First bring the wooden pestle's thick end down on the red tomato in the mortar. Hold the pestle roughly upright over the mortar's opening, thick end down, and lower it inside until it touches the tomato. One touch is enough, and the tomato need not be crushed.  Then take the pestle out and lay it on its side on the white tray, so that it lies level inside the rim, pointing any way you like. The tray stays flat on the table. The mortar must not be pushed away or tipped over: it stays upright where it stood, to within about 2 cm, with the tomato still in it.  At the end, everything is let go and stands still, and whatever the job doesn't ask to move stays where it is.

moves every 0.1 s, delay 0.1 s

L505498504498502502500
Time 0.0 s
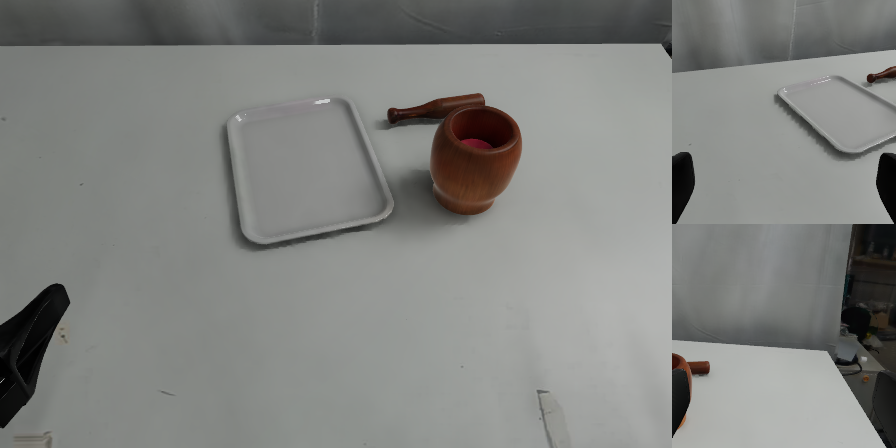C552 R571565298511505599599488490100 L429579300528527592595504470100

L510495508496505503500
L518490517493508505500
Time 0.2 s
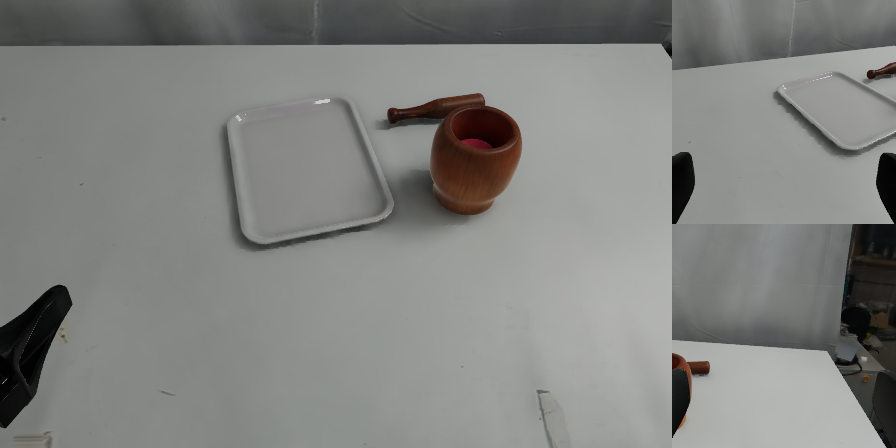C552 R571565298511505599599488490100 L430580300529531590595506468100

L524484524493510505500
L528483529494511506500
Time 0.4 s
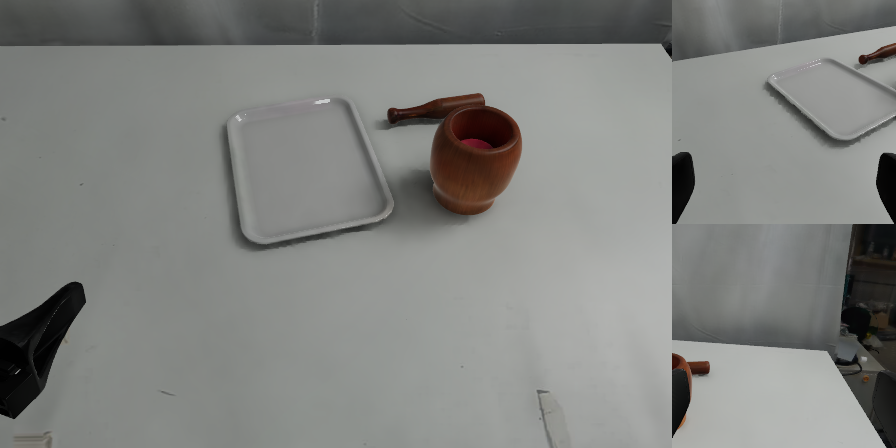C552 R571565298511505599599488490100 L434579303533538586592507462100

L530486532494510506500
L527489529495508505500
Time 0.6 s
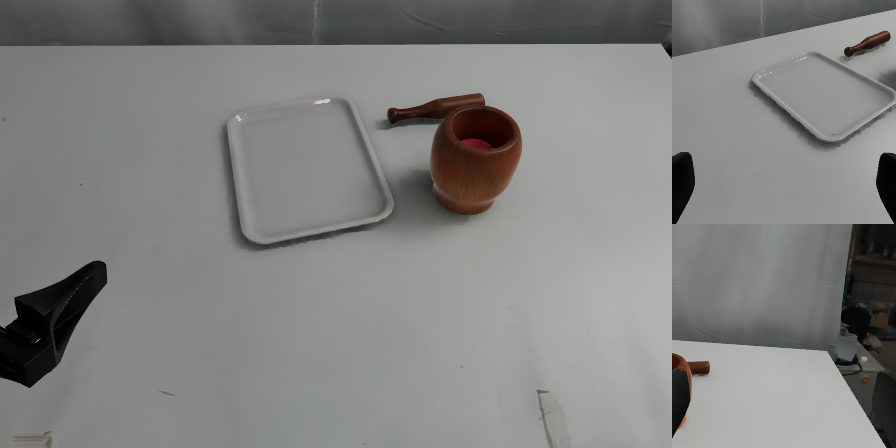C552 R571565298511505599599488490100 L438577308537543582589509455100

L527491530496507505500
L529492532497507505500
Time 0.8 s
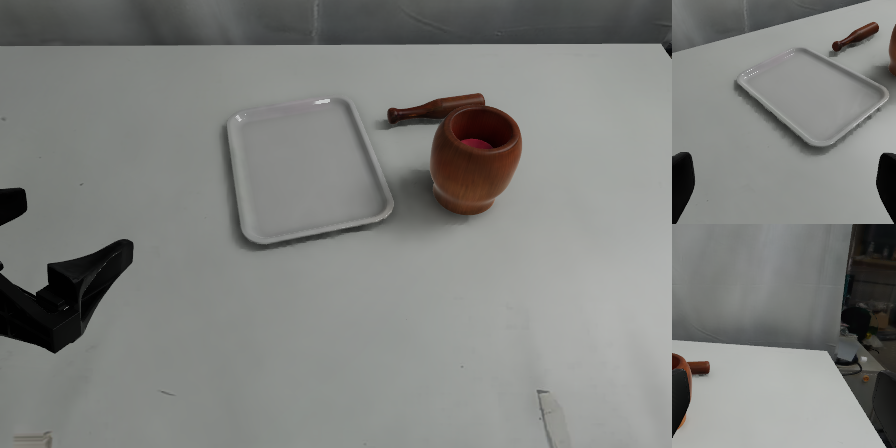C552 R571565298511505599599488490100 L443576312539548579587510451100

L531492534497507505500
L522493525499504503500
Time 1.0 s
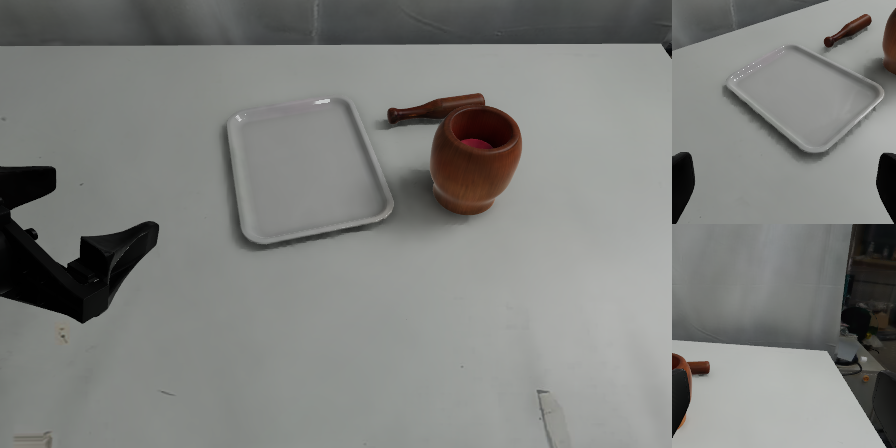C552 R571565298511505599599488490100 L447575317541551575584512447100

L522496525499504503500
L526498528498505503500
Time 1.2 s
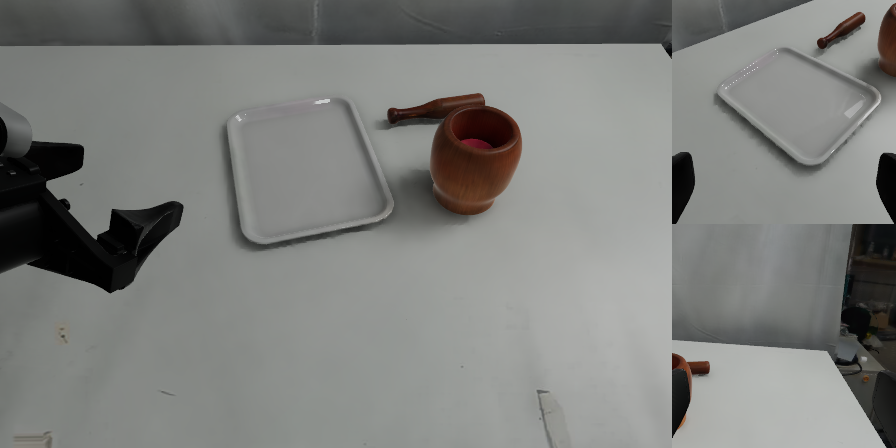C552 R571565298511505599599488490100 L450575321541553574582513445100

L531499532497506504500
L524497525498504502500
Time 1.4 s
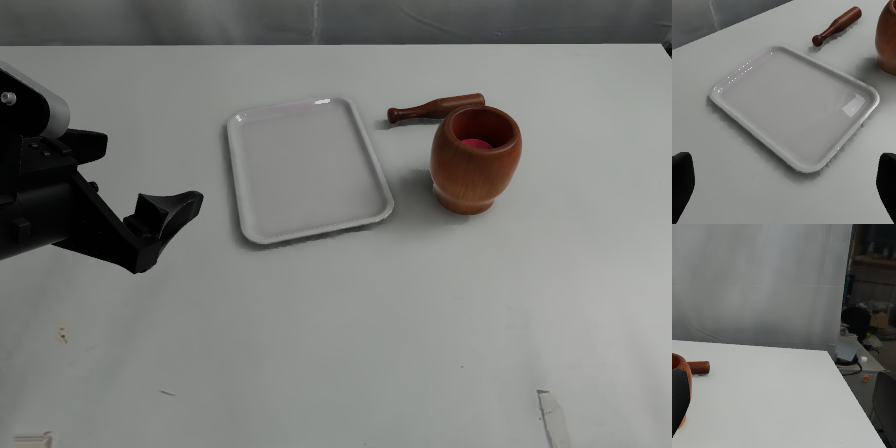C552 R571565298511505599599488490100 L455576325542557571580513442100

L524500525499505503500
L526501527499505503500
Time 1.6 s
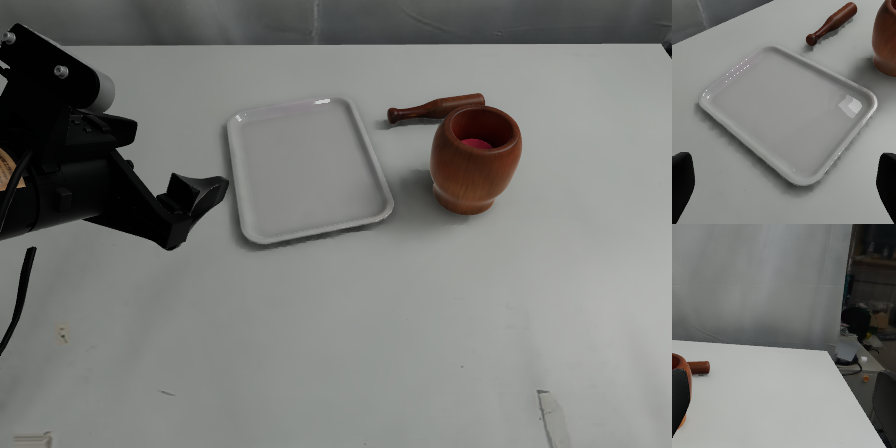C552 R571565298511505599599488490100 L458576329543559569579514440100

L531502532498506504500
L523500524498504502500
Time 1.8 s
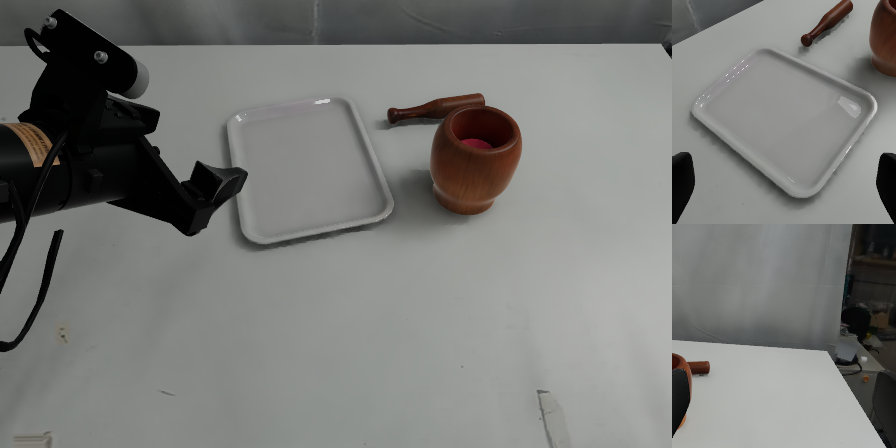C552 R571565298511505599599488490100 L463577334543561567576516437100

L524502523498505502500
L527507524497505503500
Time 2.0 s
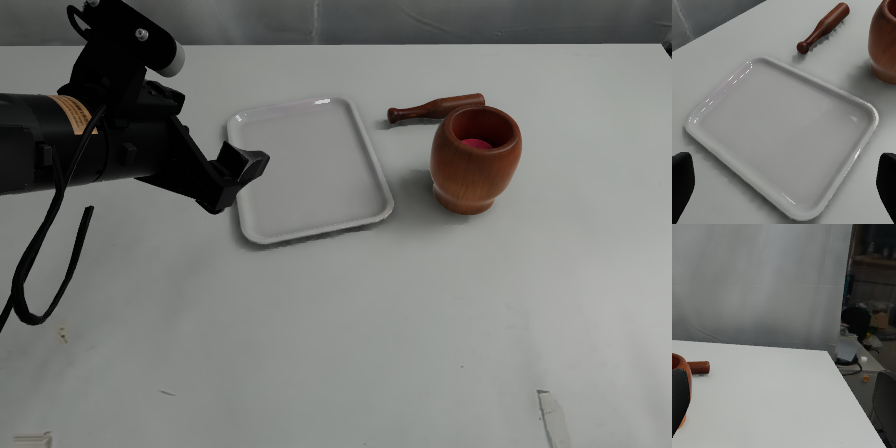C552 R571565298511505599599488490100 L467577338544562566574517435100

L531509529497506503500
L522506520497504502500
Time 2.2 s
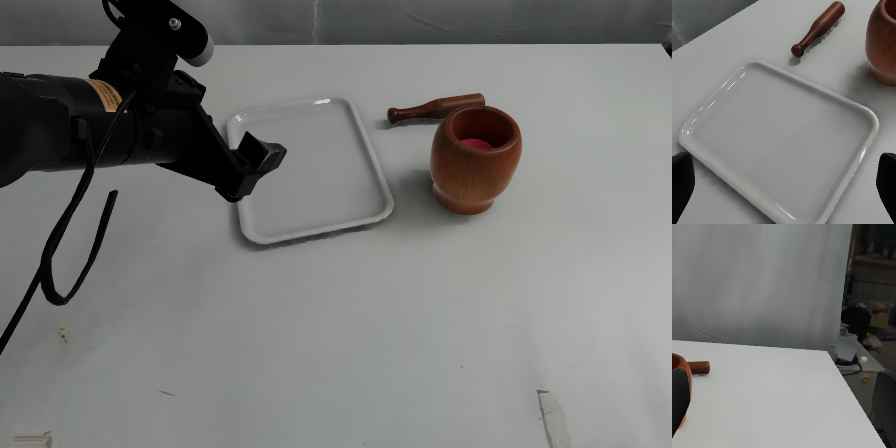C552 R571565298511505599599488490100 L471578343544564563571518432100

L523507520497505502500
L526508523497505502500
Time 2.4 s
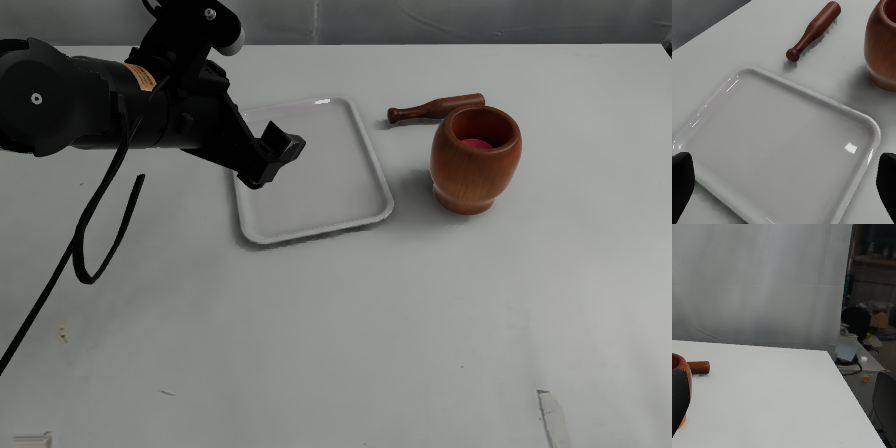C552 R571565298511505599599488490100 L474579346545565561570518430100

L531510527497506503500
L533511528497507503460
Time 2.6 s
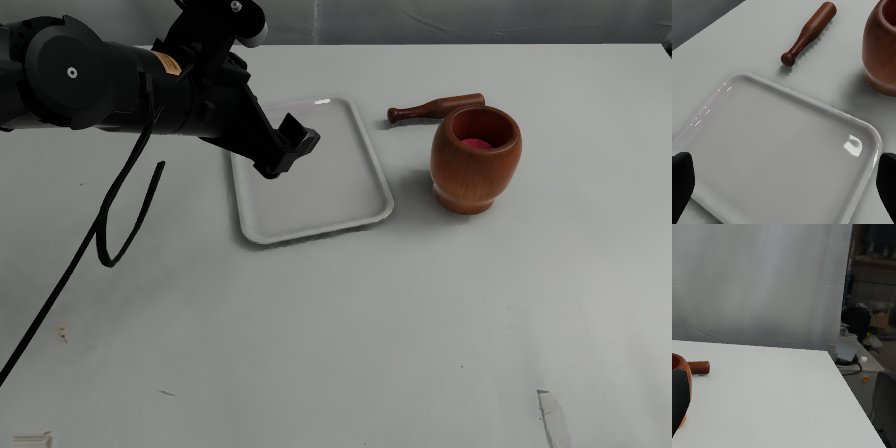C552 R571565298511505599599488490100 L479580351546567559566519428100

L533512529497507502460
L533513529497508503460
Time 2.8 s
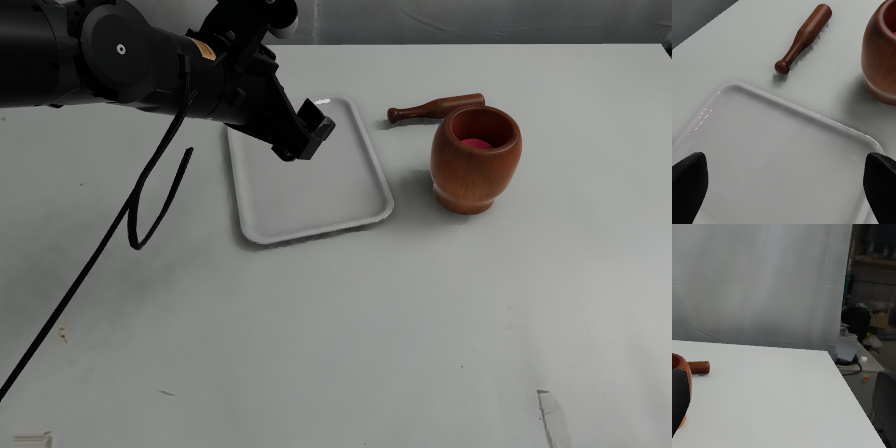C552 R571565298511505599599488490100 L485582356547568556563519425066

L533513528497508502477
L533514527497508502490
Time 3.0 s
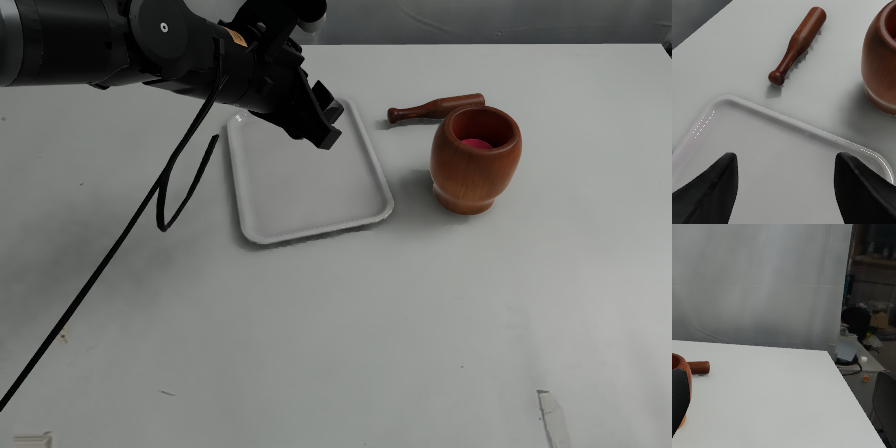C552 R571565298511505599599488490100 L490584361548570553559519422045

L532514527498508501500
L532515527498508501500
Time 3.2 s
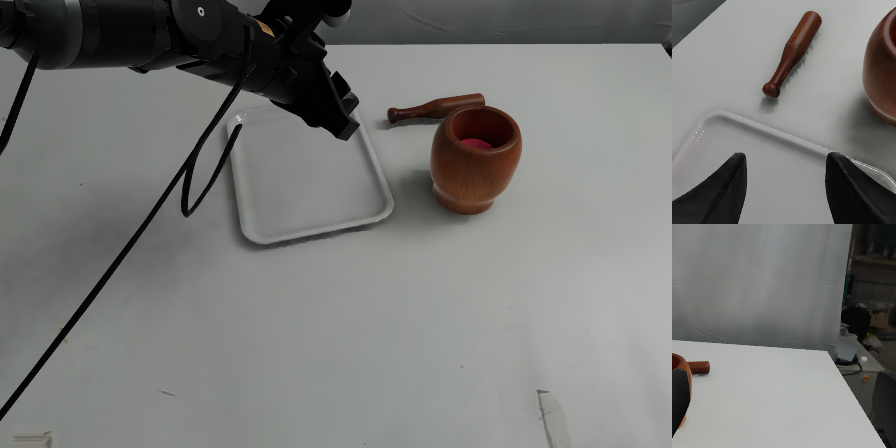C552 R571565298511505599599488490100 L495587366549571551555519419043

L532516527498508501500
L532516526498508501500
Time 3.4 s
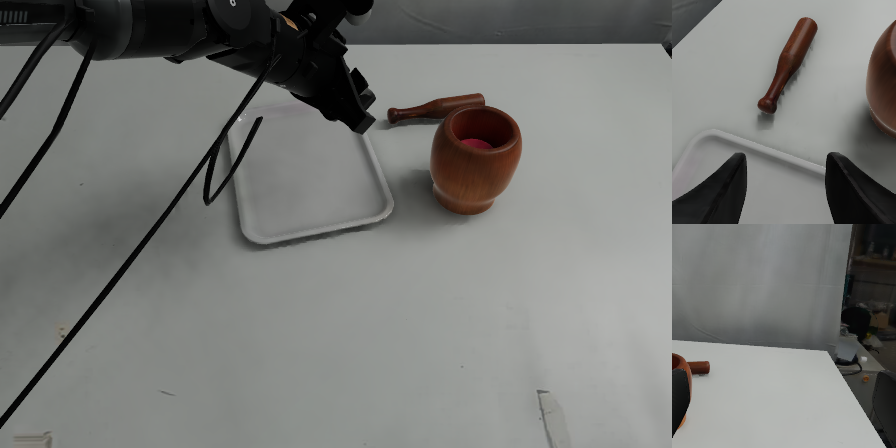C552 R571565298511505599599488490100 L500590371551572548551520416043

L532517525498509500500
L532518525499509500500
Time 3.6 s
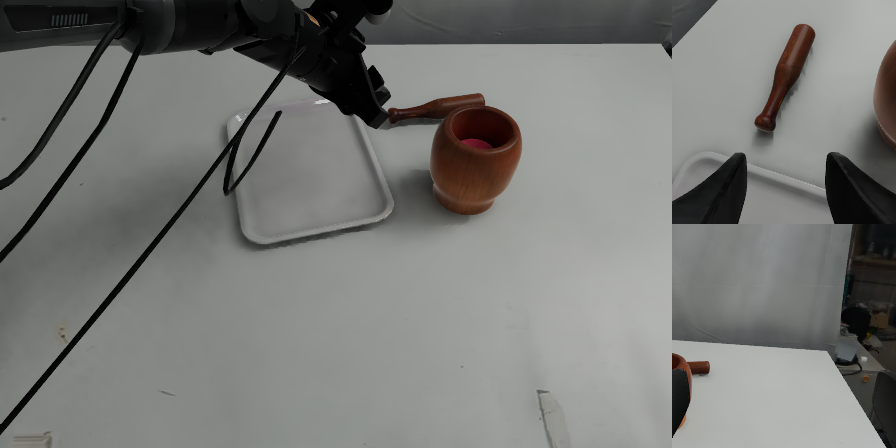C552 R571565298511505599599488490100 L505592376552572545548519414043

L529517523499509500500
L525516520500508499500
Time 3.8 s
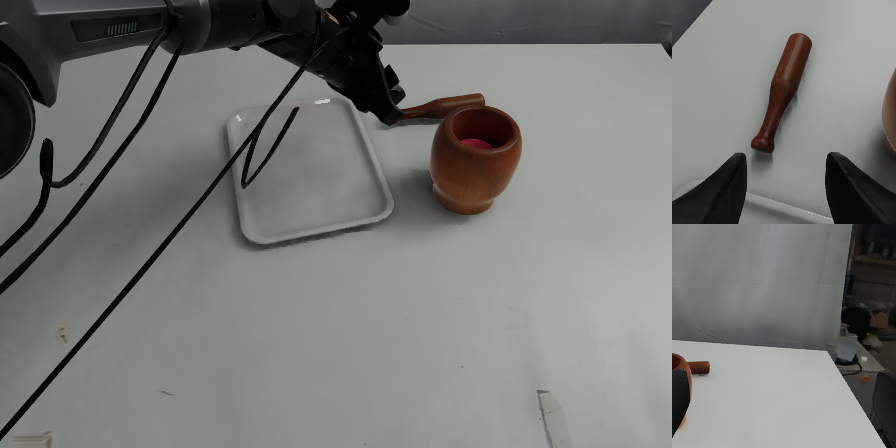C552 R571565298511505599599488490100 L510596381554572542542520412043

L521514516500507499500
L517511513500506498500
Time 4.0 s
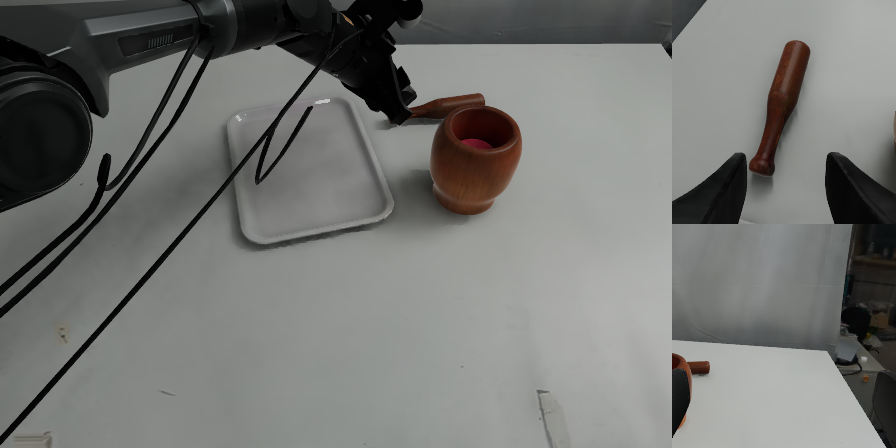C552 R571565298511505599599488490100 L514599384556572540539520410043

L514509511499505498500
L511506508499504498500
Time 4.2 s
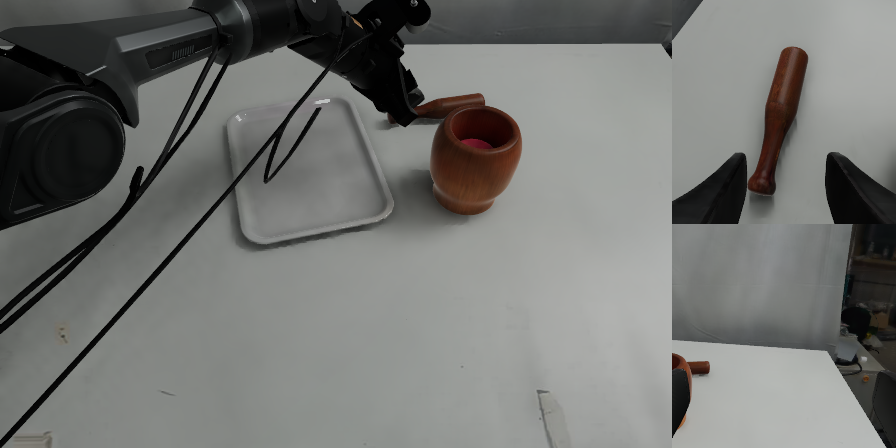C552 R571565298511505599599488490100 L517601386558572539535521409043

L509505506499503498500
L506504505
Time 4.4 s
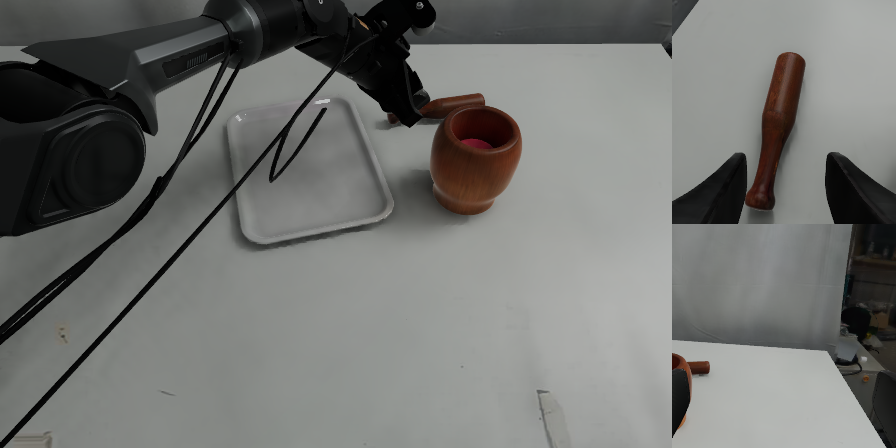C552 R571565298511505599599488490100 L519602387559572537533520408043

L506504505500502499500
L506504505
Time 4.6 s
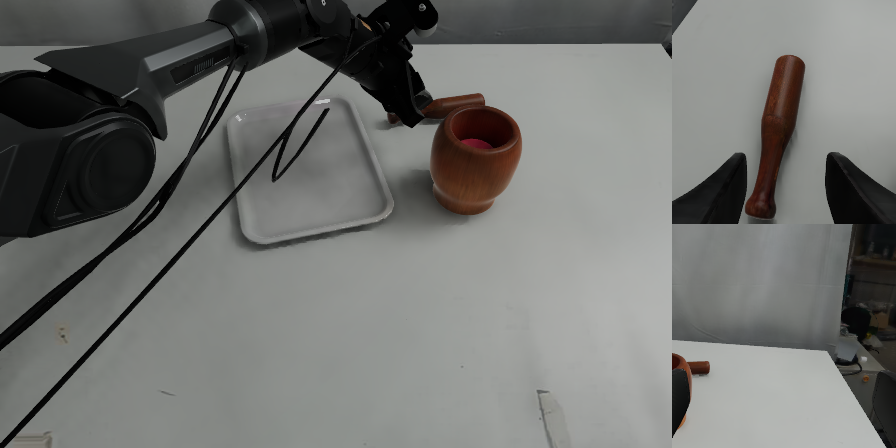C552 R571565298511505599599488490100 L520603387559571537533521408043

L506504505500502498500
L505504504
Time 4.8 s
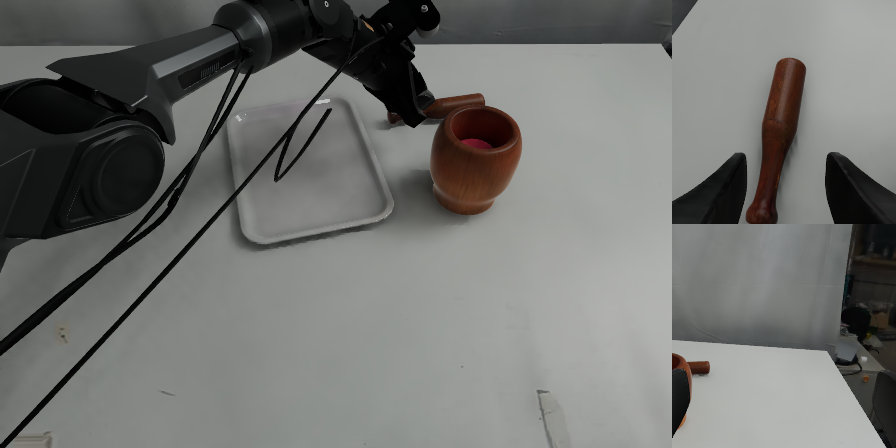C552 R571565298511505599599488490100 L521603388560571537532521408043

L503503503
L501501501
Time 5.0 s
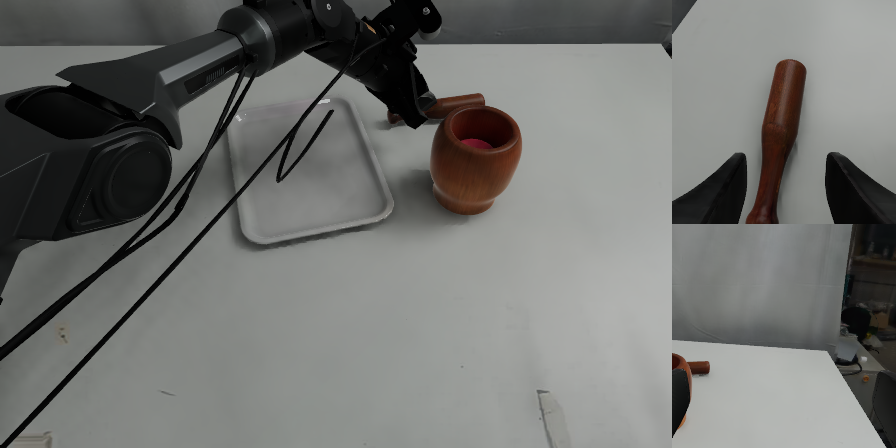C552 R571565298511505599599488490100 L522604389560571536531521407043

hold
hold
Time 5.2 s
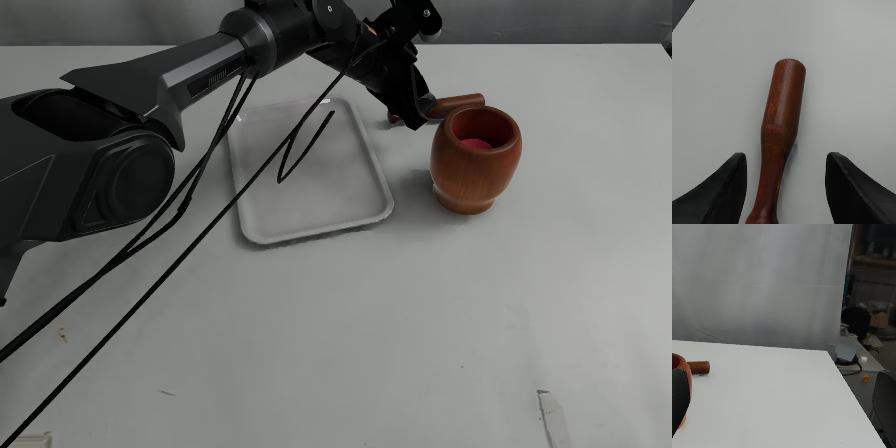C552 R571565298511505599599488490100 L522604389561571536531521407043

hold
L498507506
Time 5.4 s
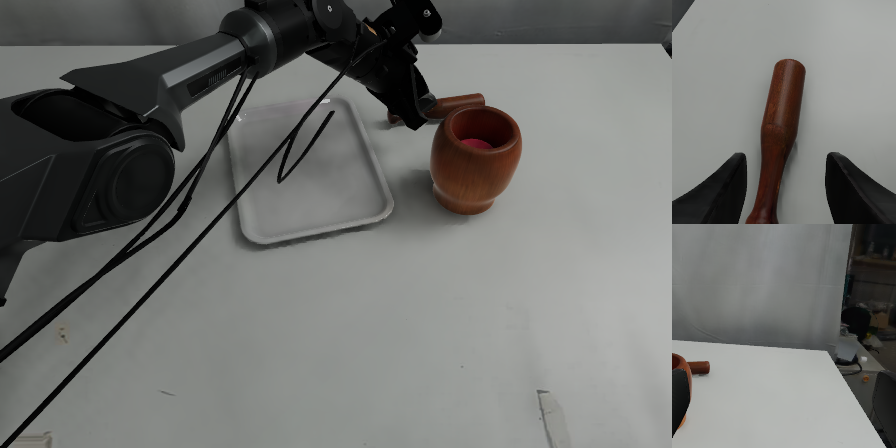C552 R571565298511505599599488490100 L522604389561571536531521407043

L496516511498498499500
L495522513498497499500
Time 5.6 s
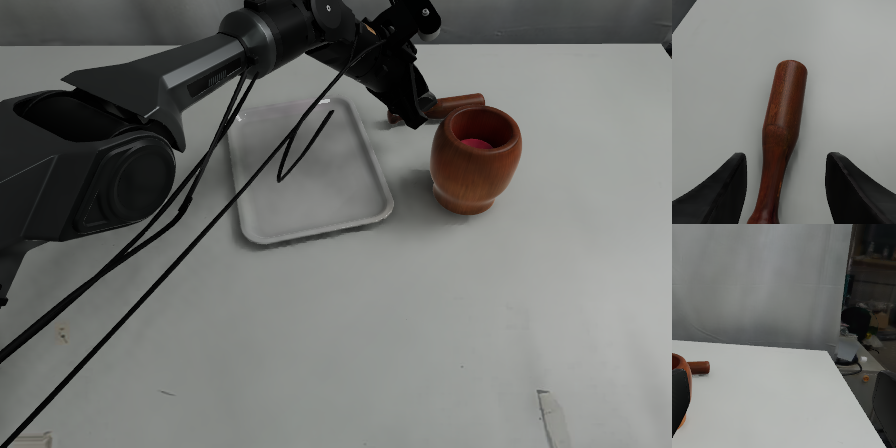C552 R571565298511505599599488490100 L521606390561570536531521407043

L495524511497497499500
L497521509498498499500
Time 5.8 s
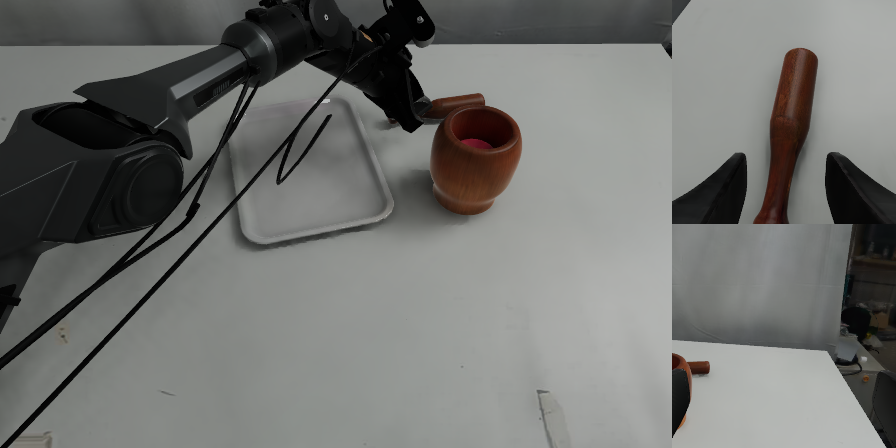C552 R571565298511505599599488490100 L520611392560571536533520408043

L499515507
L500508505
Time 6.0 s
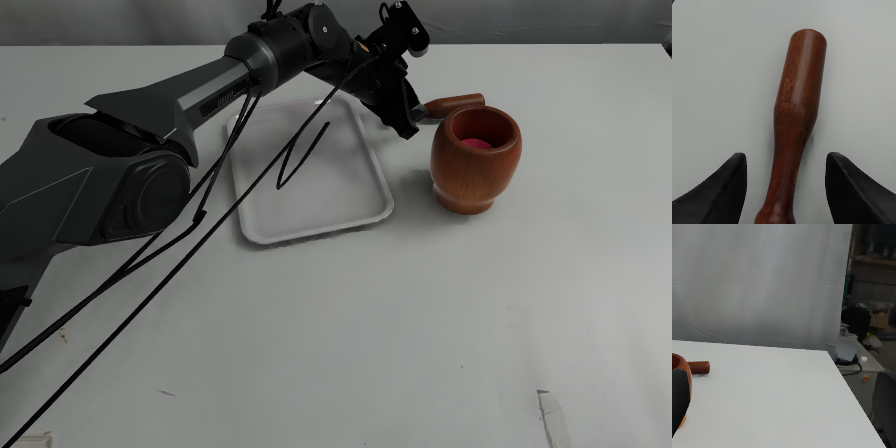C552 R571565298511505599599488490100 L520614394560571536533519408043

L500506503
L501506502
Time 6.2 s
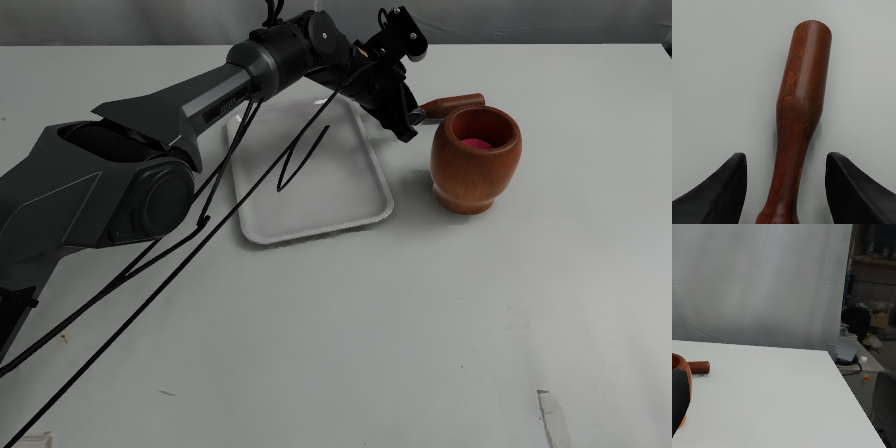C552 R571565298511505599599488490100 L520615394560571536534519408043

L501507502
L501508503
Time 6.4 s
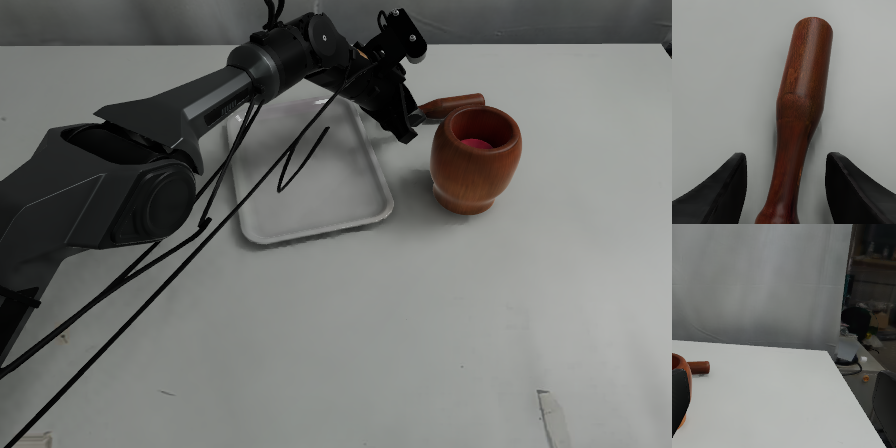C552 R571565298511505599599488490100 L520616394560571536534518408043

L501508503
L501507503
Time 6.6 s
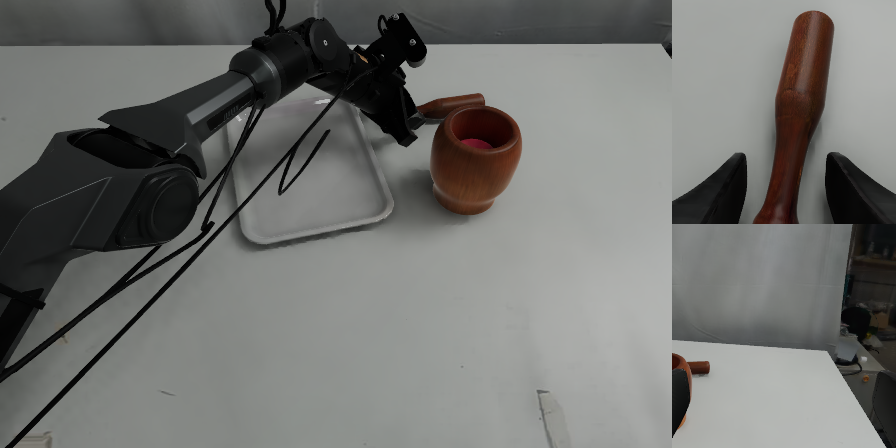C552 R571565298511505599599488490100 L520618395560571536534518408043

L500504502
hold
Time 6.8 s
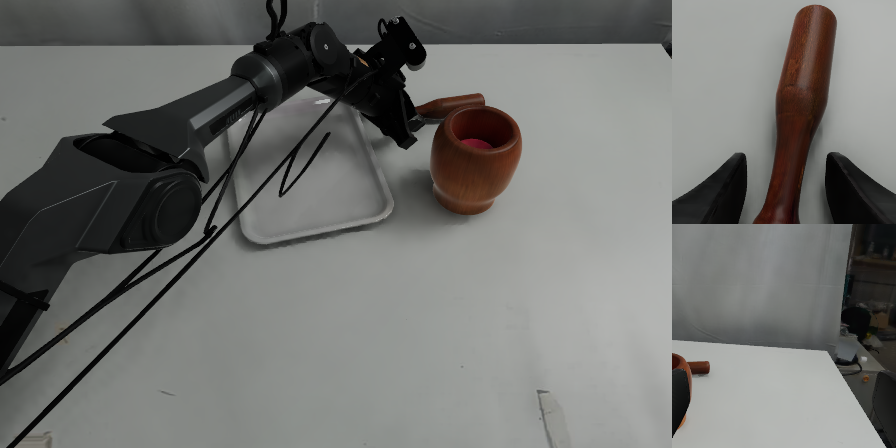C552 R571565298511505599599488490100 L520619395560571536534518408043

hold
hold
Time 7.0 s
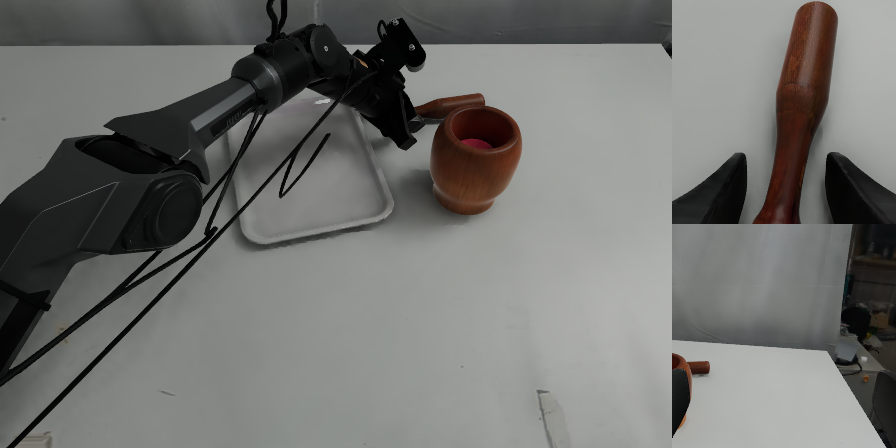C552 R571565298511505599599488490100 L520619395561571536534518408043

hold
hold
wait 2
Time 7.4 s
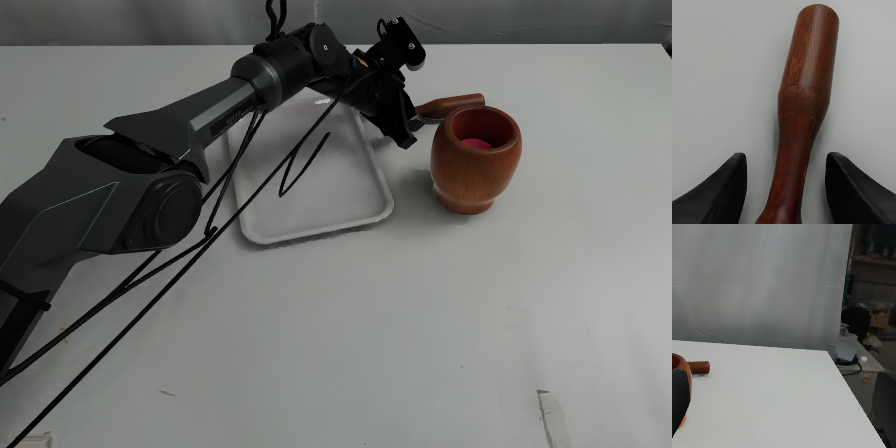C552 R571565298511505599599488490100 L520619395561571536534518408043

hold
L500500500499499500460
L500500500499500500460
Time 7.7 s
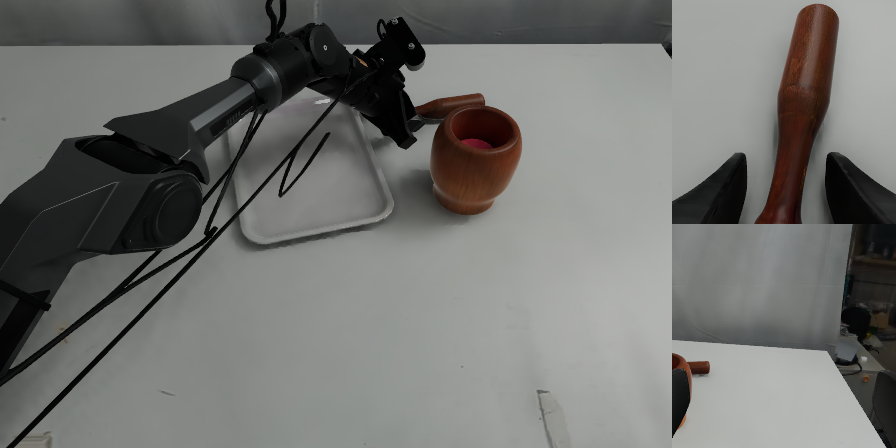C552 R571565298511505599599488490100 L520619395561571536534518408028

L500500500500500500473
L500500500500500500484
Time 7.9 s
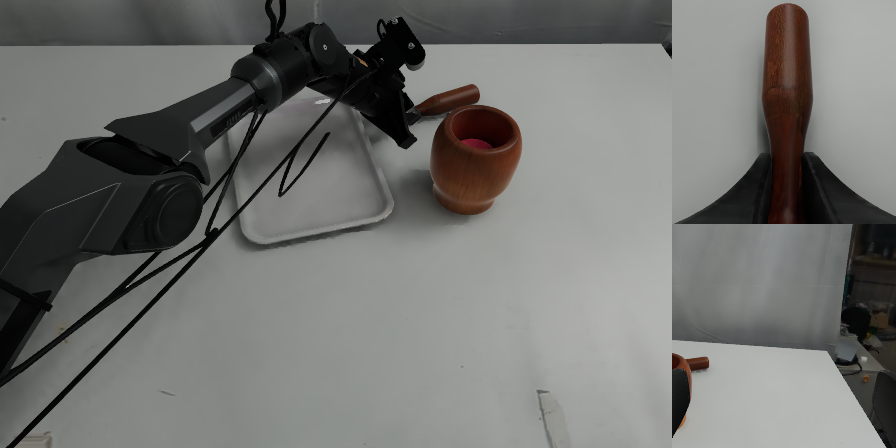C552 R571565298511505599599488490100 L520619395561571536534517408017

L500500500500499500484
L500500500500499500484
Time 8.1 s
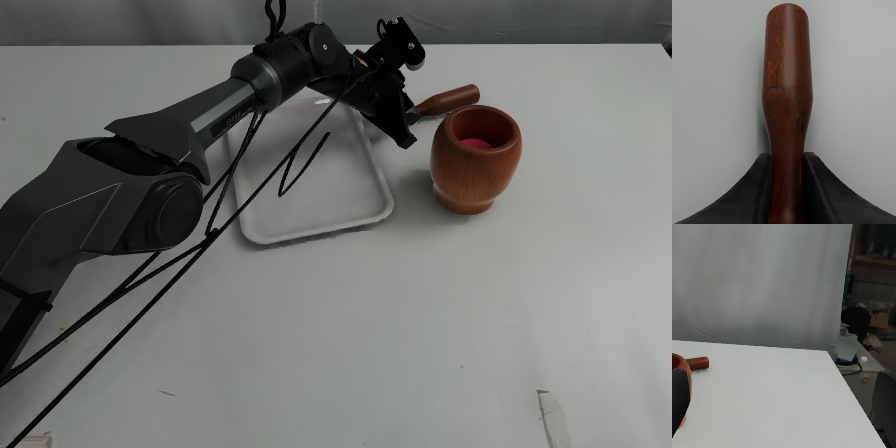C552 R571565298511505599599488490100 L520619395561571536534517408017

L500492498
L499484497
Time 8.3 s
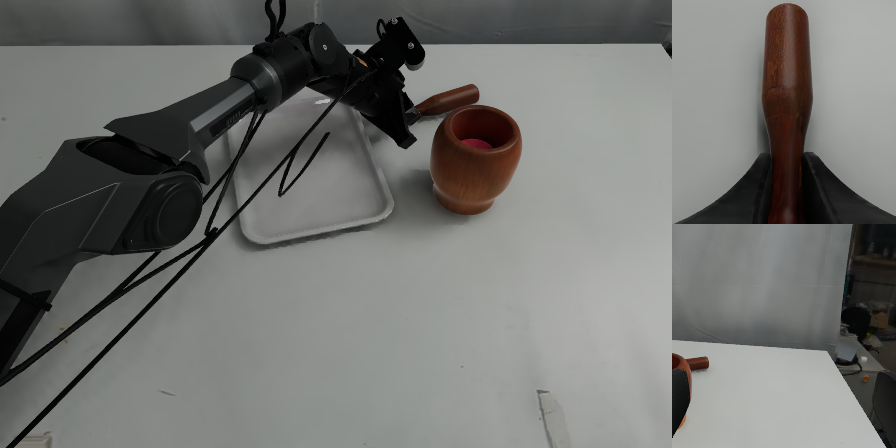C552 R571565298511505599599488490100 L520619395561571536534517408017

L498476495497497498490
L498467494494495496490
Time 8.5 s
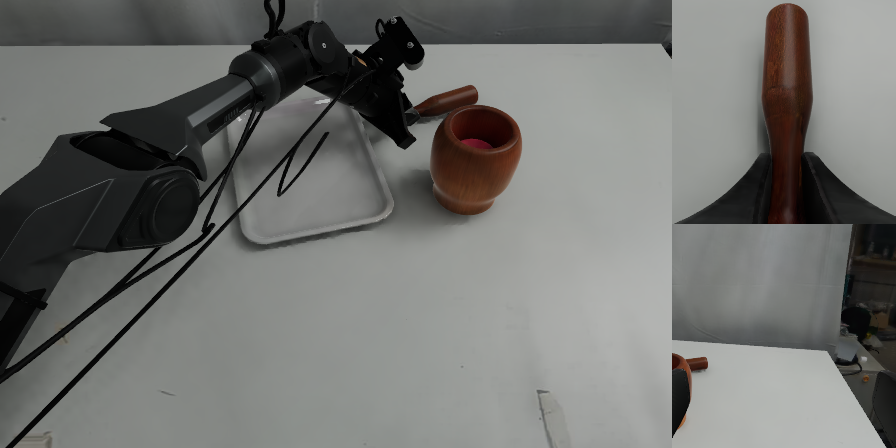C552 R571565298511505599599488490100 L519618394560572535535515408017

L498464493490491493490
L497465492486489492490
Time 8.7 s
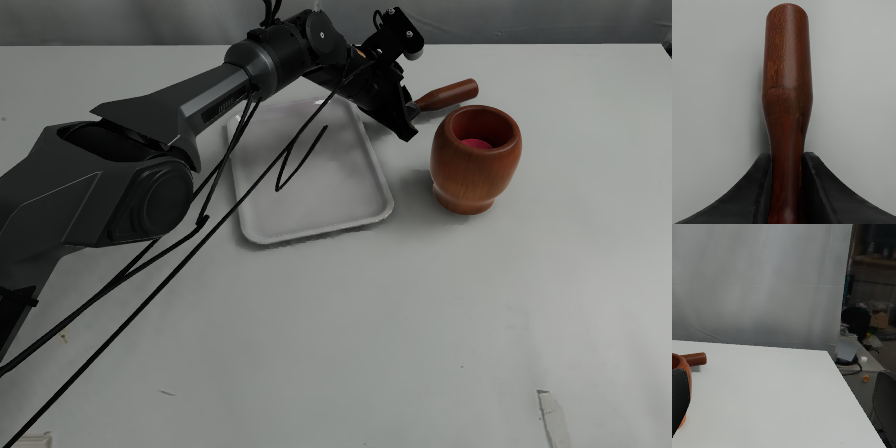C552 R571565298511505599599488490100 L519612393561572534540510409007

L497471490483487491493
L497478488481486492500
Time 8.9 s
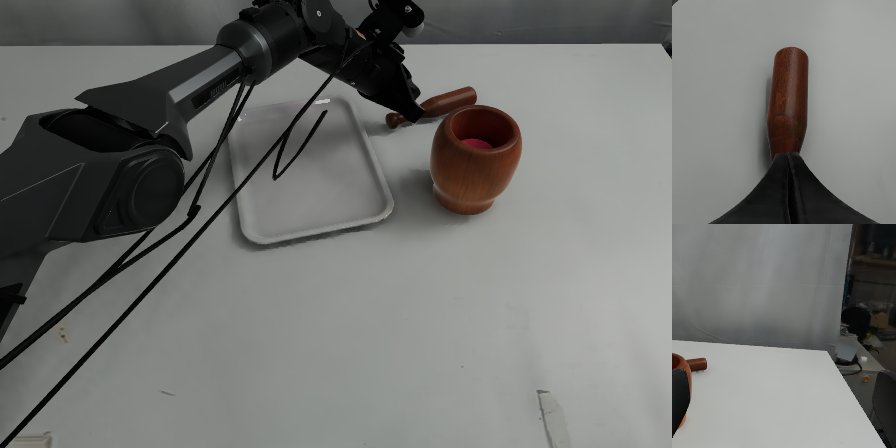C552 R571565298511505599599488490100 L519608391562571532547499412000

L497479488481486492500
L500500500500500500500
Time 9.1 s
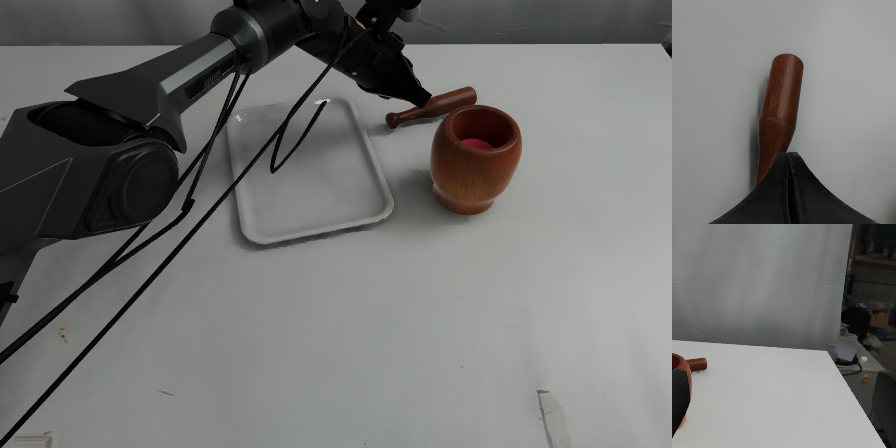C552 R571565298511505599599488490100 L519605388563572530554488417000

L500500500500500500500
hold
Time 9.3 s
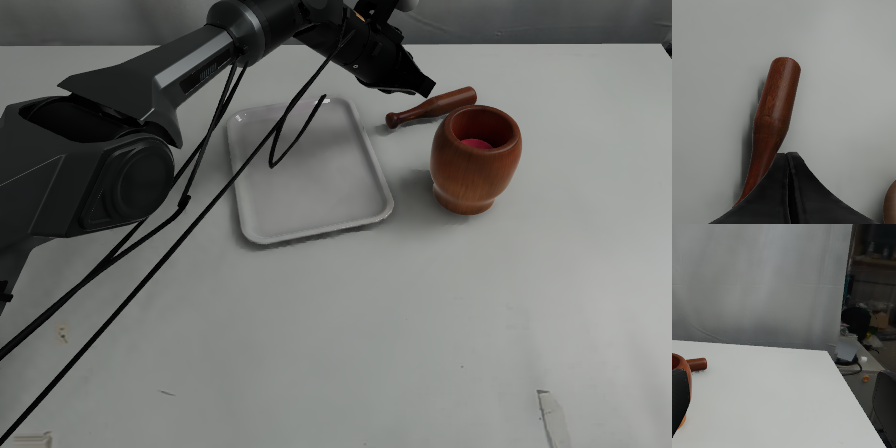C552 R571565298511505599599488490100 L519604389563572530553490416000

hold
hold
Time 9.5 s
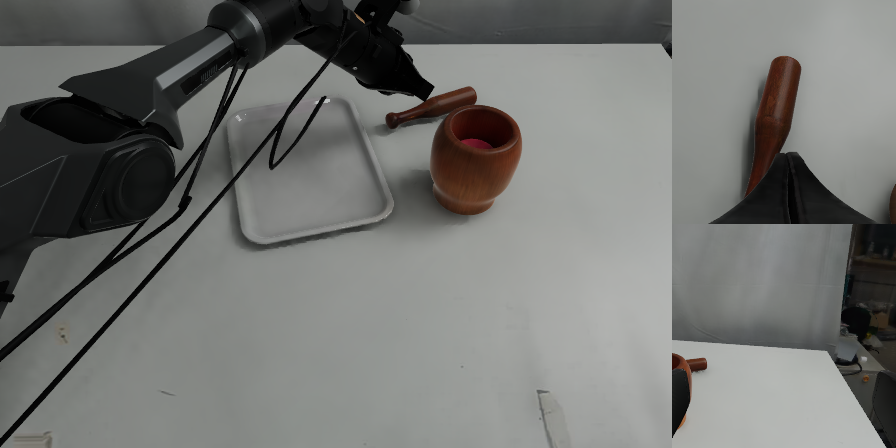C552 R571565298511505599599488490100 L519604388563572530554488417000

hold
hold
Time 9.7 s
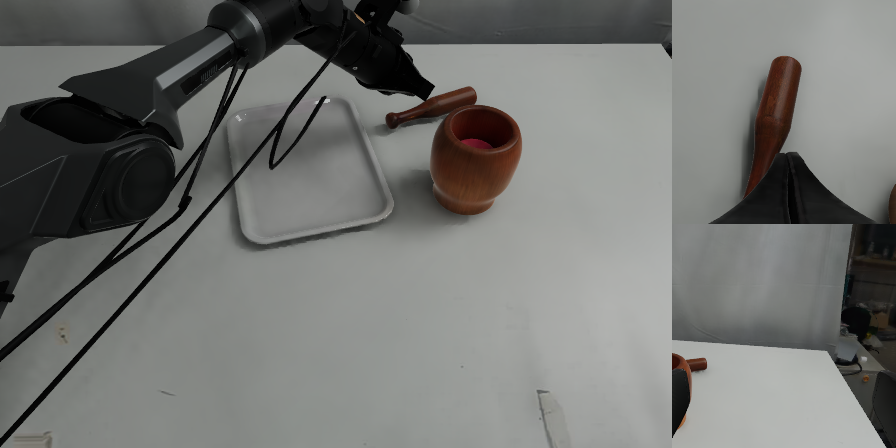C552 R571565298511505599599488490100 L519604388563572530554488417000

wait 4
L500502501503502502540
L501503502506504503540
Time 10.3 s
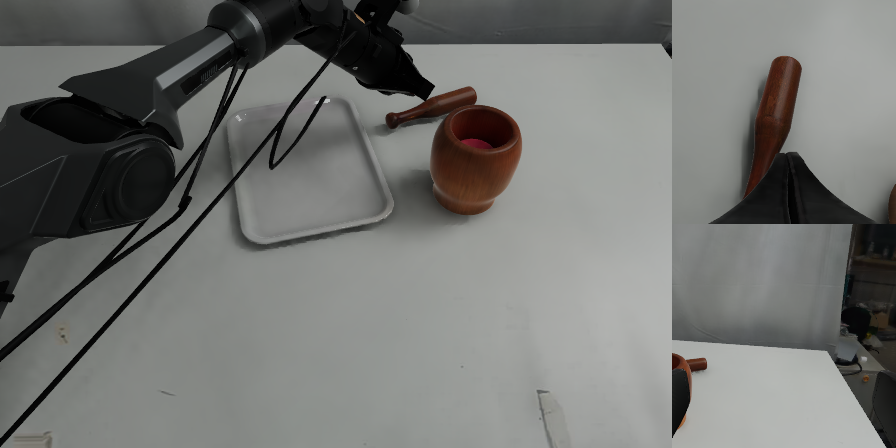C552 R571565298511505599599488490100 L519604388563572530554488417011

L502506503511508506530
L503507505514510507510
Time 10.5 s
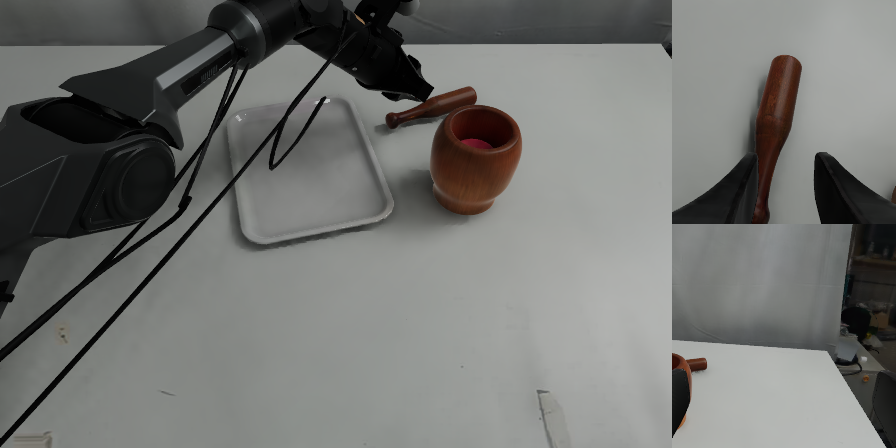C552 R571565298511505599599488490100 L519605389562572531552492415040

L503510507516511508500
L504512506516511508500
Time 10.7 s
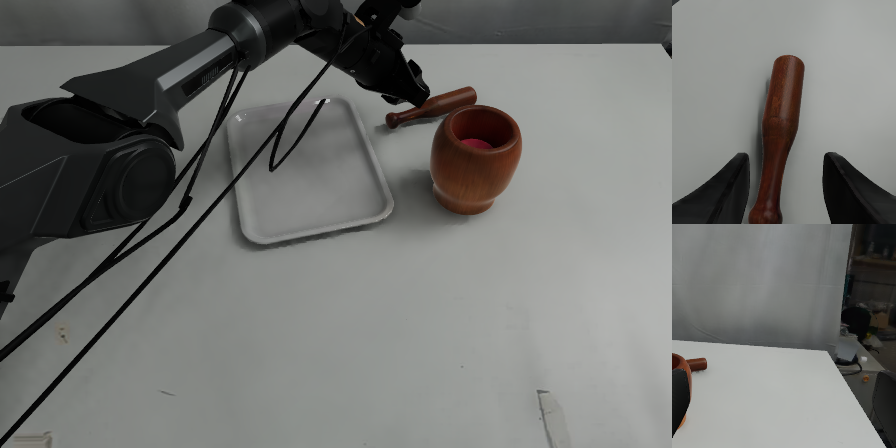C552 R571565298511505599599488490100 L519605391562571533547501411040

L505517506514509507500
L506521506511507506500
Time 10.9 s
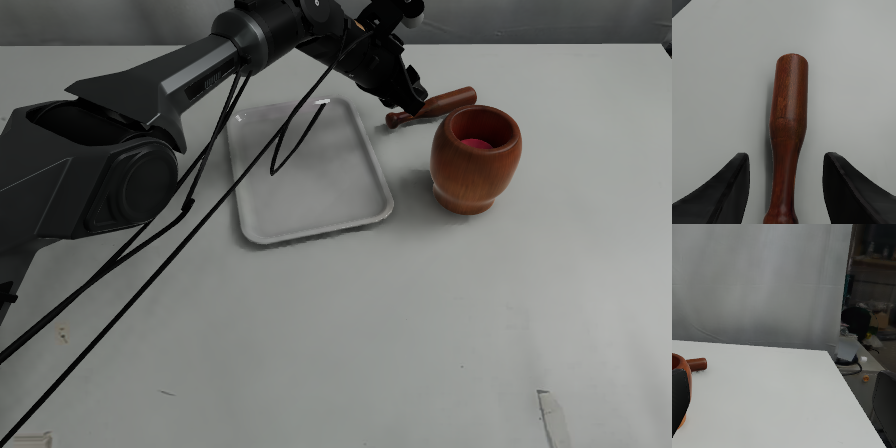C552 R571565298511505599599488490100 L519607392561571535541510409040

L505517504507505504500
L505515503504503502500
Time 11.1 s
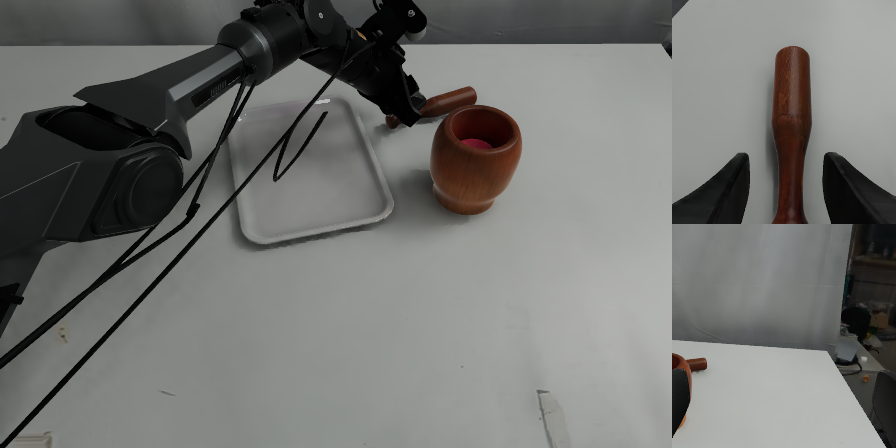C552 R571565298511505599599488490100 L519611393560572536538514409040

L505511504503502501500
L505508505503501500500
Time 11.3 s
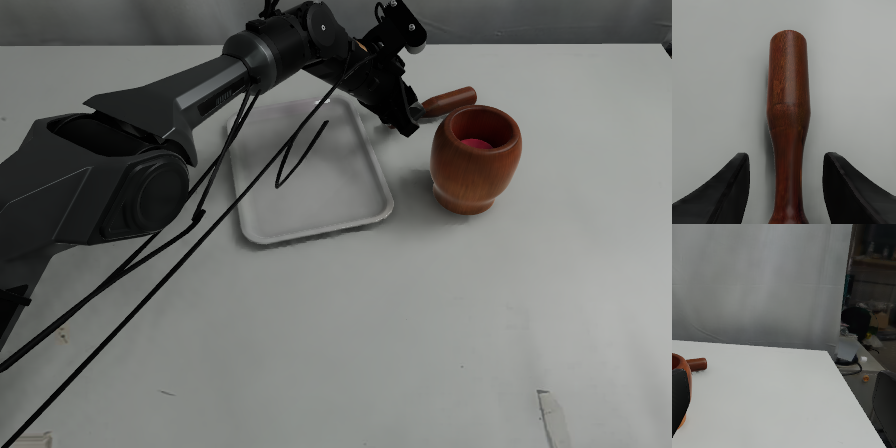C552 R571565298511505599599488490100 L519614393560572536537515408040

L504508504
L503506503
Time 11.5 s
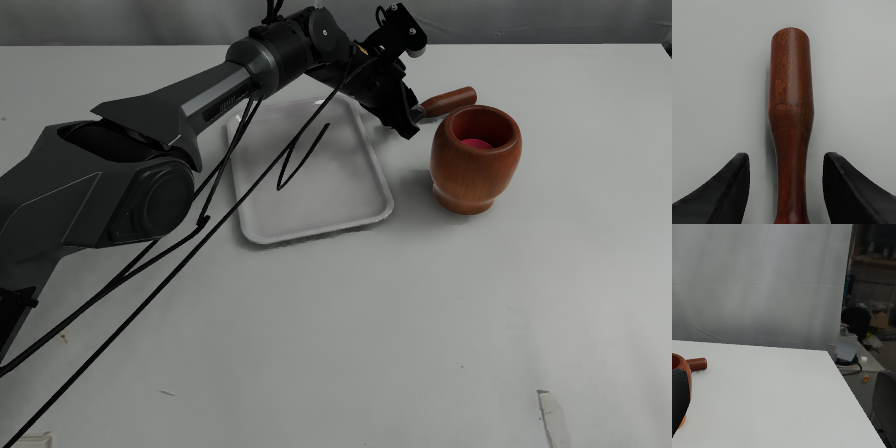C552 R571565298511505599599488490100 L519615394560572536537515408040

L503505503
L504504503
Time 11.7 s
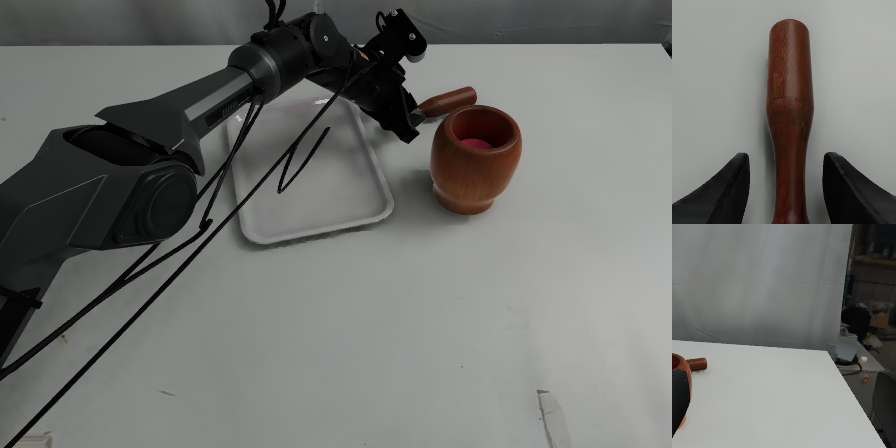C552 R571565298511505599599488490100 L520617394560572536537515408040

L503505504
L503506503
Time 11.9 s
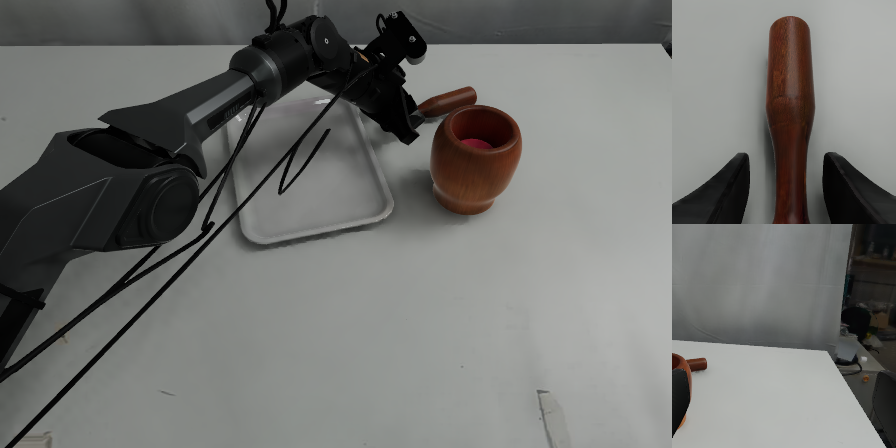C552 R571565298511505599599488490100 L520618394560572536537515408040

L503504503
L503501502
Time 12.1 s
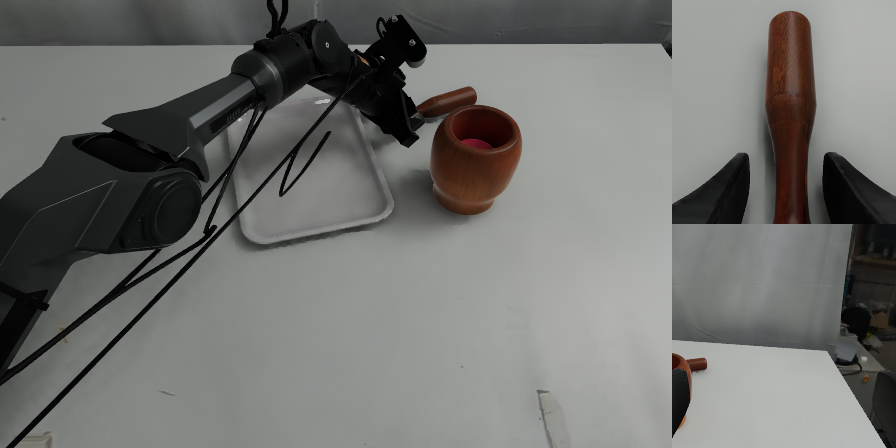C552 R571565298511505599599488490100 L520619394560572536537515408040

L503499502
L502498501
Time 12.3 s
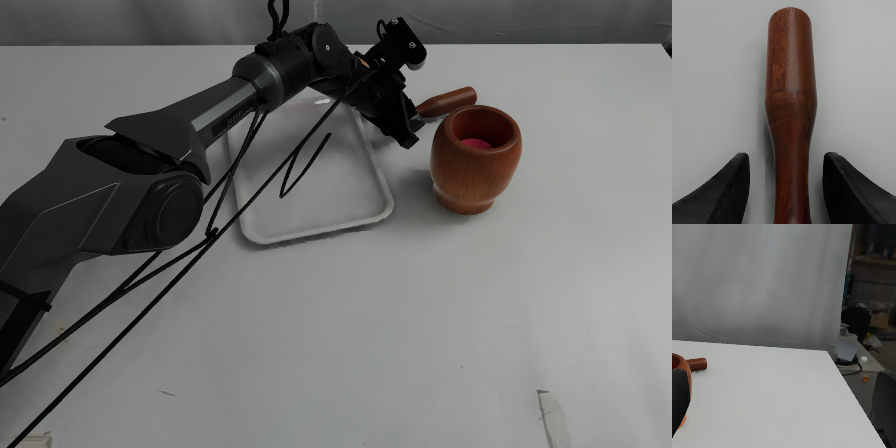C552 R571565298511505599599488490100 L520619394560572536537516408040

L502498501
L502498501
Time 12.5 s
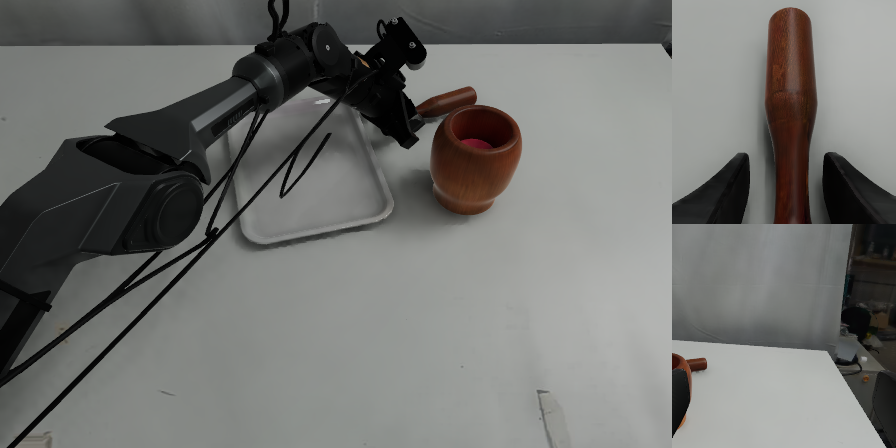C552 R571565298511505599599488490100 L520619395560572536537516408040

L502499501
L502499500
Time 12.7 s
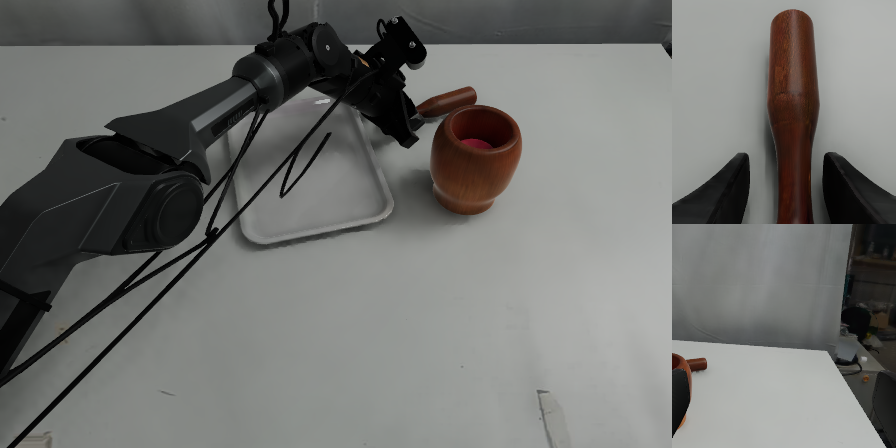C552 R571565298511505599599488490100 L520619395560571537537516408040

L502499500
hold
hold
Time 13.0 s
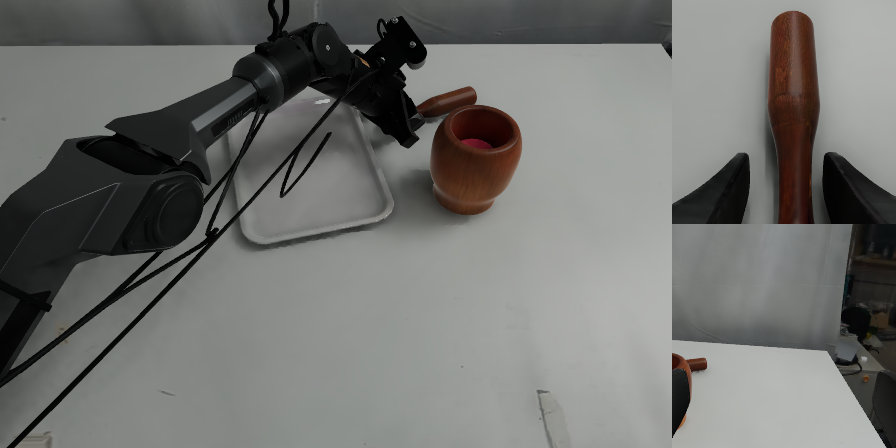C552 R571565298511505599599488490100 L520619395560571537537517408040

hold
hold
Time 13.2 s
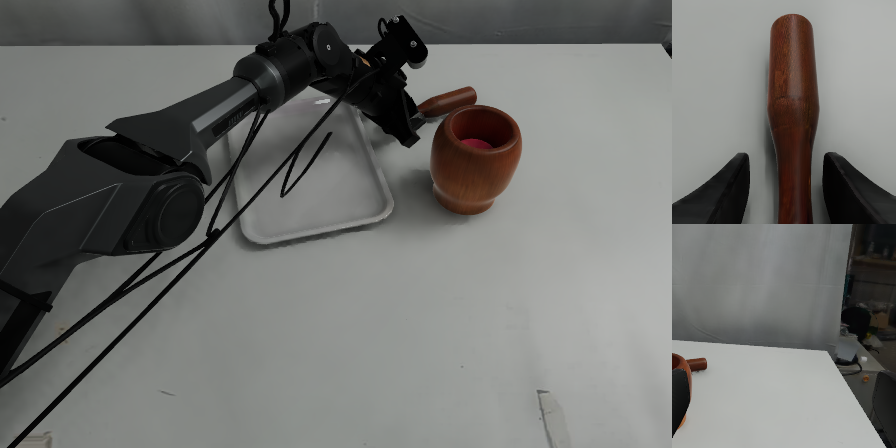C552 R571565298511505599599488490100 L520619395560571537536517408040

hold
hold
L500500500500500500460
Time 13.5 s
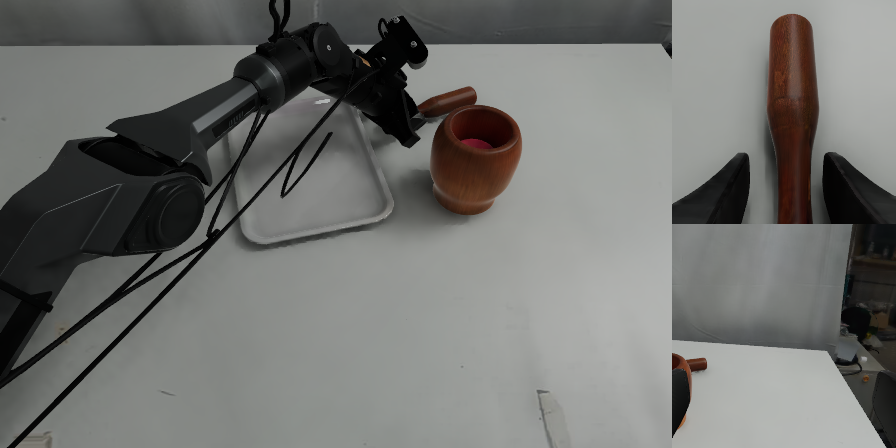C552 R571565298511505599599488490100 L520619395560571537536517408040

L500500500500500500460
L500500500500500500475
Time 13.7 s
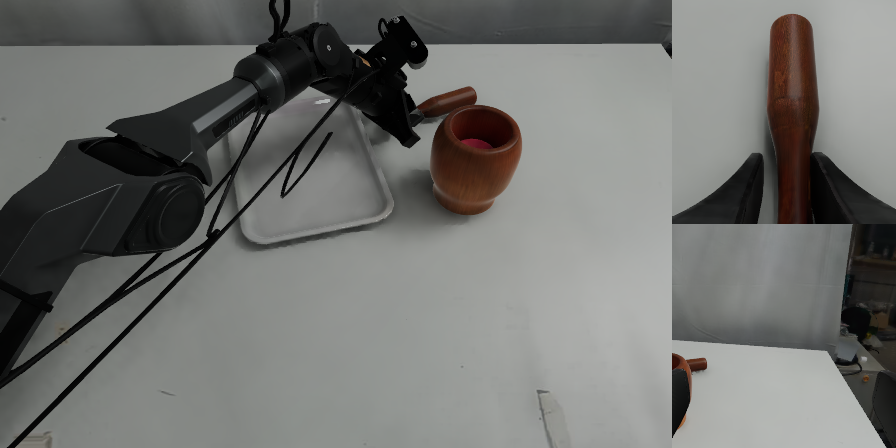C552 R571565298511505599599488490100 L520619395560571537536517408018

L500500500500500500483
L500500500500500500483
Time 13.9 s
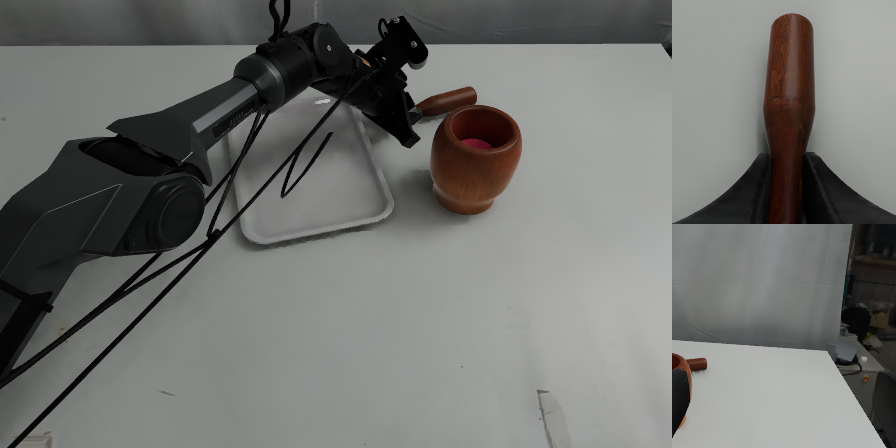C552 R571565298511505599599488490100 L520619395560571537536517408018

L500500500500500500483
L500496499
L500492498
L499490497
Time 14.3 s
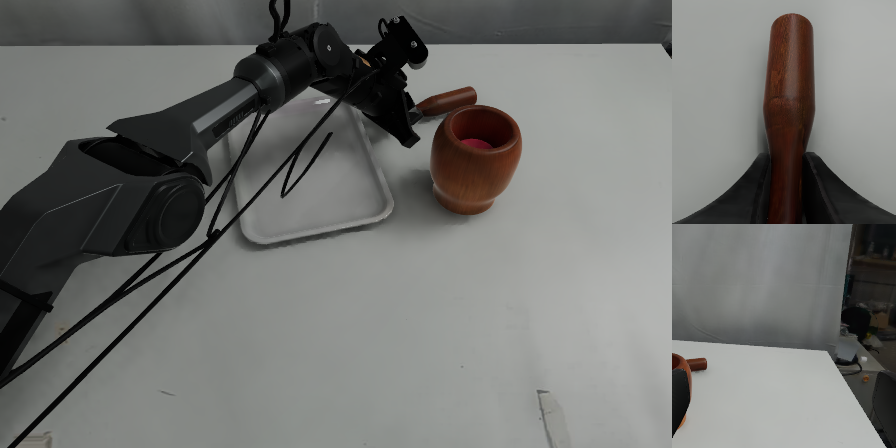C552 R571565298511505599599488490100 L520619395560571537536517408018

L499487497
L500487498
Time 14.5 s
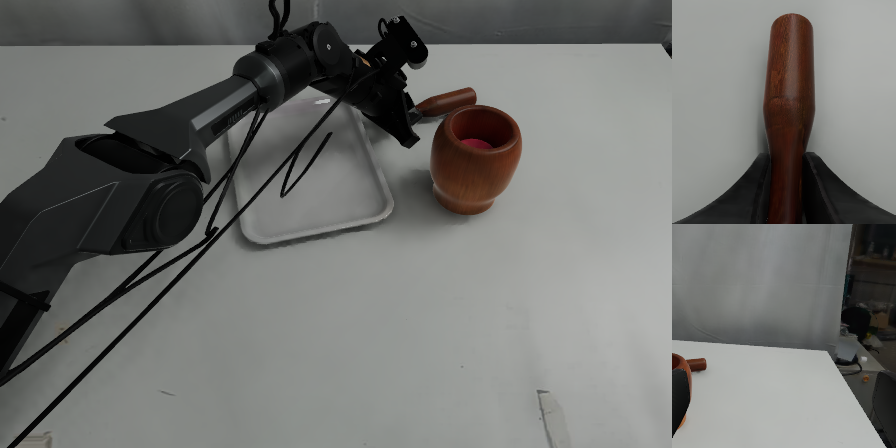C552 R571565298511505599599488490100 L520618394560572536536516408018

L501488500
L501490500
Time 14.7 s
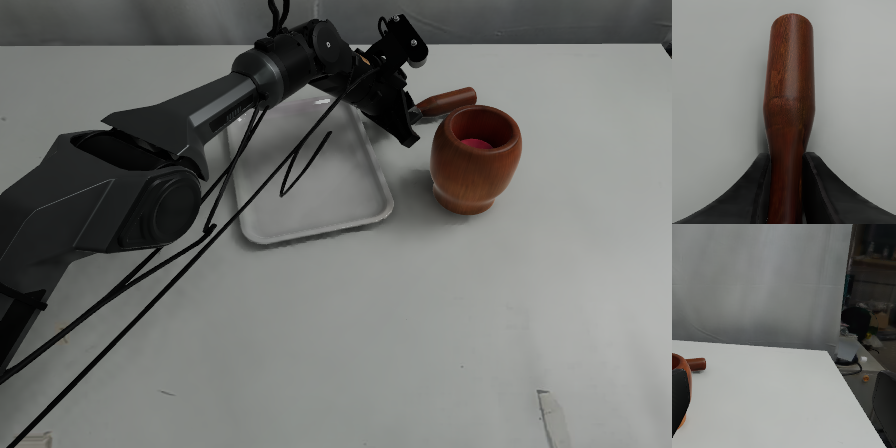C552 R571565298511505599599488490100 L520618394560572536536516408018

L500491500
L500491501
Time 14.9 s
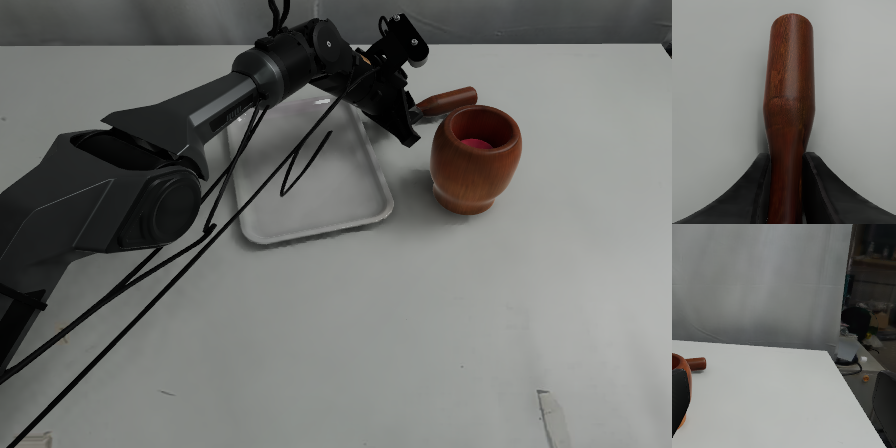C552 R571565298511505599599488490100 L520618394560572536536516408018

L500491501
L500491501
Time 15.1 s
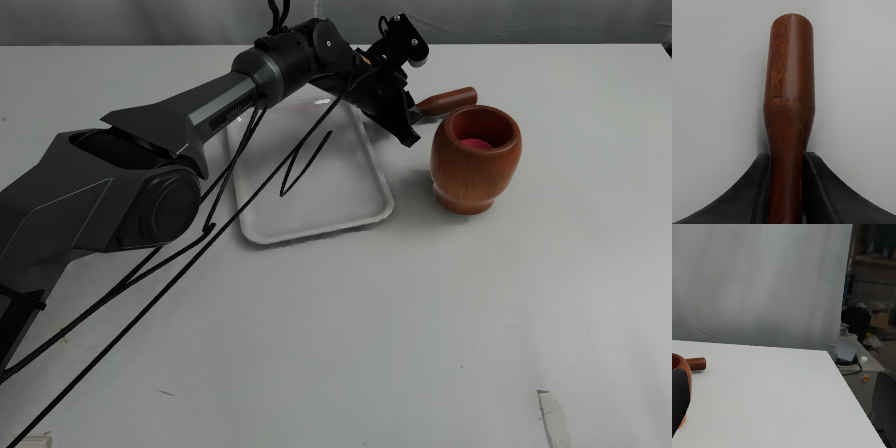C552 R571565298511505599599488490100 L520617394560572536536516408018

L500494501
L500497501
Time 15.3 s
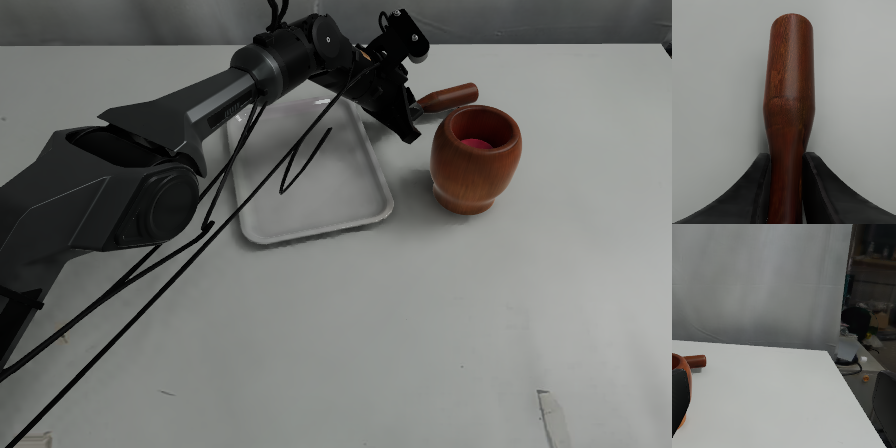C552 R571565298511505599599488490100 L520615394560571537536517408018

hold
hold
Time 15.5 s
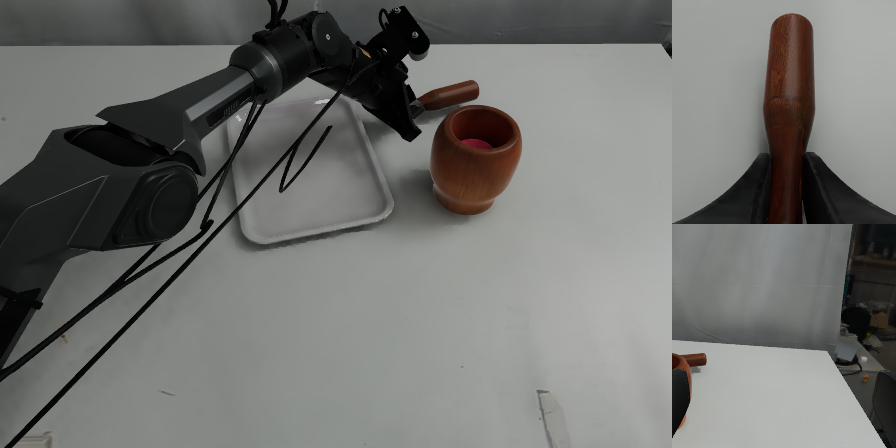C552 R571565298511505599599488490100 L520615394560571537536517408018

hold
L499494499498499499490
L499488497497498498490
L497481494493495496490
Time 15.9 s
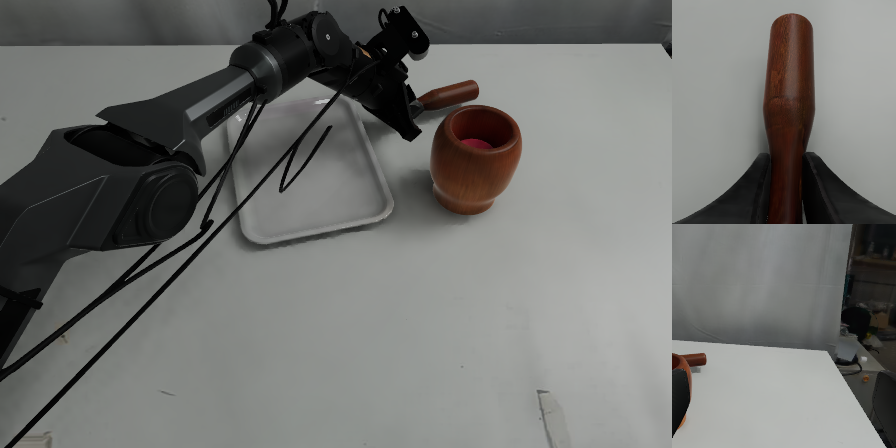C552 R571565298511505599599488490100 L520614394560571537537515409018

L496476491489492495490
L496477489484489493490
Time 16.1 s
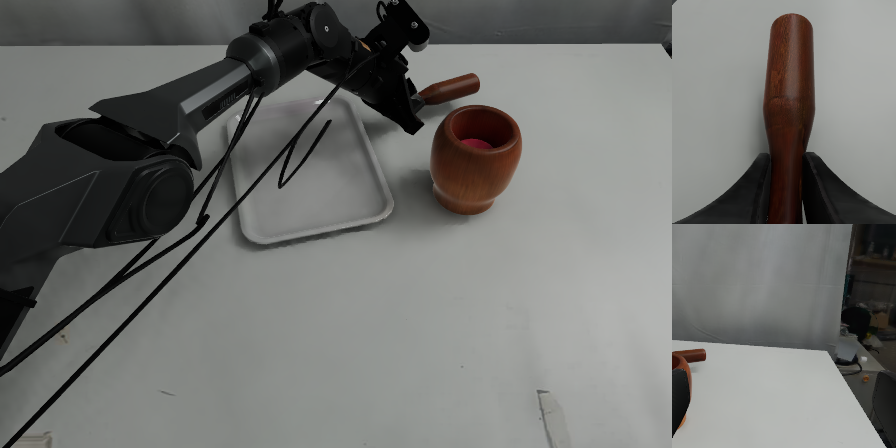C552 R571565298511505599599488490100 L520610393561571536542511410018

L496481488481487492490
L496484487480487492490
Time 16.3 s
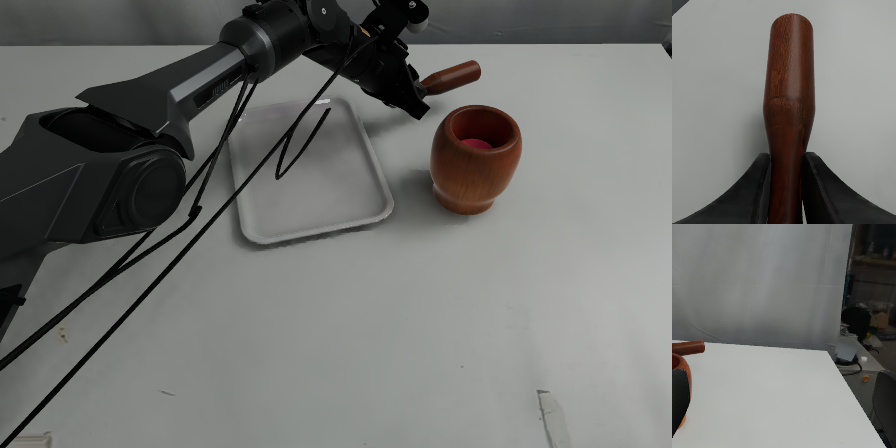C552 R571565298511505599599488490100 L520606391561571534549500413018

L496485487480486492490
L496485487480486492490
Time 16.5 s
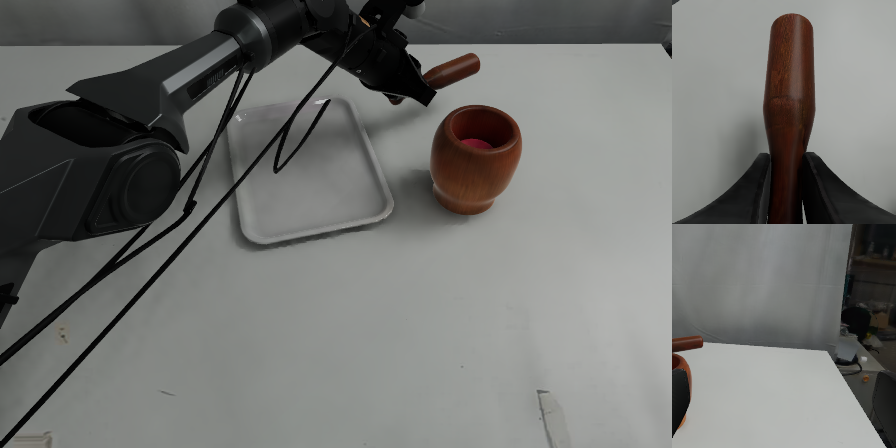C552 R571565298511505599599488490100 L520604388562572532555489417018

L496485487480486492490
L497485487480486492490
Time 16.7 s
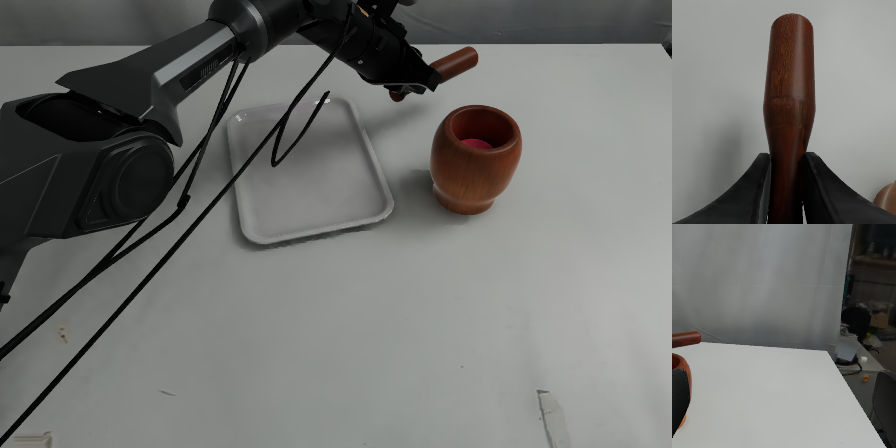C552 R571565298511505599599488490100 L520601386563572530561478424018

L498485486480486492490
L499485486480485492490
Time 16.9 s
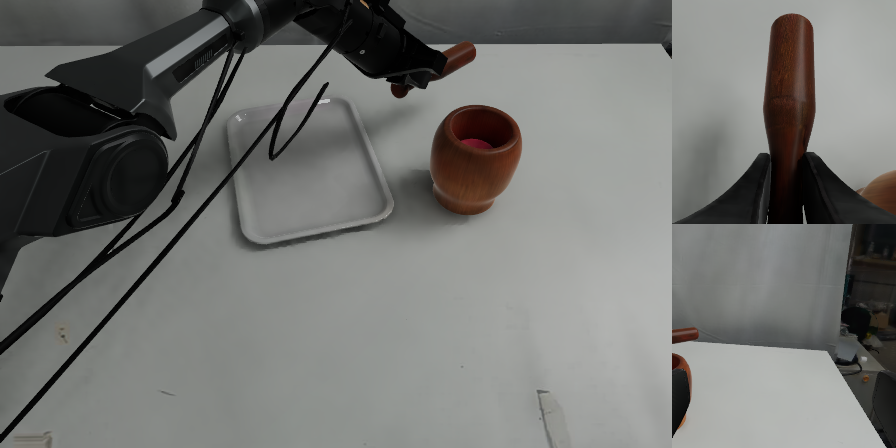C552 R571565298511505599599488490100 L520598384563572528566467433018

L500485485480485492490
L502485485480486492490
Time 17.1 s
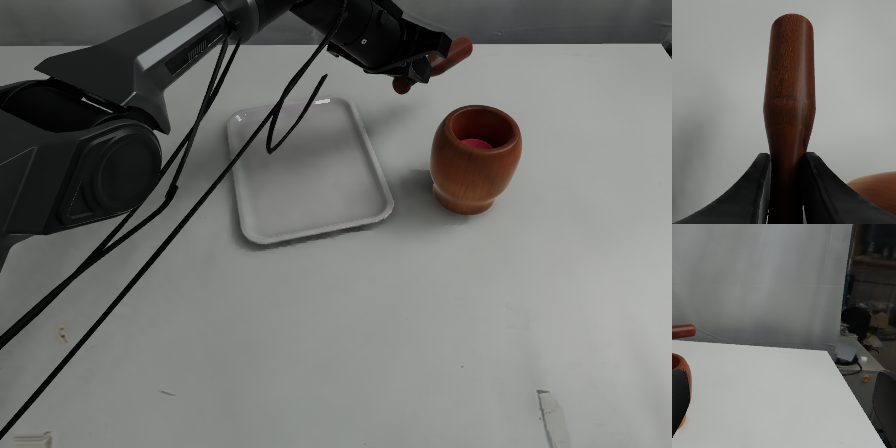C552 R571565298511505599599488490100 L520595381564572526571458443018

L503486484480486492490
L503485483480486492490
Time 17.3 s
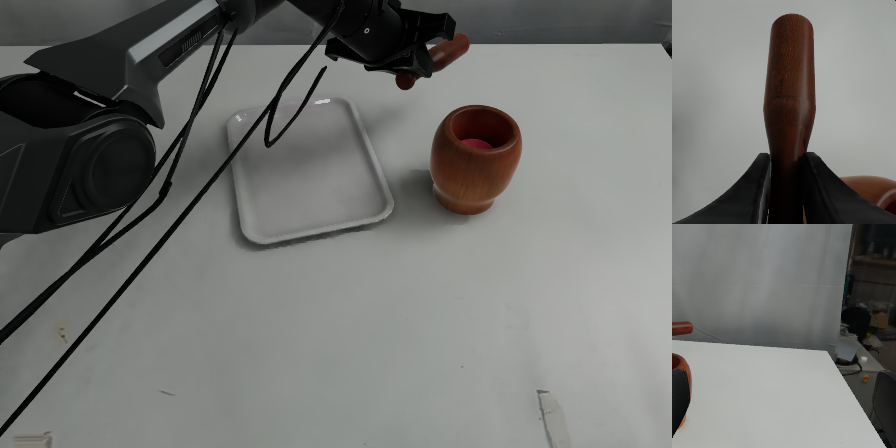C552 R571565298511505599599488490100 L520593379565572524573450455018

L504483483480486491490
L504483483480486491490
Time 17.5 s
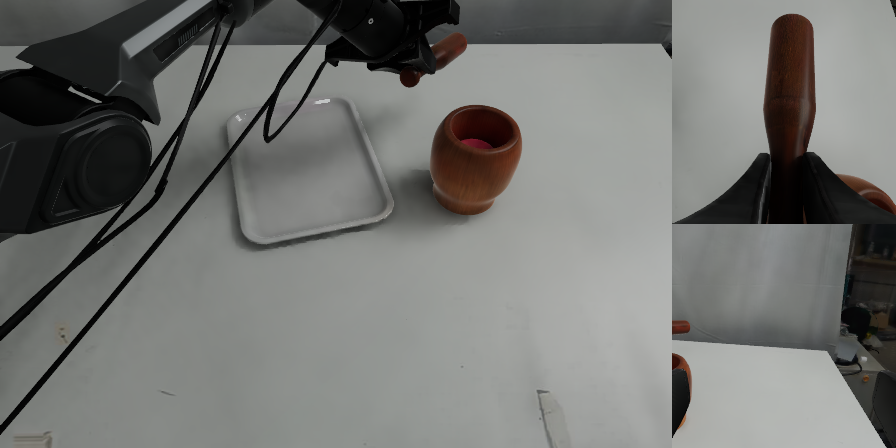C552 R571565298511505599599488490100 L521590376566572523575442467018

L504484483479486491490
L504485483479486492490
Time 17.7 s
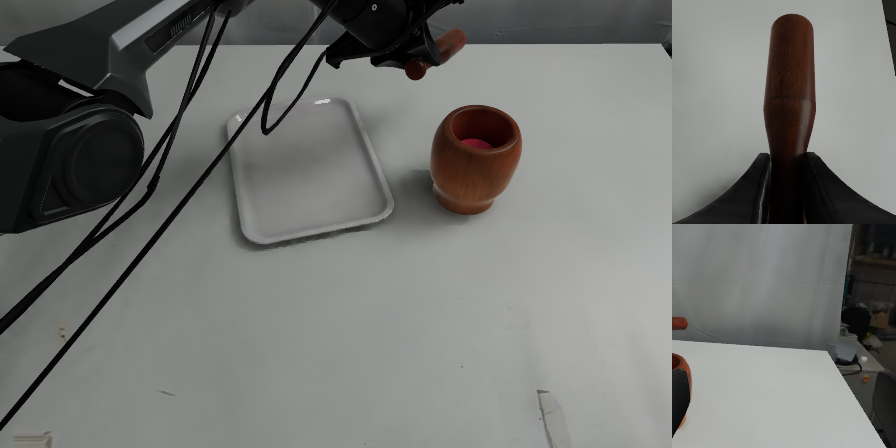C552 R571565298511505599599488490100 L522587374567571522574436480018

L504485483479487492490
L505483483480487492490
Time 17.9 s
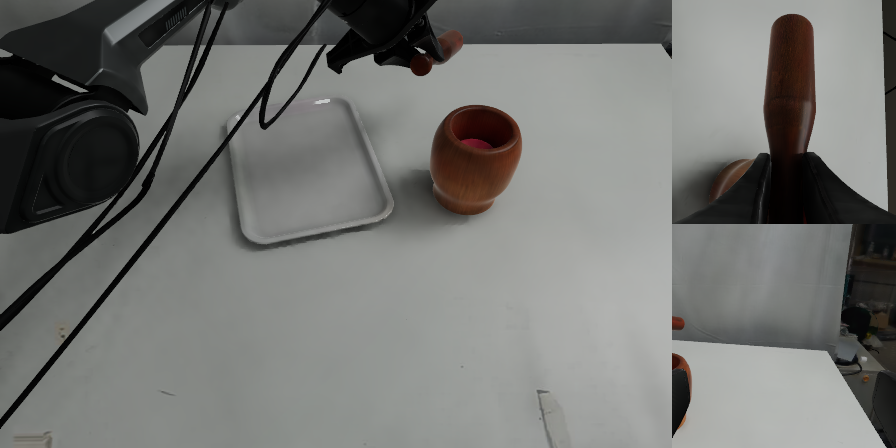C552 R571565298511505599599488490100 L522585371568571520573432495018

L506481484480487491490
L506480484481486491490
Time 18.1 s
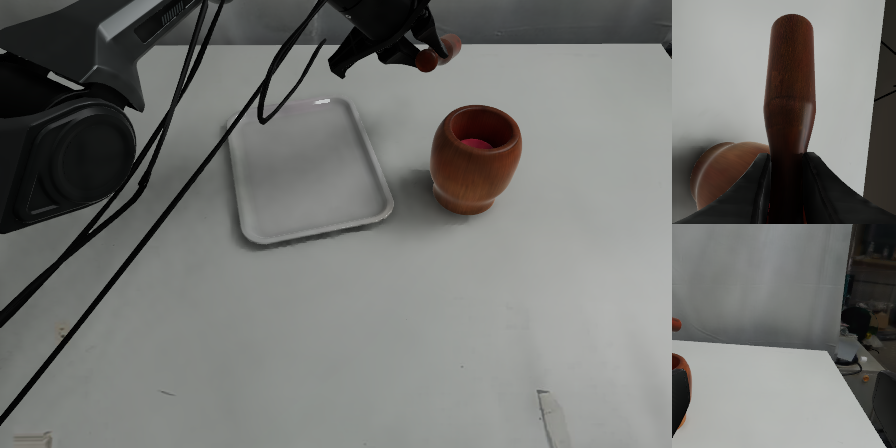C552 R571565298511505599599488490100 L523582369569570518570429508018

L506480484481486491490
L506481484480486491490
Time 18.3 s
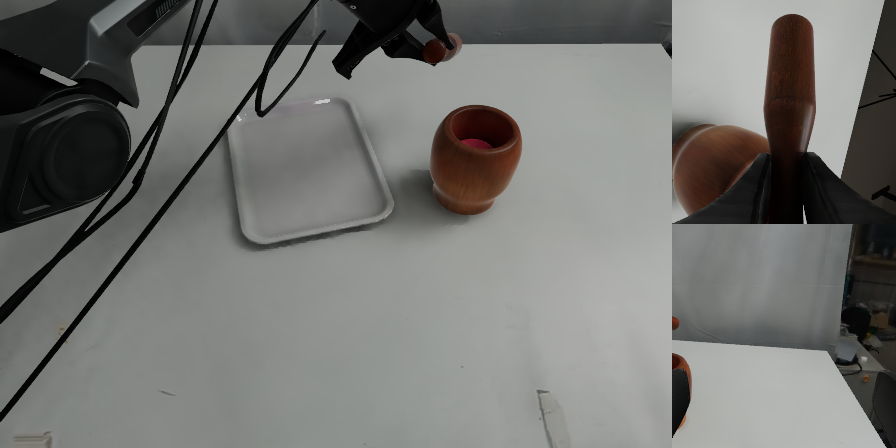C552 R571565298511505599599488490100 L524578367571568518565427522018

L505484484479487492490
L505486484479487492490
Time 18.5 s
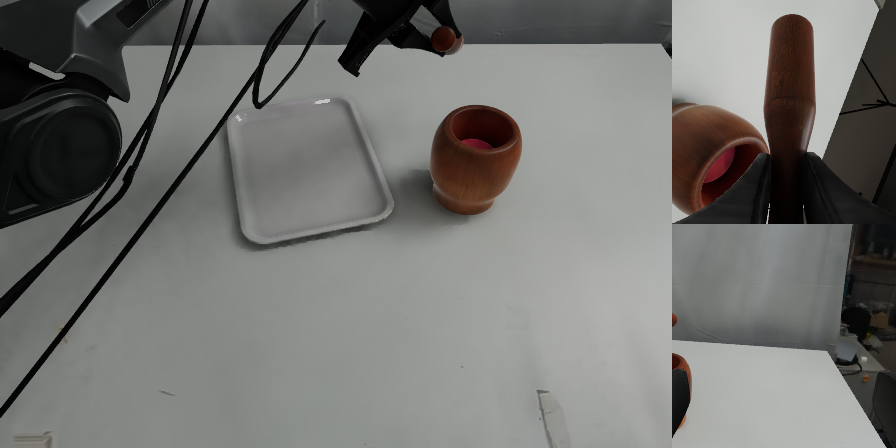C552 R571565298511505599599488490100 L526574364572567517559427535018

L505485484479487492490
L506483484480487492490
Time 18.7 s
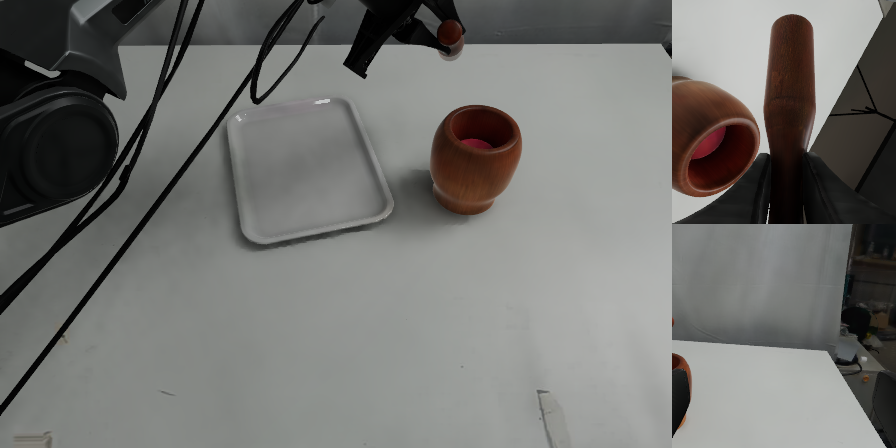C552 R571565298511505599599488490100 L527572363573566516552430548018

L506484484479487492490
L506487484479487493490
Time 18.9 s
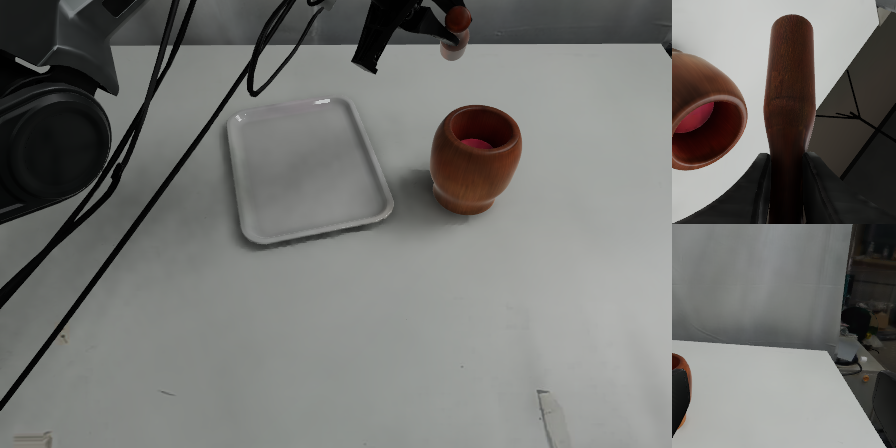C552 R571565298511505599599488490100 L528568361575564516545433559018

L506489484478488493490
L506490485478488493490
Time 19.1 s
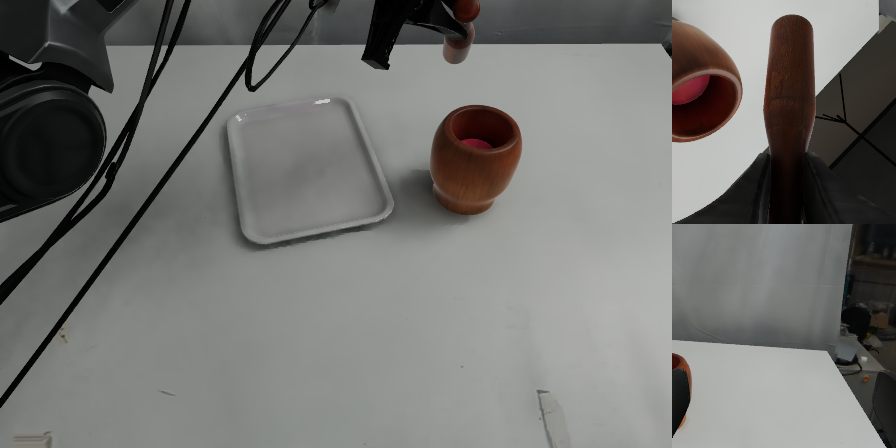C552 R571565298511505599599488490100 L529565359576563516537439570018

L507490485478488493490
L507491485478488493490
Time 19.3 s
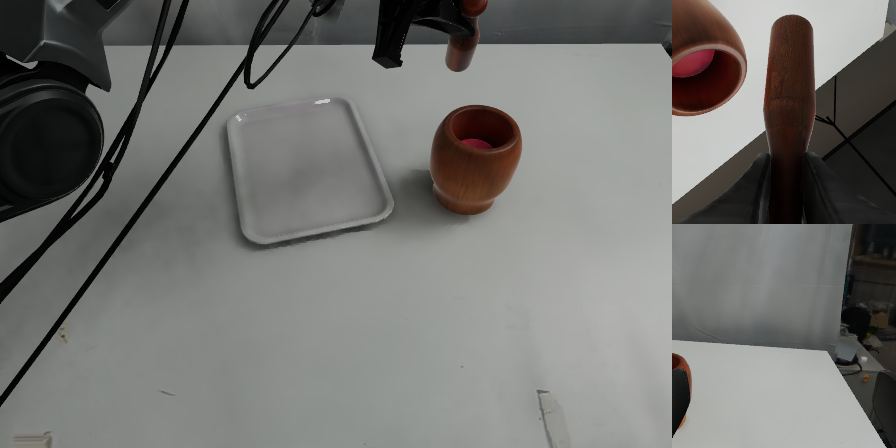C552 R571565298511505599599488490100 L531564357577562514529447580018

L507491485479488493490
L508494484478489494490
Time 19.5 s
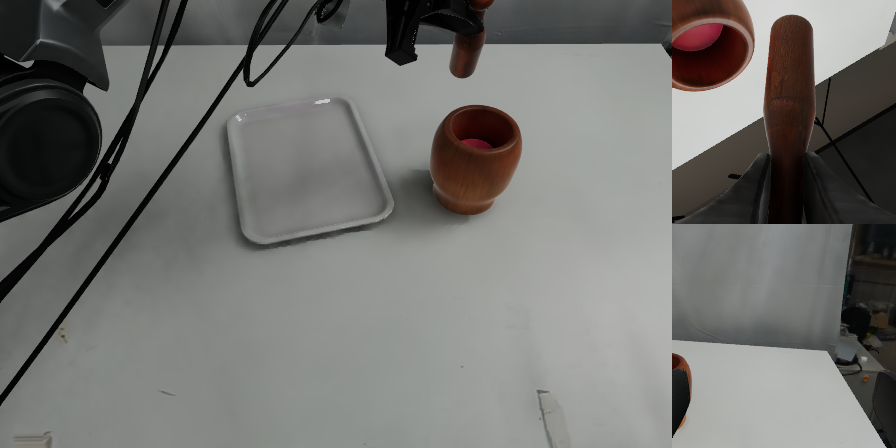C552 R571565298511505599599488490100 L532561356578561514520455587018

L508498486479490495490
L506500490484493496490
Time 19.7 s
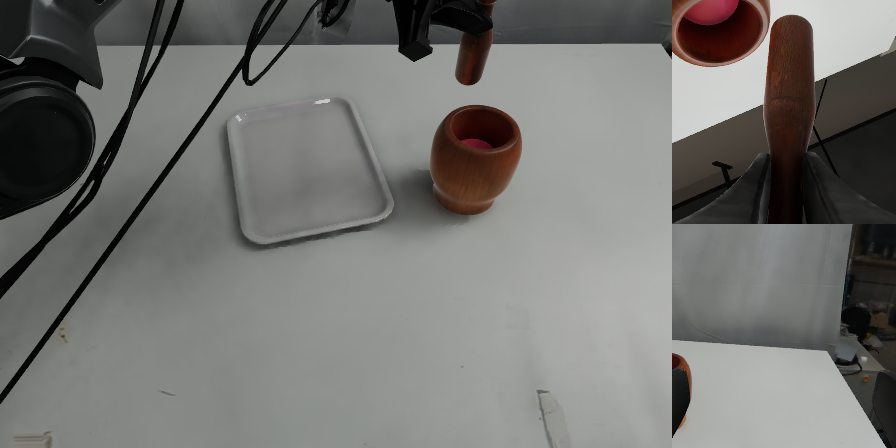C552 R571565298511505599599488490100 L533560354579560513513464592018

L505501490485494497490
L505502489484494497490
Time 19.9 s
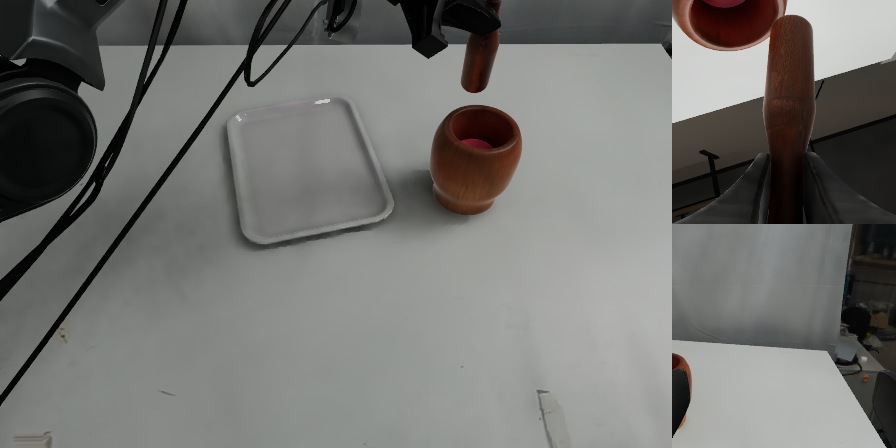C552 R571565298511505599599488490100 L534559354579560512508470595018

L505503489485494498490
L505504489485495498490
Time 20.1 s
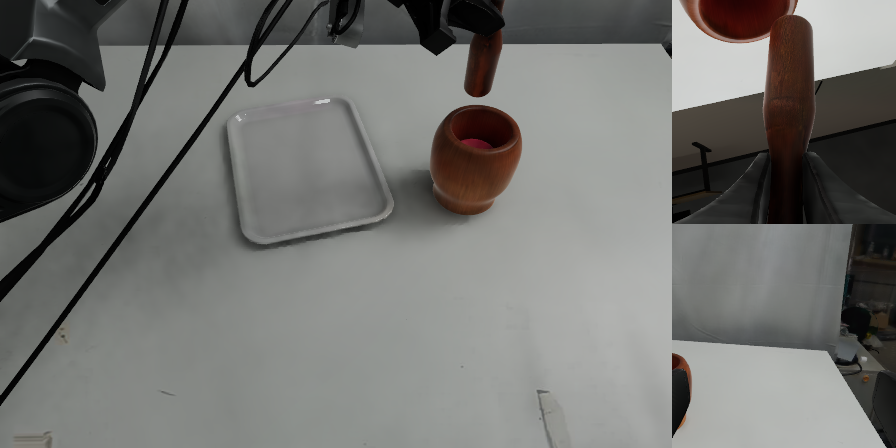C552 R571565298511505599599488490100 L535559353580559511503478598018

L505504489486495498490
L503503491490497499490
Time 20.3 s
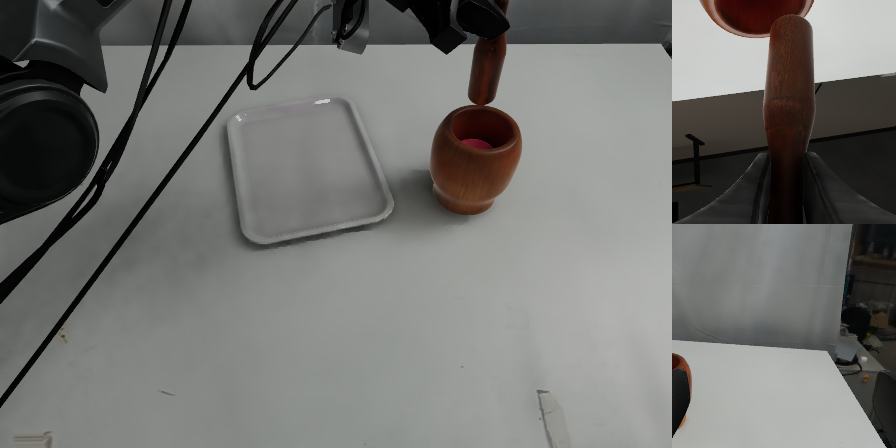C552 R571565298511505599599488490100 L536559352580559510499484599018

L502503493494499499490
L501501495497501499490
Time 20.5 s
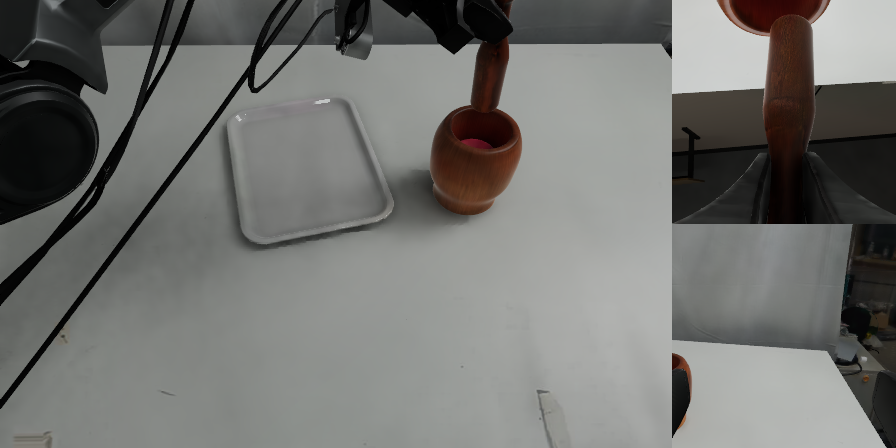C552 R571565298511505599599488490100 L536559351580560509497488599018

L501500496
L501500497
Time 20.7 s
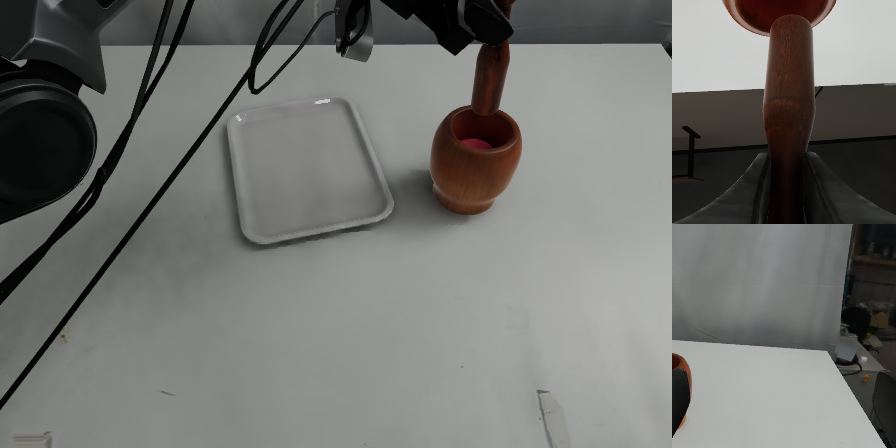C552 R571565298511505599599488490100 L536559351580560509497489599018

L501500497
L500501498
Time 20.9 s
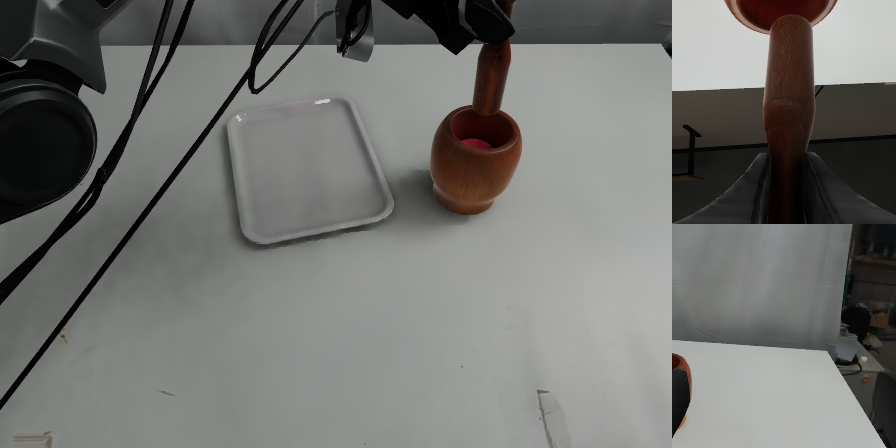C552 R571565298511505599599488490100 L536559351580559509497489599018

L500501498
hold
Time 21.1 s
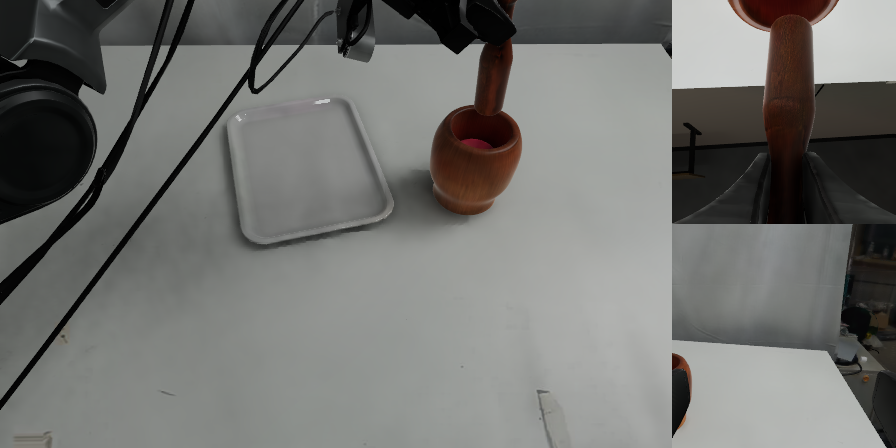C552 R571565298511505599599488490100 L537559351580559508497490599018

hold
hold
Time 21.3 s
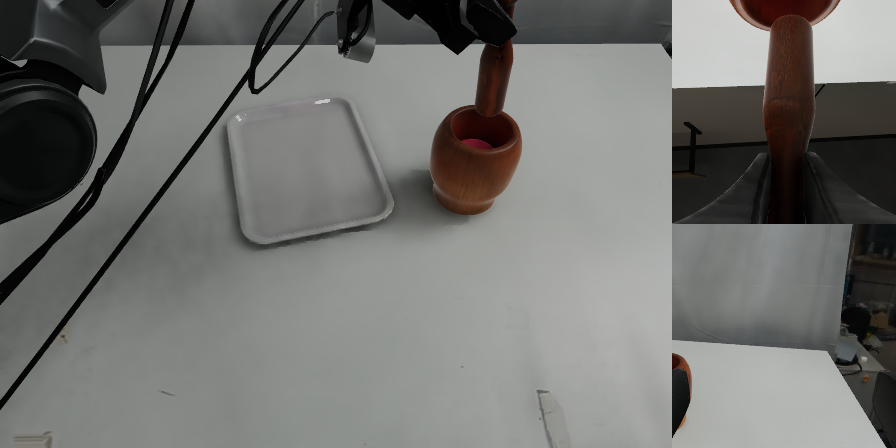C552 R571565298511505599599488490100 L536559350580559508498490599018

hold
hold
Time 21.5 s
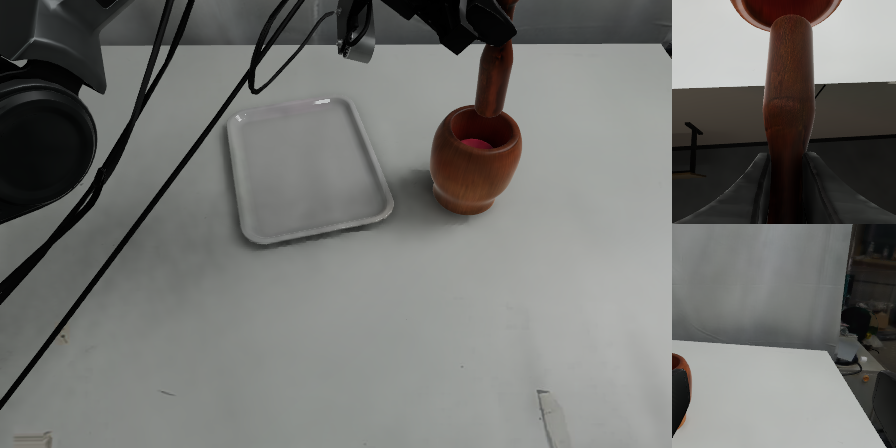C552 R571565298511505599599488490100 L536559350580559508498490599018

hold
L501507501
L501514502499499500490
L502522504498498500490
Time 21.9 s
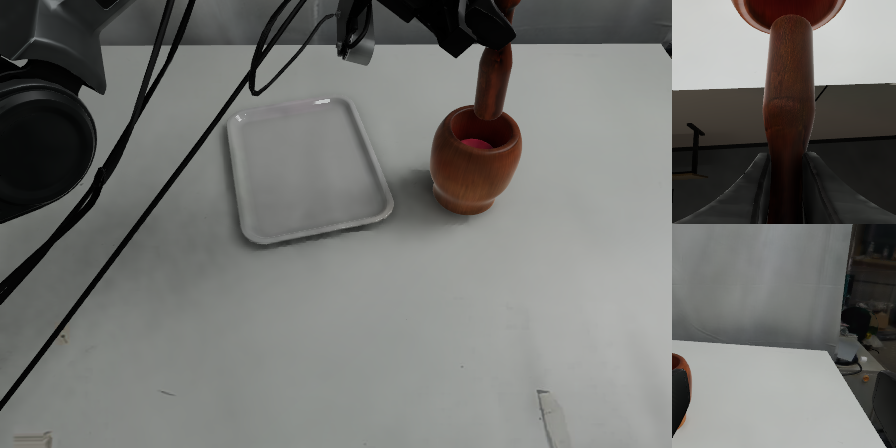C552 R571565298511505599599488490100 L536562350580560506499491600018

L502527507498497500490
L502527508499497499490
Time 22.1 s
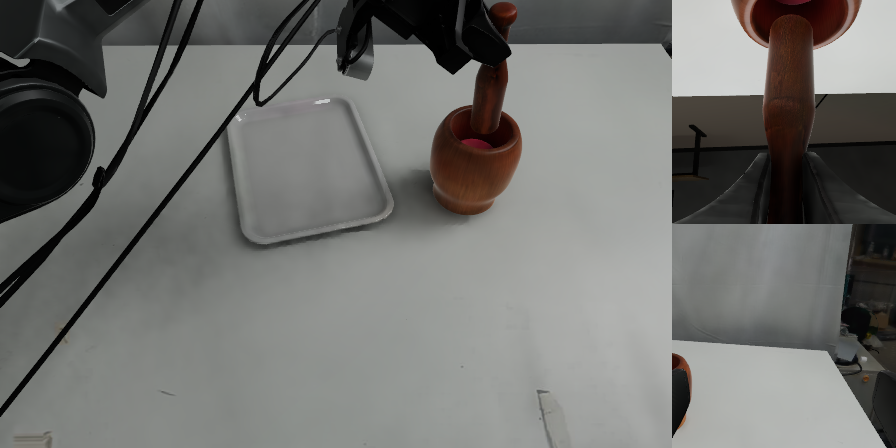C552 R571565298511505599599488490100 L536566350579561506498493600018

L502528507499497499490
L502525507499497499490
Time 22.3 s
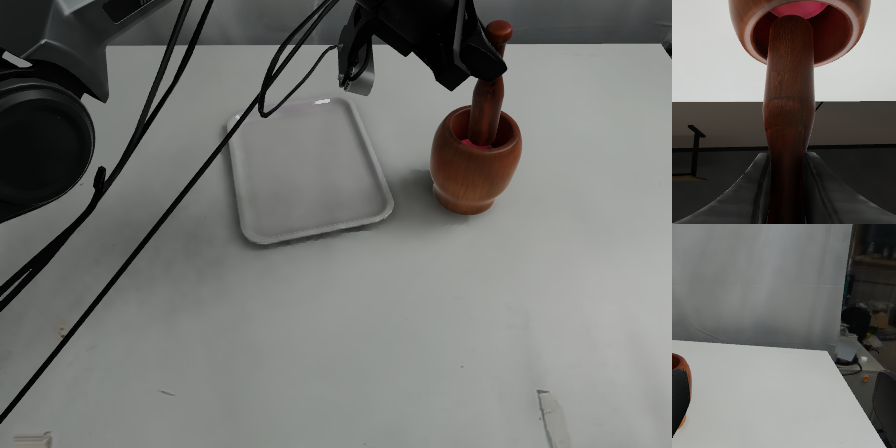C552 R571565298511505599599488490100 L537570350579560505498494600018

L502522507499497499490
L501518507
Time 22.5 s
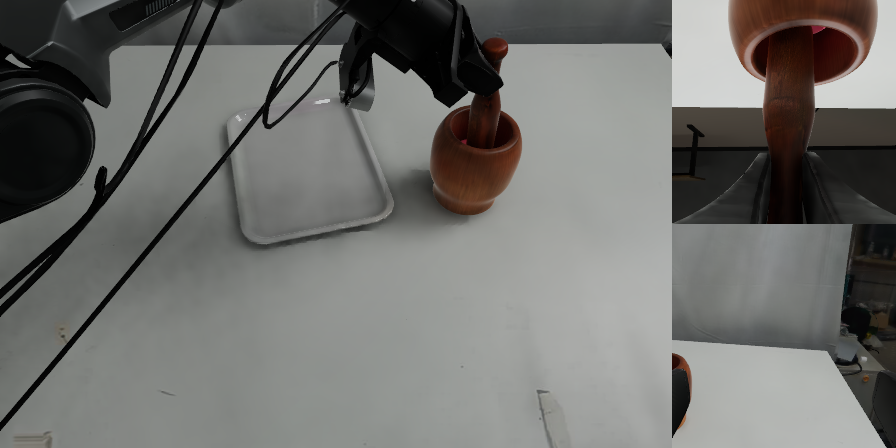C552 R571565298511505599599488490100 L537573350580560505497495600018

L501518506
L500518506
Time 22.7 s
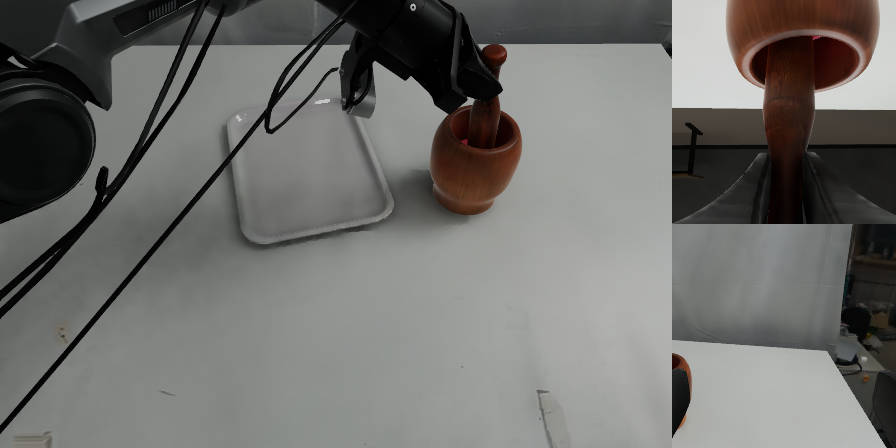C552 R571565298511505599599488490100 L537574350580559506496495600018

L500519506499498501490
L499518505499498502490
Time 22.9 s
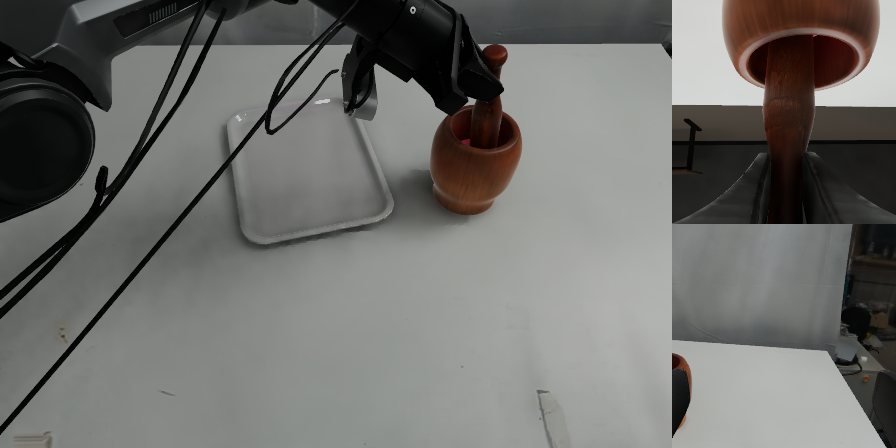C552 R571565298511505599599488490100 L538574351581558506496495600018

L498518504499498503490
L498518504499498503490
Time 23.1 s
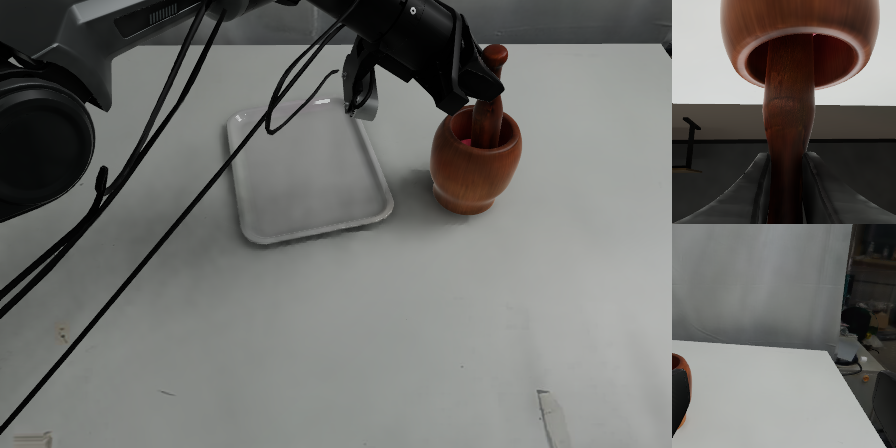C552 R571565298511505599599488490100 L538574351581558507495495600018

L498518504499498503490
L498512503499499503490
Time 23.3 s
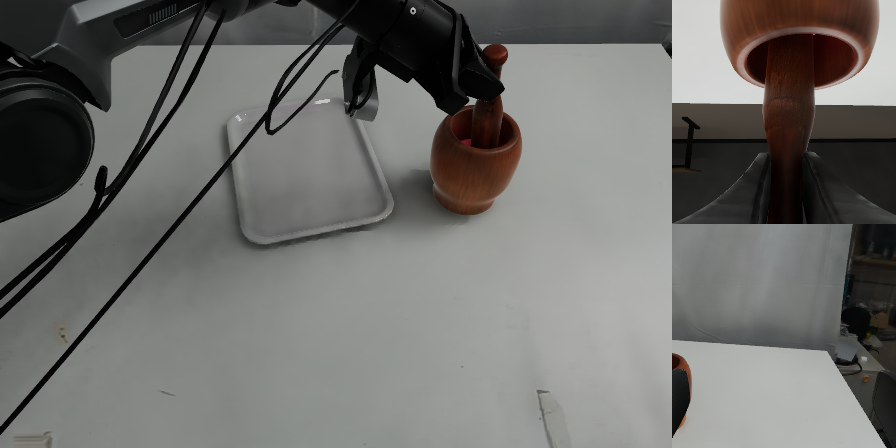C552 R571565298511505599599488490100 L538574351581558507495495600018

L497507503
L497493501502500502490
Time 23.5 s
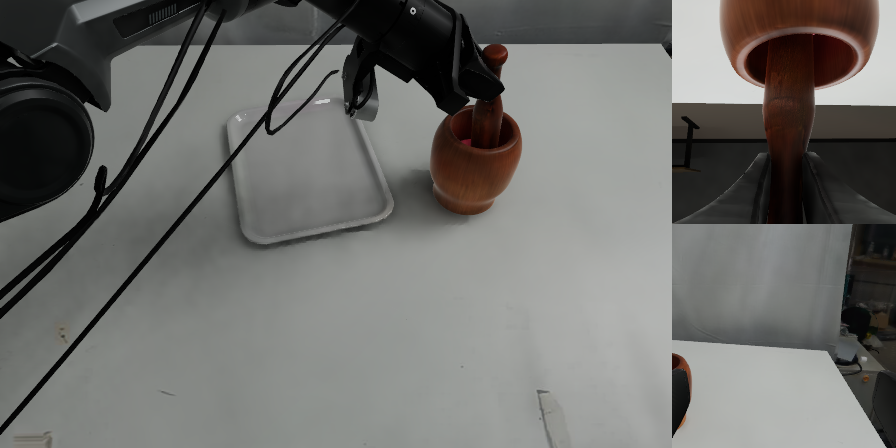C552 R571565298511505599599488490100 L538574351581558507495495600018

L497480499504501502490
L497467496505502501490
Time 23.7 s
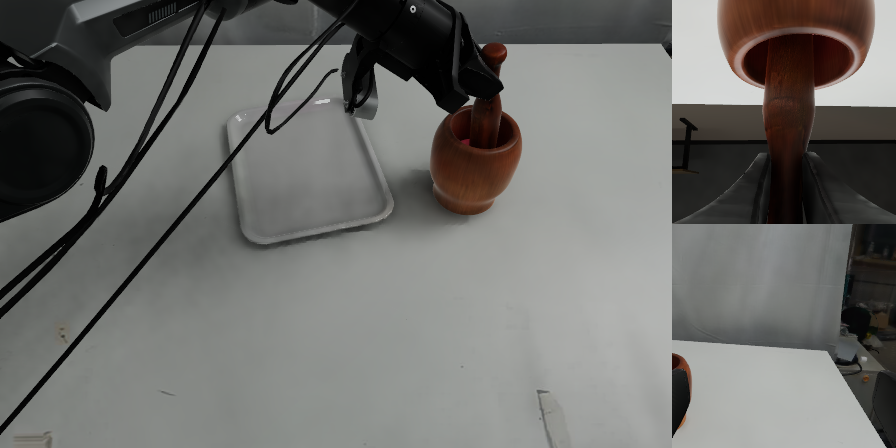C552 R571565298511505599599488490100 L537574351581559508495494600018

L497454494506502500490
L498451494506502499490
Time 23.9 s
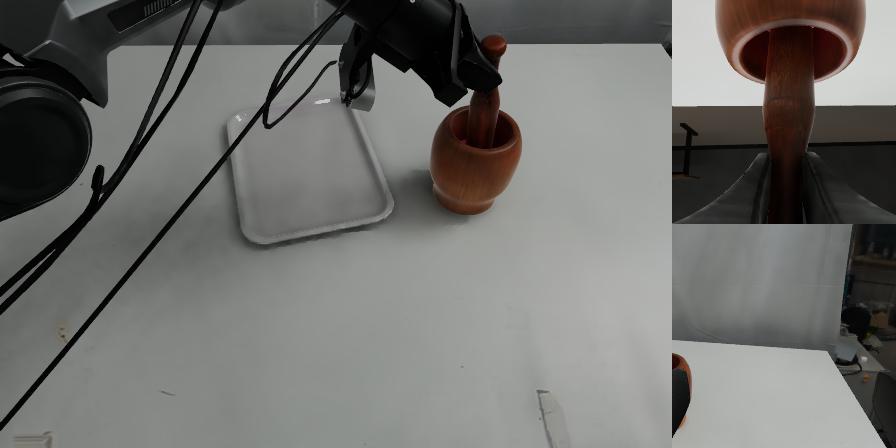C552 R571565298511505599599488490100 L537569351580559508496492600018

L499454494506501499490
L499470495504501499490
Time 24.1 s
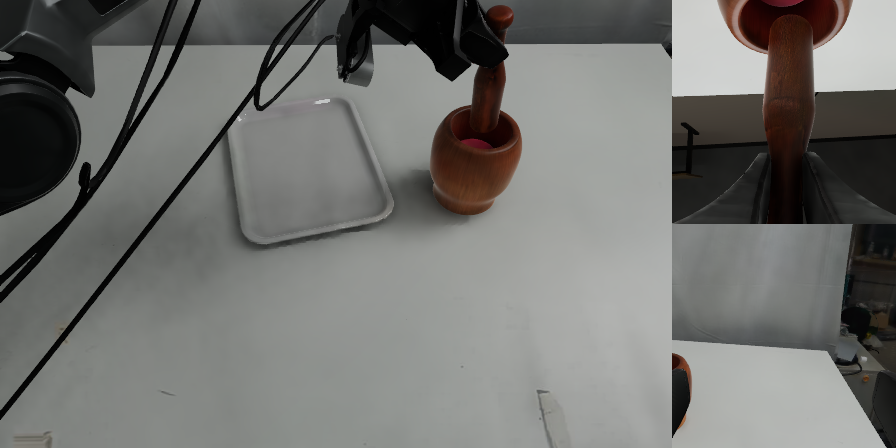C552 R571565298511505599599488490100 L536562351581558510496489599018

L500484496
L500492497
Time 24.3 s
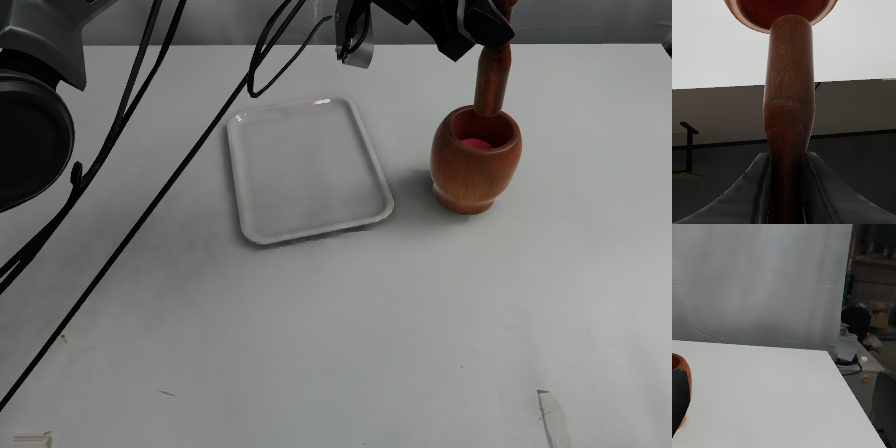C552 R571565298511505599599488490100 L536559350581558510497488599018

L501493498
L501493498
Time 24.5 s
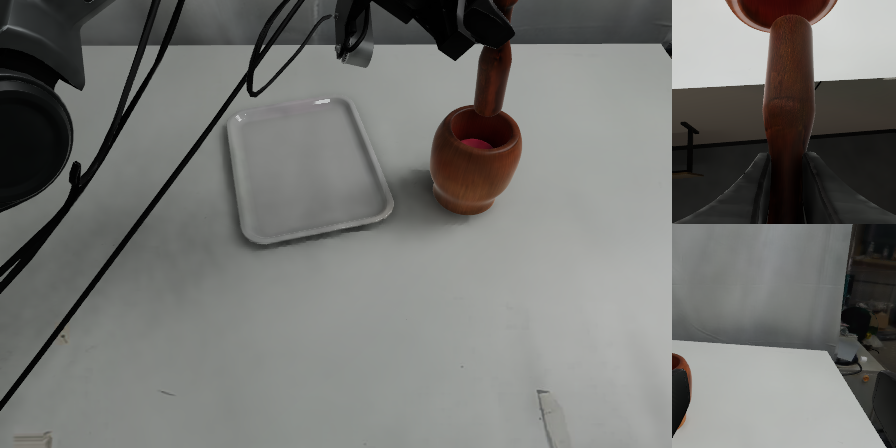C552 R571565298511505599599488490100 L536559350581558510497488599018

L501493498
L501494498
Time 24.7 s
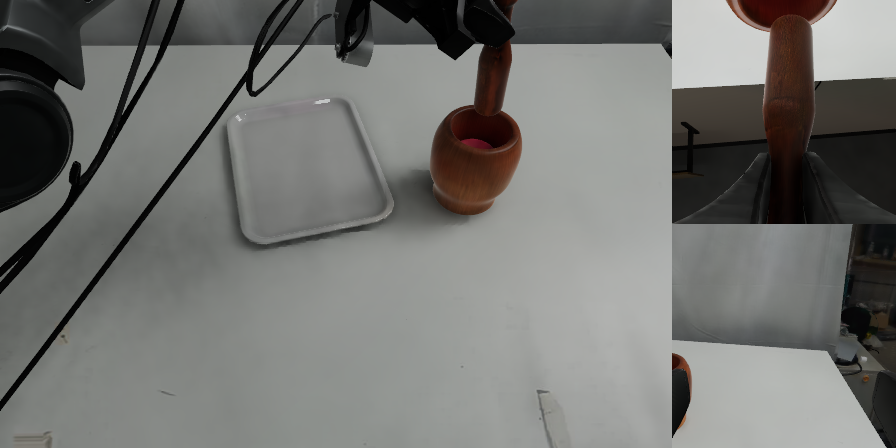C552 R571565298511505599599488490100 L536559350581558510497487599018

L501495498
L500496499
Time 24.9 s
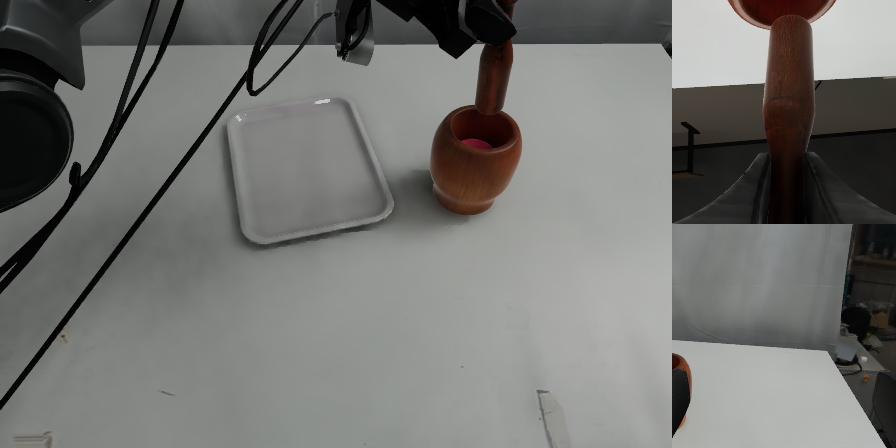C552 R571565298511505599599488490100 L536558350581558510497487599018

L500497500
hold
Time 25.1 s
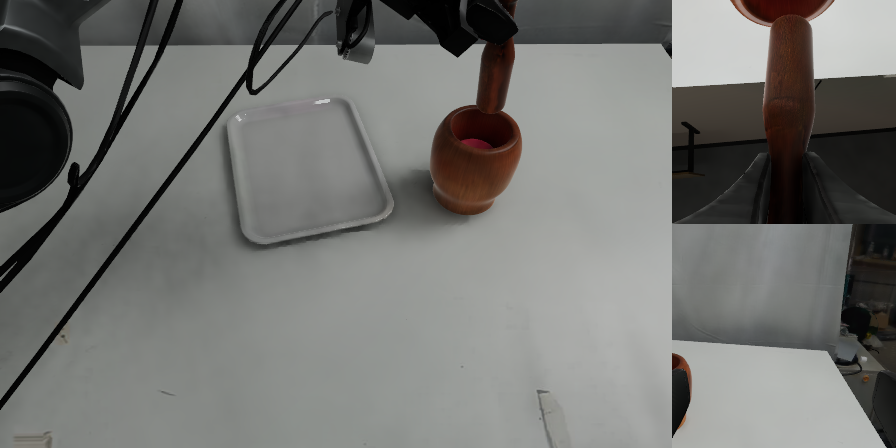C552 R571565298511505599599488490100 L536558350581558510497487599018

hold
hold
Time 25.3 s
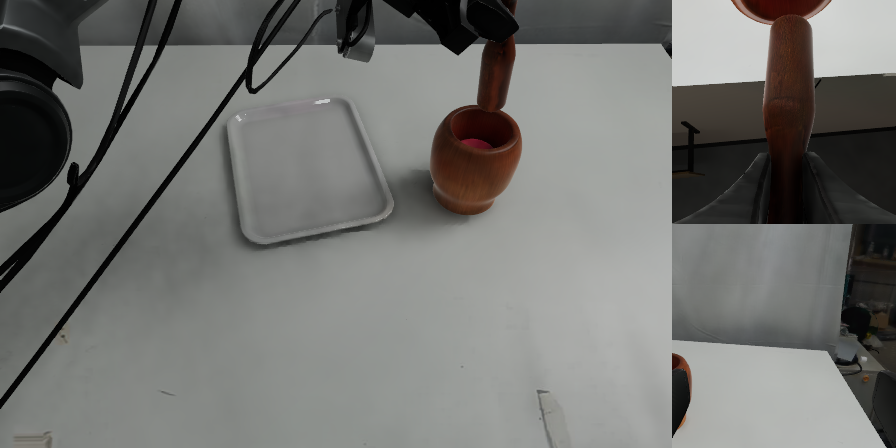C552 R571565298511505599599488490100 L536558350581558510497487599018

hold
L495500500503501503490
L490498499507502506490
L483499499511503511490
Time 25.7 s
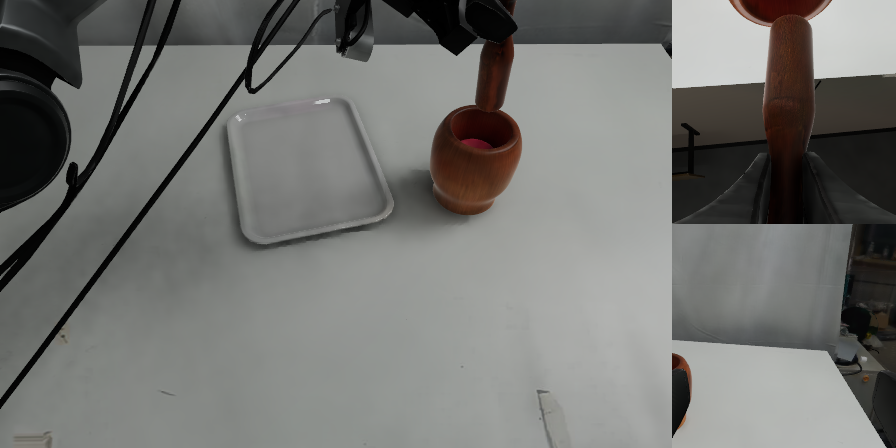C552 R571565298511505599599488490100 L535557350580559511498484599018

L479501499513504515490
L477508500514505518490
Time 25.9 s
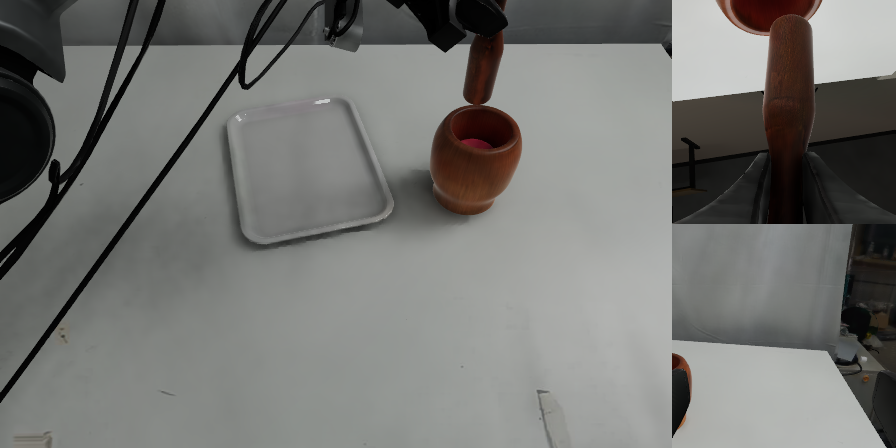C552 R571565298511505599599488490100 L532556350576563514501477597018

L476513501514506520490
L476518502514506521490
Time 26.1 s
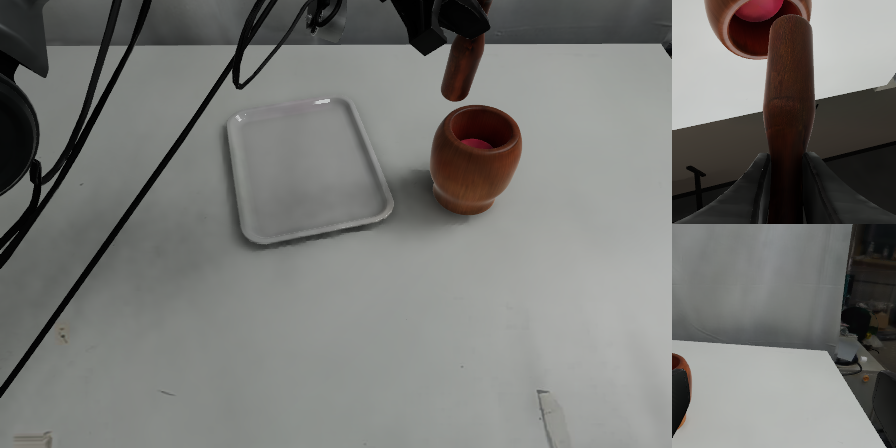C552 R571565298511505599599488490100 L528558349569570517507470595018

L476522502514507521490
L477526503513507522490
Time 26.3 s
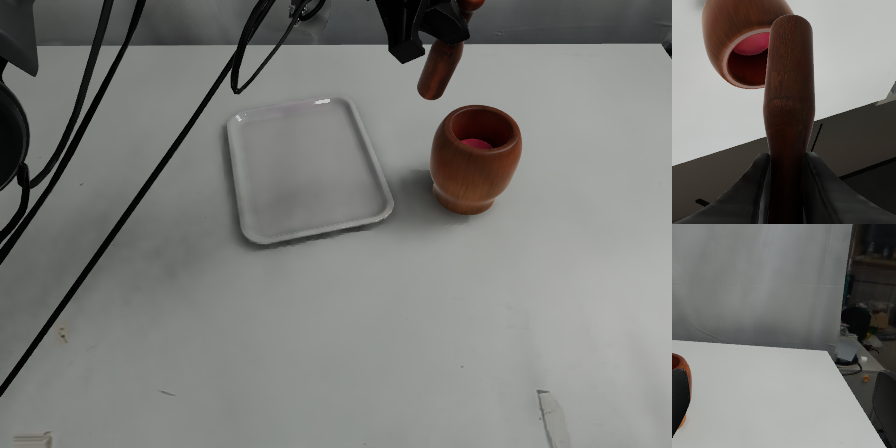C552 R571565298511505599599488490100 L524561350562576521514463592018

L478529504512507522490
L479530505512507523490
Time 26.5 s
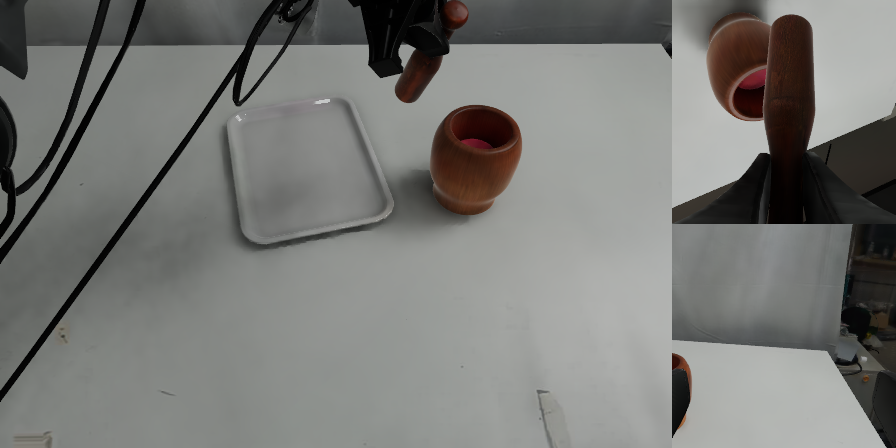C552 R571565298511505599599488490100 L521566350554581524522459589018

L479531505511507523490
L479530506512508523490
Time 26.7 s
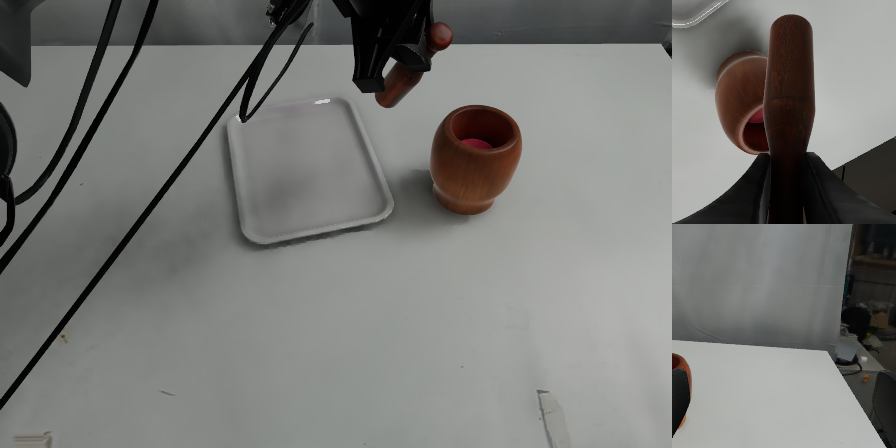C552 R571565298511505599599488490100 L517571350545585527530457585018

L479530507511508523490
L480529509512508523490
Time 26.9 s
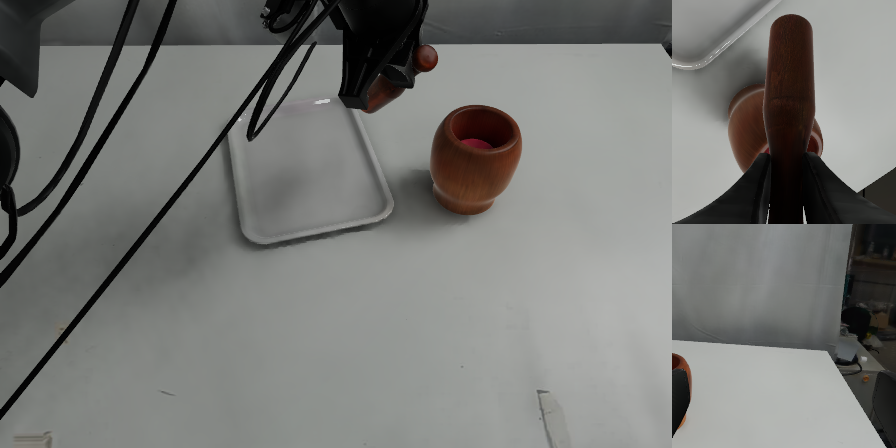C552 R571565298511505599599488490100 L513576350535589530540457581018

L481529511512508522490
L482530511512508523490
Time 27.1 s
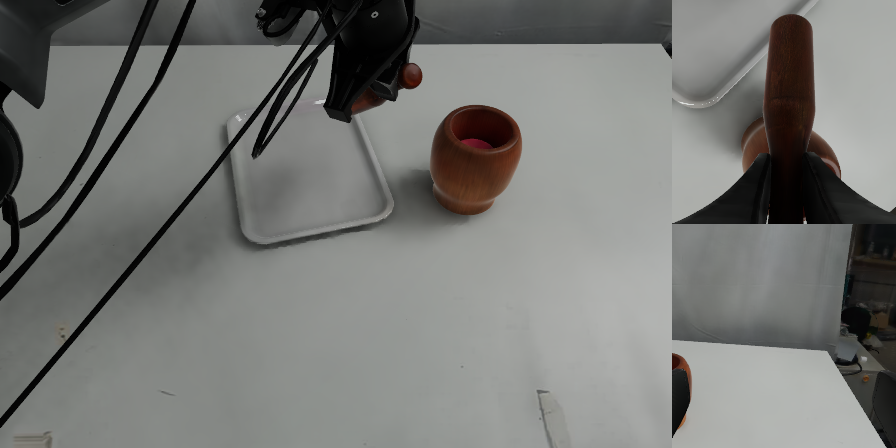C552 R571565298511505599599488490100 L510580352525590535548457577018

L482531511511509523490
L482532512511509523490
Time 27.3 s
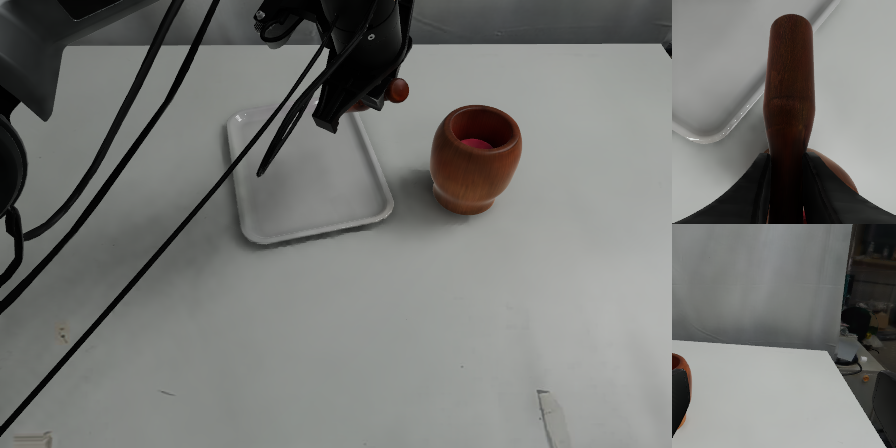C552 R571565298511505599599488490100 L506584353516590540556459572018

L482534512510510523490
L482534512510510524490
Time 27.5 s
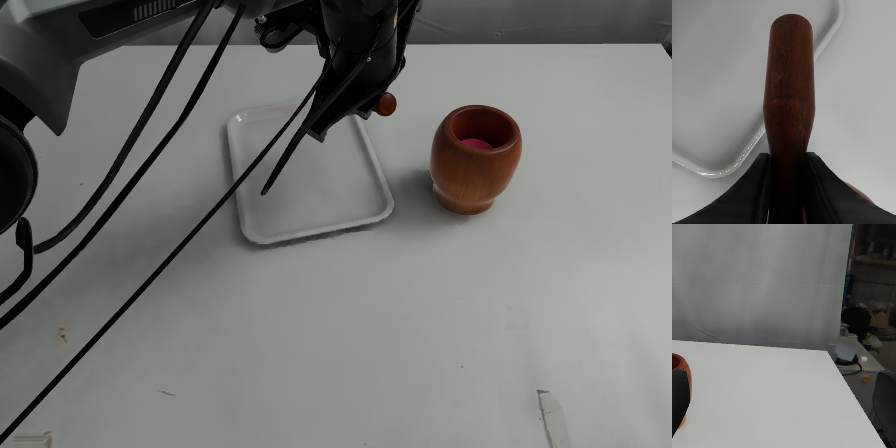C552 R571565298511505599599488490100 L503589354507589544564462567018

L482533512510510524490
L482532512510510524490
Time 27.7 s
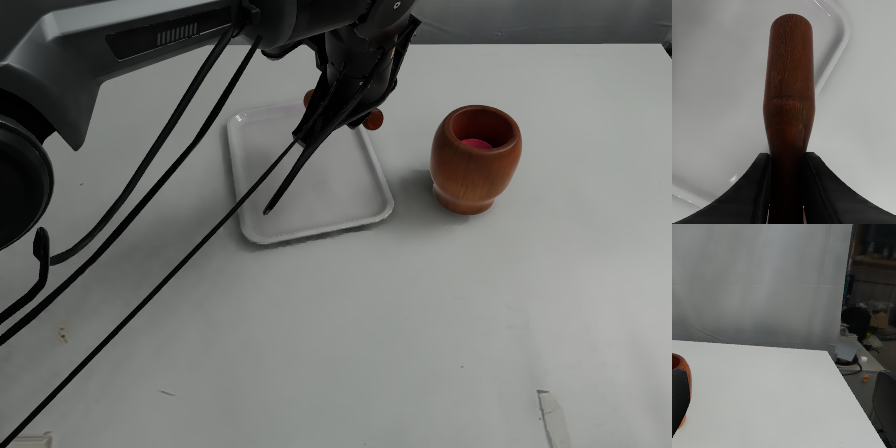C552 R571565298511505599599488490100 L499594356498587549572468561018

L482532512509510524490
L482531512509510524490
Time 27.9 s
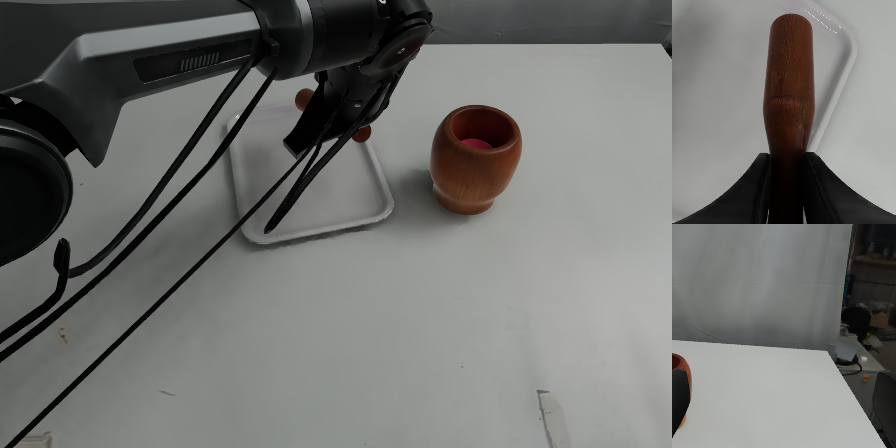C552 R571565298511505599599488490100 L496598358490584554579474555018

L481531511509510523490
L483532510508509521490
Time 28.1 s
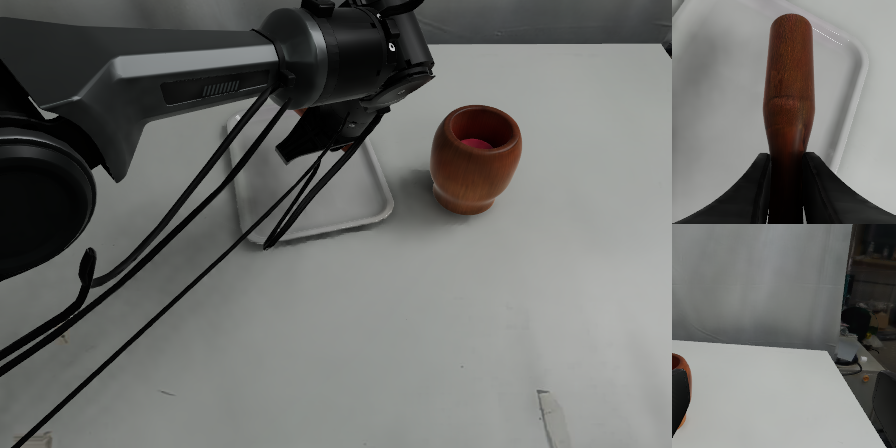C552 R571565298511505599599488490100 L492602360483579558585482550018

L486531509507508519490
L491524507505506513490
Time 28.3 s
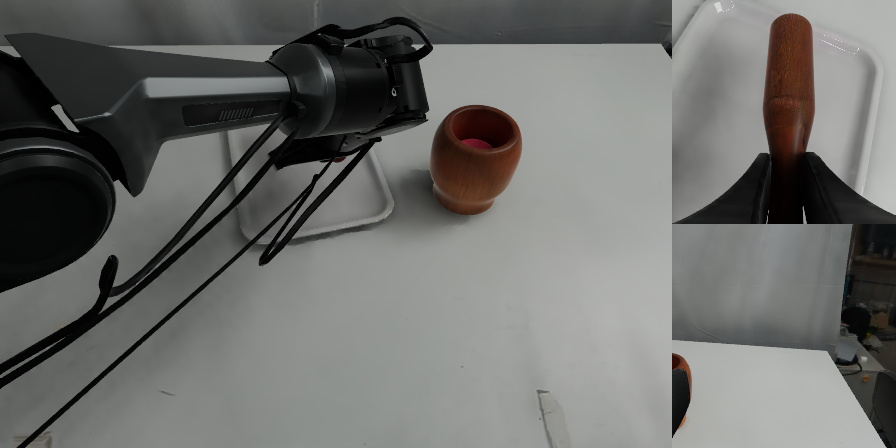C552 R571565298511505599599488490100 L489607361478575563588488545018

L494522504503505509490
L496520502501504506490
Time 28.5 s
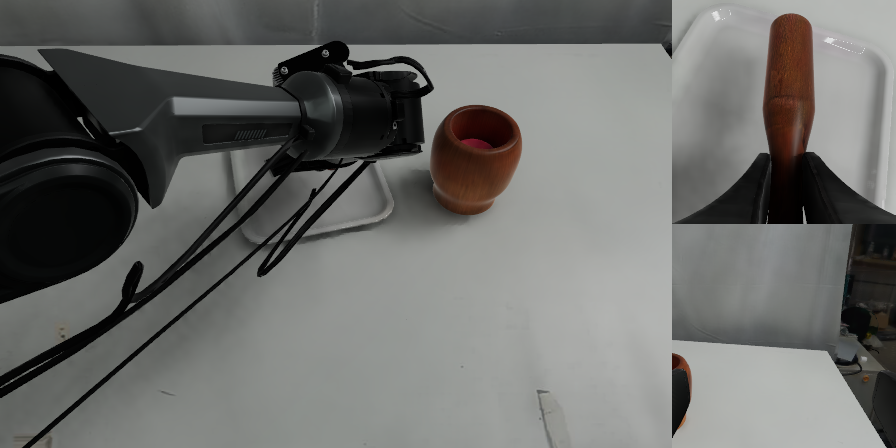C552 R571565298511505599599488490100 L488609362476572565590491543018

L497521502501503505490
L497521501500502505490
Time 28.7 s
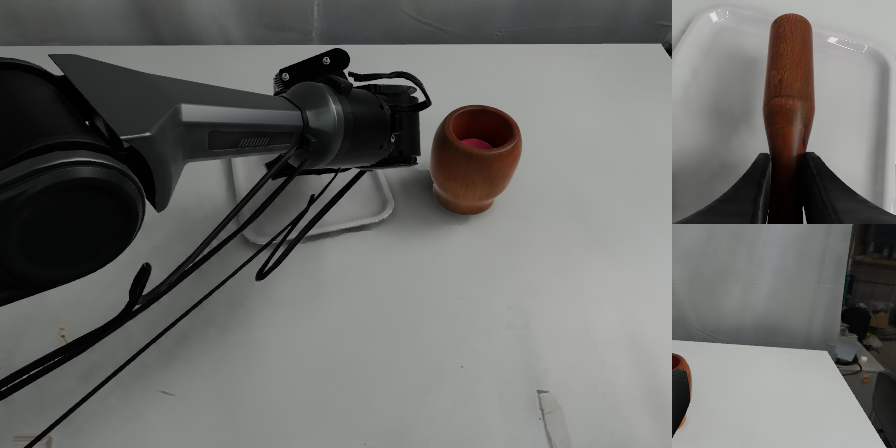C552 R571565298511505599599488490100 L488611363476571566590492542018

L497517500500502504490
L498515499500502504490
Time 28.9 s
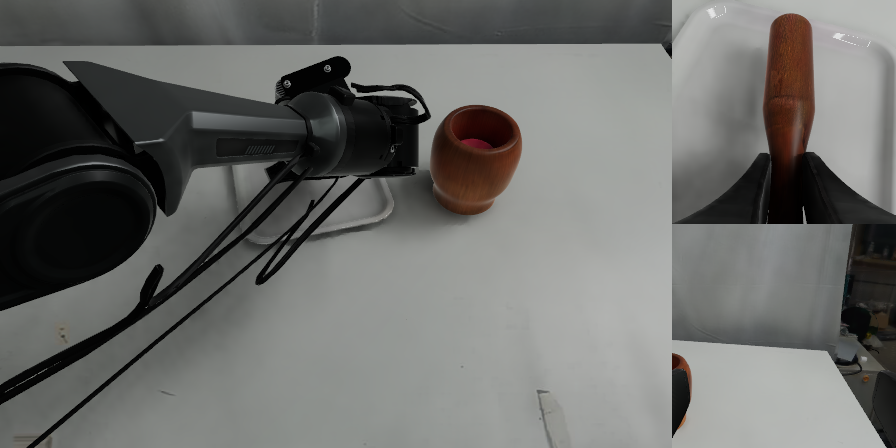C552 R571565298511505599599488490100 L487613363475571566591493542018

L498515499500502503490
L499516499499502503490
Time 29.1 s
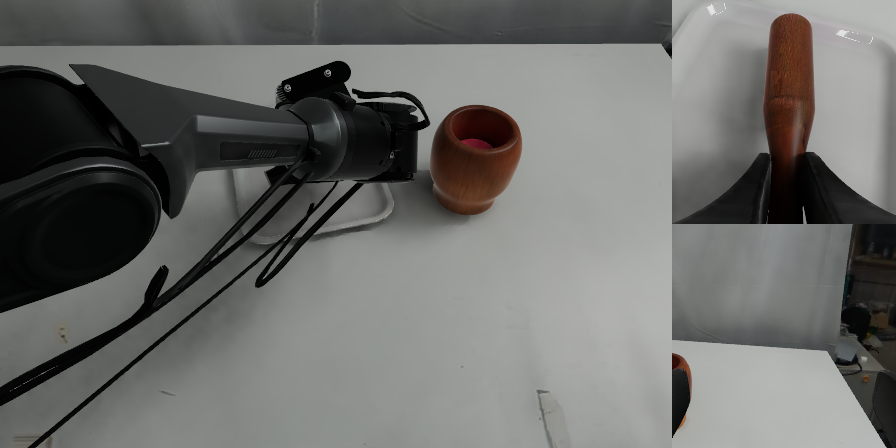C552 R571565298511505599599488490100 L487614363475570567591493541018

L498517499499501503490
L498516499
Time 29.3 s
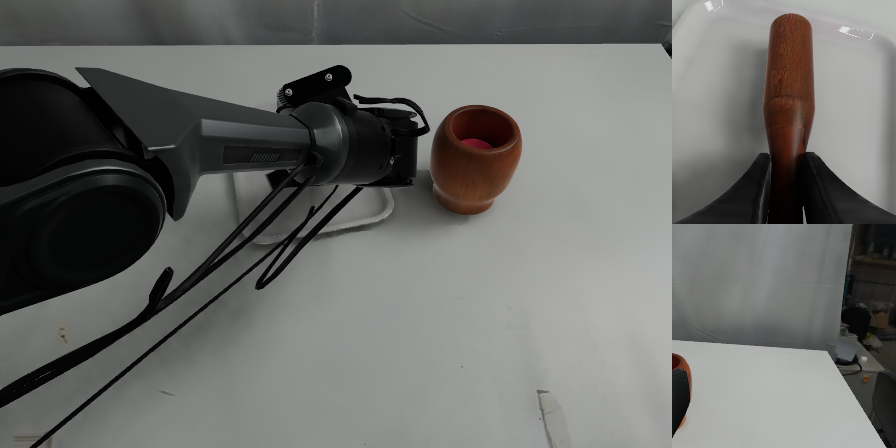C552 R571565298511505599599488490100 L487616363475571566591494541018

L498512499
L498509500
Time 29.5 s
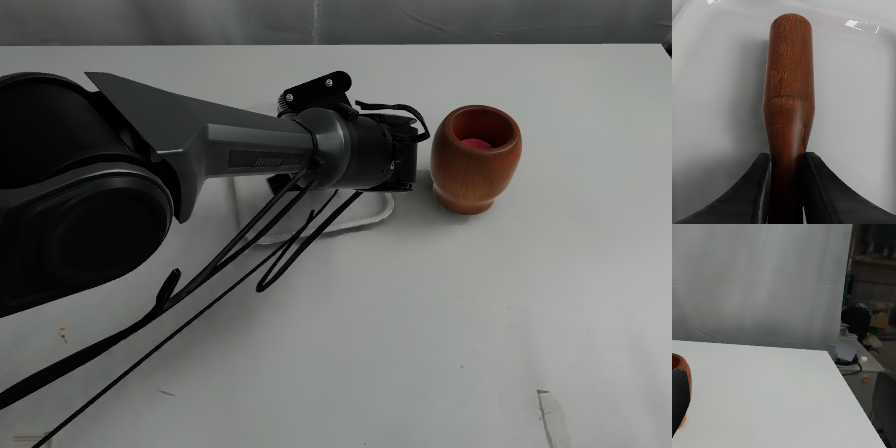C552 R571565298511505599599488490100 L487617363475571566591494541018

L499507500
L499507500
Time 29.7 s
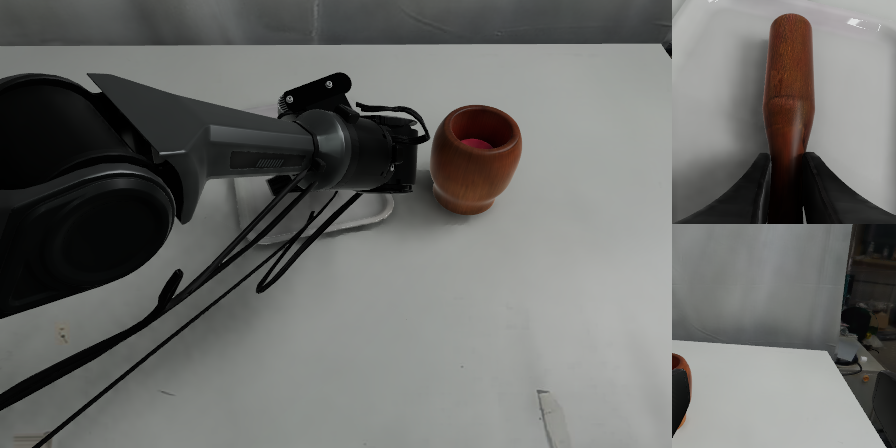C552 R571565298511505599599488490100 L487617363475571566591494541018

L499507500
L499507500
L499506500
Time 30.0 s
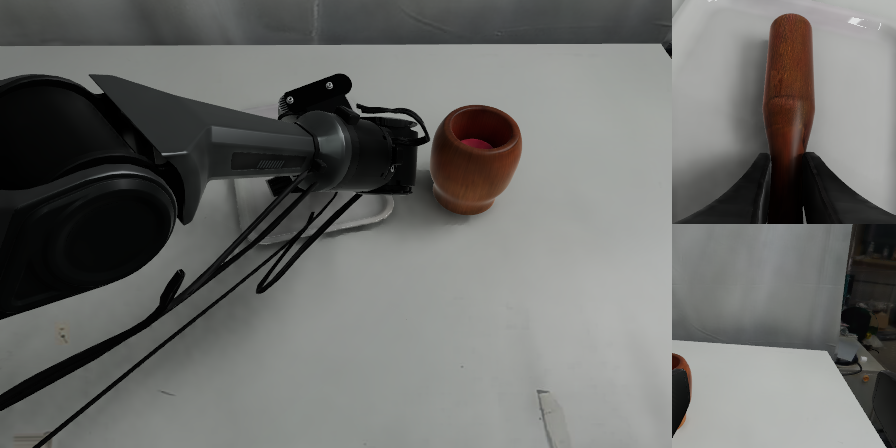C552 R571565298511505599599488490100 L487618363474570566591495541018

L499504499
L499502499
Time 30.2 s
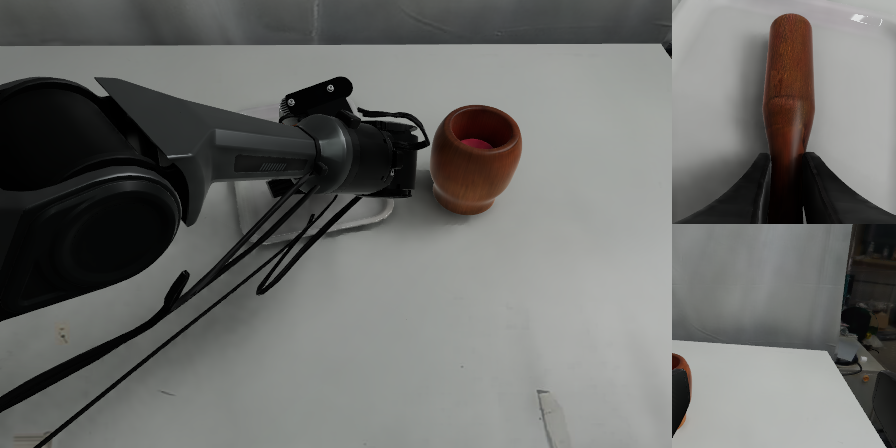C552 R571565298511505599599488490100 L487618363474570566591495540018

hold
hold
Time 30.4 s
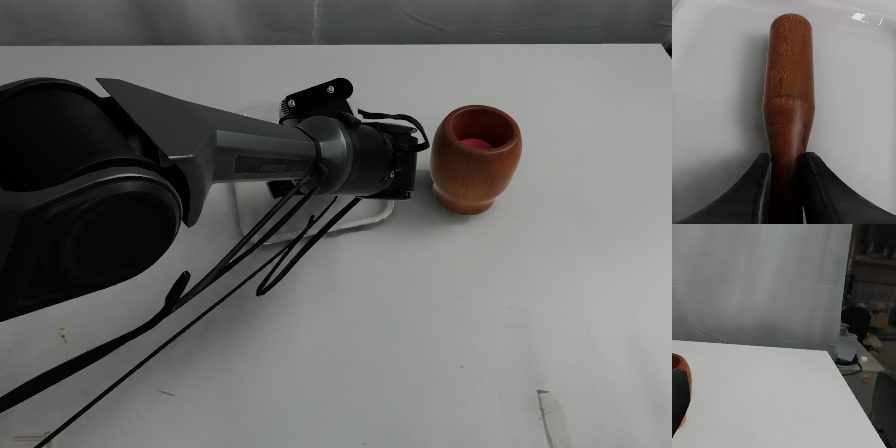C552 R571565298511505599599488490100 L487618363474570566591496540018

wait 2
L500500500500500500526
L500500500500500500526
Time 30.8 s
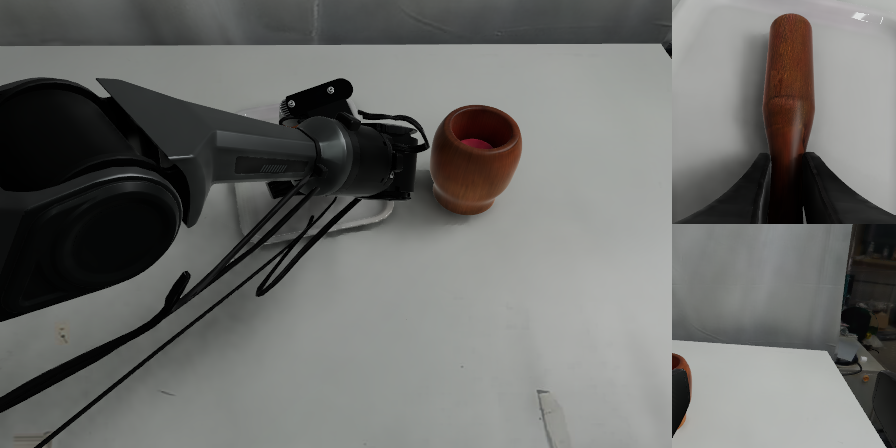C552 R571565298511505599599488490100 L487618363474570566591496540023

L500500500500500500519
hold
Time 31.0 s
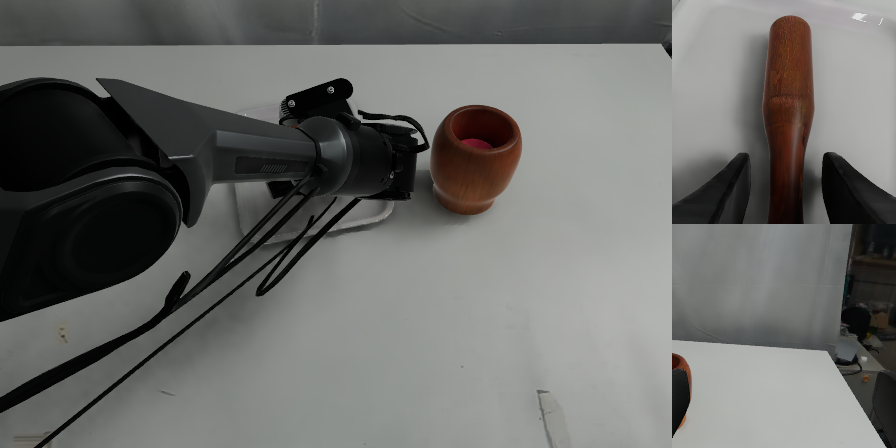C552 R571565298511505599599488490100 L487618363474570566591496540041

hold
hold
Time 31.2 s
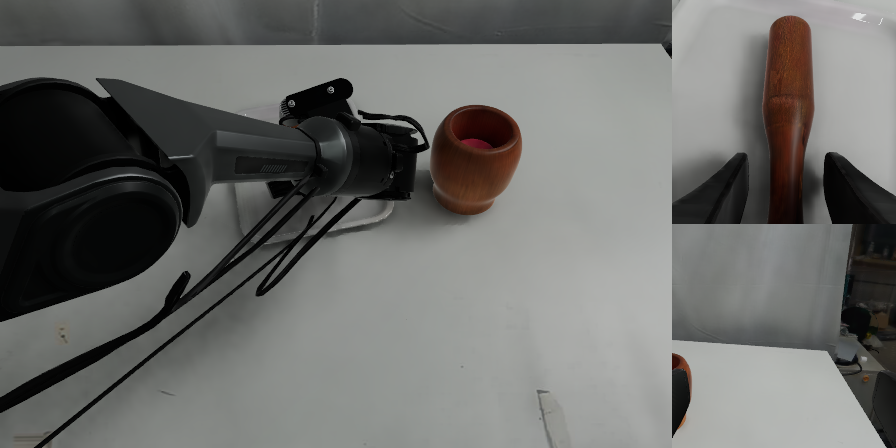C552 R571565298511505599599488490100 L487618363474570566591496540041

hold
L500490498
L501480497
L502469495
L501461493
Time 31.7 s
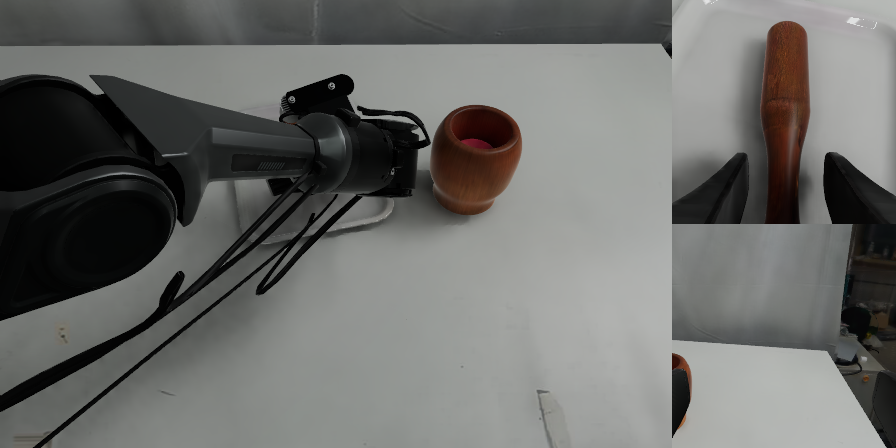C552 R571565298511505599599488490100 L487615362475570567592496539041

L500460493
L500462494
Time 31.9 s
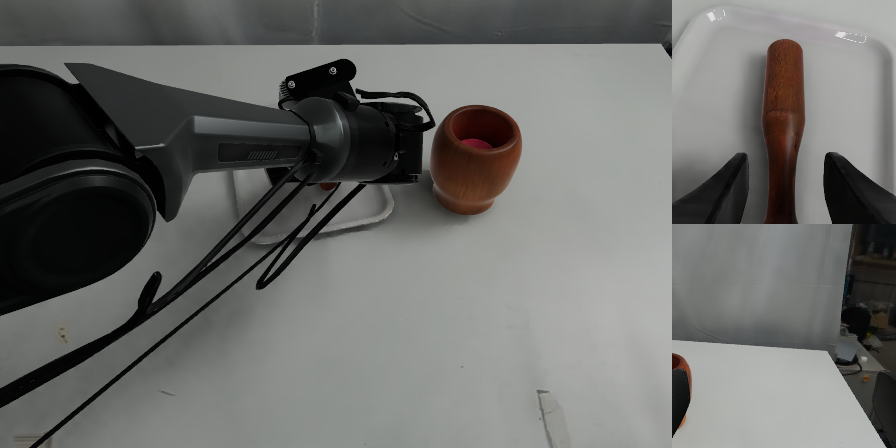C552 R571565298511505599599488490100 L488609361475570567592496539041

L500475496
L499486497
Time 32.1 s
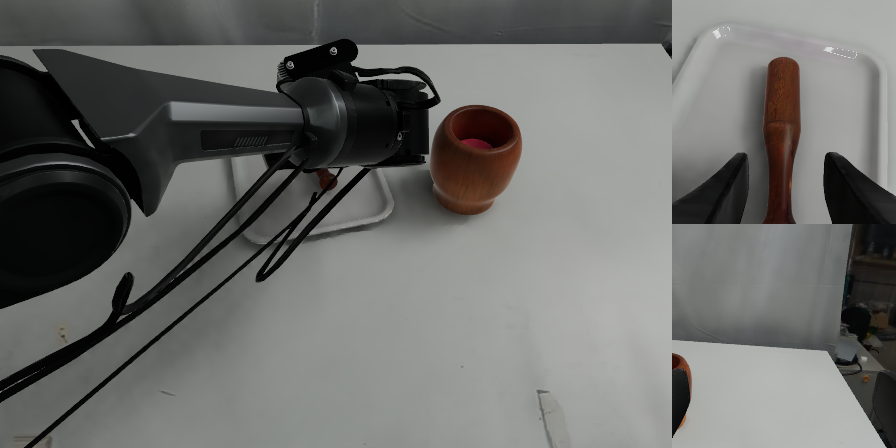C552 R571565298511505599599488490100 L488604361475570567592495539041

L499494498
L499496499
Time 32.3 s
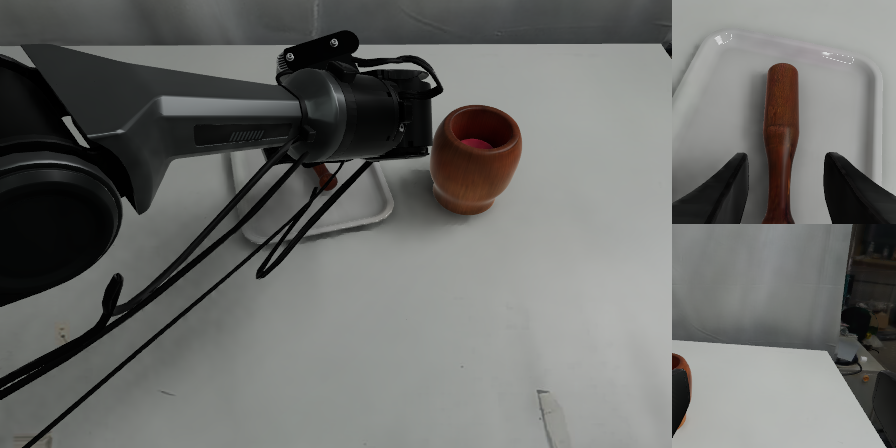C552 R571565298511505599599488490100 L488603361475570567592496539041

L499496499
L499496499
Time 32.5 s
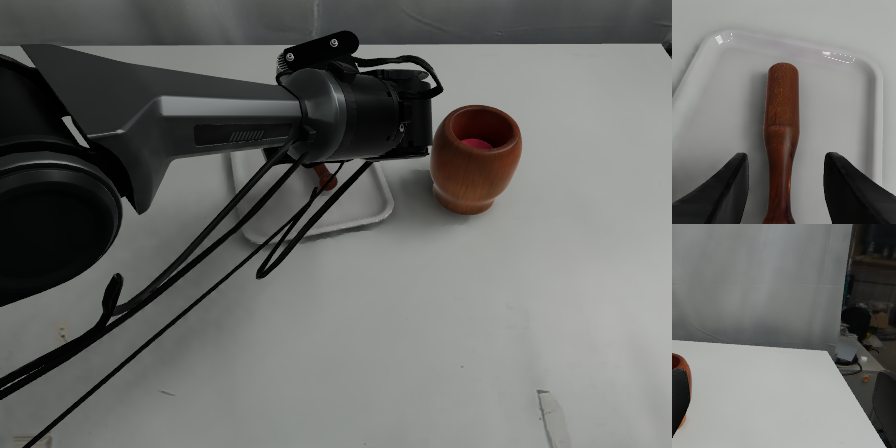C552 R571565298511505599599488490100 L488603361474570567592496540041

L499496499
L500496500
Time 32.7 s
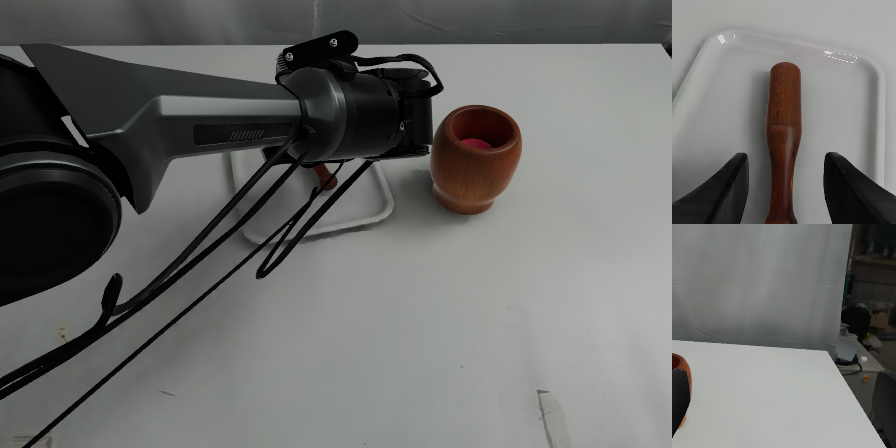C552 R571565298511505599599488490100 L488603360474570566592496540041

L500497500
hold
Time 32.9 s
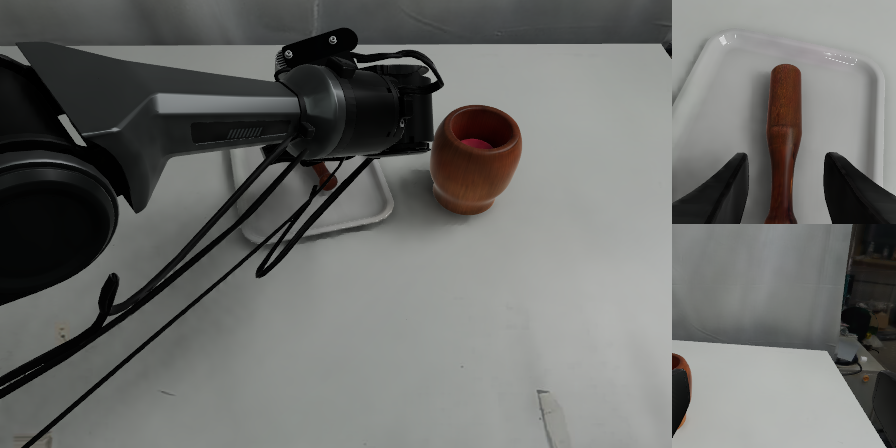C552 R571565298511505599599488490100 L488602360474570567591496540041

hold
hold
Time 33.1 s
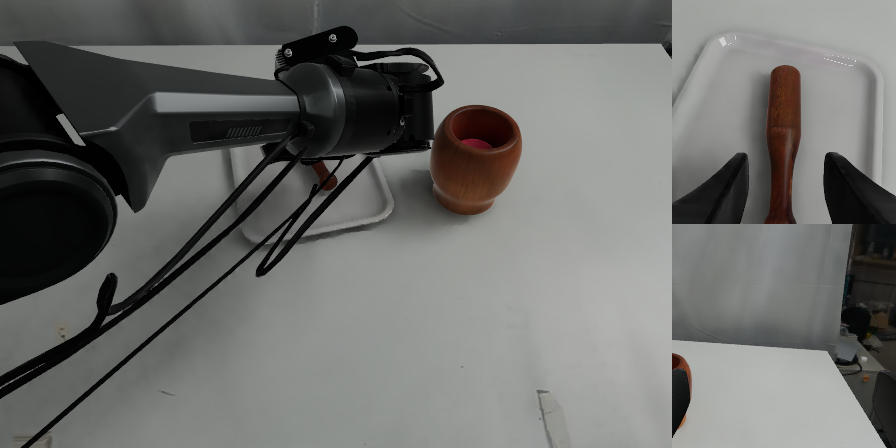C552 R571565298511505599599488490100 L488602360474570567591496540041

hold
hold
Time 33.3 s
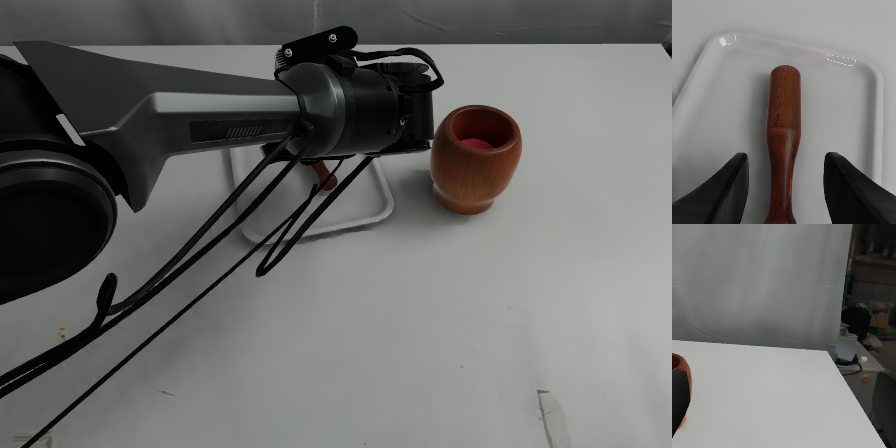C552 R571565298511505599599488490100 L488602360474570567591496540041

hold
hold
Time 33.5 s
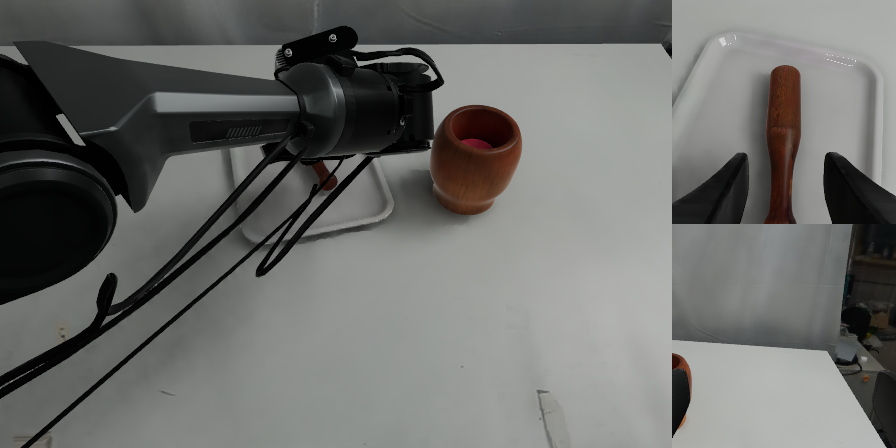C552 R571565298511505599599488490100 L488602360474570567591496540041

hold
hold
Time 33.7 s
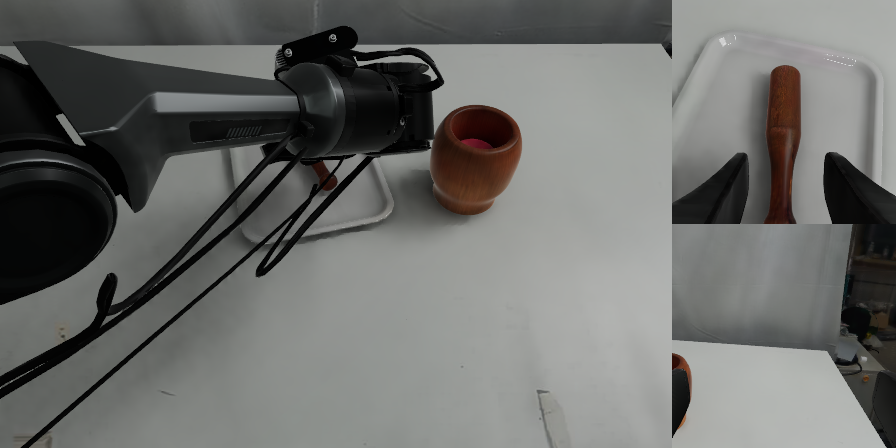C552 R571565298511505599599488490100 L488602360474570567591496540041

hold
hold
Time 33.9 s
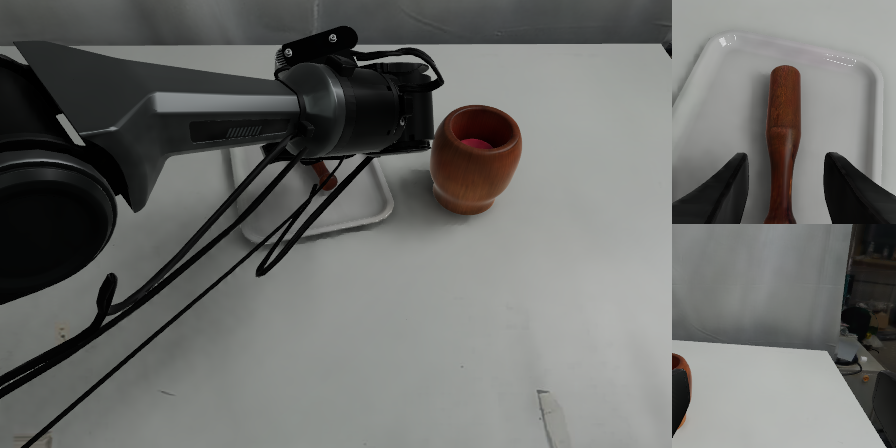C552 R571565298511505599599488490100 L488602360474570567591496540041

hold
hold
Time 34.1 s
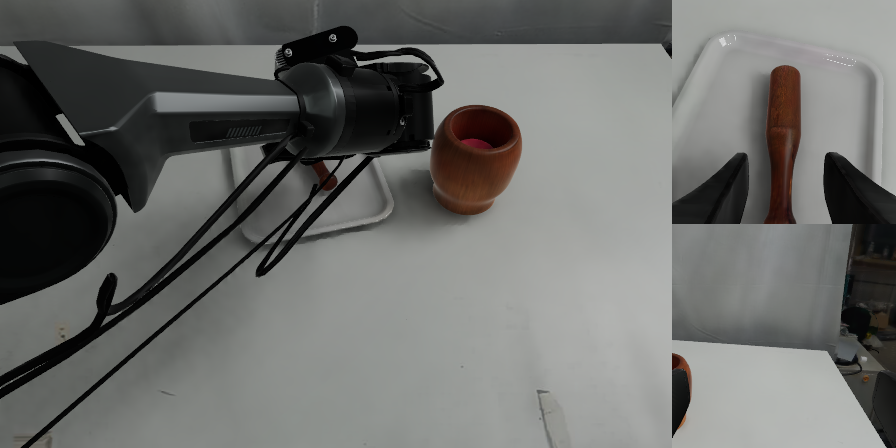C552 R571565298511505599599488490100 L488602360474570567591496540041

done
